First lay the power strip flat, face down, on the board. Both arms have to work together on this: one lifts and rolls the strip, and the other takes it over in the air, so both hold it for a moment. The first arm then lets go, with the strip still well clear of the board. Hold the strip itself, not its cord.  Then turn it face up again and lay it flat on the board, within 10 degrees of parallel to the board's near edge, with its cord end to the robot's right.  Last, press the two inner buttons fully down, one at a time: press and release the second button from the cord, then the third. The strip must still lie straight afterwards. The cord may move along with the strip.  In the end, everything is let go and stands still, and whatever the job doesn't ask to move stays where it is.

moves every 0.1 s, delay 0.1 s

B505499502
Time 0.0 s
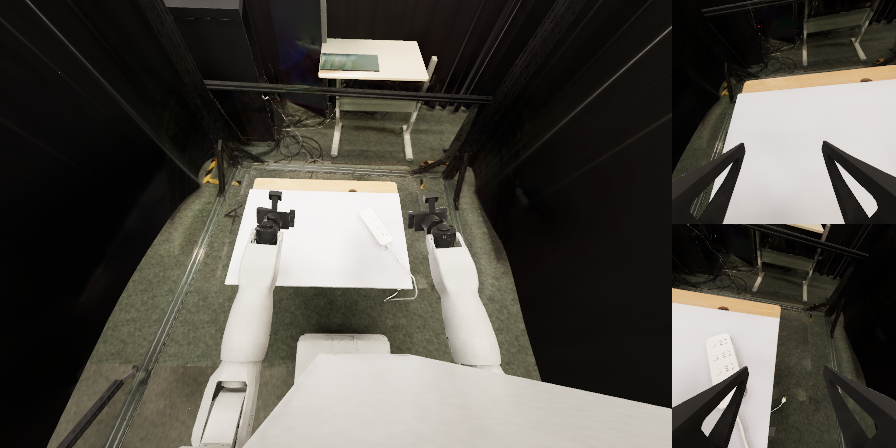C562 R588677360507559580599484503089e581649208 L446679361493562578599514497089e451649210 E500562

R505502499 L502503498 B510498501
R506502499 L502503498 B514497500
R505501499 L502503498 B518497500
R504501499 L502502499 B519496500
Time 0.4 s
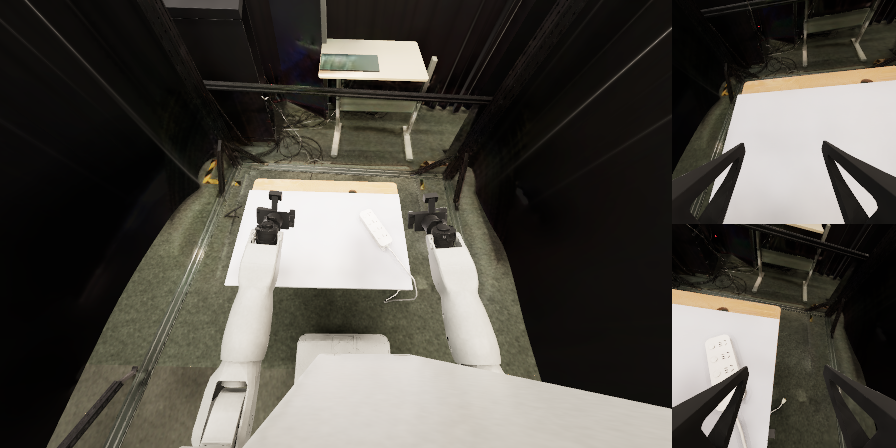C562 R588677360507559580599484503089e581649208 L447679361493562578599514497089e451649210 E500562

R504501500 L502502499 B520496500
R503501500 B520496500
R502501500 B520496500
B520496500
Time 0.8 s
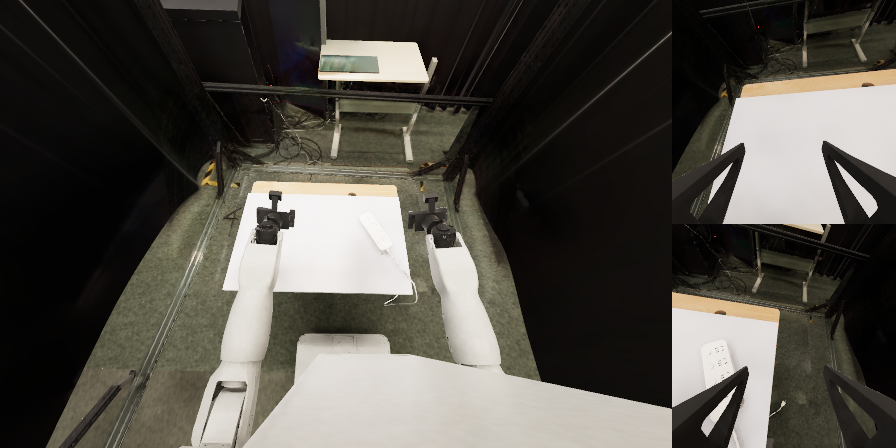C562 R586678358507559580599484504089e581649206 L445680358493562578599514498089e451649207 E500562

B520496500
B520495500
B520495500
B520495500
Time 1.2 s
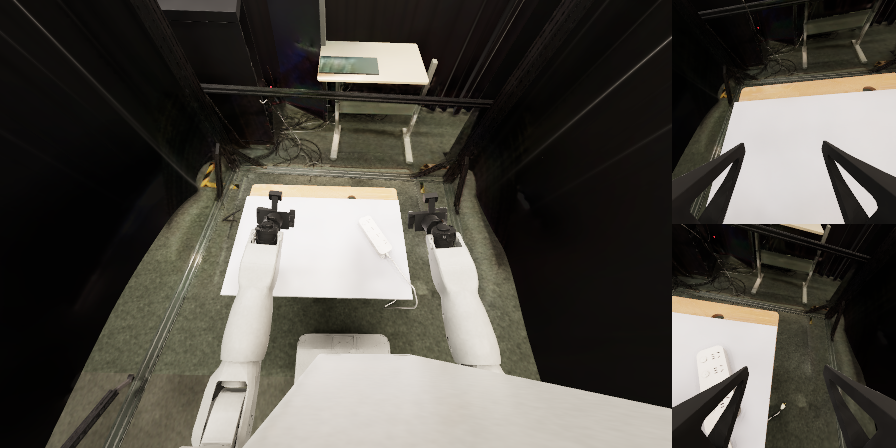C562 R592679363507559580599484503089e586651211 L451681364493562578599514497089e455651213 E500562

B520496500
B520496500
B520496500
B520496500
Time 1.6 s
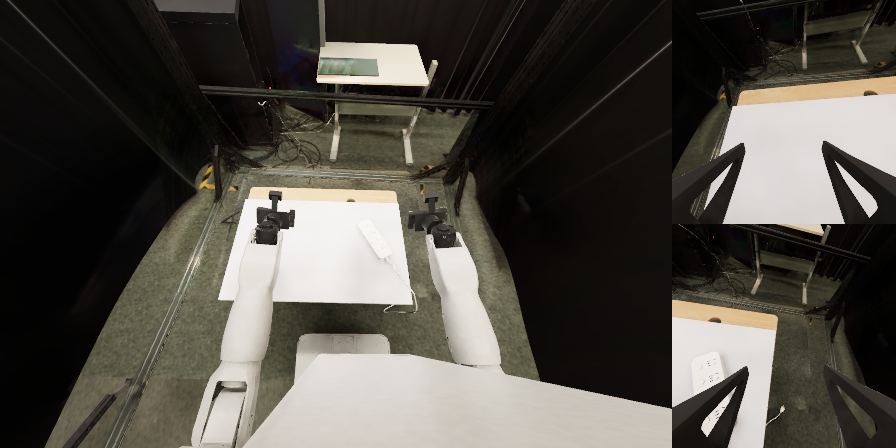C561 R589680366507559580599484503089e583652213 L448683367493562578599514497089e453652216 E500562

B520496500
B520496500
B520496500
B520495500
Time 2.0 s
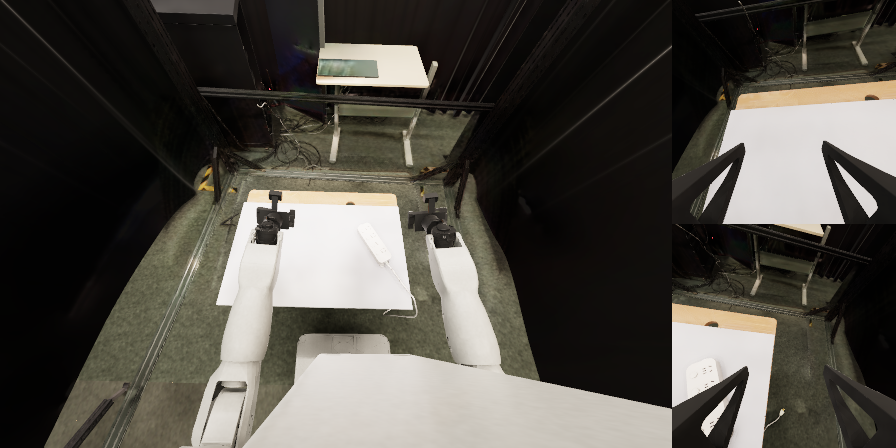C562 R593677361508559580599484503089e586649209 L451680362493562578599514497089e456649211 E500562

B520495500
B520495500
B520496500
B520496500
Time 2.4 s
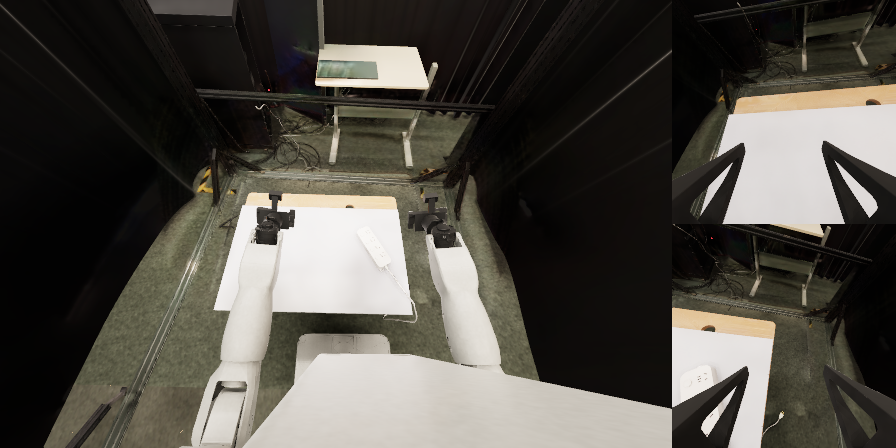C561 R591675362508559580599484502089e584646210 L450677364494562578599514497089e453647213 E500562

B520496500
B520496500
B520496500
B520496500
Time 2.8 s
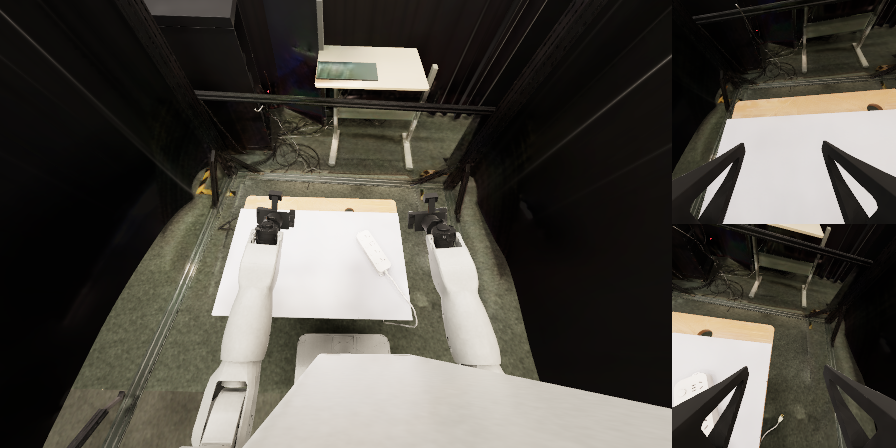C561 R588678366507559580599484504089e582650214 L447680366493562578599514498089e452650215 E500562

B520495500
B520495500
B520495500
B520496500
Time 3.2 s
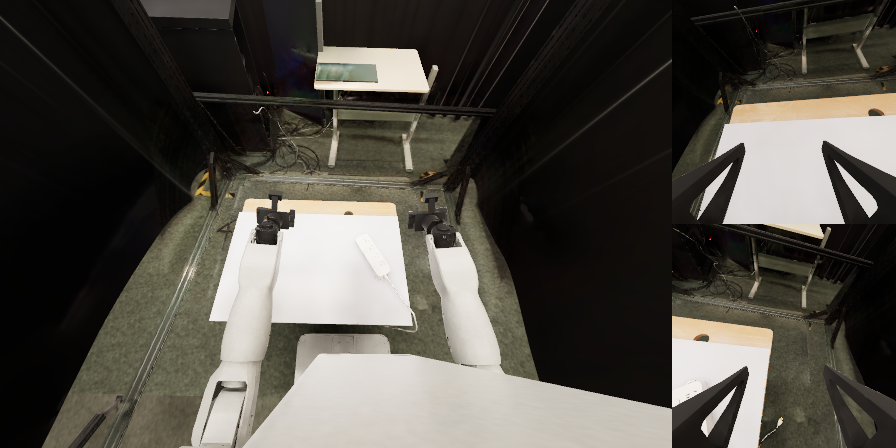C562 R587678360508559580599484503089e579650207 L446680362494562578599514497089e449650210 E500562

B520496500
B519496500
B519496500
B519496500
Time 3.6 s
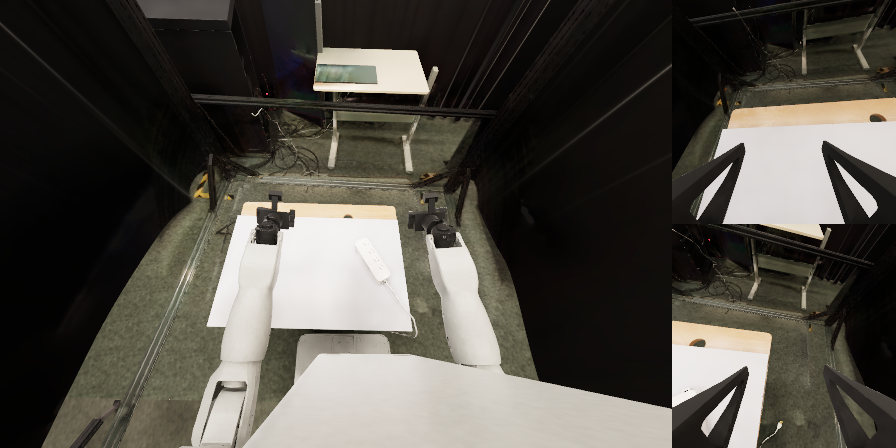C562 R588676363506559580599484505089e584648211 L447678362492562578599514499089e454648211 E500562

B520496500
B520495500
B520495500
B520495500
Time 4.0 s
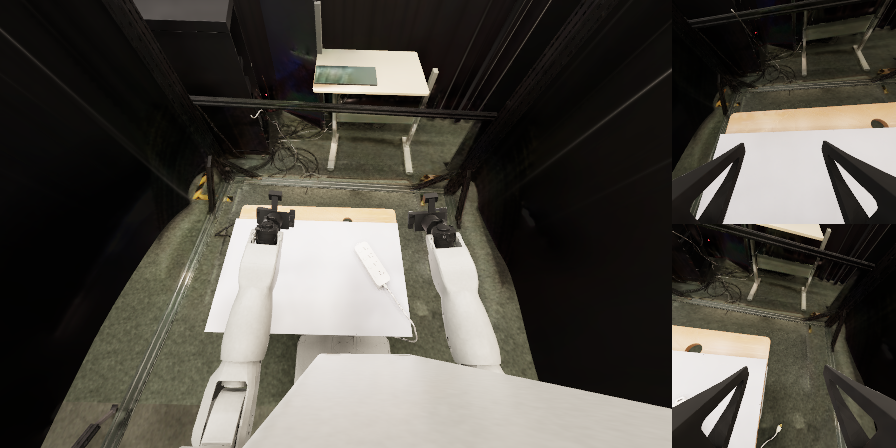C561 R586681364507559580599484503089e579653212 L445683365493562578599514497089e449653214 E500562

B520496500
B520496500
B520496500
B520496500
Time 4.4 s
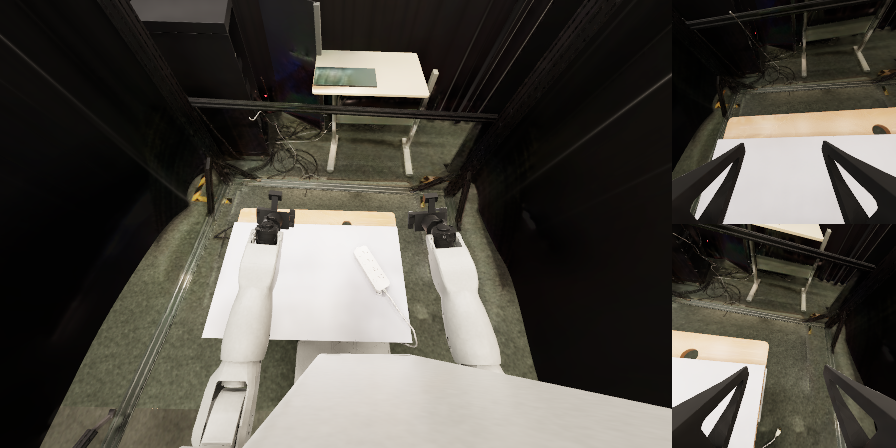C562 R589674362507559580599484503089e583646210 L448676363493562578599514497089e453646212 E500562

B520496500
B515496500
B510497500
B506498500
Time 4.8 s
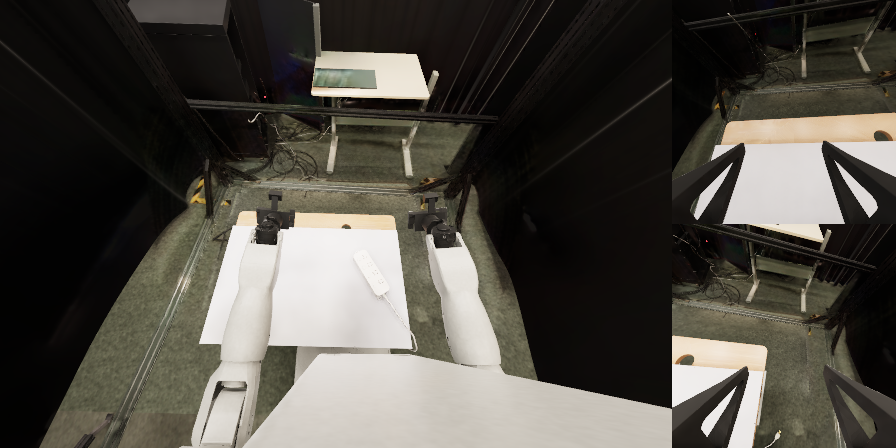C562 R588677361507559580599484504089e582649208 L447679361493562578599514498089e452649209 E500562

hold
hold
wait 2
R499500489504497495500 L512505495499508501500
R499500477508493490500 L525511491498516502500
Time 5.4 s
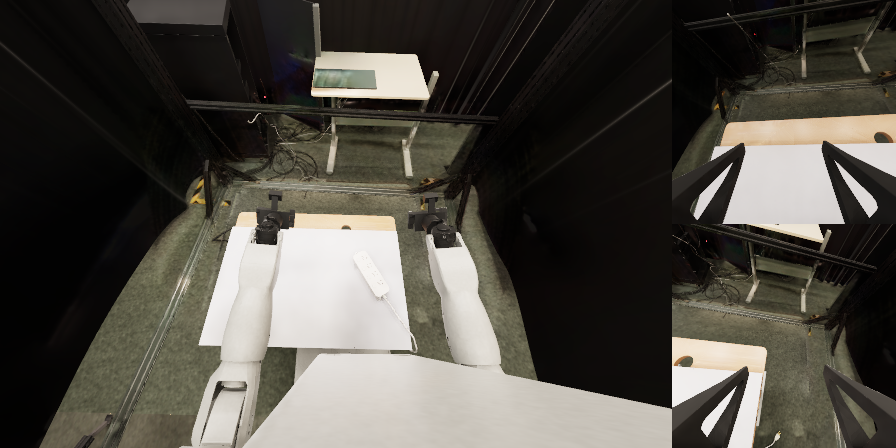C562 R587677360507558581598483504089e583648206 L447679360494562578599514497089e450649209 E500562

R499503469509491487500 L530512489498521503500
R502507467508492487500 L520513488498520504500
R502503471509493487500 L518512489498520503500
R499499473509492487500 L518511490498520503500
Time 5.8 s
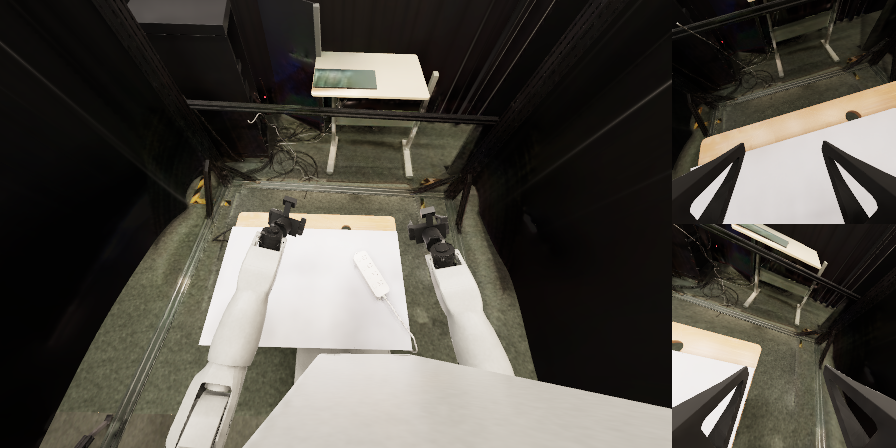C562 R587680351508546588593466510089e589650194 L460687358515564575594515469089e438650209 E500562

R499501474509492488500 L521512491498520503500
R500501475509492488500 L520511492499520504500
R500502476508492488500 L518507494499520503500
R499501477508492488500 L517507494499520503500
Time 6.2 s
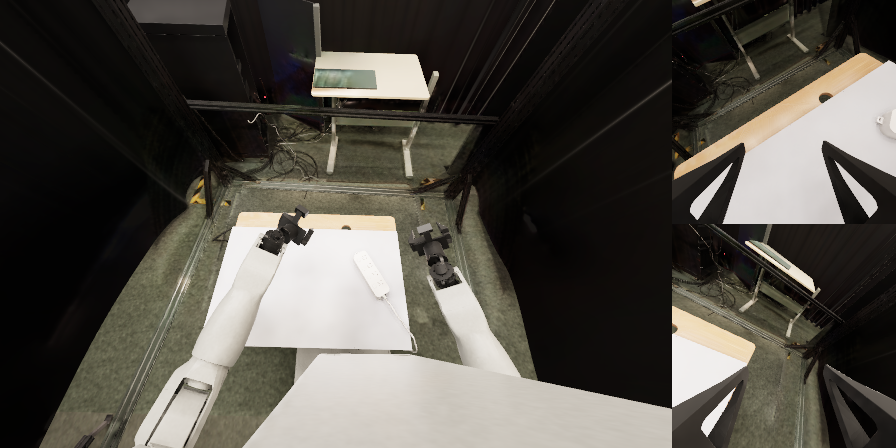C562 R586680340504532595583447514089e597645182 L472693351536568564578516440089e425646212 E500562

R499501477509492488500 L516508495499520503500
R499501477509493489500 L516508495499520503500
R499502477508493489500 L516508495499519503500
R499503478508492489500 L515507496499519504500
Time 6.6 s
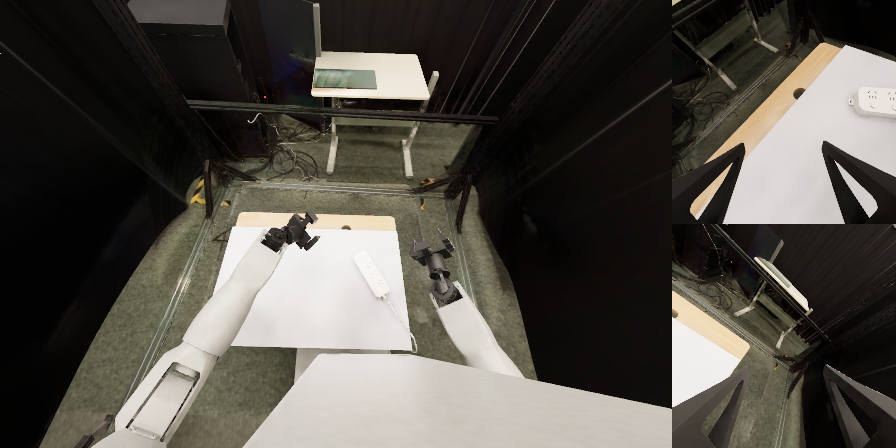C562 R585678332499519598572432513089e604641175 L481696348550570551558516420089e417643219 E500562

R499503478508492488500 L516507496499520503500
R500503479507493488500 L517506497499520503500
R499502479507493489500 L515505498499519503500
R498502479508492489500 L516506497499520503500
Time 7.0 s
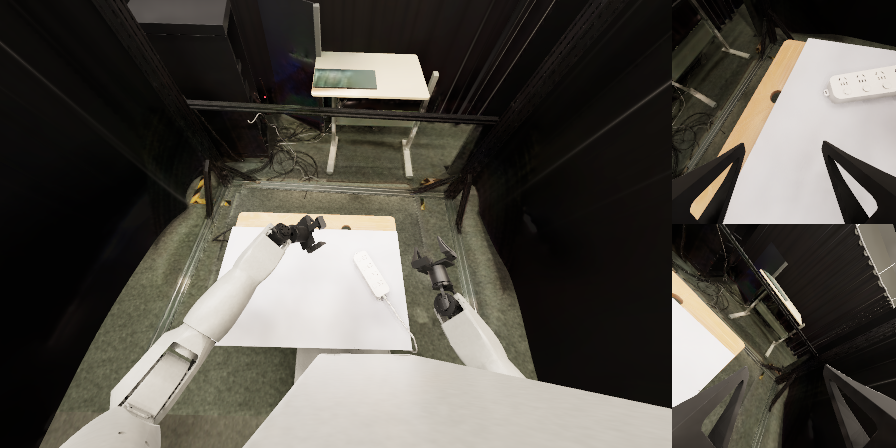C562 R585678325492508599559420511089e611636171 L489700344560573533532516407089e413640228 E500562

R500502479508492489500 L517506497499520502500
R500503479508493489500 L517507497499520502500
R499502479508493489500 L517506498499519502500
R498503479508492489500 L518506498499519502500
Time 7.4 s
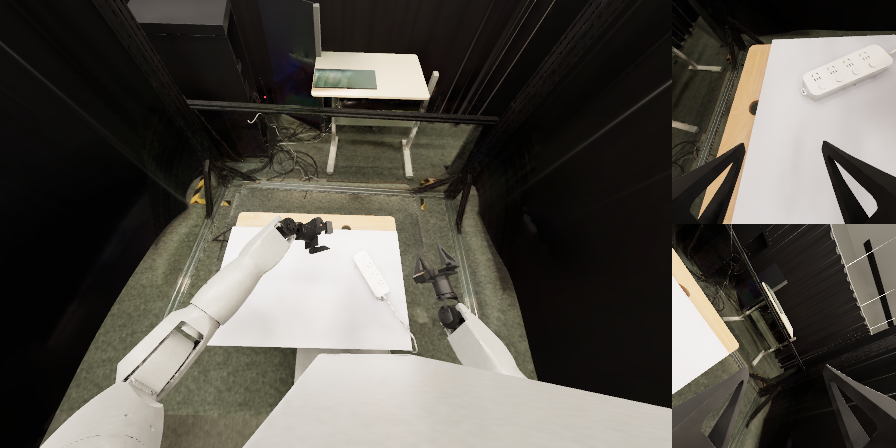C562 R584678317483498598544411506089e617632168 L495704340564576513504514401089e414638238 E500562

R499502479508492489500 L521505497498520502500
R500502480507493489500 L524505496498520502500
R499502479508492489500 L525505497499520502500
R498502478508492489500 L524505497499520501500
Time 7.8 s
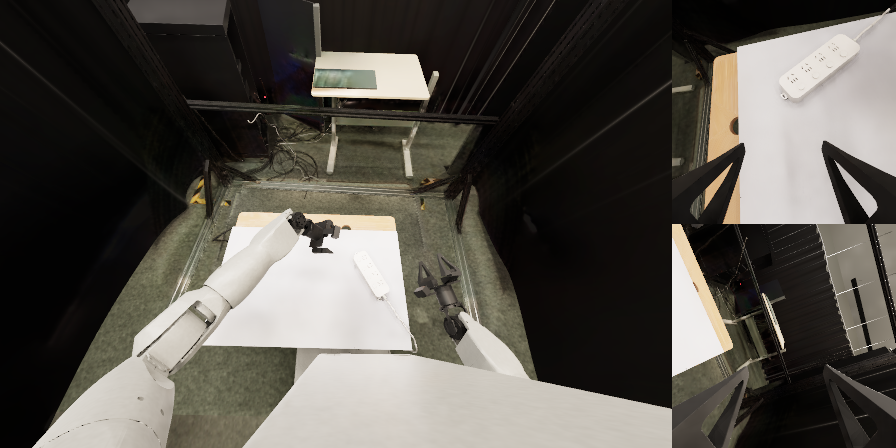C562 R583678309471489595530404498089e622628167 L503707337563578493476510404089e419636249 E500562

R500503477508492488500 L524507495499520501500
R500502477508493488500 L525507495499520502500
R499502477508493488500e507492494 L526507495499520502500
R499502477508493488500e504493493 L528506495498520501500
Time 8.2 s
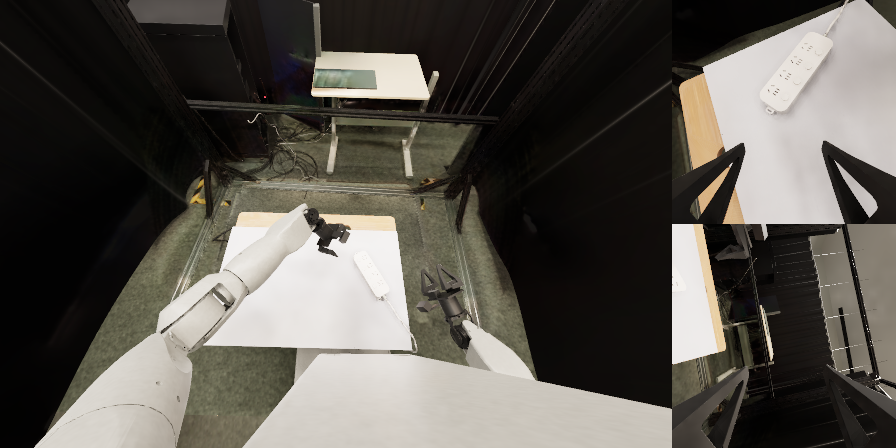C562 R582678302460485591516402490089e626625166 L510711334557579476453507412089e427635257 E500562

R499502476508492488500 L529506495498520501500
R499503475508492488500 L530508494499520502500
R501502475508493489500 L530507494499519502500
R501502478507494490500e505493494 L527506494499517501500
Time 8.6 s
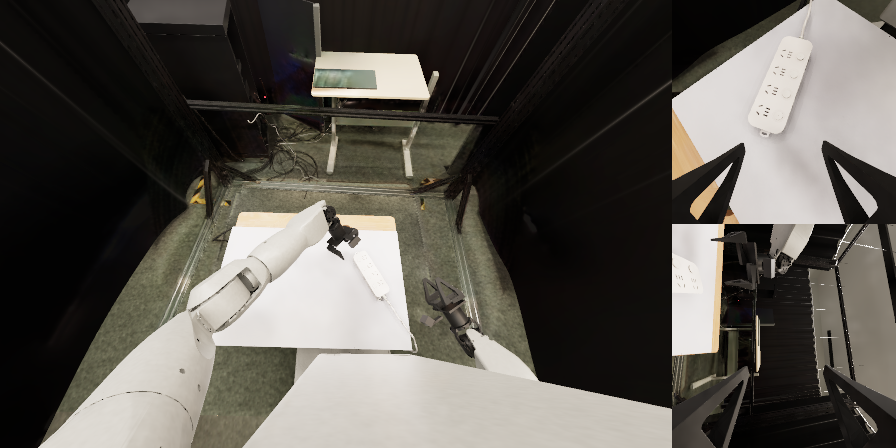C562 R581678292448481584501402479089e629622164 L520715330546579459430504429089e440634266 E500562

R500502482506495492500e501495493 L522504496499513500500
R500501486505497494500 L517504497499510501500
R499501488504497495500 L513504497499508501500
R499501489503497496500 L510504497500507501500
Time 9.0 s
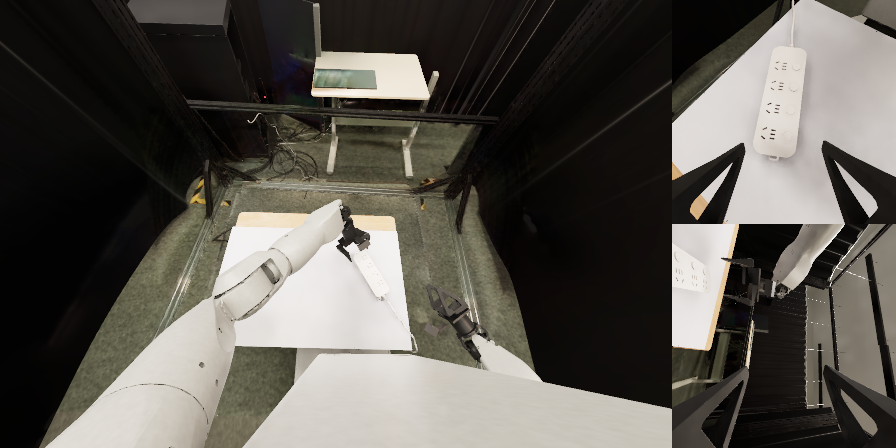C562 R581678286441481578492405470089e631619162 L528717327536579450418502443089e452632271 E500562

R500501492502498497500 L508503498500505501500
R501501493502498497500 L508502498500505501500
R500500493502498497500 L509502498499505500500
R500501493502498497500 L509502498499505500500e510494509
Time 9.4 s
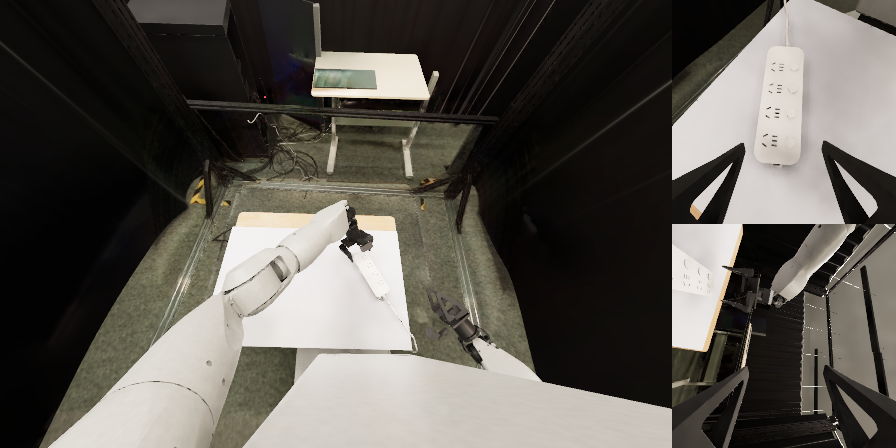C562 R580678283438481576489406468089e632618162 L530718327533579448415501447089e456632273 E500562

R500500493502499497500 L508502498500505501500e508493509
R500500496 L505499501
R500501497 L503498504
L500499502
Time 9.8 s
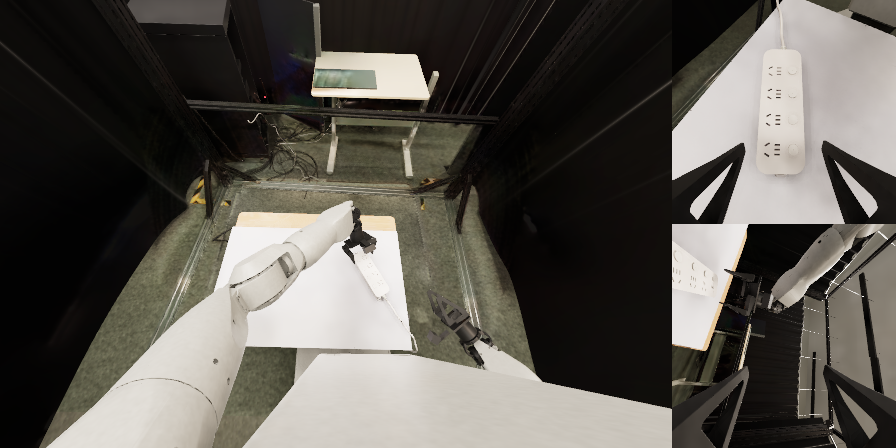C562 R580679281437482575487407466089e633617161 L532719325529579446412500452089e459630275 E500562

hold
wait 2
L505510494
L508518489
L509519487
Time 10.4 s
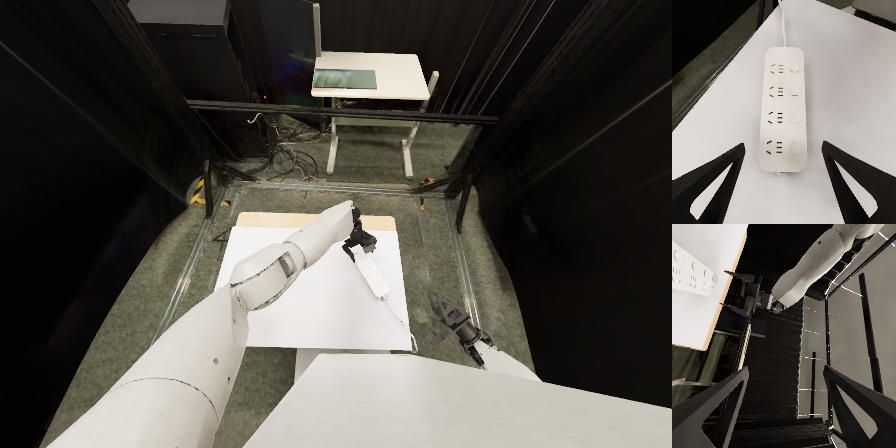C562 R580679281437482575486407466089e633617161 L533721326530580447413500451089e460630275 E500562

L508511490
L506510491
L504510493
L503511492
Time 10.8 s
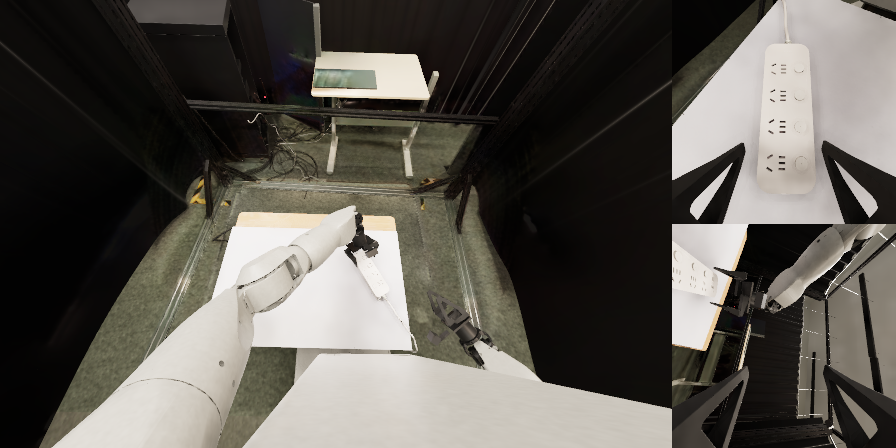C562 R580679281437482575486407466089e633617161 L535724323530579447412501452089e463631274 E500562

L504509492
L504508492
L504507493
L503507494
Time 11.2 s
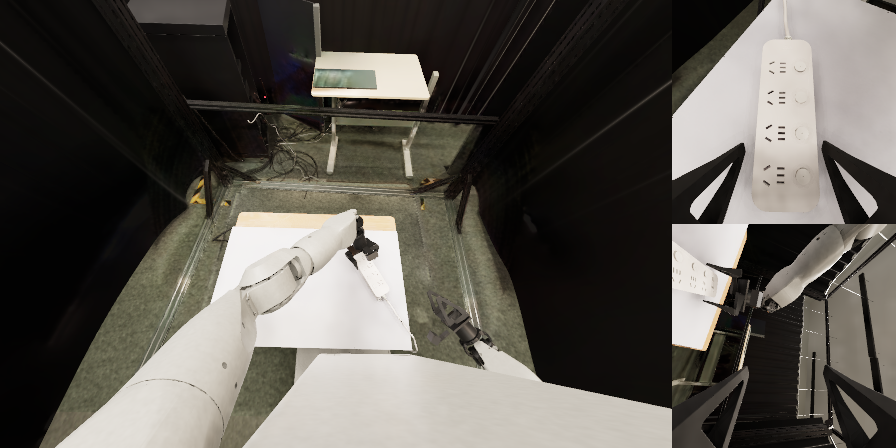C562 R580679281437482575486407466089e633617161 L536728321530579447412500452089e464631273 E500562

L503507494
L502505495
L502503497
L502502498
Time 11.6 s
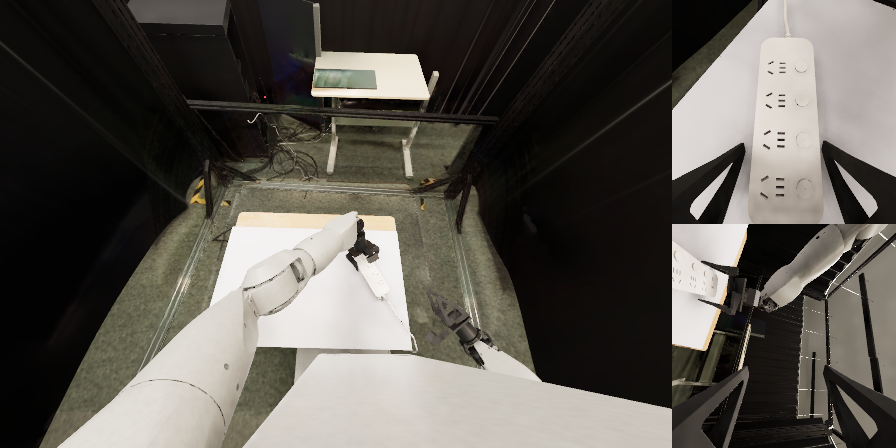C562 R580679281437482575486407466089e633617161 L537729320530579447412500452089e465632272 E500562

hold
hold
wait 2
L495488508
L491477516
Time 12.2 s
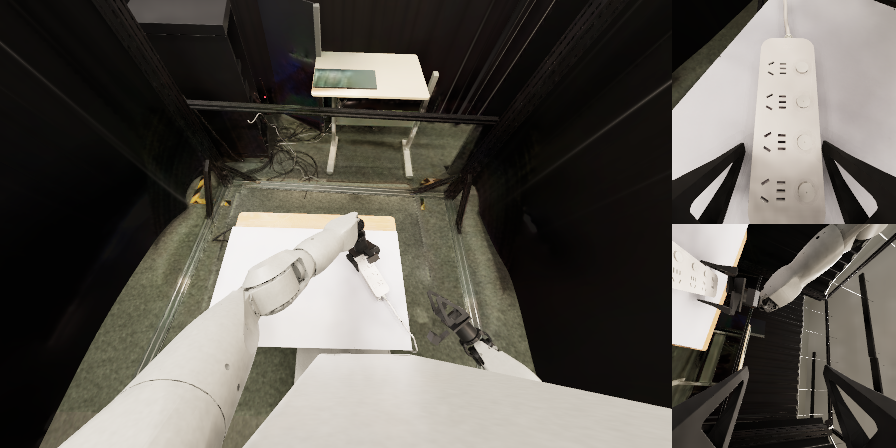C562 R580679281437482575486407466089e633617161 L537729319529579446412500453089e465632273 E500562

L488469521
L483469526
L486480520
L493492509
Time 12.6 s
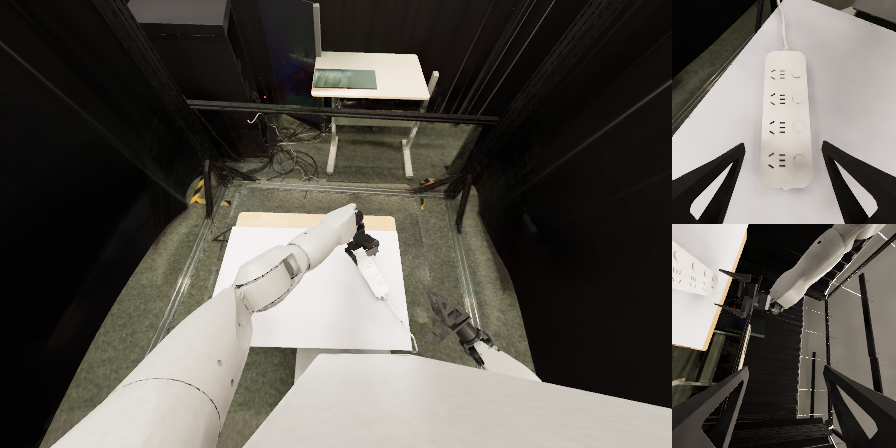C562 R580679281437482575486407466089e633617161 L533719326529579446412500453089e461630275 E500562

L498499501
L499500498
L499501498
hold
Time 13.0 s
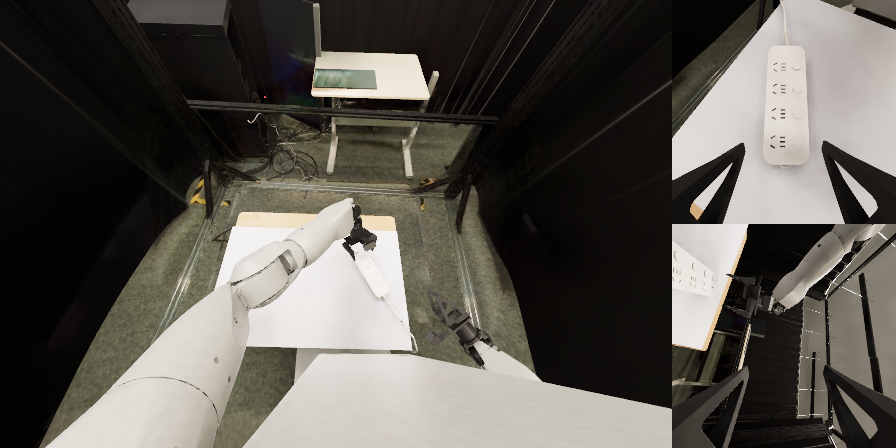C562 R580679281437482575486407466089e633617161 L533718328529580447412501452089e460629276 E500562

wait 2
L503510490
L506517483
L507521479
L506514485
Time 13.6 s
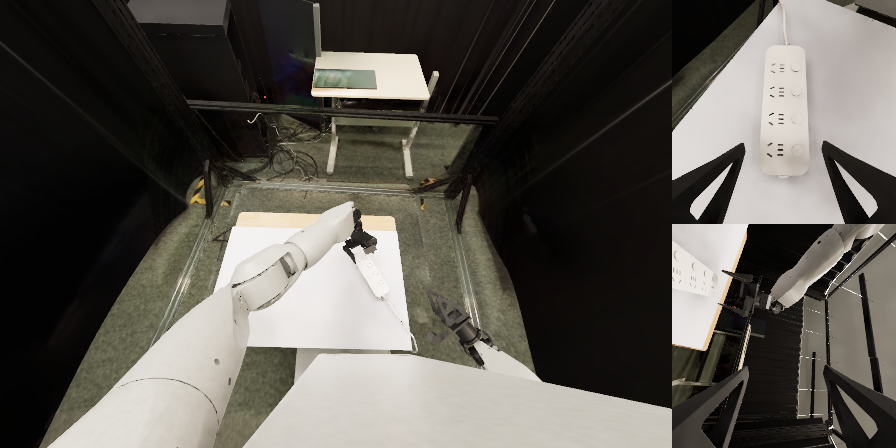C562 R580679281437482575486407466089e633617161 L533721324529580447412500452089e460630275 E500562

L506510492
L505510494
L505510495
L506508495
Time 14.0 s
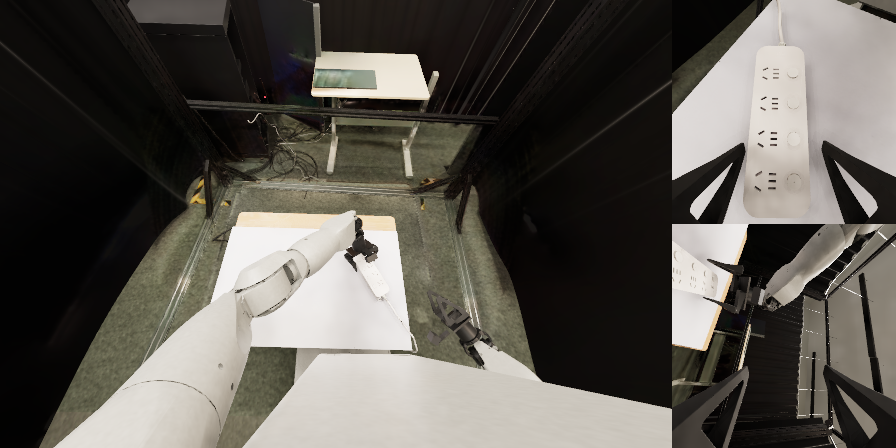C562 R580679281437482575486407466089e633617161 L535727319529579446412500452089e462632272 E500562

L505507496
L504506497
L503507497
L503507496
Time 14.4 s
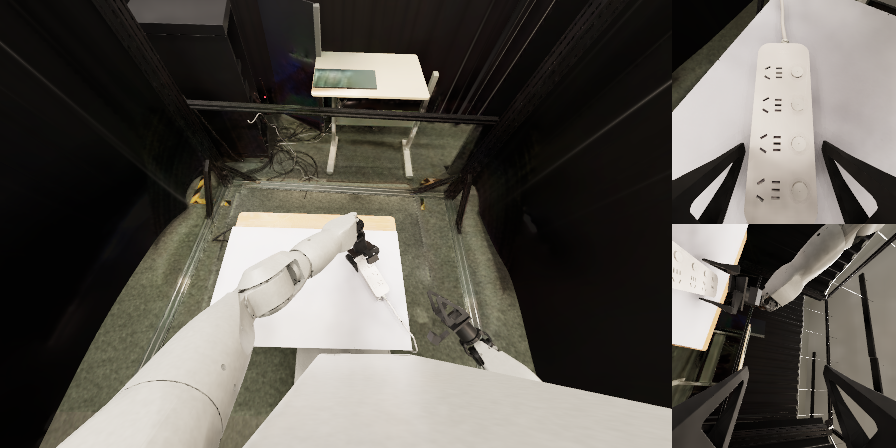C562 R580679281437482575486407466089e633617161 L536729318529579447412500452089e463633272 E500562

L504507496
L503504497
L502501499
hold
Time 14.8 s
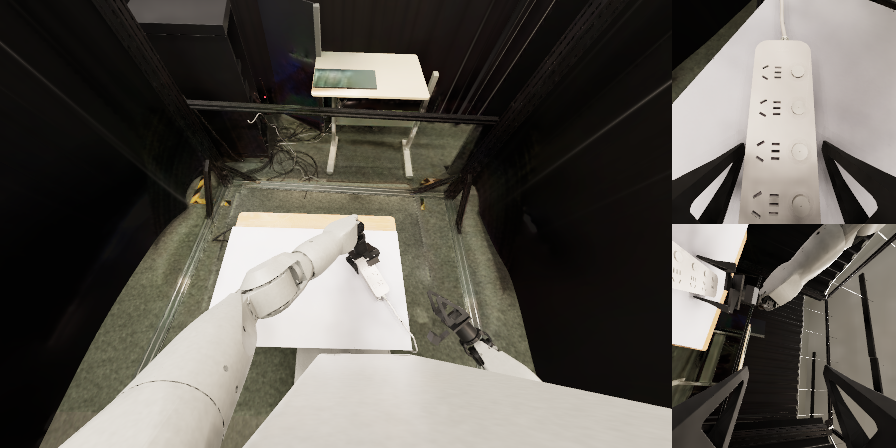C562 R580679281437482575486407466089e633617161 L537731317529579446412500452089e464633271 E500562

hold
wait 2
L501501501500500499460
L500501501500500499460
L500500501500500500460
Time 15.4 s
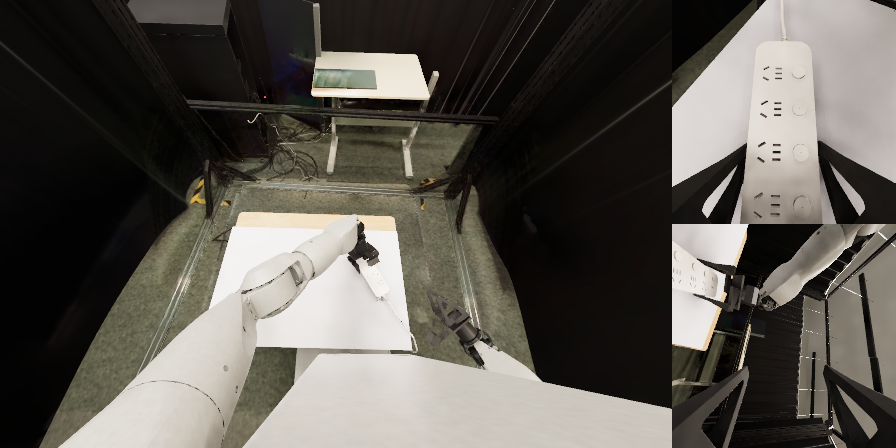C562 R580679281437482575486407466089e633617161 L537730317530579447412501452072e464633271 E500562

L500500500500500500460
L500500500500500500460
L500500500500500500460
hold
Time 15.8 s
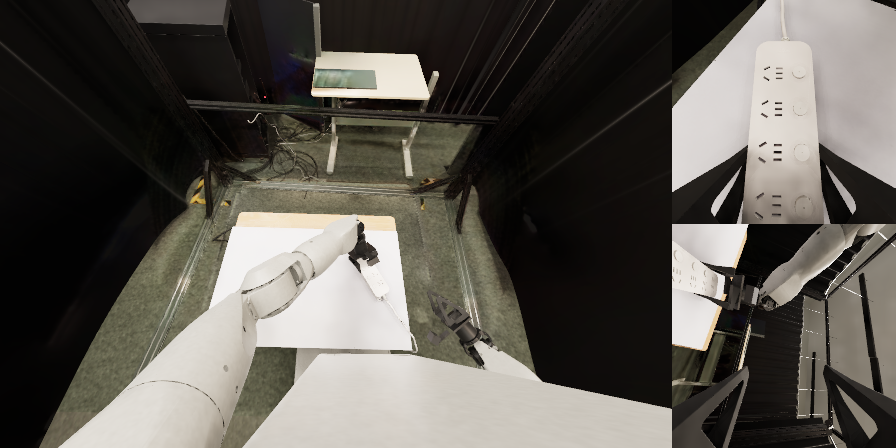C562 R580679281437482575486407466089e633617161 L537730317530579447412501452068e464633271 E500562

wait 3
L500488500497498500490
L500475500494496500490
L502462501490492499490
L499460504488489500490
L497473505492493500490
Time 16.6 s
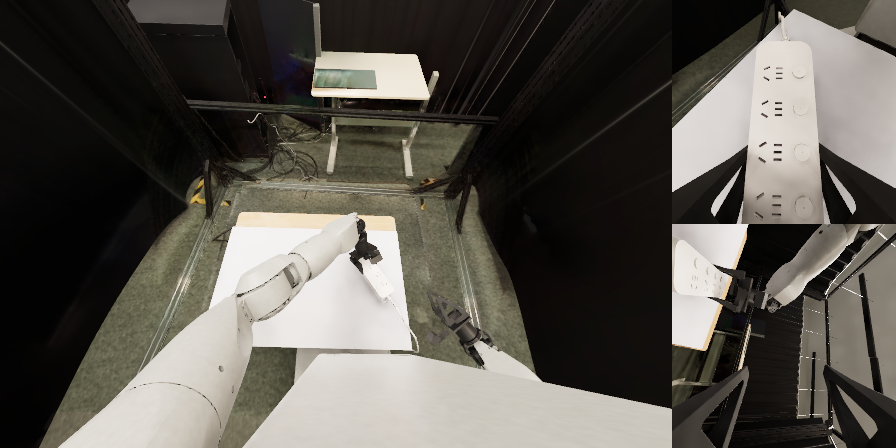C562 R580679281437482575486407466089e633617161 L538722314532573440416494447068e461634270 E500562

L499482506491492499490
L499486503487490500490
L502484504484487500490e502494509
L503485504484488500490e502493510
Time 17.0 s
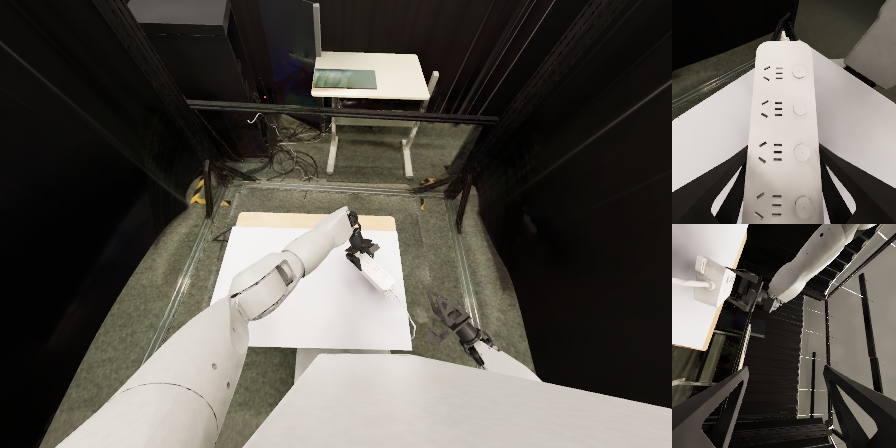C562 R580679281437482575486407466089e633617161 L535716316539564434424483438068e459633271 E500562

L502483508485488500490
L500483509485487500490
L501484507485487499490
L502485504484488499490
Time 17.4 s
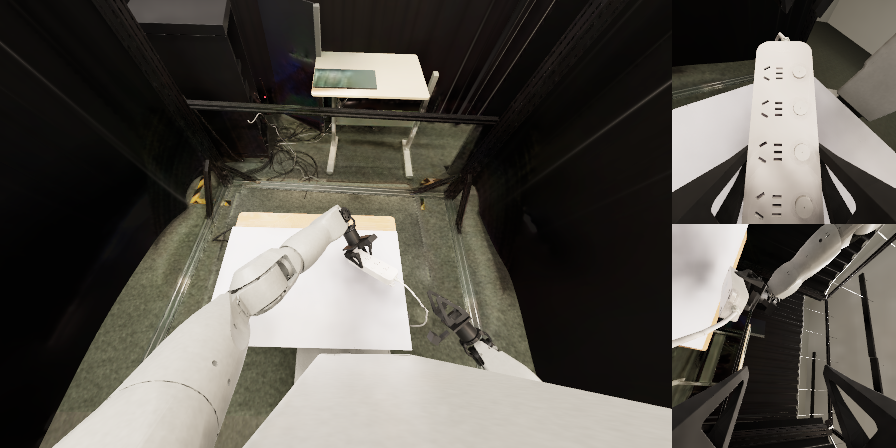C562 R580679281437482575486407466089e633617161 L534711318550551430436468430068e460632273 E500562

R500500500 L503486503484488499490e498497504
R500500501 L503486503484488499490e496498503
R498501503 L499487504484488500490
R496501506 L497484509484487500490
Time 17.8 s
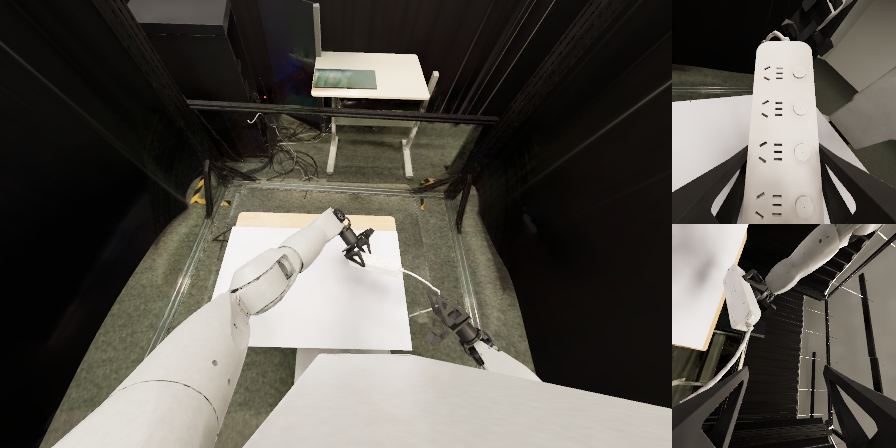C562 R580679281437482575486407466089e633617162 L535708318562537430448452429068e459632273 E500562

R490503514 L499484506484487499490
R485505522 L498486503484488500490
R481505530 L497486504484488499490e484503496
R478505533 L497486504484488499490e482502495
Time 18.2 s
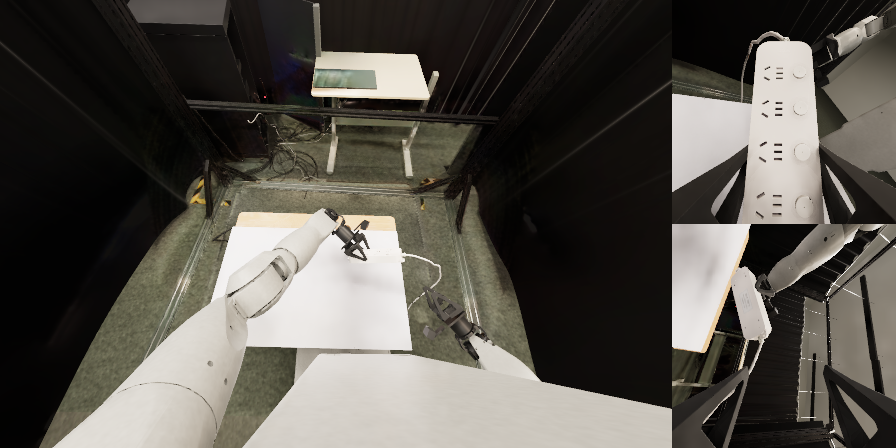C562 R576681287436482575485407466089e631621165 L535702321575521438463435434068e456633271 E500562

R485503523 L497490503490493499490
R485503524 L497488504491493499490
R482505527 L499484507488490498490
R485506522 L501485505490492497490
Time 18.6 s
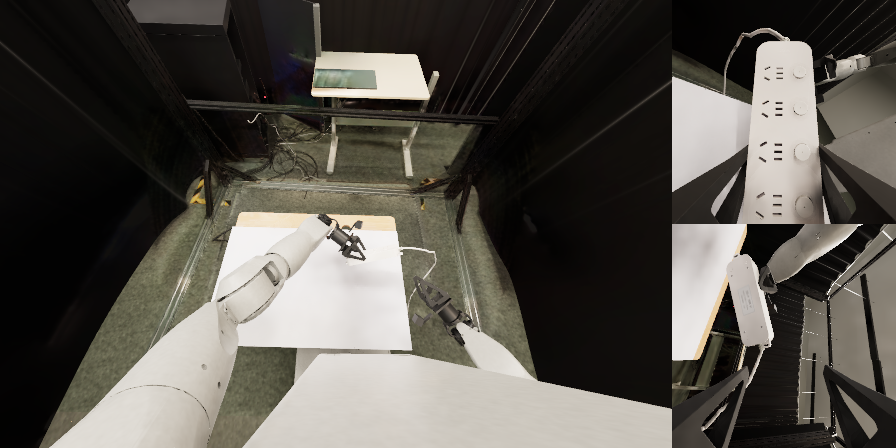C562 R571683295436482575486407466089e627627170 L533701321581516443472425440068e452634269 E500562

R484501526 L499488502491493498490
R480505528 L499487503488491499490e482503492
R483507522 L500485504490492497490e483501495
R482503526 L495487505491493498490
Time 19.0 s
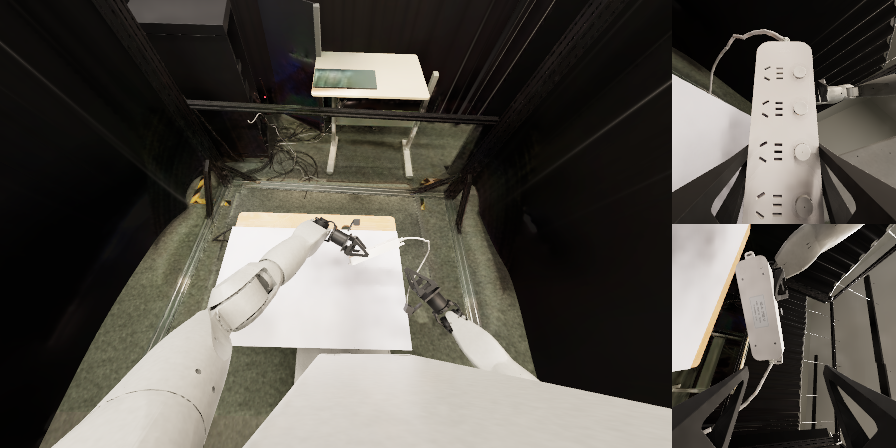C562 R564685305436483575485407466089e622633178 L534697321587507452479416450068e447636264 E500562

R482502526 L495486508491492499490
R483506525 L498483505490492497490
R485502523 L499487502492494497490
R487502517 L500489502493495497490
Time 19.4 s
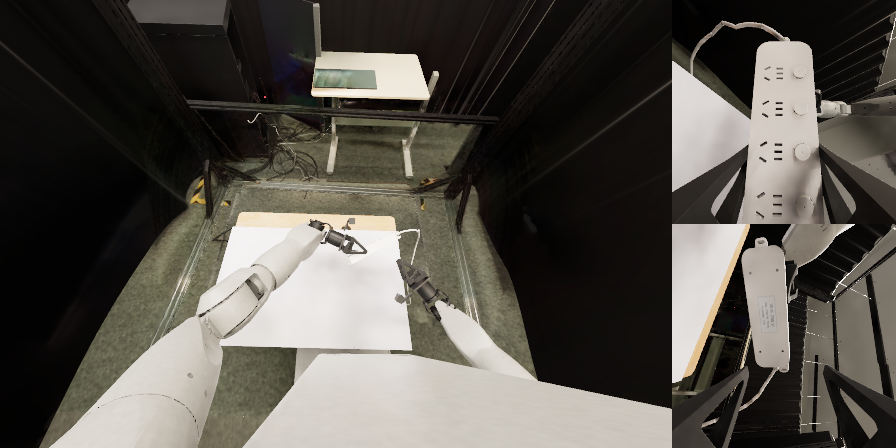C562 R558686314436482575486407465089e617638184 L532696323592504461486410458068e442637261 E500562

R490503514 L500489503495496497490
R492503511 L501487503496497497490e491499499
R493502509 L501487504497497497490e491498500
R493501508 L500487505498498497490
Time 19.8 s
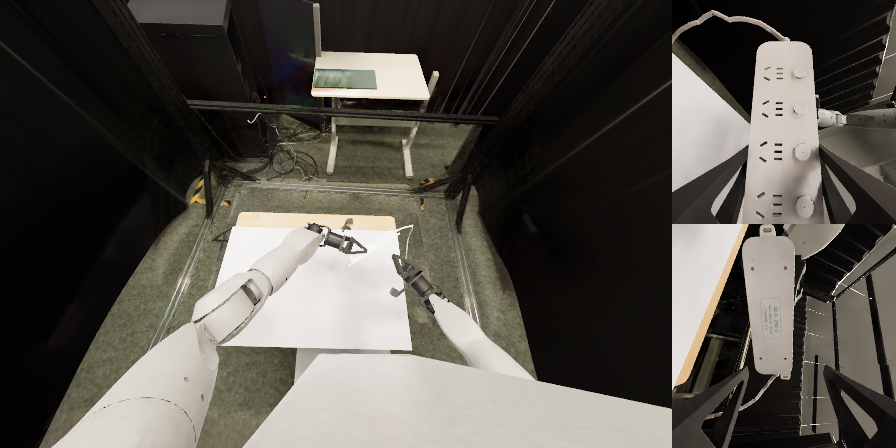C562 R556687318436482575486407465089e614640188 L533694322594502465488408464068e440638259 E500562

R493502508 L498489506498498498490
R493502508 L499488505497497497490
R493502508e499502509 L500489504497497497490
R495501505e501501507 L500490502498498496490
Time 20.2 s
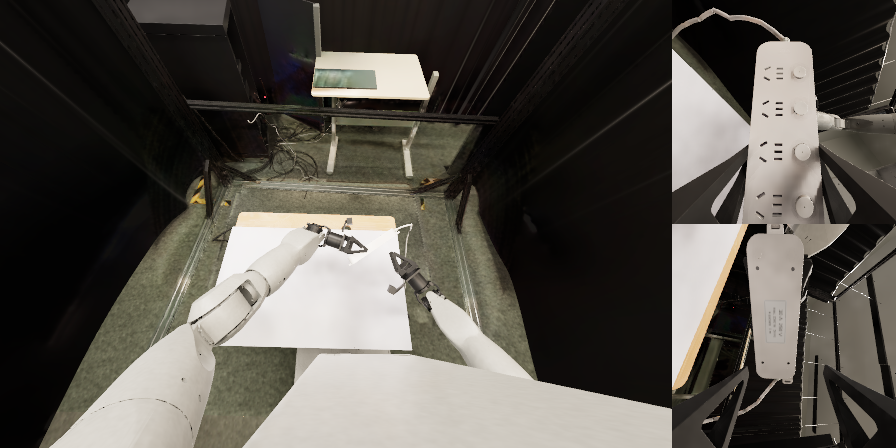C562 R554688320436482575486407465089e613641190 L532694323594502467490407466068e438638258 E500562

R498500503 L501491502500500497490
R502499503 L501490504500500497490e496497504
R501500502 L501489504500500497490
R501500502 L500489506501499497490
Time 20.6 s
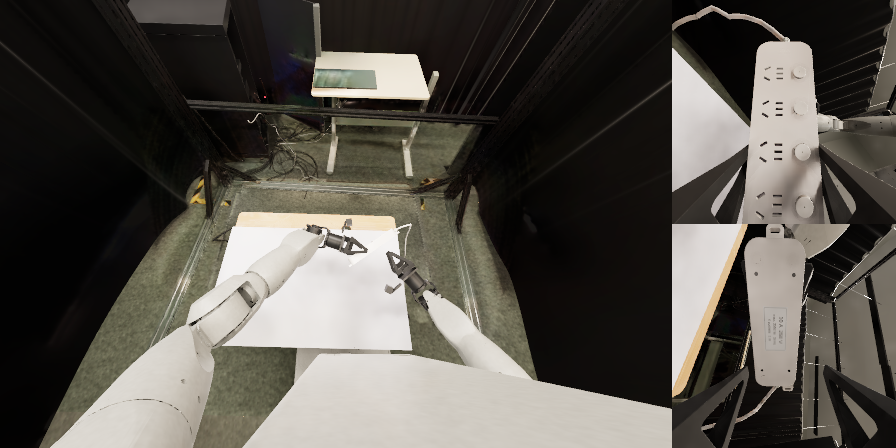C562 R552688320436481574487407465089e613642191 L533693323595500468489406467068e438638258 E500562

R501500502 L500492504
L501495501
L501498499
hold
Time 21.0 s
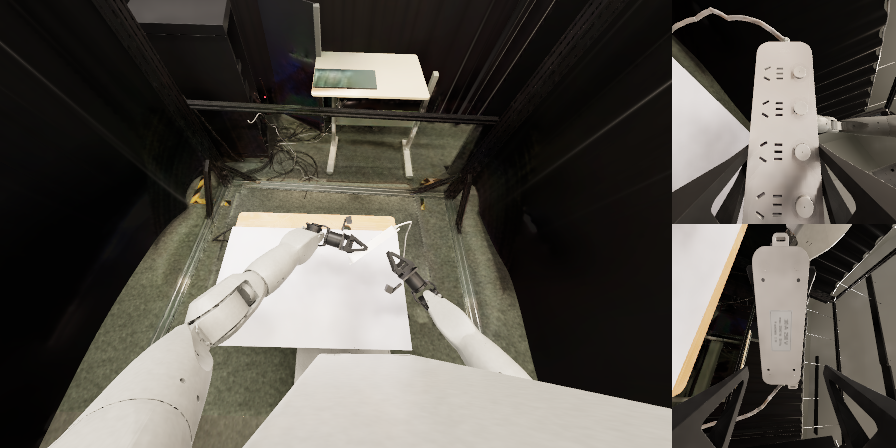C562 R552688320436481574487407465089e613642191 L533691324595499468488407466068e437638258 E500562

hold
hold
hold
hold
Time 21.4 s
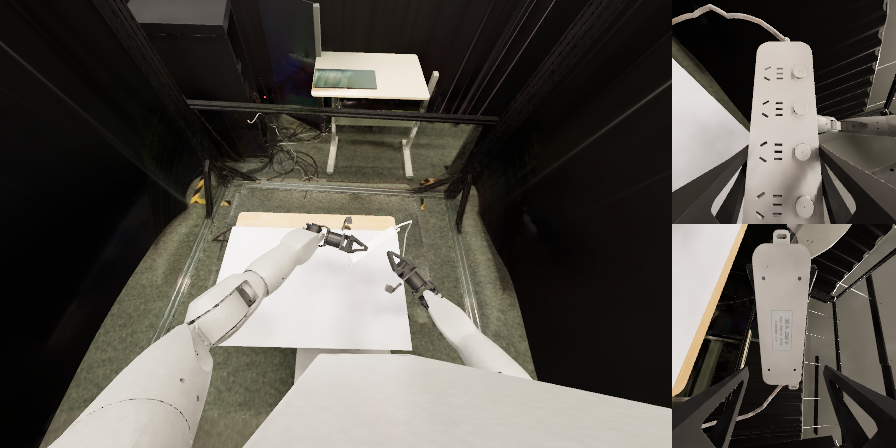C562 R552688321436481574487407465089e613642191 L533691324595499468488407466068e437638258 E500562

hold
hold
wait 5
R493499511
R487499519
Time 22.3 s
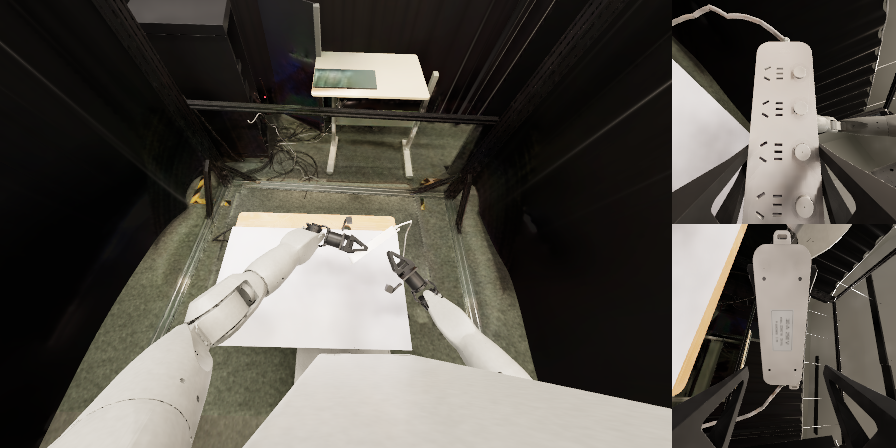C562 R552688321436482574486407466089e612642192 L533691324595499468488407466068e437638258 E500562

R485497523
R488495514
R488497508
R490499507
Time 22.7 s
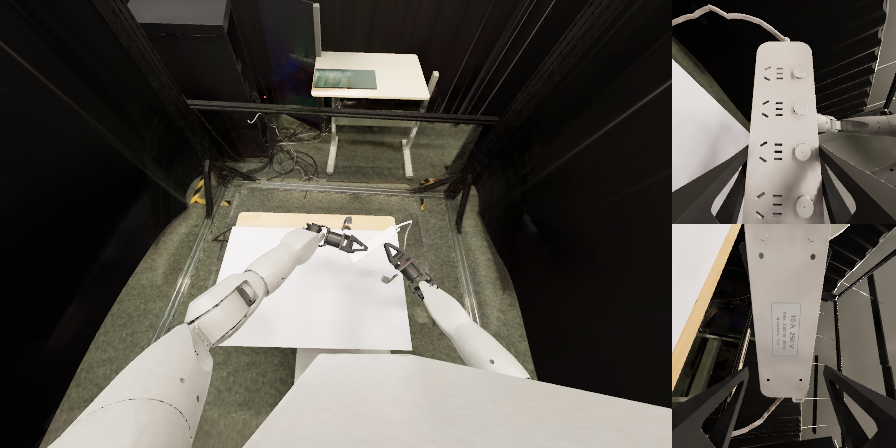C562 R549686329437481575486408465089e610644197 L533691324595499468488407466068e437638258 E500562

R490500507
R490498507
R491498506
R492498505
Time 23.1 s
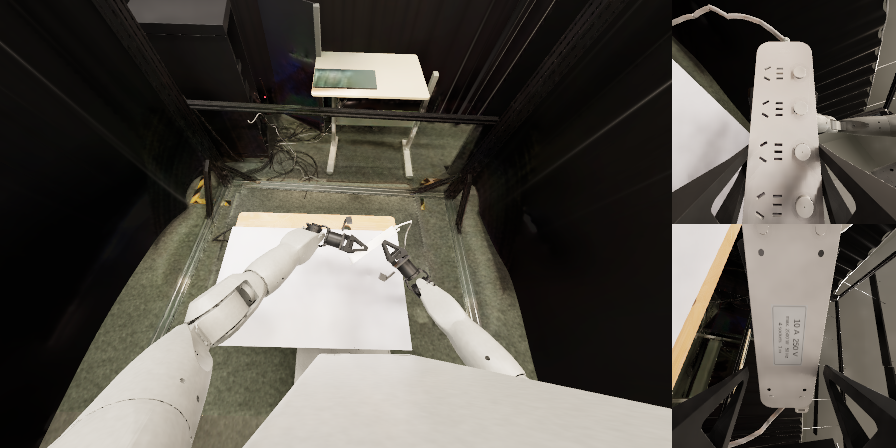C562 R547686332437481575486407465089e608645199 L533691324595499468488407466068e437638258 E500562

R492500504
R492500504
R493500504
R494500501
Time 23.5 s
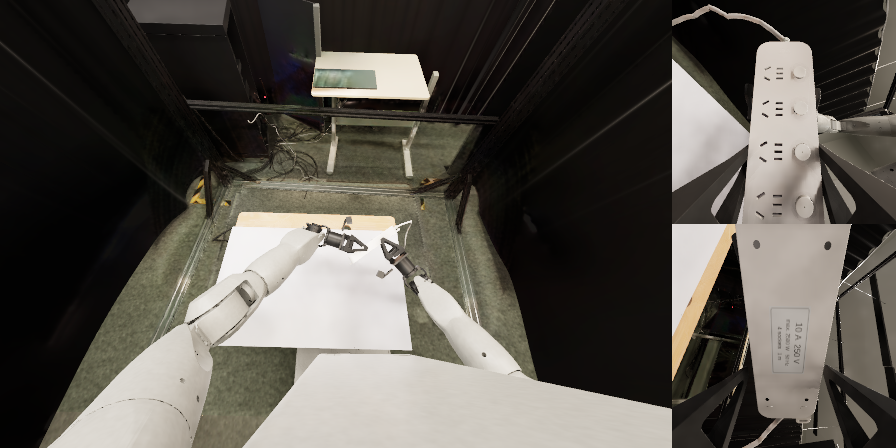C562 R545686333437482575486407465089e607645201 L533691324595499468488407466068e437638258 E500562

R496500499
R497501498
R497501498
R497501498
R498501499
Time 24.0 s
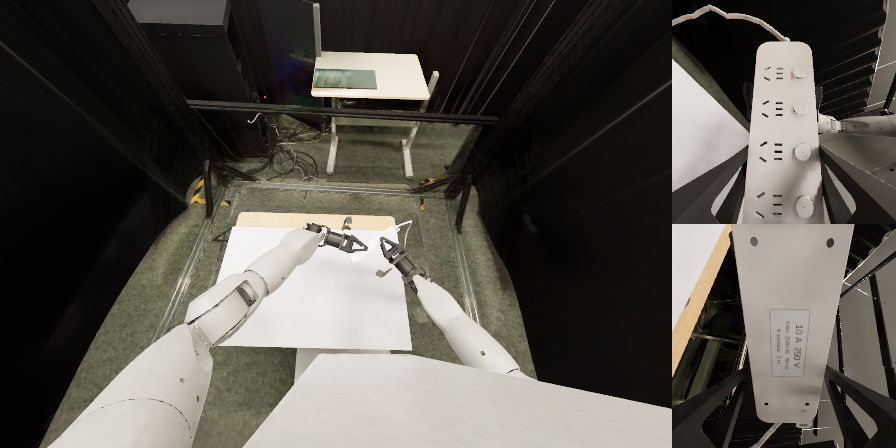C562 R544686334436482575486407465089e607645201 L533691324595499468488407466068e437638258 E500562

hold
hold
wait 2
R500500499500501501460
R500500500500501501460
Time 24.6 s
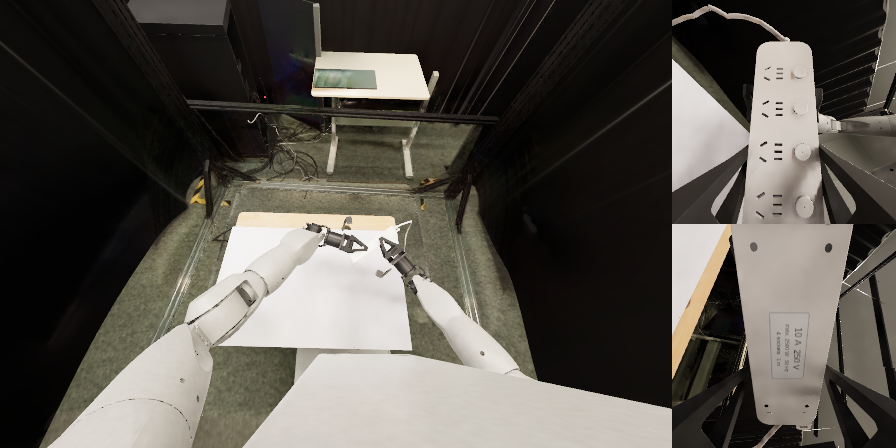C562 R544686334436482575486407465076e606645201 L533691324595499468488407466068e437638258 E500562

R500500500500500500460
R500499500500500500460
R501500500500500500460
R501500500500500500460
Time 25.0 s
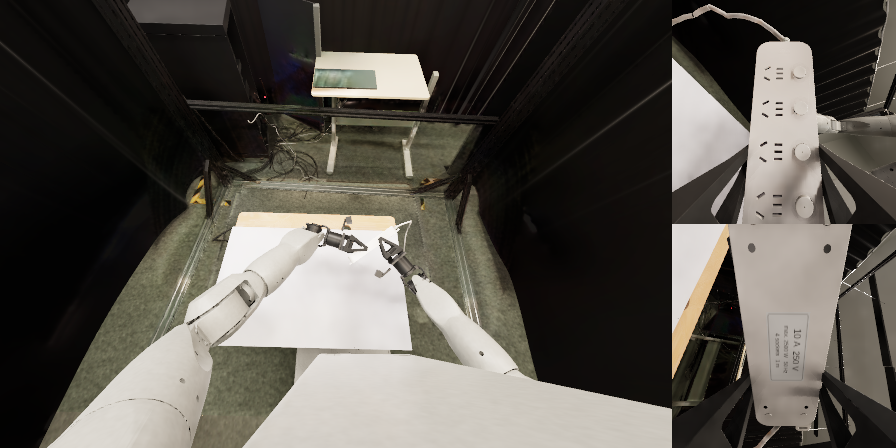C562 R543686334436481575486407465067e606646201 L532691324595499468488407466068e437638258 E500562

hold
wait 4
L500501500500500500523
L500500500500500500523
L499500500500500500522
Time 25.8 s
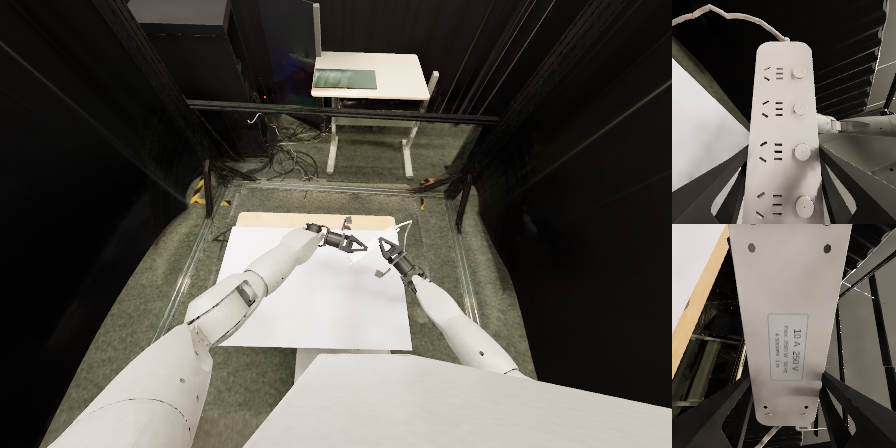C562 R544686334436482575486407466067e606646201 L533691324595498468487407466076e437638258 E500562

L499505500500500502505
R499497500 L500506500
R499498500 L499506500
R499498500 L499504499
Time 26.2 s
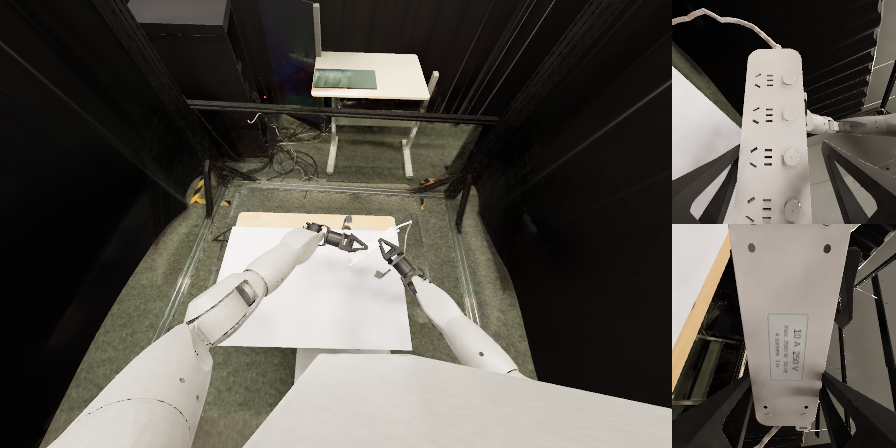C562 R543688333436483575486407467067e606646201 L532690324595497468486407466089e437638258 E500562

R500497501 L499503499
R501498501 L500503499
R501499501 L486502504
R500500501499501500490 L472503508
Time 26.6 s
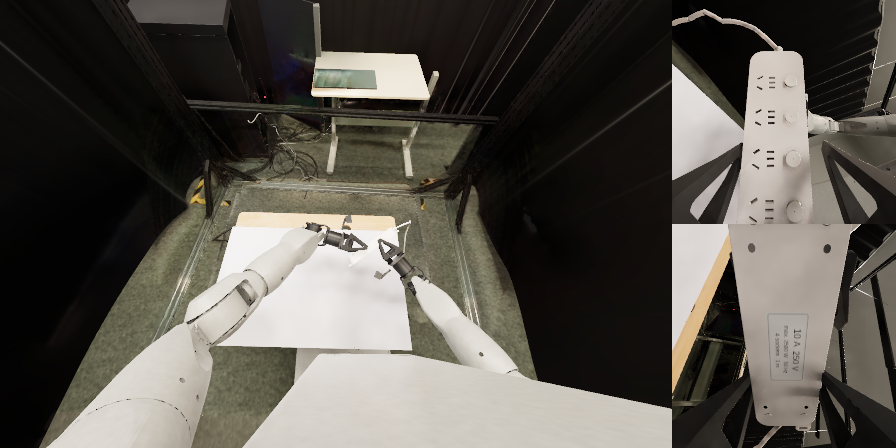C562 R543687333436483575486407466067e606646201 L532690324595497468486407466089e436637259 E500562

L461502512
L468503511
R499507499491502497490 L472502509501496501500
R499513498484504494490 L474502507501495500500
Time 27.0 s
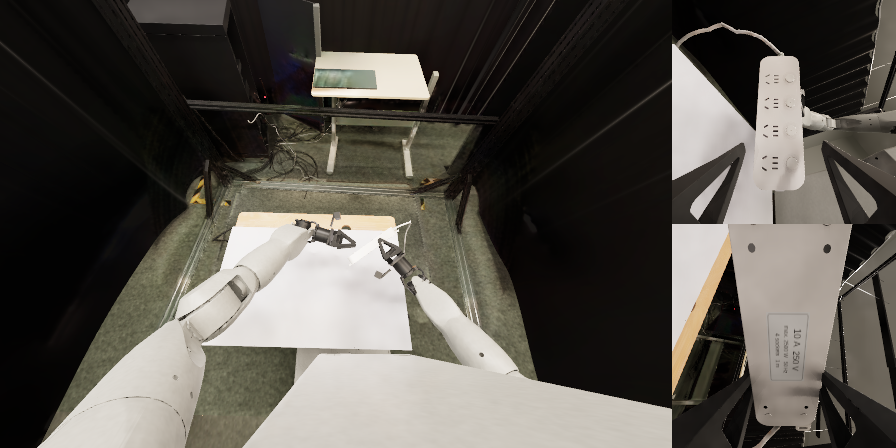C562 R543688334437485576485406469067e606645200 L520690329595498469487407466089e432635260 E500562

R497513496482504494490 L473501508501494499500
R497513493482504494490 L474503505500494500500
R499515495481504493490 L475504504500494500500e482497495
R498511496482504494490 L477503504500495500500e484496496
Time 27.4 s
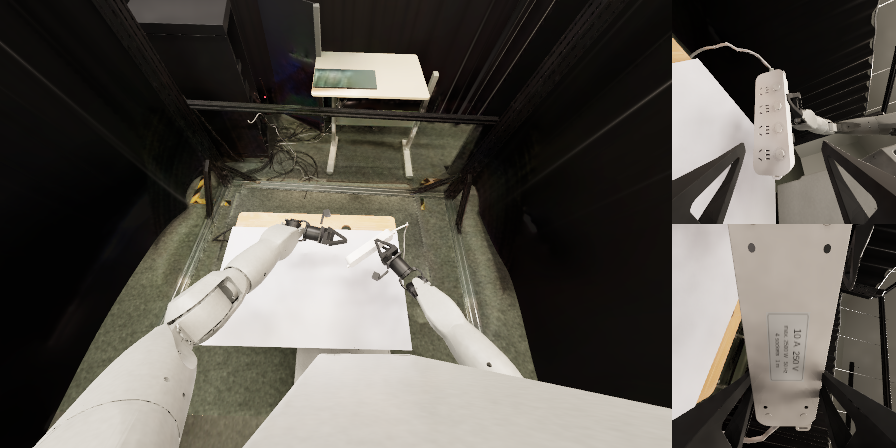C562 R542694333442511581475403496067e607645195 L512690333597497477489407464089e428635259 E500562

R498509497483504494490 L485503502
R498510497483505494490 L492501503
R497511496482505494490 L497500501
R496511497482504494490e498502504
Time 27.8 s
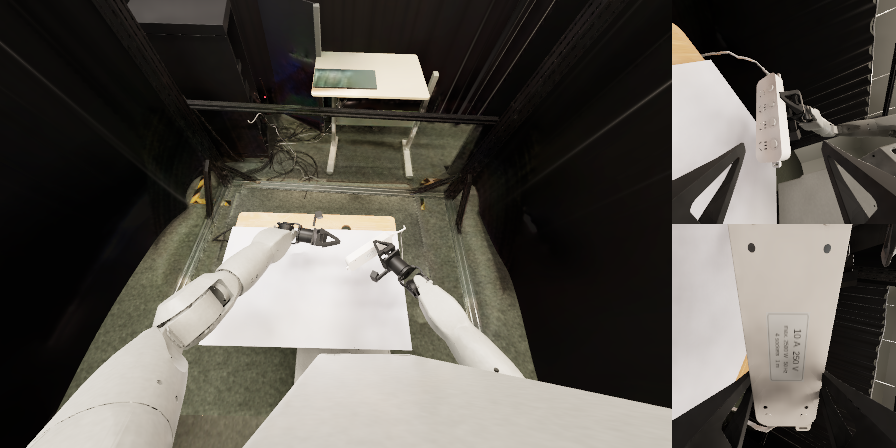C562 R543700331451541577465410526067e607644193 L506692332598498480491407464089e424634257 E500562

R494509498482504495490e496503507
R495509499483504494490
R497508501483505494490
R496508501483505494490
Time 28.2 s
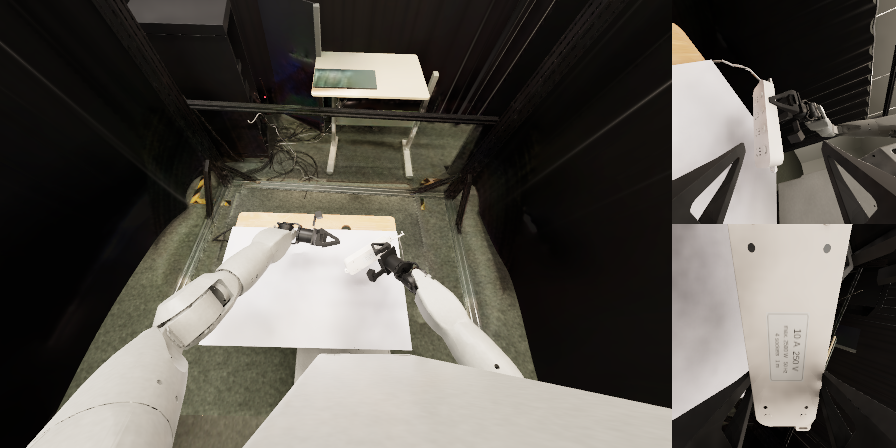C562 R543706329460564565460424551067e605645196 L506692332598498480491407464089e424634257 E500562

R495508501483505494490
R495507501483505494490 Le495497502
R494508500482504495490 Le495497503
R495510500482504494490
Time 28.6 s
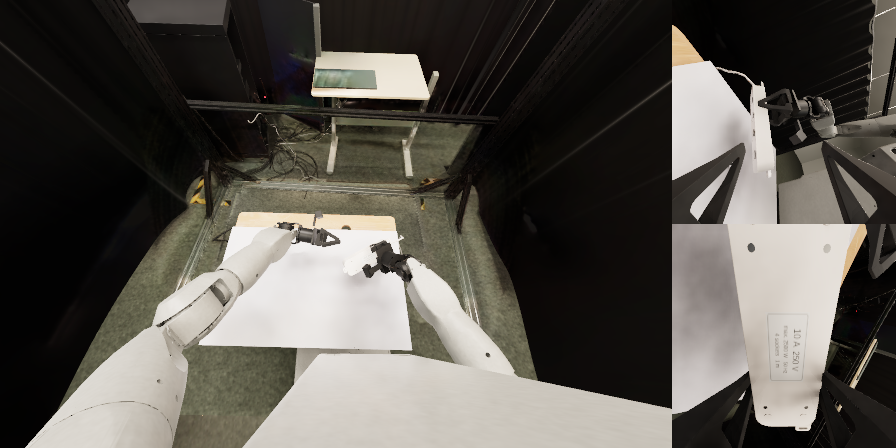C562 R542710328469580551459440569067e600647201 L507691332598497480490407464089e424634258 E500562

R496512500482505494490 L498501501
R495511500482505494490 L499502499
R494511499482505494490 L499502499
R495511500482505493490
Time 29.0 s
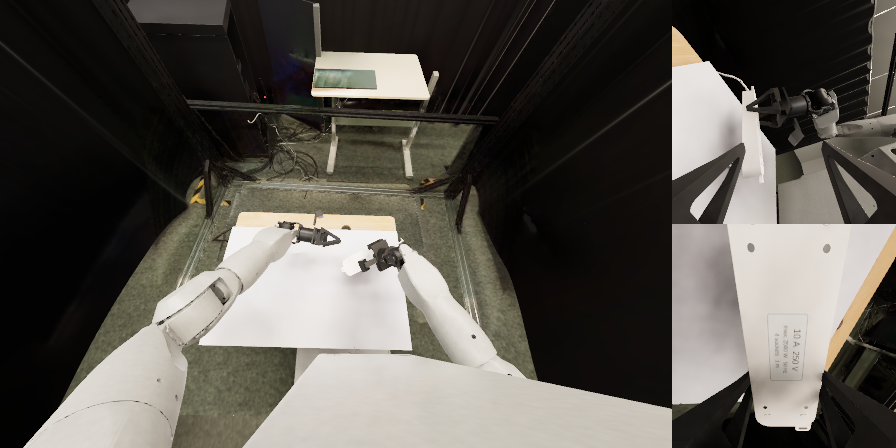C562 R542714327479593531460463584067e594649210 L507691333598497480490407464089e424633258 E500562

R495513499481505493490e482501534
R495514499481504494490e482500535
R497517501486503496490
R499517502492502497490
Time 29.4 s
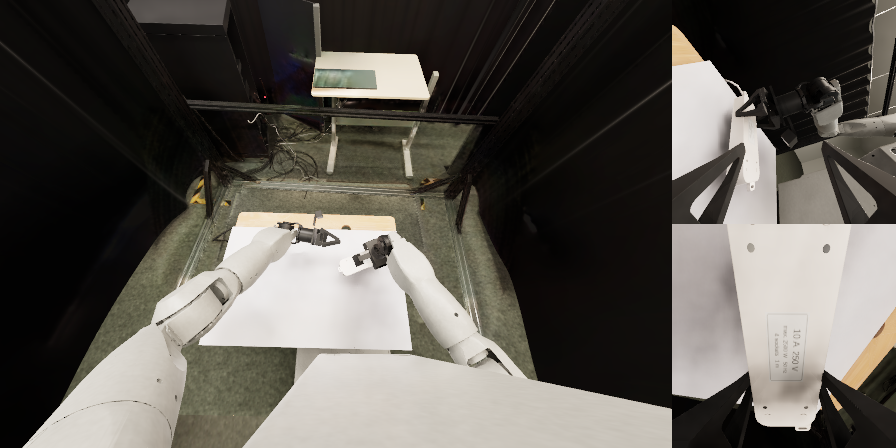C562 R540721327488599506463490592067e587650222 L507691333598497480490407464089e423633258 E500562

R499517498494502498490
R500515496495501498490
R499513496496500498490 Le496497502
R499510497496500498490 Le496497503
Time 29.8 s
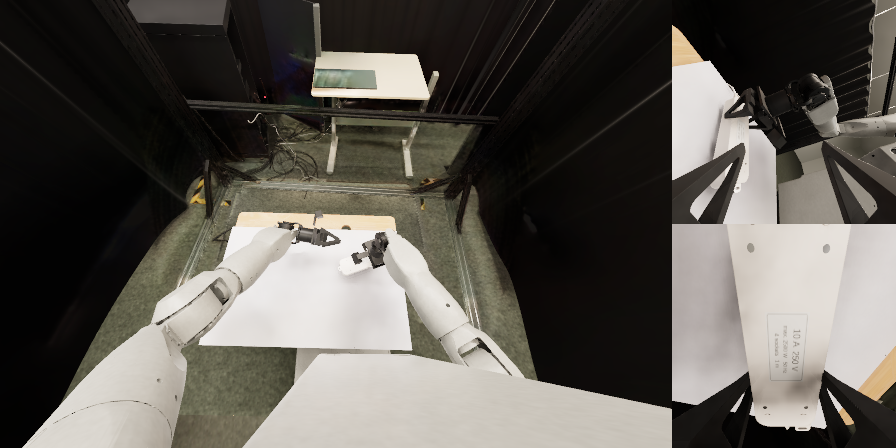C562 R541726327490600502465495594067e584650226 L507692332598497480490407464089e423633259 E500562

R499508498497500499490
R498508498497500499490 L499499502
R498508497496500499490
R499508496496500499490
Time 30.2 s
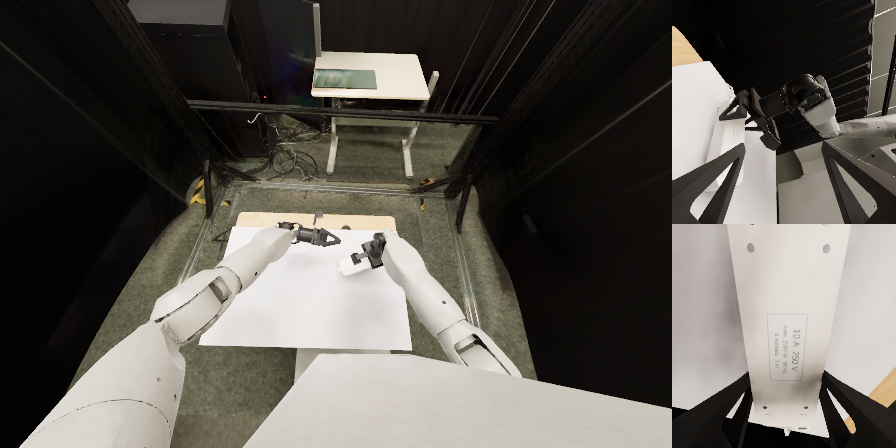C562 R541729327491600500466497594067e583650228 L507691333598497480490407464089e423632259 E500562

R499504497
R498502496
R498501496
R498501496
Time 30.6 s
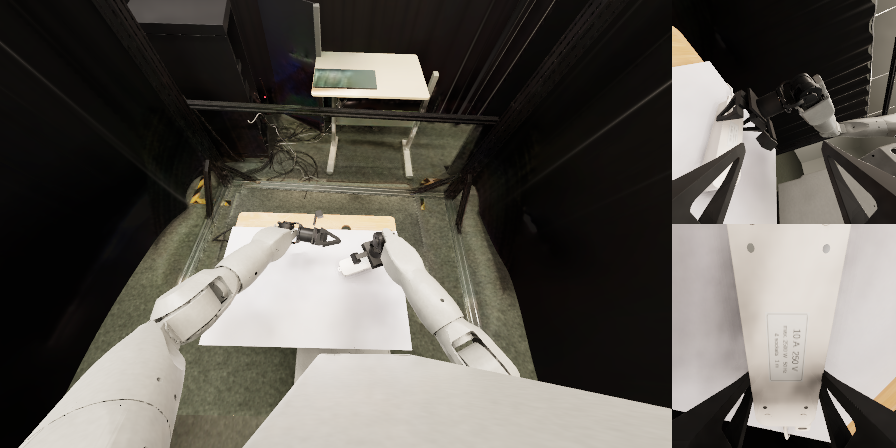C562 R541730327491600498466499594067e582650229 L507691333598497480490407464089e423632259 E500562

R499501497
R498501498
hold
hold
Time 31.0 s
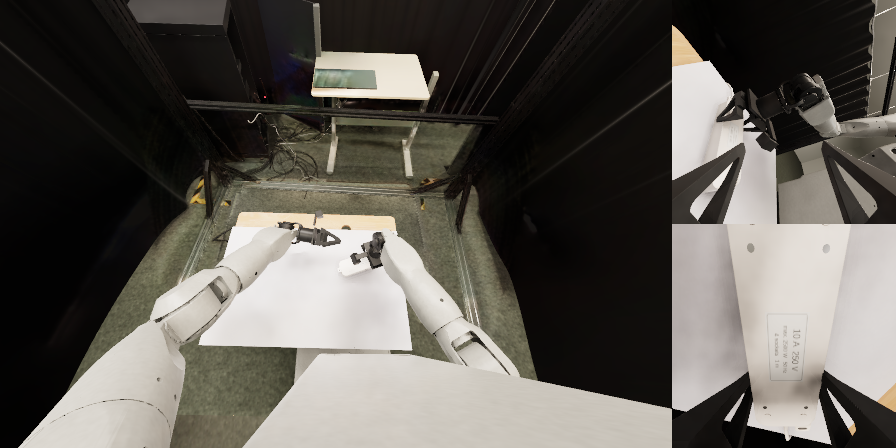C562 R541730326492600497466500594067e582650229 L507691333598497480490407464089e423632259 E500562

hold
R501500500500500500525
R501500500500500500525
R500500500500500500523
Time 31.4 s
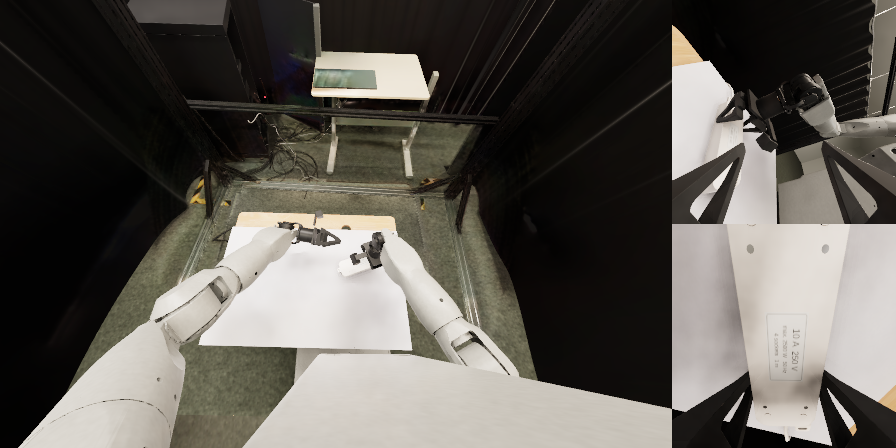C562 R540730326491600497465500594076e581650229 L507691333598497480490407464089e423632259 E500562

R502501500500501499505
R502501499
R502502499
R502502499
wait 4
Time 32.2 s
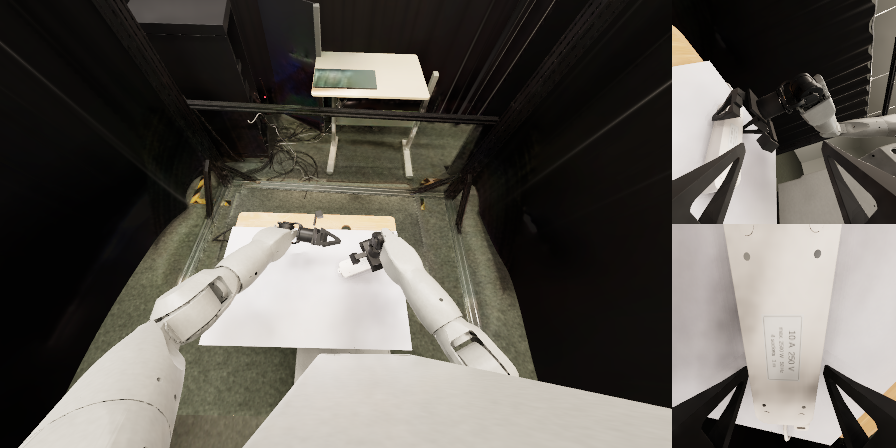C562 R540730327491600497466500594089e581650229 L507691333598497480490407464089e423632259 E500562

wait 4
R500500500500500500460
R500500500500499500460
R500500500500500500460
R500500500500500500460
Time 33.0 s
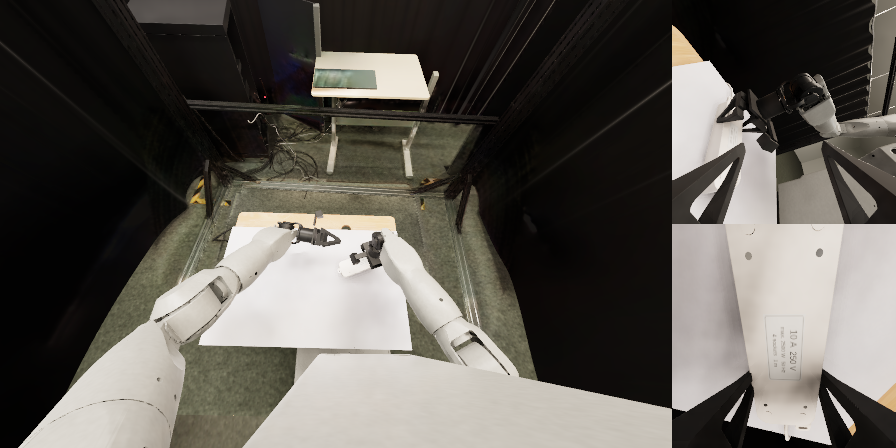C562 R540730326491600497466500594067e581650229 L507691333598497480490407464089e423632259 E500562

R499500500500500500460
R500500500500500500460
hold
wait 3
R500487501504499501490
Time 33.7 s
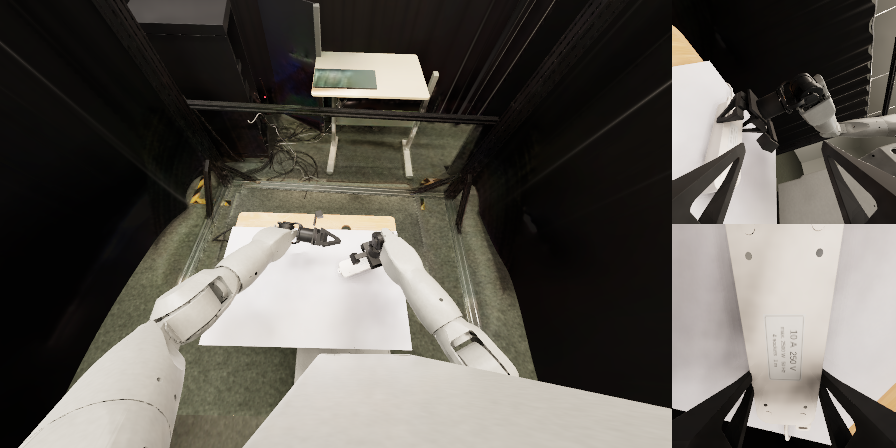C562 R540730326491600497466500594067e582650228 L507691333598497480490407464089e423632259 E500562

R500473501507498503490
R497462502513496506490 L500500500500501500500
R502462503517495507490 L500500500500502500500
R505471502519495506490
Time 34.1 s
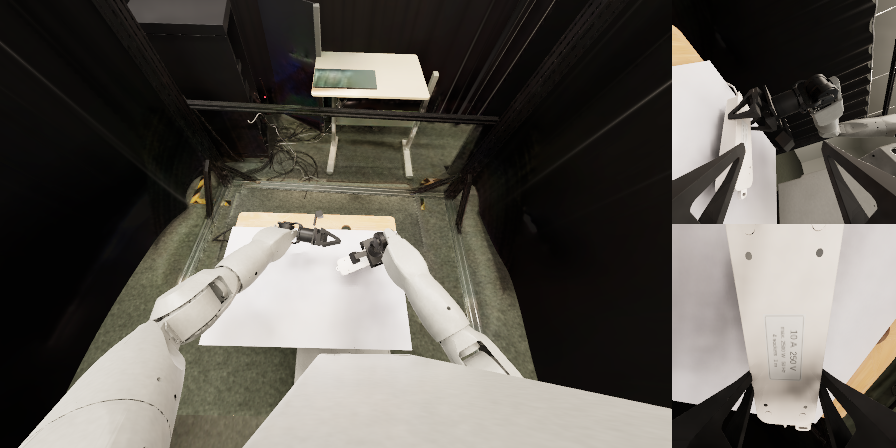C562 R538719328486599509463486592067e585650223 L507691333598498480490407464089e423632260 E500562

R505481500519495506490 L500500500500502500500
R502487499519495506490
R502486500518494507490 L500501499500502500500
R502486501518494507490
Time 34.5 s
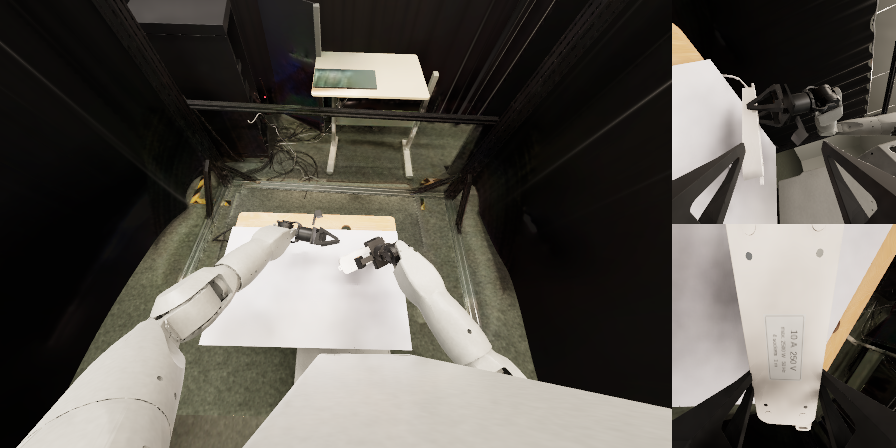C562 R539712328476591534460459582067e594649211 L506692333598498478490407464089e423632261 E500562

R504484504519495506490 L502500499500503500500
R503483503519495506490 Le501496508
R501484501519495507490e522492482
R501485502519495507490e521492484 L499498502
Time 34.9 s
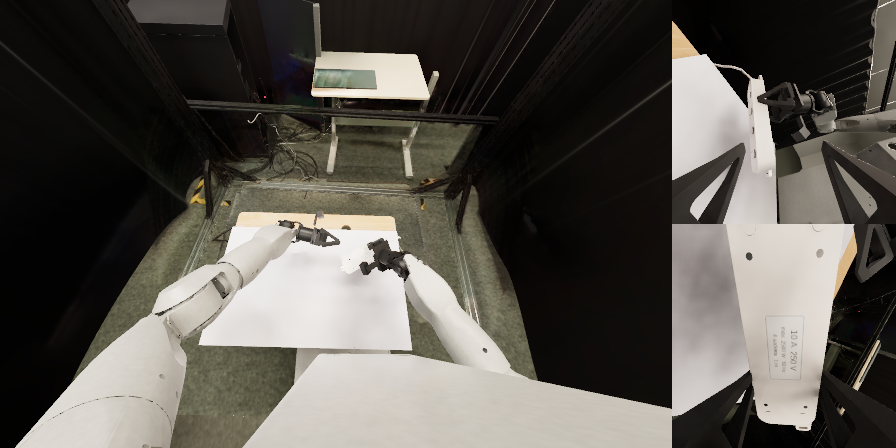C562 R539706330464575556460433563067e602647201 L507692332597498475489407465089e423631262 E500562

R503485502519495506490 L498500501500501500500
R502484503519494506490 L501501499500502500500
R501483503519494507490 L502501499
R502485503518495507490 L506500498500502500500
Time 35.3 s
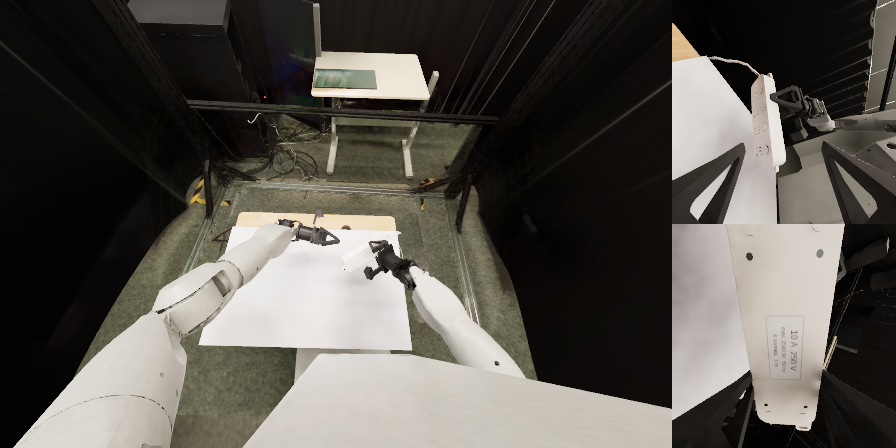C562 R540701331454554571463416540067e608644196 L506691333597498475489407464089e424631263 E500562

R503485503519495507490 L509500496
R502485503519495507490 L510500495500503500500
R502484503519495507490 L510500495e502497506
R501483503519495507490 L511500496
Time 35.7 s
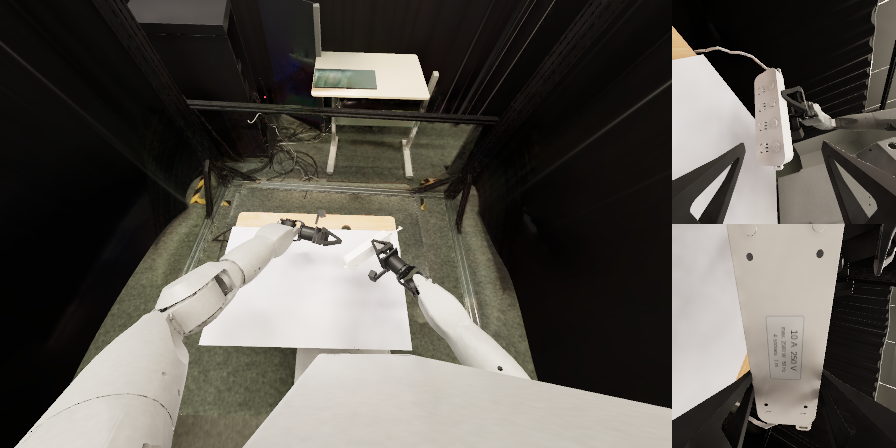C562 R541696332446530579469406515067e610643195 L509692331596499473489407465089e425630264 E500562

R500482503519495507490 L510498498500502499500
R501483505518495506490 L508498498
R503483507516496506490 L509498498
R503484507513497505490 L507500497
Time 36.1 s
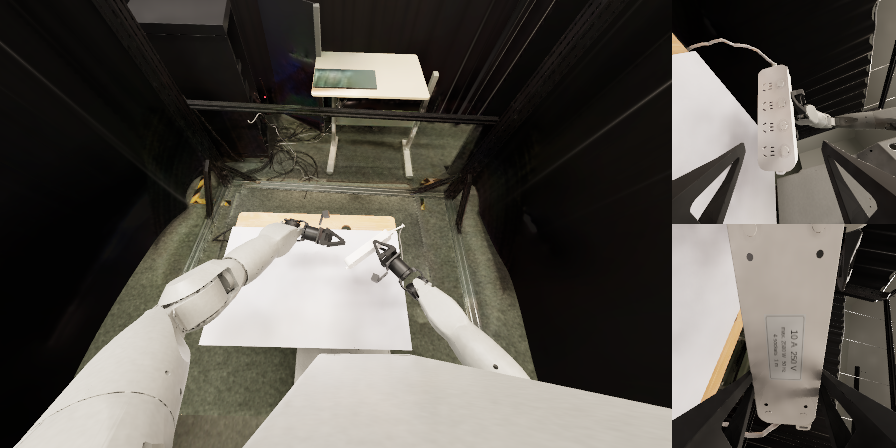C562 R540691331438507578476403490067e611643196 L512691331596497472487407465089e426630265 E500562

R502485506512498505490 L506501497500502500500
R500485505511498504490 L506501497
R500485505511498504490 L508501496
R500485505511498505490 L507499497
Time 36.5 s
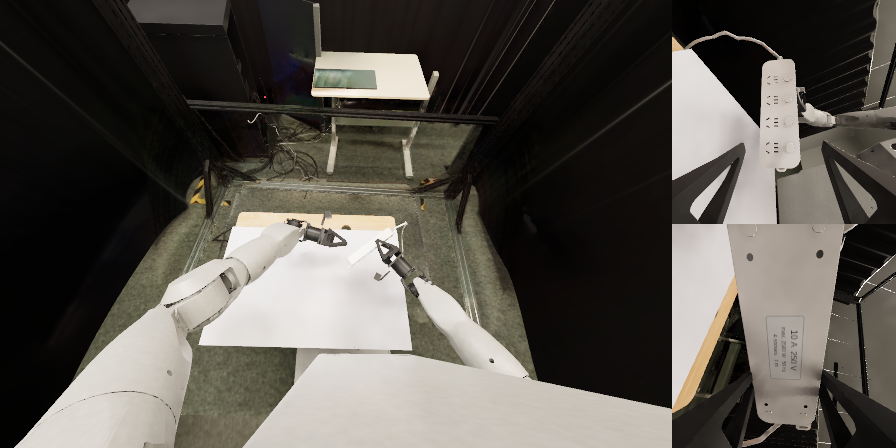C562 R542689332436496577480404479067e610643198 L513691330596498471487407465089e427630265 E500562

R500488505508499504490 L504500498
R499492504504500502490 L502501498
R498492502 L501501498
R498491502 L502500498
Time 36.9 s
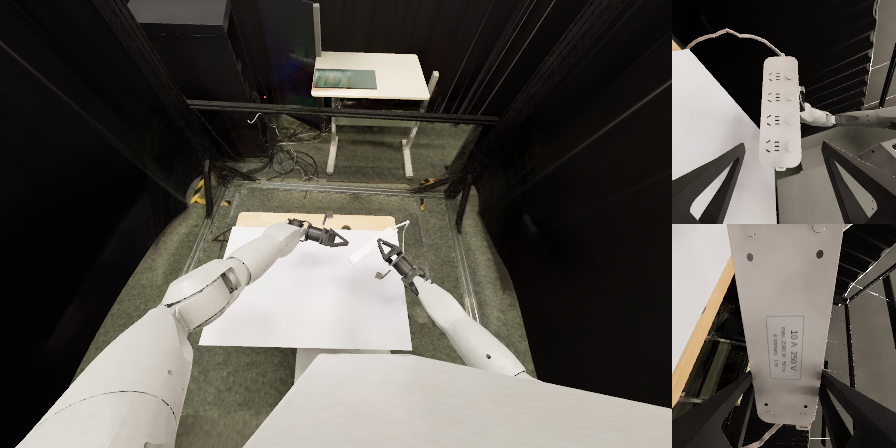C562 R543688332435490576482406472067e610644200 L514691330595498470487407465089e427630265 E500562

R498491502 L501500498
R498493502 L501501498
R499495502
R500497501
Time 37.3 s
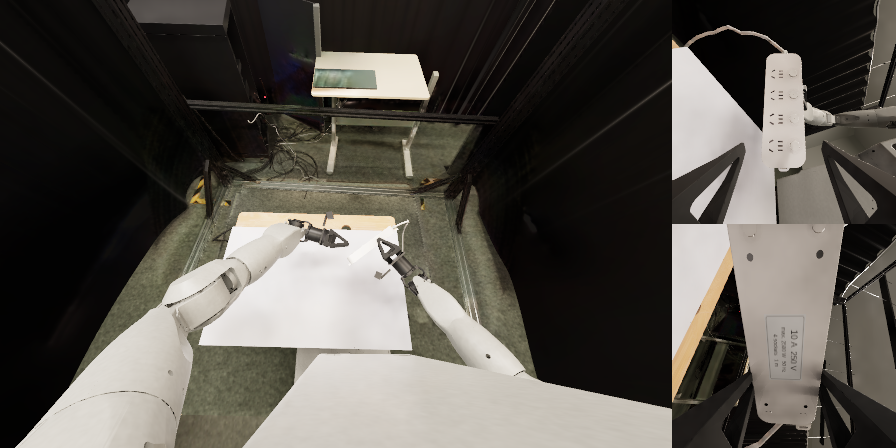C562 R542686333435488575483406471067e610644200 L515692330595498470487407465089e427630265 E500562

hold
hold
hold
hold
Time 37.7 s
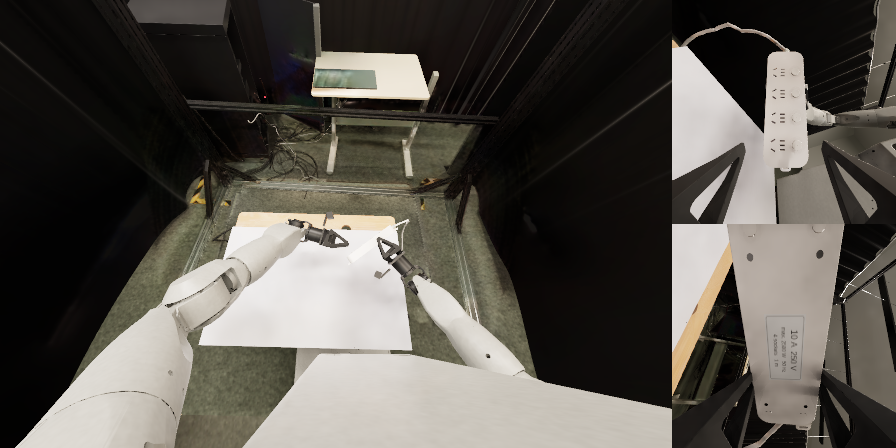C562 R542685333435487575484406470067e610644200 L515692330595498470487407465089e427631265 E500562

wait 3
L513499495
L523498490
L526495487
L517497490
L513501492
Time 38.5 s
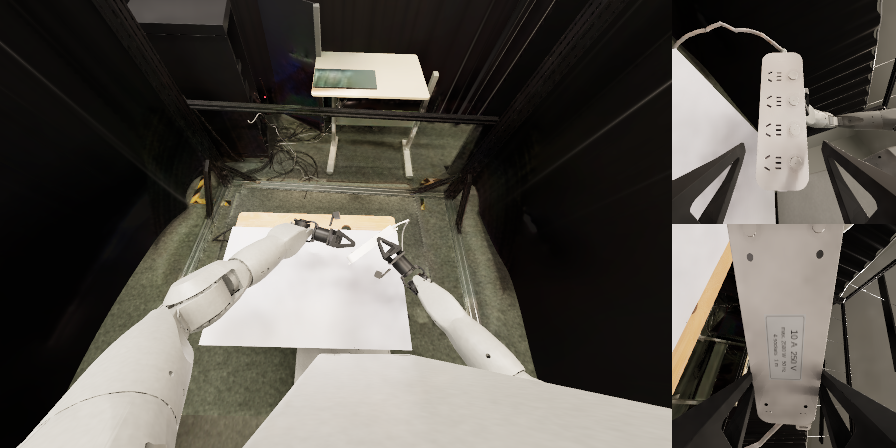C562 R542685333435487575484406470067e610644200 L523689327595498469487408464089e428631264 E500562

L512501496
L513500497
L514498496
L512499496
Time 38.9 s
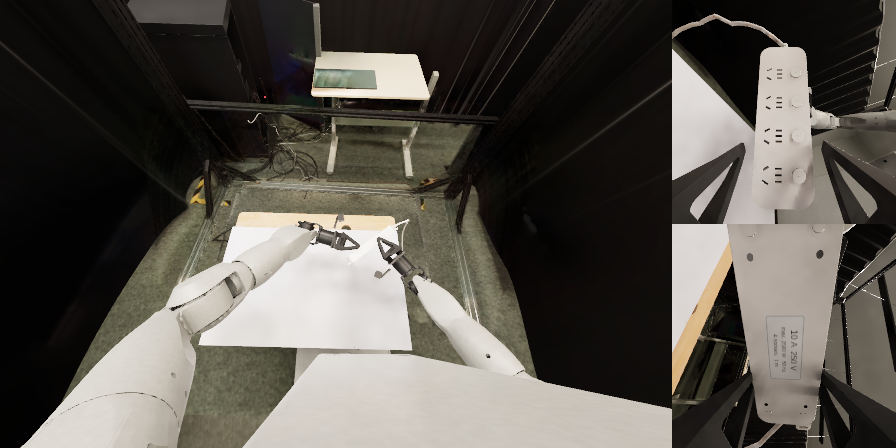C562 R542685333435487575484406470067e610644200 L526690326595499469487408464089e429632263 E500562

L509499497
L507500498
L508499498
L508499498
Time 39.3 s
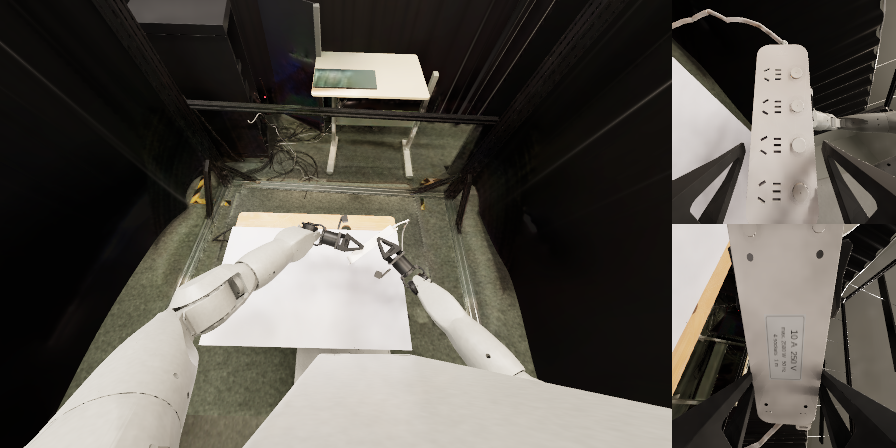C562 R542685333435487575484406470067e610644200 L529690325595499469487408464089e430633263 E500562

L506499498
L503499499
hold
hold
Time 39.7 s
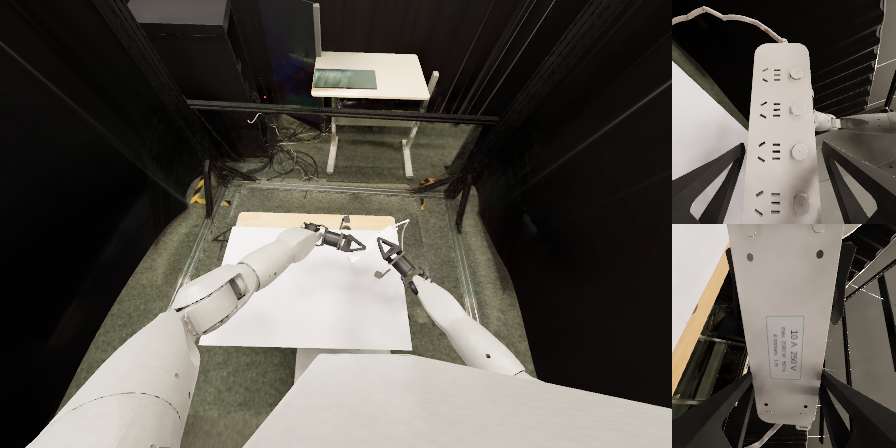C562 R542685333435487575484406470067e610644200 L531690324595499469487408464089e430633263 E500562

hold
L500500500500500501460
L501500500500500501460
L500500500500500500460
L500499499500500499460
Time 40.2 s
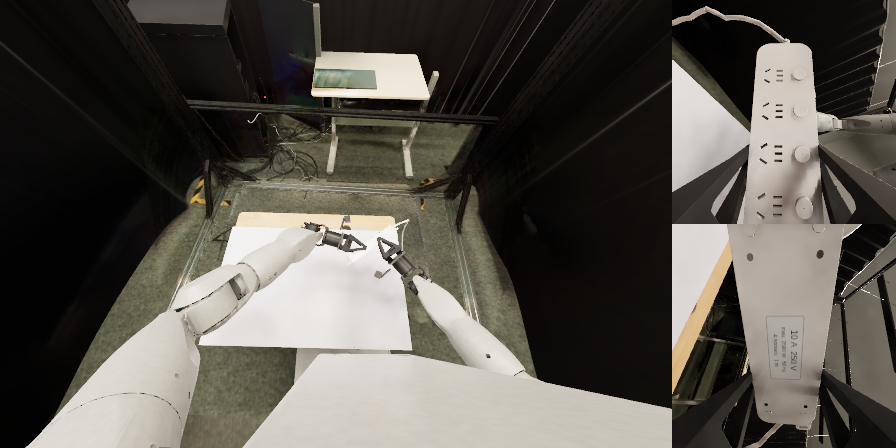C562 R542685333435487575484406470067e610644200 L531690324595500470488408464067e430633263 E500562

L499500499500500499460
L499500499500500500460
hold
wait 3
R500501501499500500524
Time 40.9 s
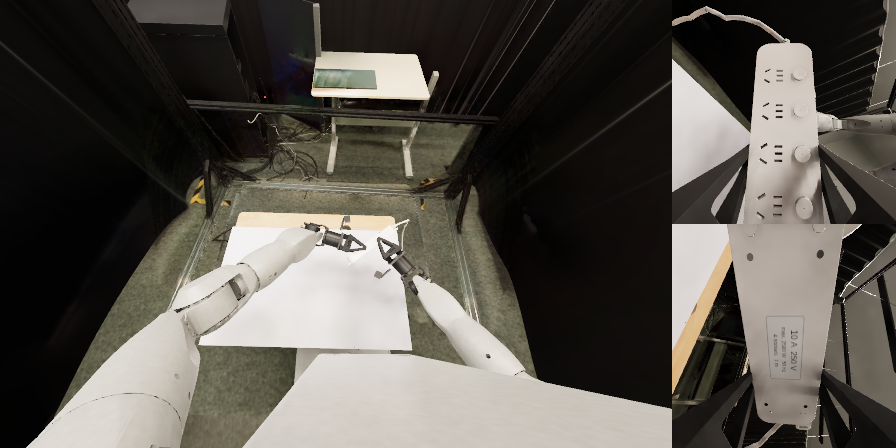C562 R542685333435487575484406470067e610644200 L531690324595500470488408464068e430633263 E500562

R500501501499500500524
R500501501499500499523
R500504499499500499506 L500498502
R500505498 L500498502
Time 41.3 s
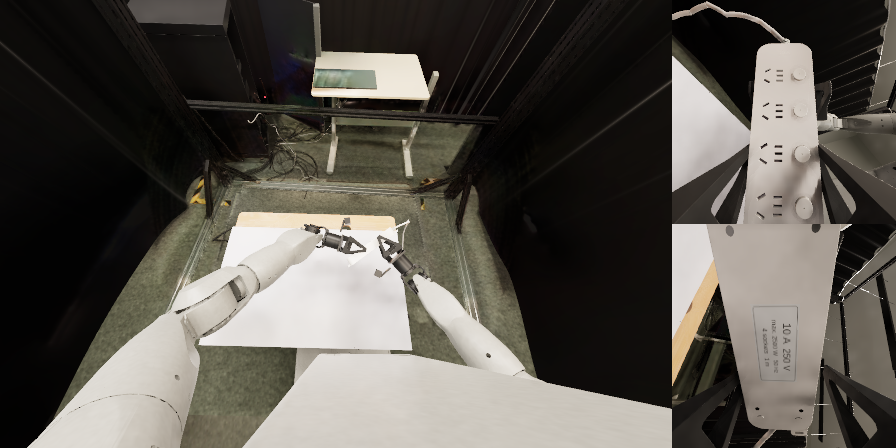C562 R542684334436486575485406470089e610644201 L531692322595500469488407465068e430634262 E500562

R500504498 L500497504
R500502499 L500497504
L500498503
L499499502
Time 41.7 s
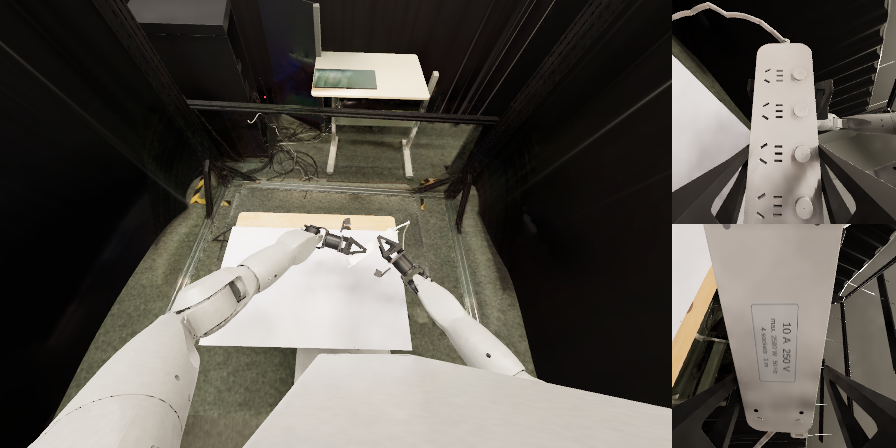C562 R542684334436487575484406470089e610644200 L531691322595500469488407465068e430634262 E500562

R509503488
R519505477
R525508468 L500501500501500500490
R520508478
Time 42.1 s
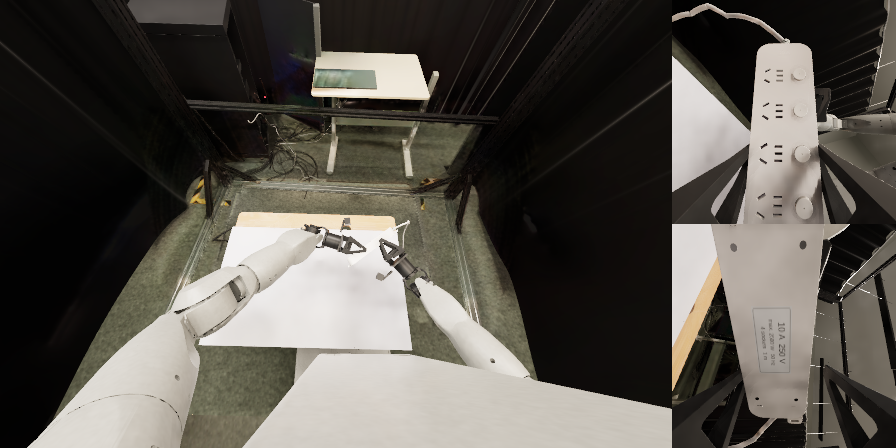C562 R546685327436486575485406470089e612642196 L531691323595500469488407464068e430634262 E500562

R517507478493503498500 L499506501506502503490
R515505474489505498500 L498511502511503506490
R512501473491504499500 L498511502511503506490
R509510469487504498500 L498510503512503506490
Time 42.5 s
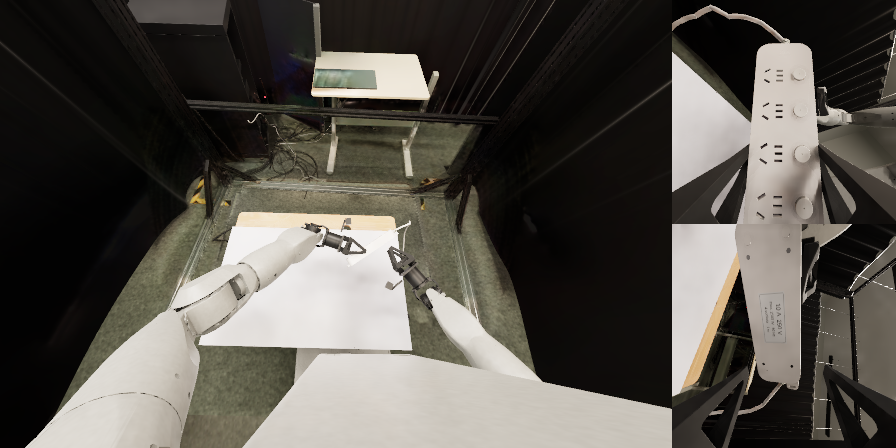C562 R552686321439494579482404479089e617638188 L531694323594506467491410456068e430633263 E500562

R513512473483507496500 L498514501515504508490
R509505481484508497500 L498516501516504509490
R503506487484508497500 L497513502515504508490
R501508492483508497500 L498512502515504508490
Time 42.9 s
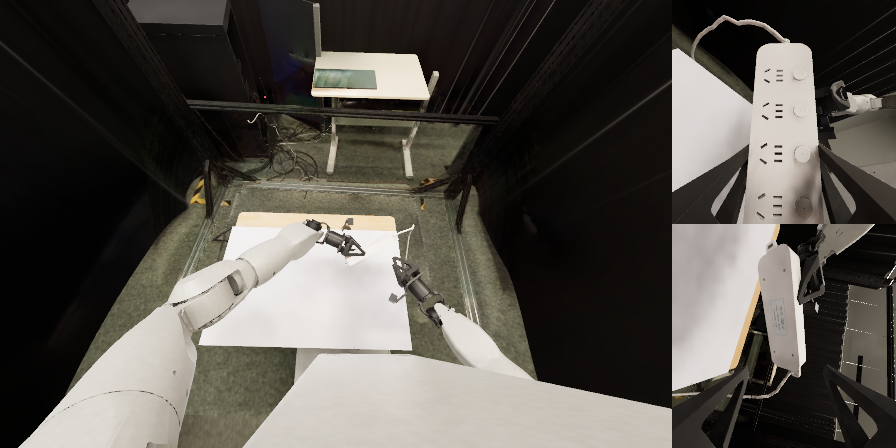C562 R556693311449520583475403508089e621633177 L530699324591524466497422438068e428631266 E500562

R501504495484508498500e503496492 L498513502515504508490
R501503496484508498500e502497495 L498512501514504507490
R501504497484508497500 L498512501514504507490
R500504496484507497500 L497513502514504507490
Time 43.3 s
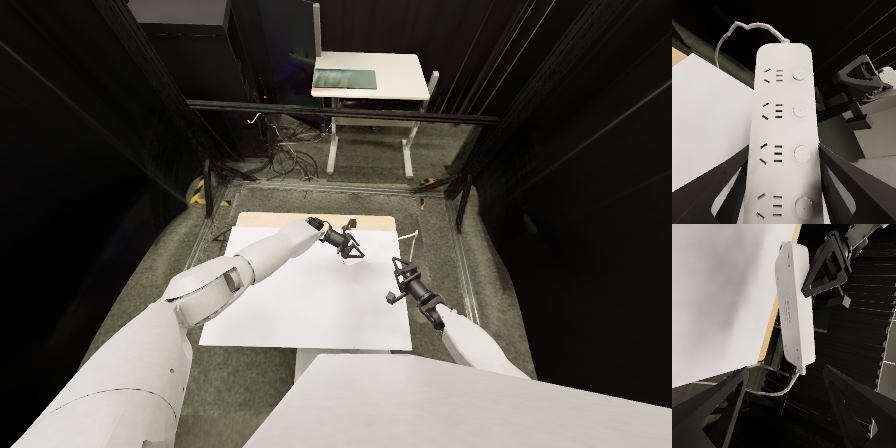C562 R557695310458539582474408530089e622632174 L530704325587538467500433425068e427629267 E500562

R501504497483508498500 L497513502514504507490
R501504497484508498500 L498512503514503508490
R499503498484508498500 L498511502514503507490
R500504498484508497500 L498511502514504507490e496500497
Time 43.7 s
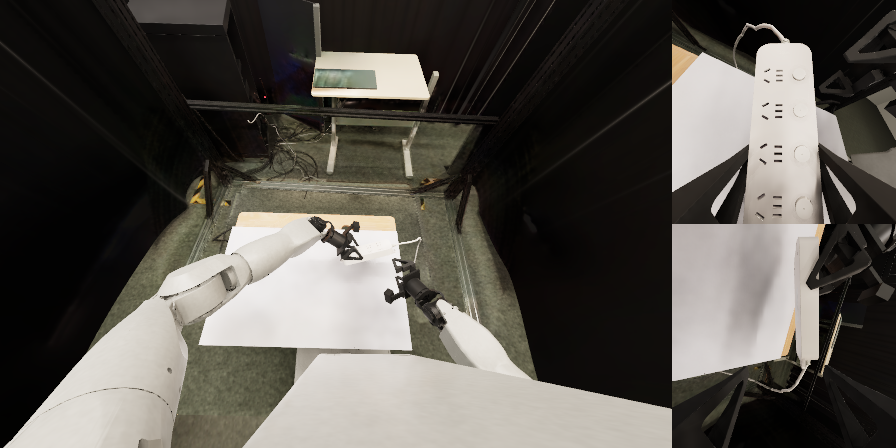C562 R559698308469561573475421555089e620633174 L529708326581552471502449414068e425628268 E500562

R499501501485509498500 L497512502514504507490e496501497
R499501501485509498500 L498513502514503507490
R498503500484508498500 L499513500513503506490
R499503501484508497500 L497513501513503507490
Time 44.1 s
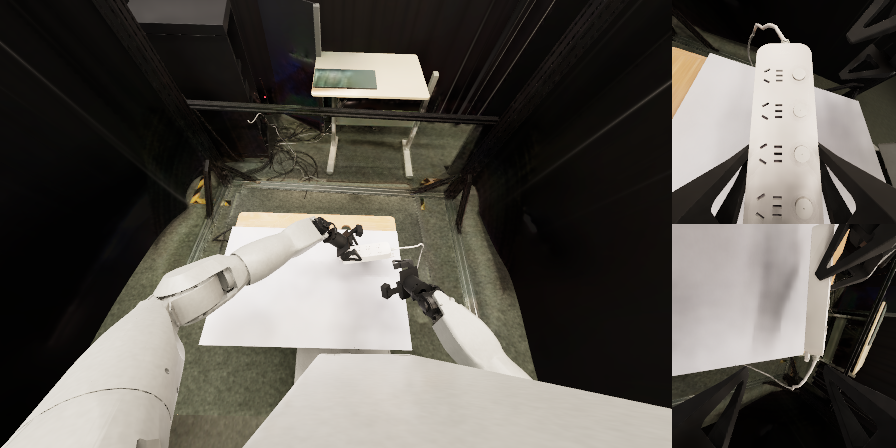C562 R560701306480578559479438576089e616636177 L528712327574563478501466406068e423627267 E500562

R499502501484508498500 L497513502514503507490
R499502501485508498500 L497511504514503506490
R500503501485508497500 L498511504514503506490
R499505500484508497500 L498513504513503506490
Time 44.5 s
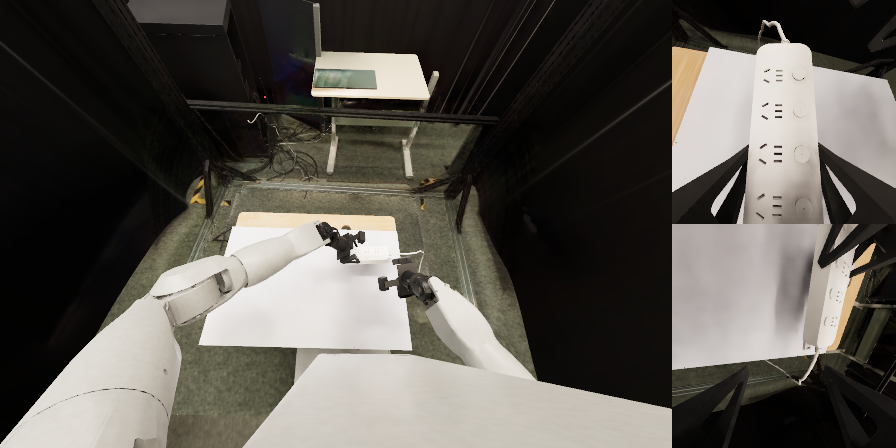C562 R560703304489591540486459590089e612640185 L527717327567573486499482402068e421627267 E500562

R499505501484509497500 L499515503512503506490
R500504502485508497500 L499517503509502504490
R500503503488507498500e495506525 L500518502506501502490
R500502503491505499500 L501516502504500501490
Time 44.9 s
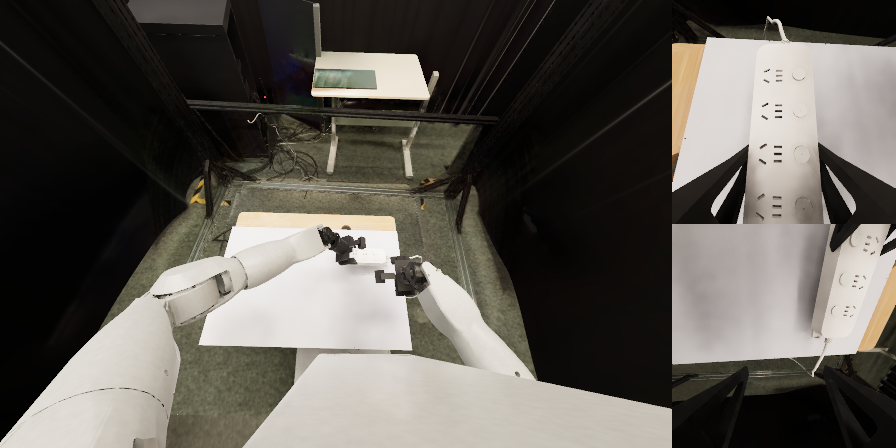C562 R560706302496599517497483599089e608644195 L524723329562578494496495400068e422627267 E500562

R501502502493504498500 L503515500504500501490
R501503501494503498500 L504513498503501501490
R499503500494503499500 L503512499503501501490
R499502500495503500500 L502511500
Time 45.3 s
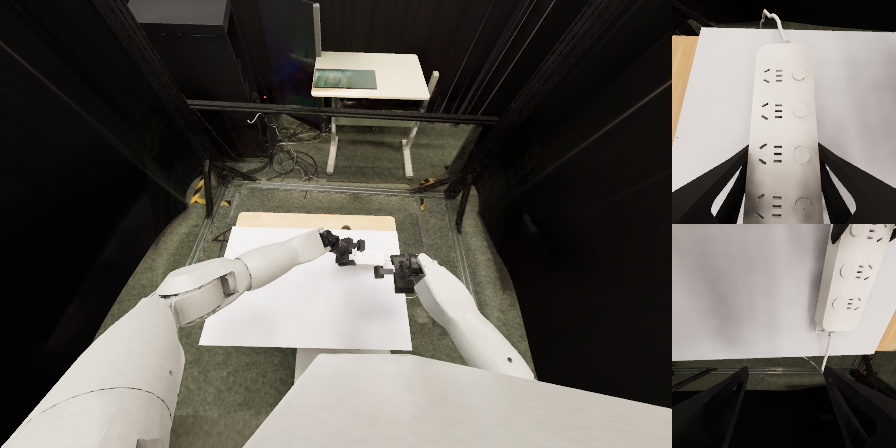C562 R561707302499600508500492600089e608645200 L525727328561579495496497400068e423628267 E500562

R500501501496503499500 L502510501
R500502500495503499500e505499513 L502511500503500501490
R499502501496502499500e507498513 L502509499503500501490
R500500503 L503506499
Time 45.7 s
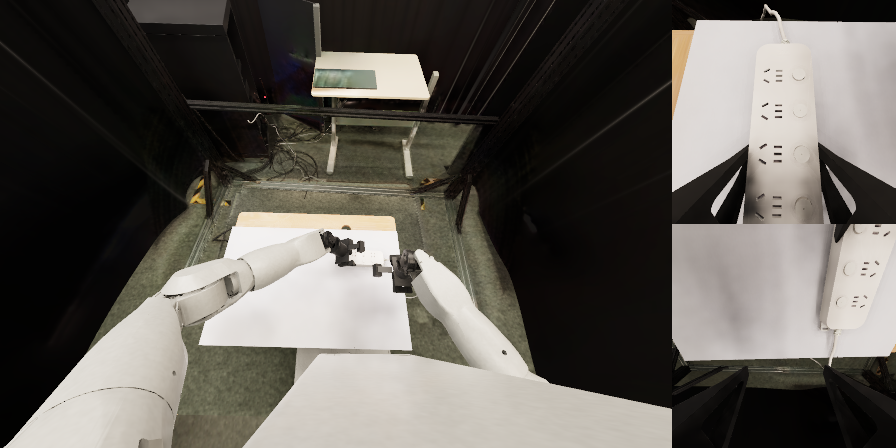C562 R558708301498600499504501600089e607645203 L525730329561580496496499400068e425628267 E500562

R505499504 L501505499
R504500502 L501505499
R502500500 L501504499
L500504499
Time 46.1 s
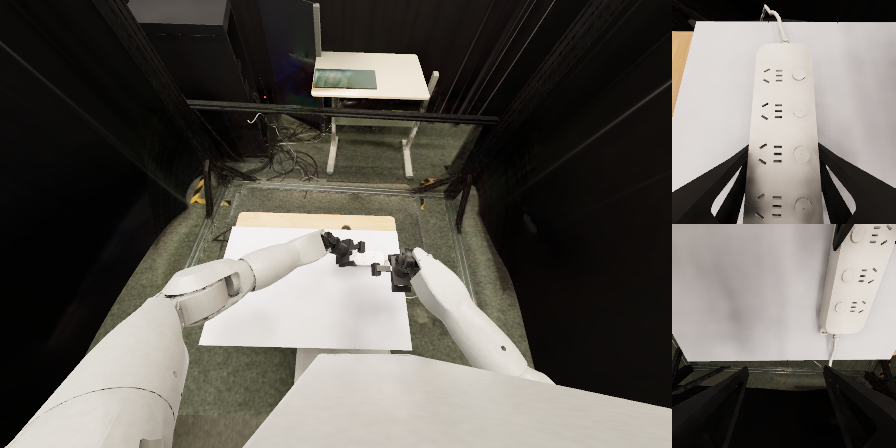C562 R559708302499600500504500600089e608645205 L525730329561579497496499400068e425629267 E500562

L500503500
L500503500
hold
hold
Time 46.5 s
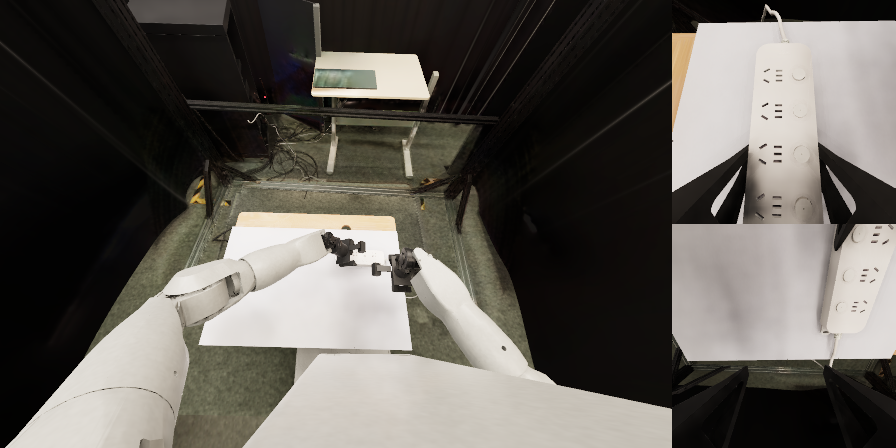C562 R559708302499600500504500600089e608645205 L525730329561579498496500400068e426629267 E500562

hold
hold
R500500500500500500460 L499501500500500500523
R500500500500500500460 L500500500500500500523
R500501500500500500460 L499500500500500500522
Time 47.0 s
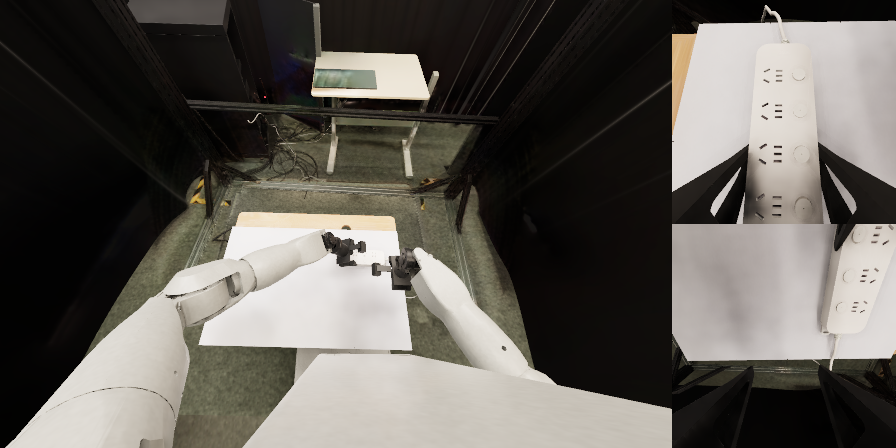C562 R560708302499600500504500600056e608645205 L526730329561579498496501400085e426629267 E500562

R500500501500500500460 L499501500500500500505
R500500500500500500461
R500500500500500500476
hold
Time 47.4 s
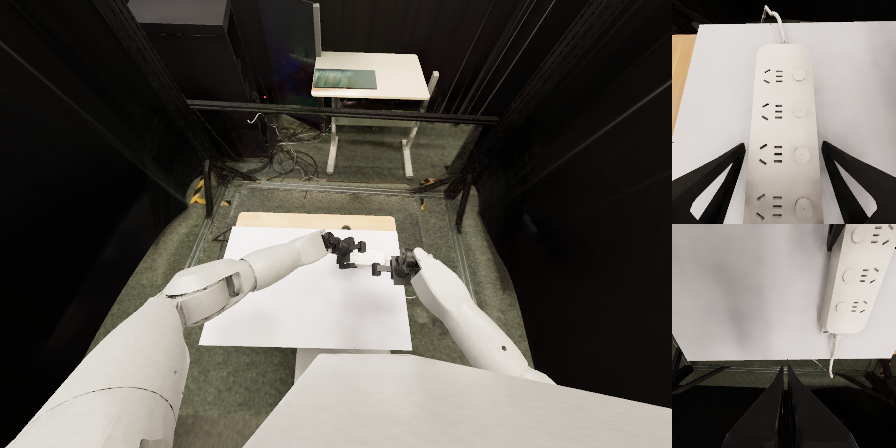C562 R560708302499600500505500600002e608645205 L526730329561579498496501400088e426629267 E500562

hold
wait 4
R498501501 L490488500
R497501502 L481477500
R496501504 L473470501
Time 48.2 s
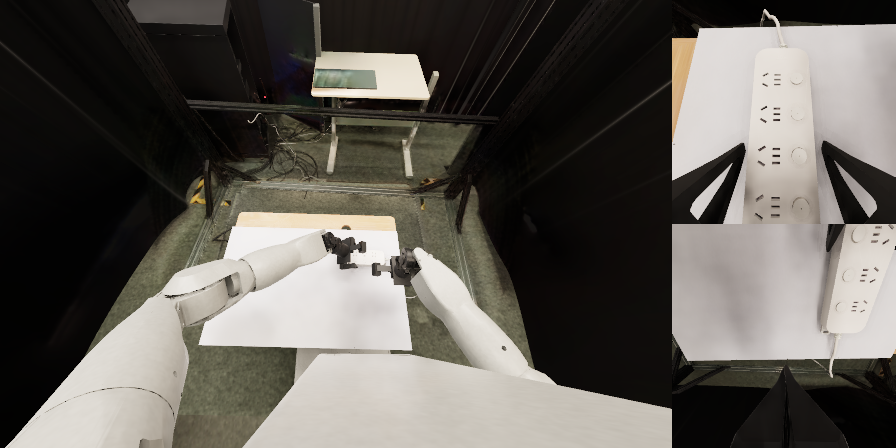C562 R560708302500600500505500600000e608645205 L526726327562578497494501400089e423627267 E500562

R496500503 L472481505
R488502510e499501515 L469487506
R480504516e493503523 L466491502
R476503524 L464490499
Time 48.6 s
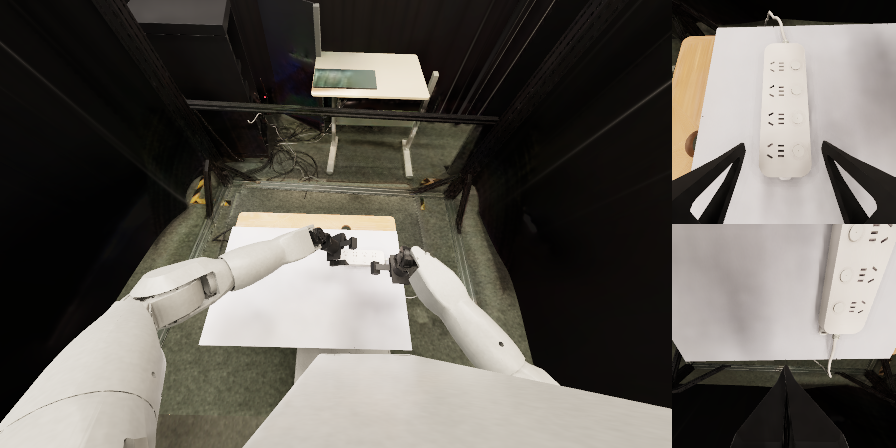C562 R556709304501600498504502600000e607645209 L514720330561579498495501400089e412623265 E500562

R483499521 L472493501
R480500519 L467496503
R477503518 L466494502
R473505519 L462491501
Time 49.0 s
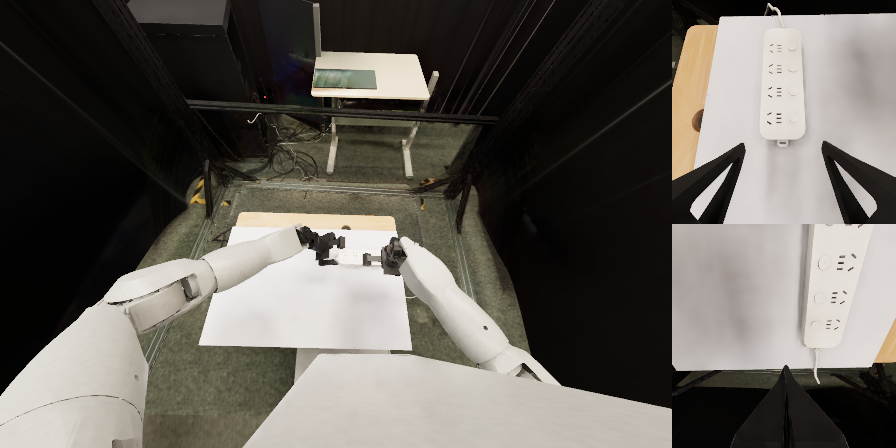C562 R551710312501600499505501600000e602647217 L503719329561579497495501400089e405620263 E500562

R478501516e488502519 L471493501e484495489
R480499518e489501520 L467494503e484494489
R479502519501499501500 L467494502
R480504521 L467495497
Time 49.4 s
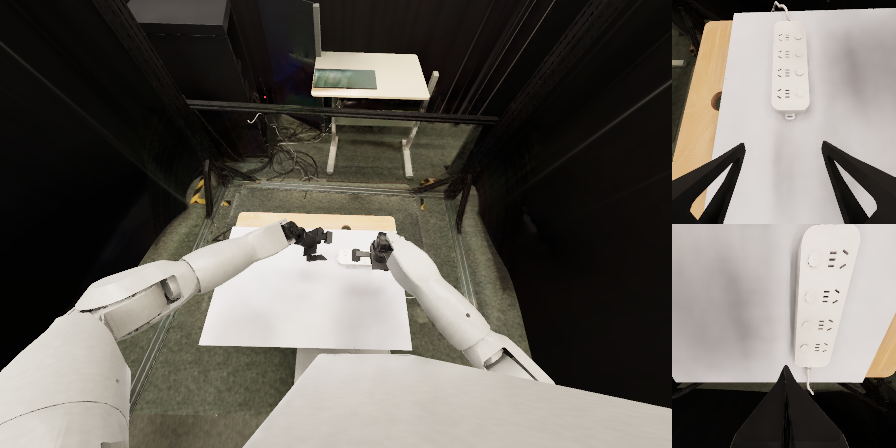C562 R543711318501600499504501600000e596648224 L491714333561579499496502400089e398616260 E500562

R480501517 L471497497
R483506510 L477498499
R490513506 L487497498
R495516503 L492497498
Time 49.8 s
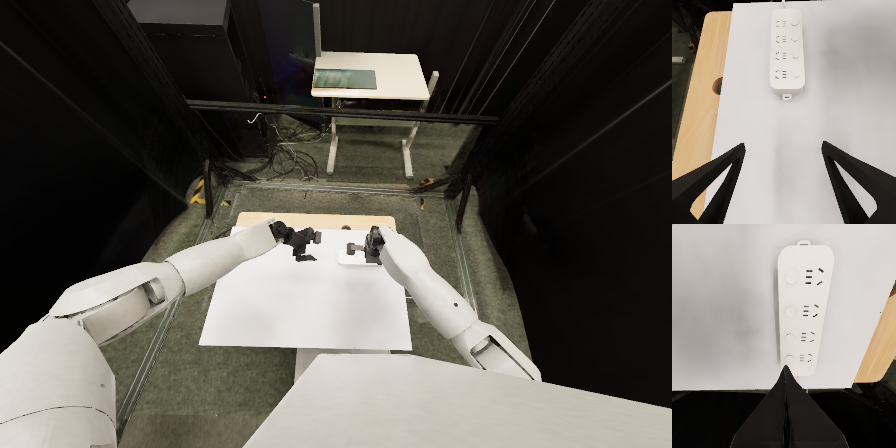C562 R538713323500600501505499600000e591648229 L481714332560580499496502400089e394614258 E500562

R495513502 L494498498
R494510502 L495498499
R494508501 L496498499
R494507501 L494498499
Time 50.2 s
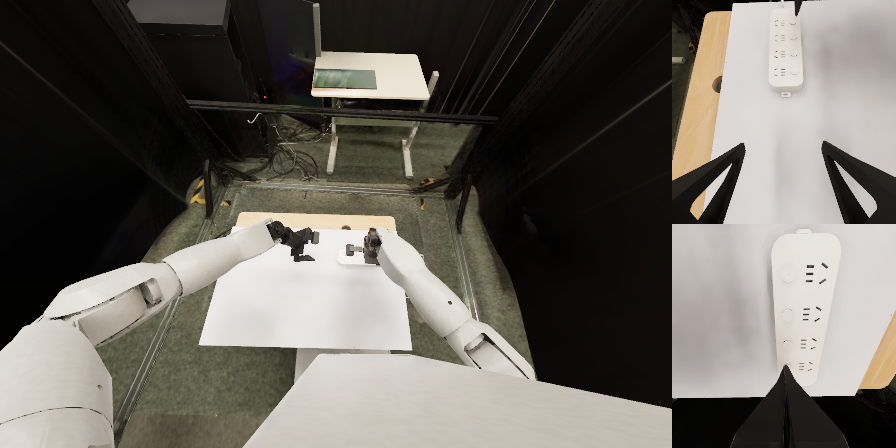C562 R538718324501600500505500600000e589648229 L480713332561579498495502400089e393613258 E500562

R495507502 L494498499
R494508502 L494498499
R495505502 L496498500
R495502501 L498498500
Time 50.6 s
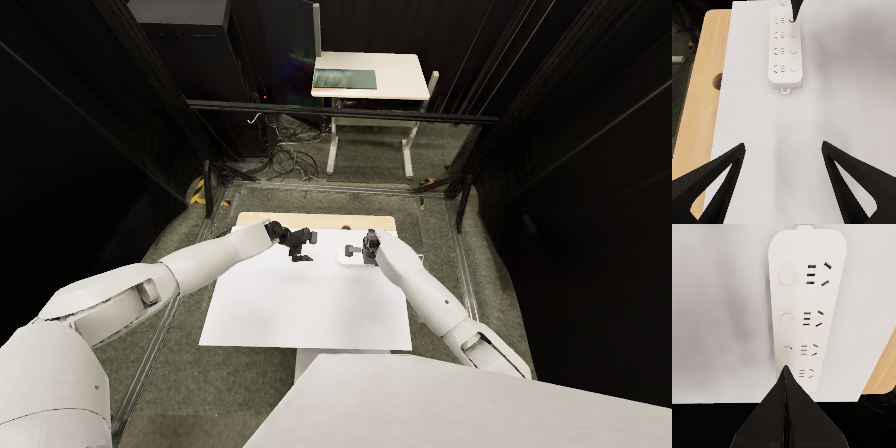C562 R538721324501600500505500600000e588649230 L479713332561580498495502400089e392612257 E500562

R496500501 L499498500
R497500501
R497500500
hold
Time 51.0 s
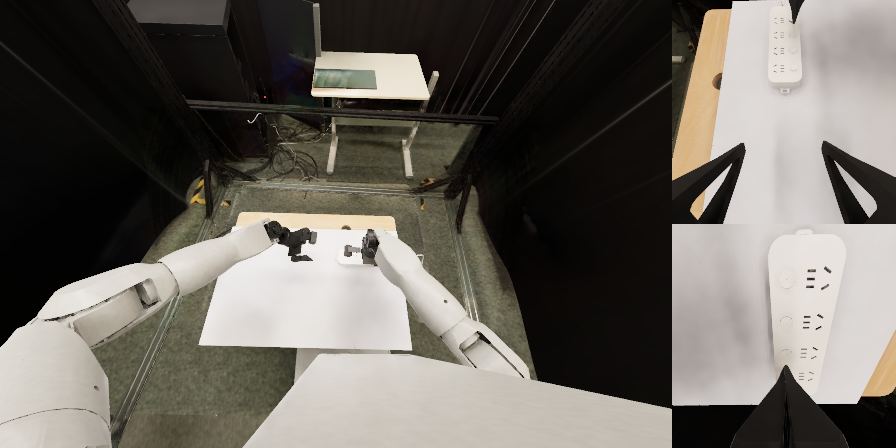C562 R537721324500600500504500600000e587649230 L479713332561579498495501400089e392612257 E500562

hold
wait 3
R497504500
R494507499
R492507498
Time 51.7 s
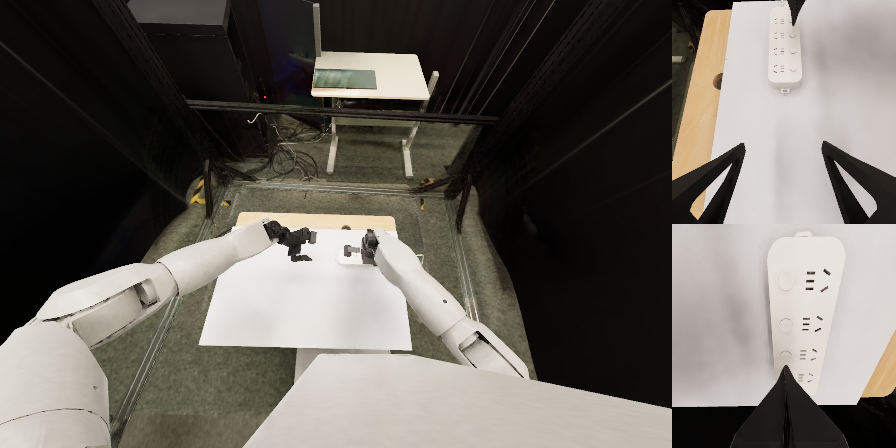C562 R536722324500600500504500600000e587649230 L478713332561579498495501400089e392612257 E500562

R495507498
R499507500
R501508500
R501508500
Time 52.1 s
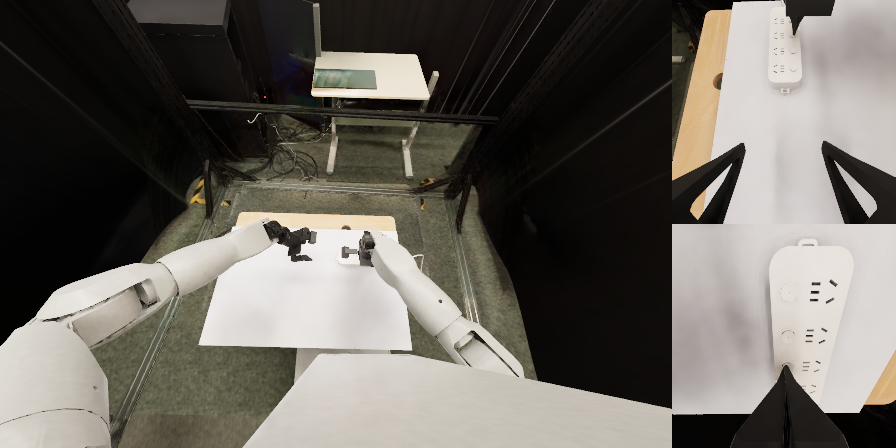C562 R534724324500600500504500600000e585649230 L478713332561579498495501400089e392612257 E500562

R500508500
R500506500
R501504500
R501503500
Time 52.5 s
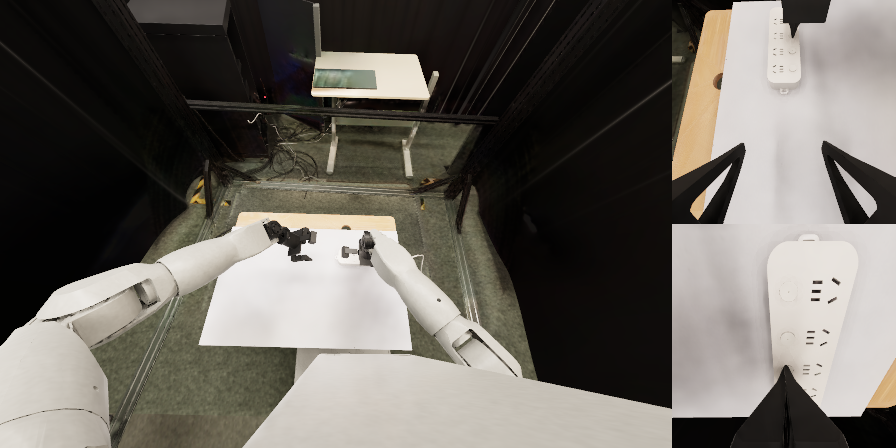C562 R534725325500600500504500600000e584649230 L478713332561579498495501400089e392612257 E500562

R502503500
R502503500
R501503499
R501503500
R501502500
R501502500
R501502500
R502503500
R501503500
R501502500
R501494500
R501485500
R492485499
R484488500
R485494500
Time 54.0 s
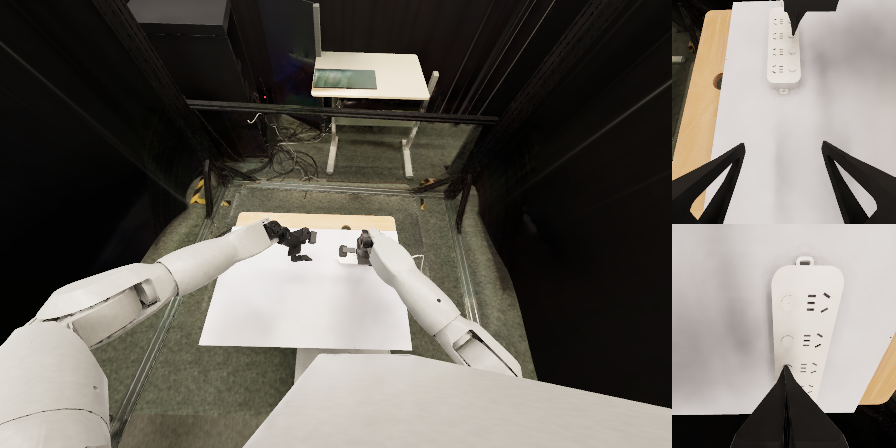C562 R532722324499600501503499600000e583649230 L478713332561579498495501400089e392612257 E500562

R487495500
R489494501
R492497501
R494499500
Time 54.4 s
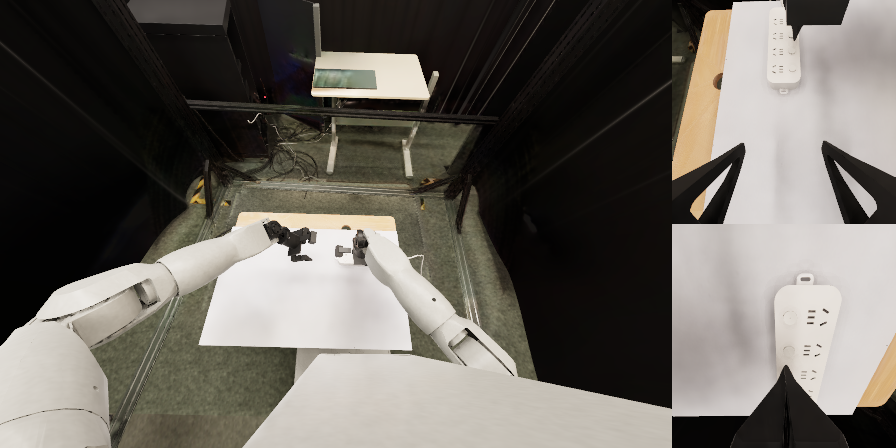C562 R528722324500600501503499600000e581649231 L478713332561579498495501400089e392612257 E500562

R493500500
R490499500
R490499501
R492498502
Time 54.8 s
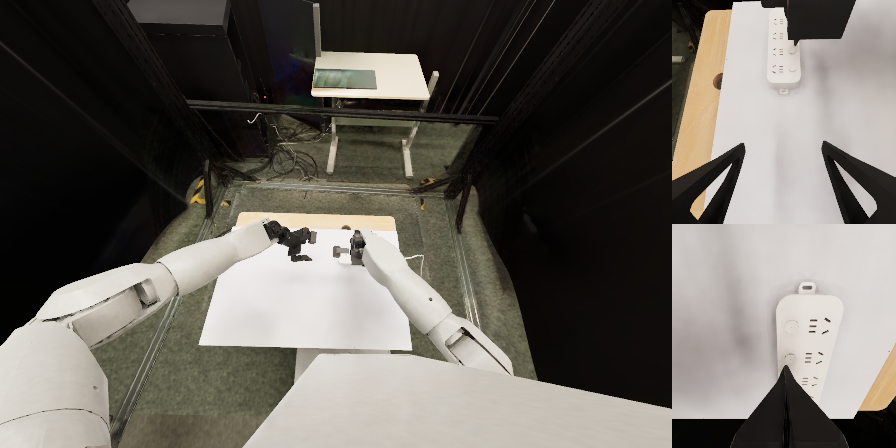C562 R525723324500600500503500600000e579649232 L478713332561579498495501400089e392612257 E500562

R496498501e492501499
R499497501e494501498
R499498500
R499499498
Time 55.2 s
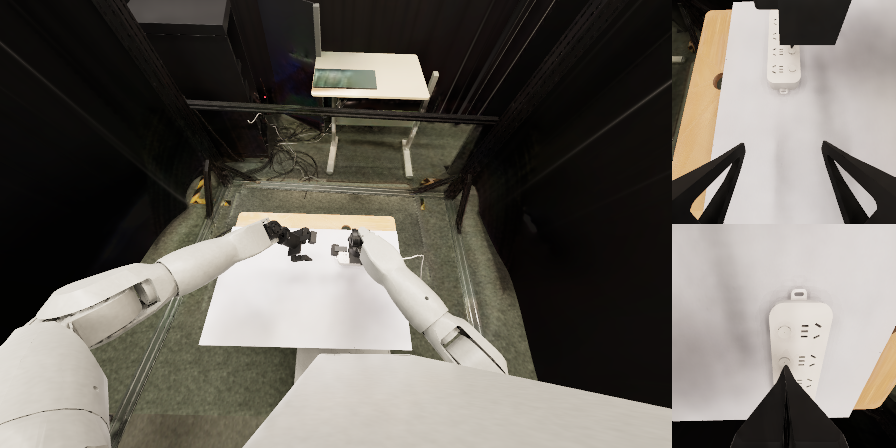C562 R524722326500600501504499600000e577649232 L478713332561579498495501400089e392612257 E500562

R499499497
R500499498
hold
hold
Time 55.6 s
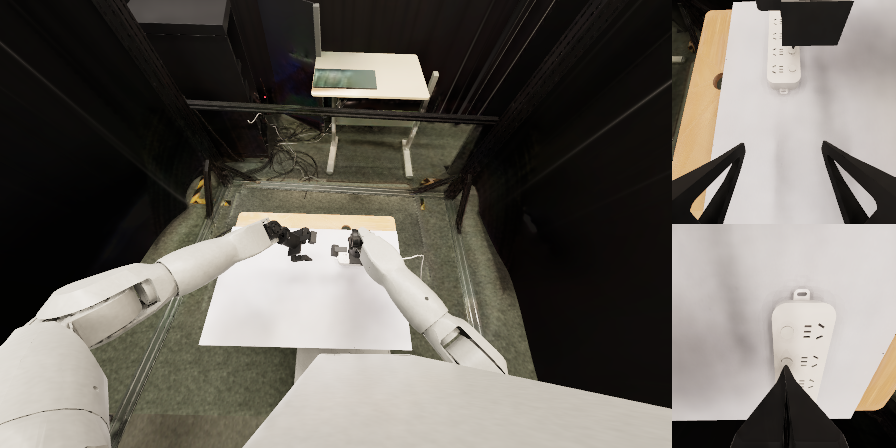C562 R524722325500600500504499600000e577649232 L478713332561579498495501400089e392612257 E500562

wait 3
R500501500
R500503499
R499506499
R499507499
R499509500
R499509500
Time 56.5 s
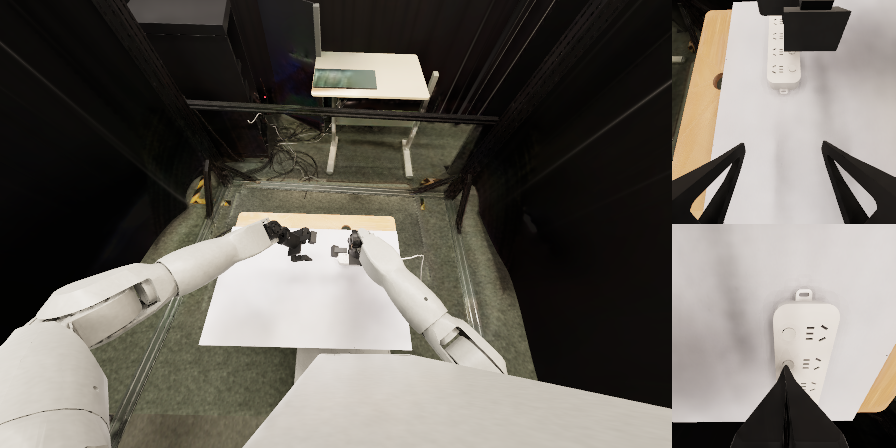C562 R524724325500600500504500600000e577650232 L478713332561579498495501400089e392612257 E500562

R499508501
R499505500
R499503500
R500502501
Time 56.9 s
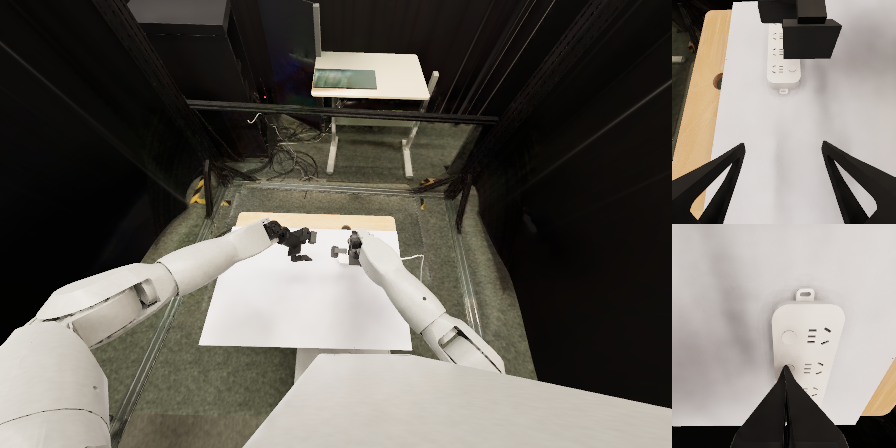C562 R524725325500600500504500600000e576650232 L478713332561579498495501400089e392612257 E500562

R500502501
R500503501
R500503501
R500502501
R500502500
R500502500
R500502500
R500502500
R500502500
R500502500
R502480500500500500540
R503457500500500500540
R512442501500500500540
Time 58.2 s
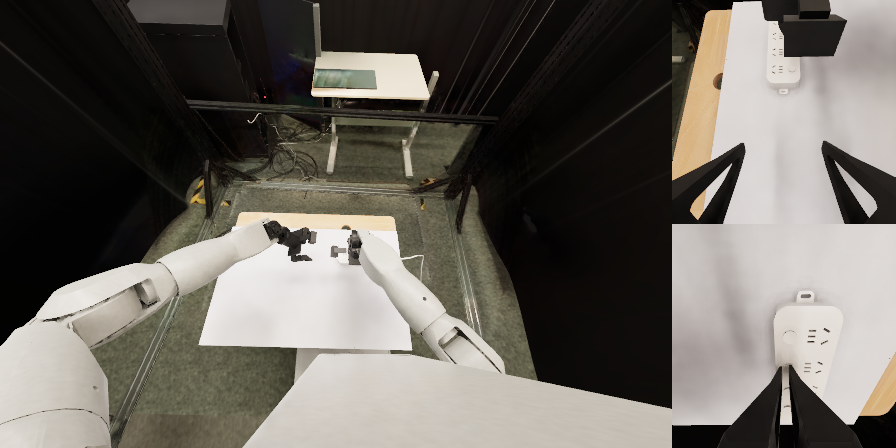C562 R522719323499600498503502600028e578649232 L478713332561579498495501400089e392612257 E500562

R527444505502500499540
R527466507502501499540
R516488504501501499535
R504500500499501499519
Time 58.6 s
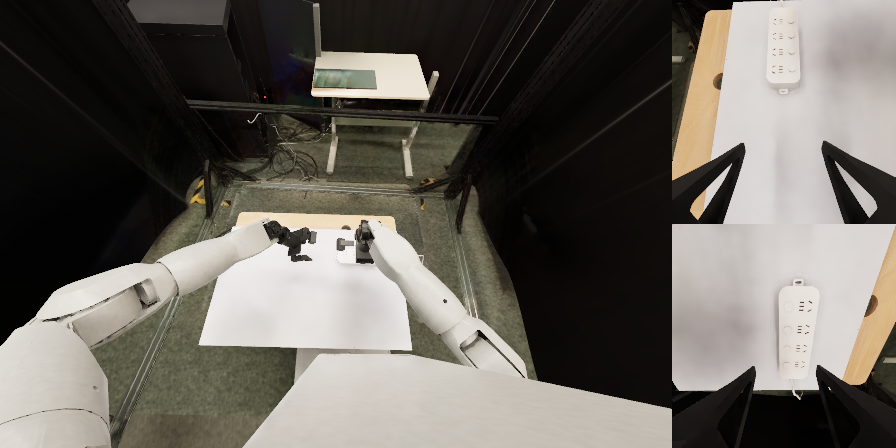C562 R532705326500600501504499600083e586648232 L478713332561579498495501400089e392612257 E500562

R495499497499500500507
R497498499
R499498500
hold
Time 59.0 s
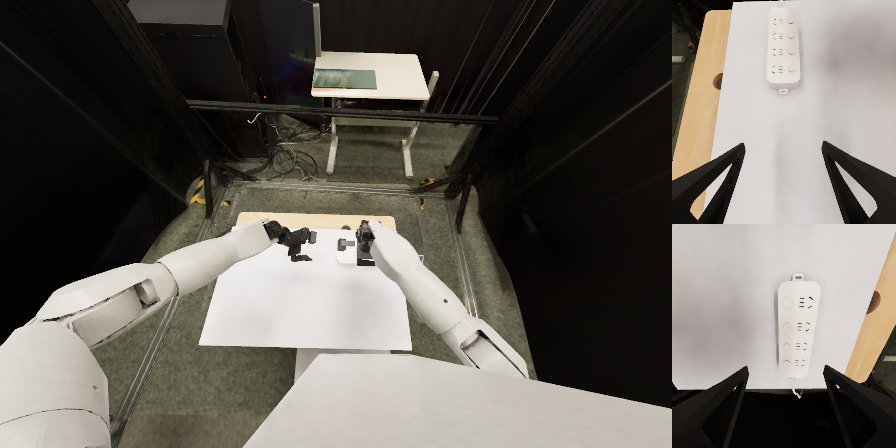C562 R530706324500600500503500600089e587648232 L478713332561579498495501400089e392612257 E500562

hold
hold
hold
hold
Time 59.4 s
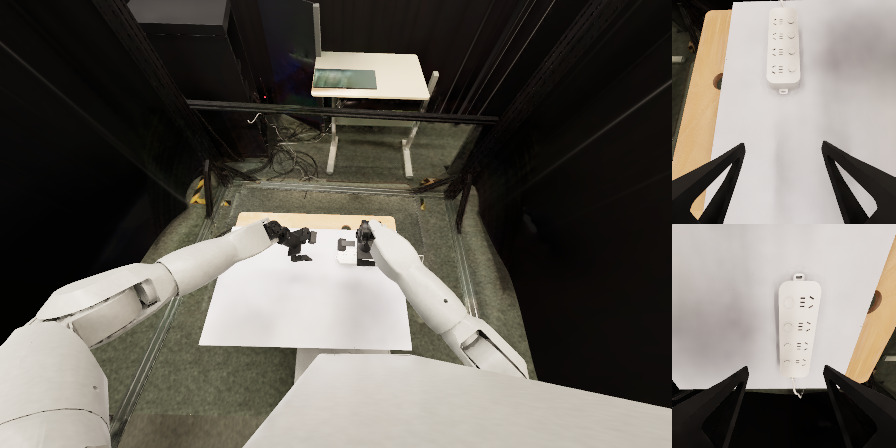C562 R530706324500600500504500600089e587648232 L478713332561579498495501400089e392612257 E500562

hold
hold
hold
hold
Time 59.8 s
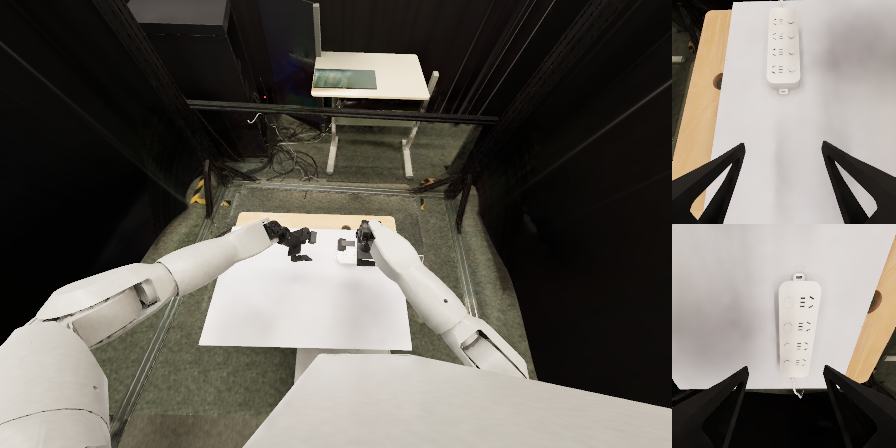C562 R530706324500600500504500600089e587648232 L478713332561579498495501400089e392612257 E500562

hold
hold
hold
hold
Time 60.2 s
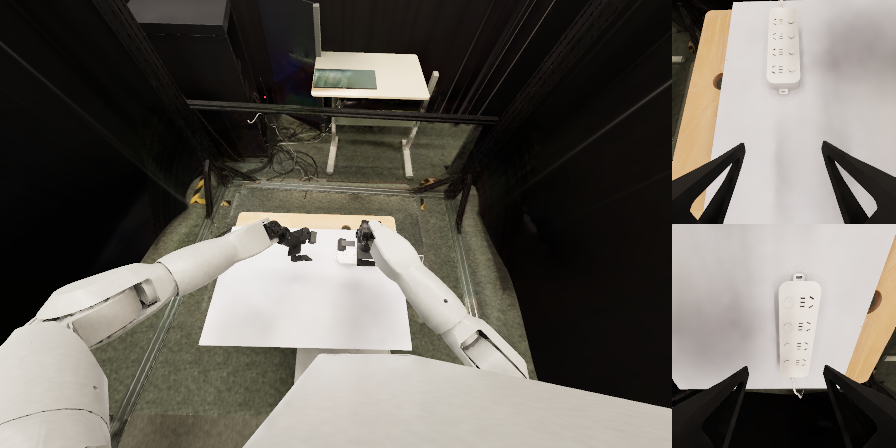C562 R530706324500600500504500600089e587648232 L478713332561579498495501400089e392612257 E500562

hold
hold
hold
hold
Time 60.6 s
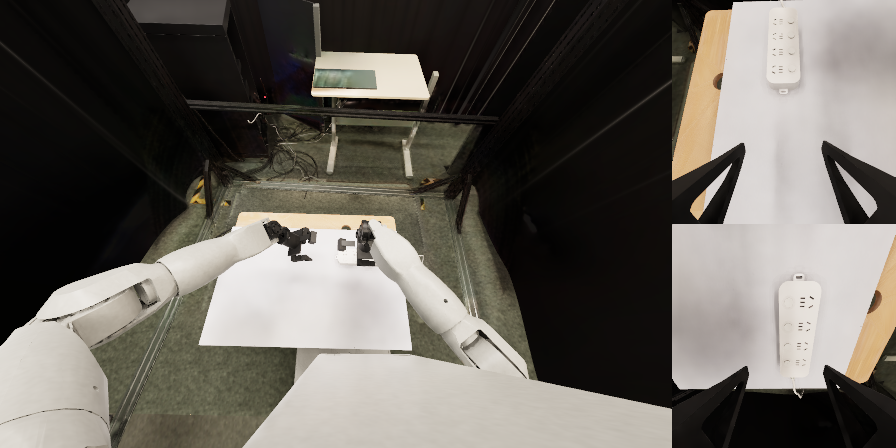C562 R530706324500600500504500600089e587648232 L478713332561579498495501400089e392612257 E500562

done
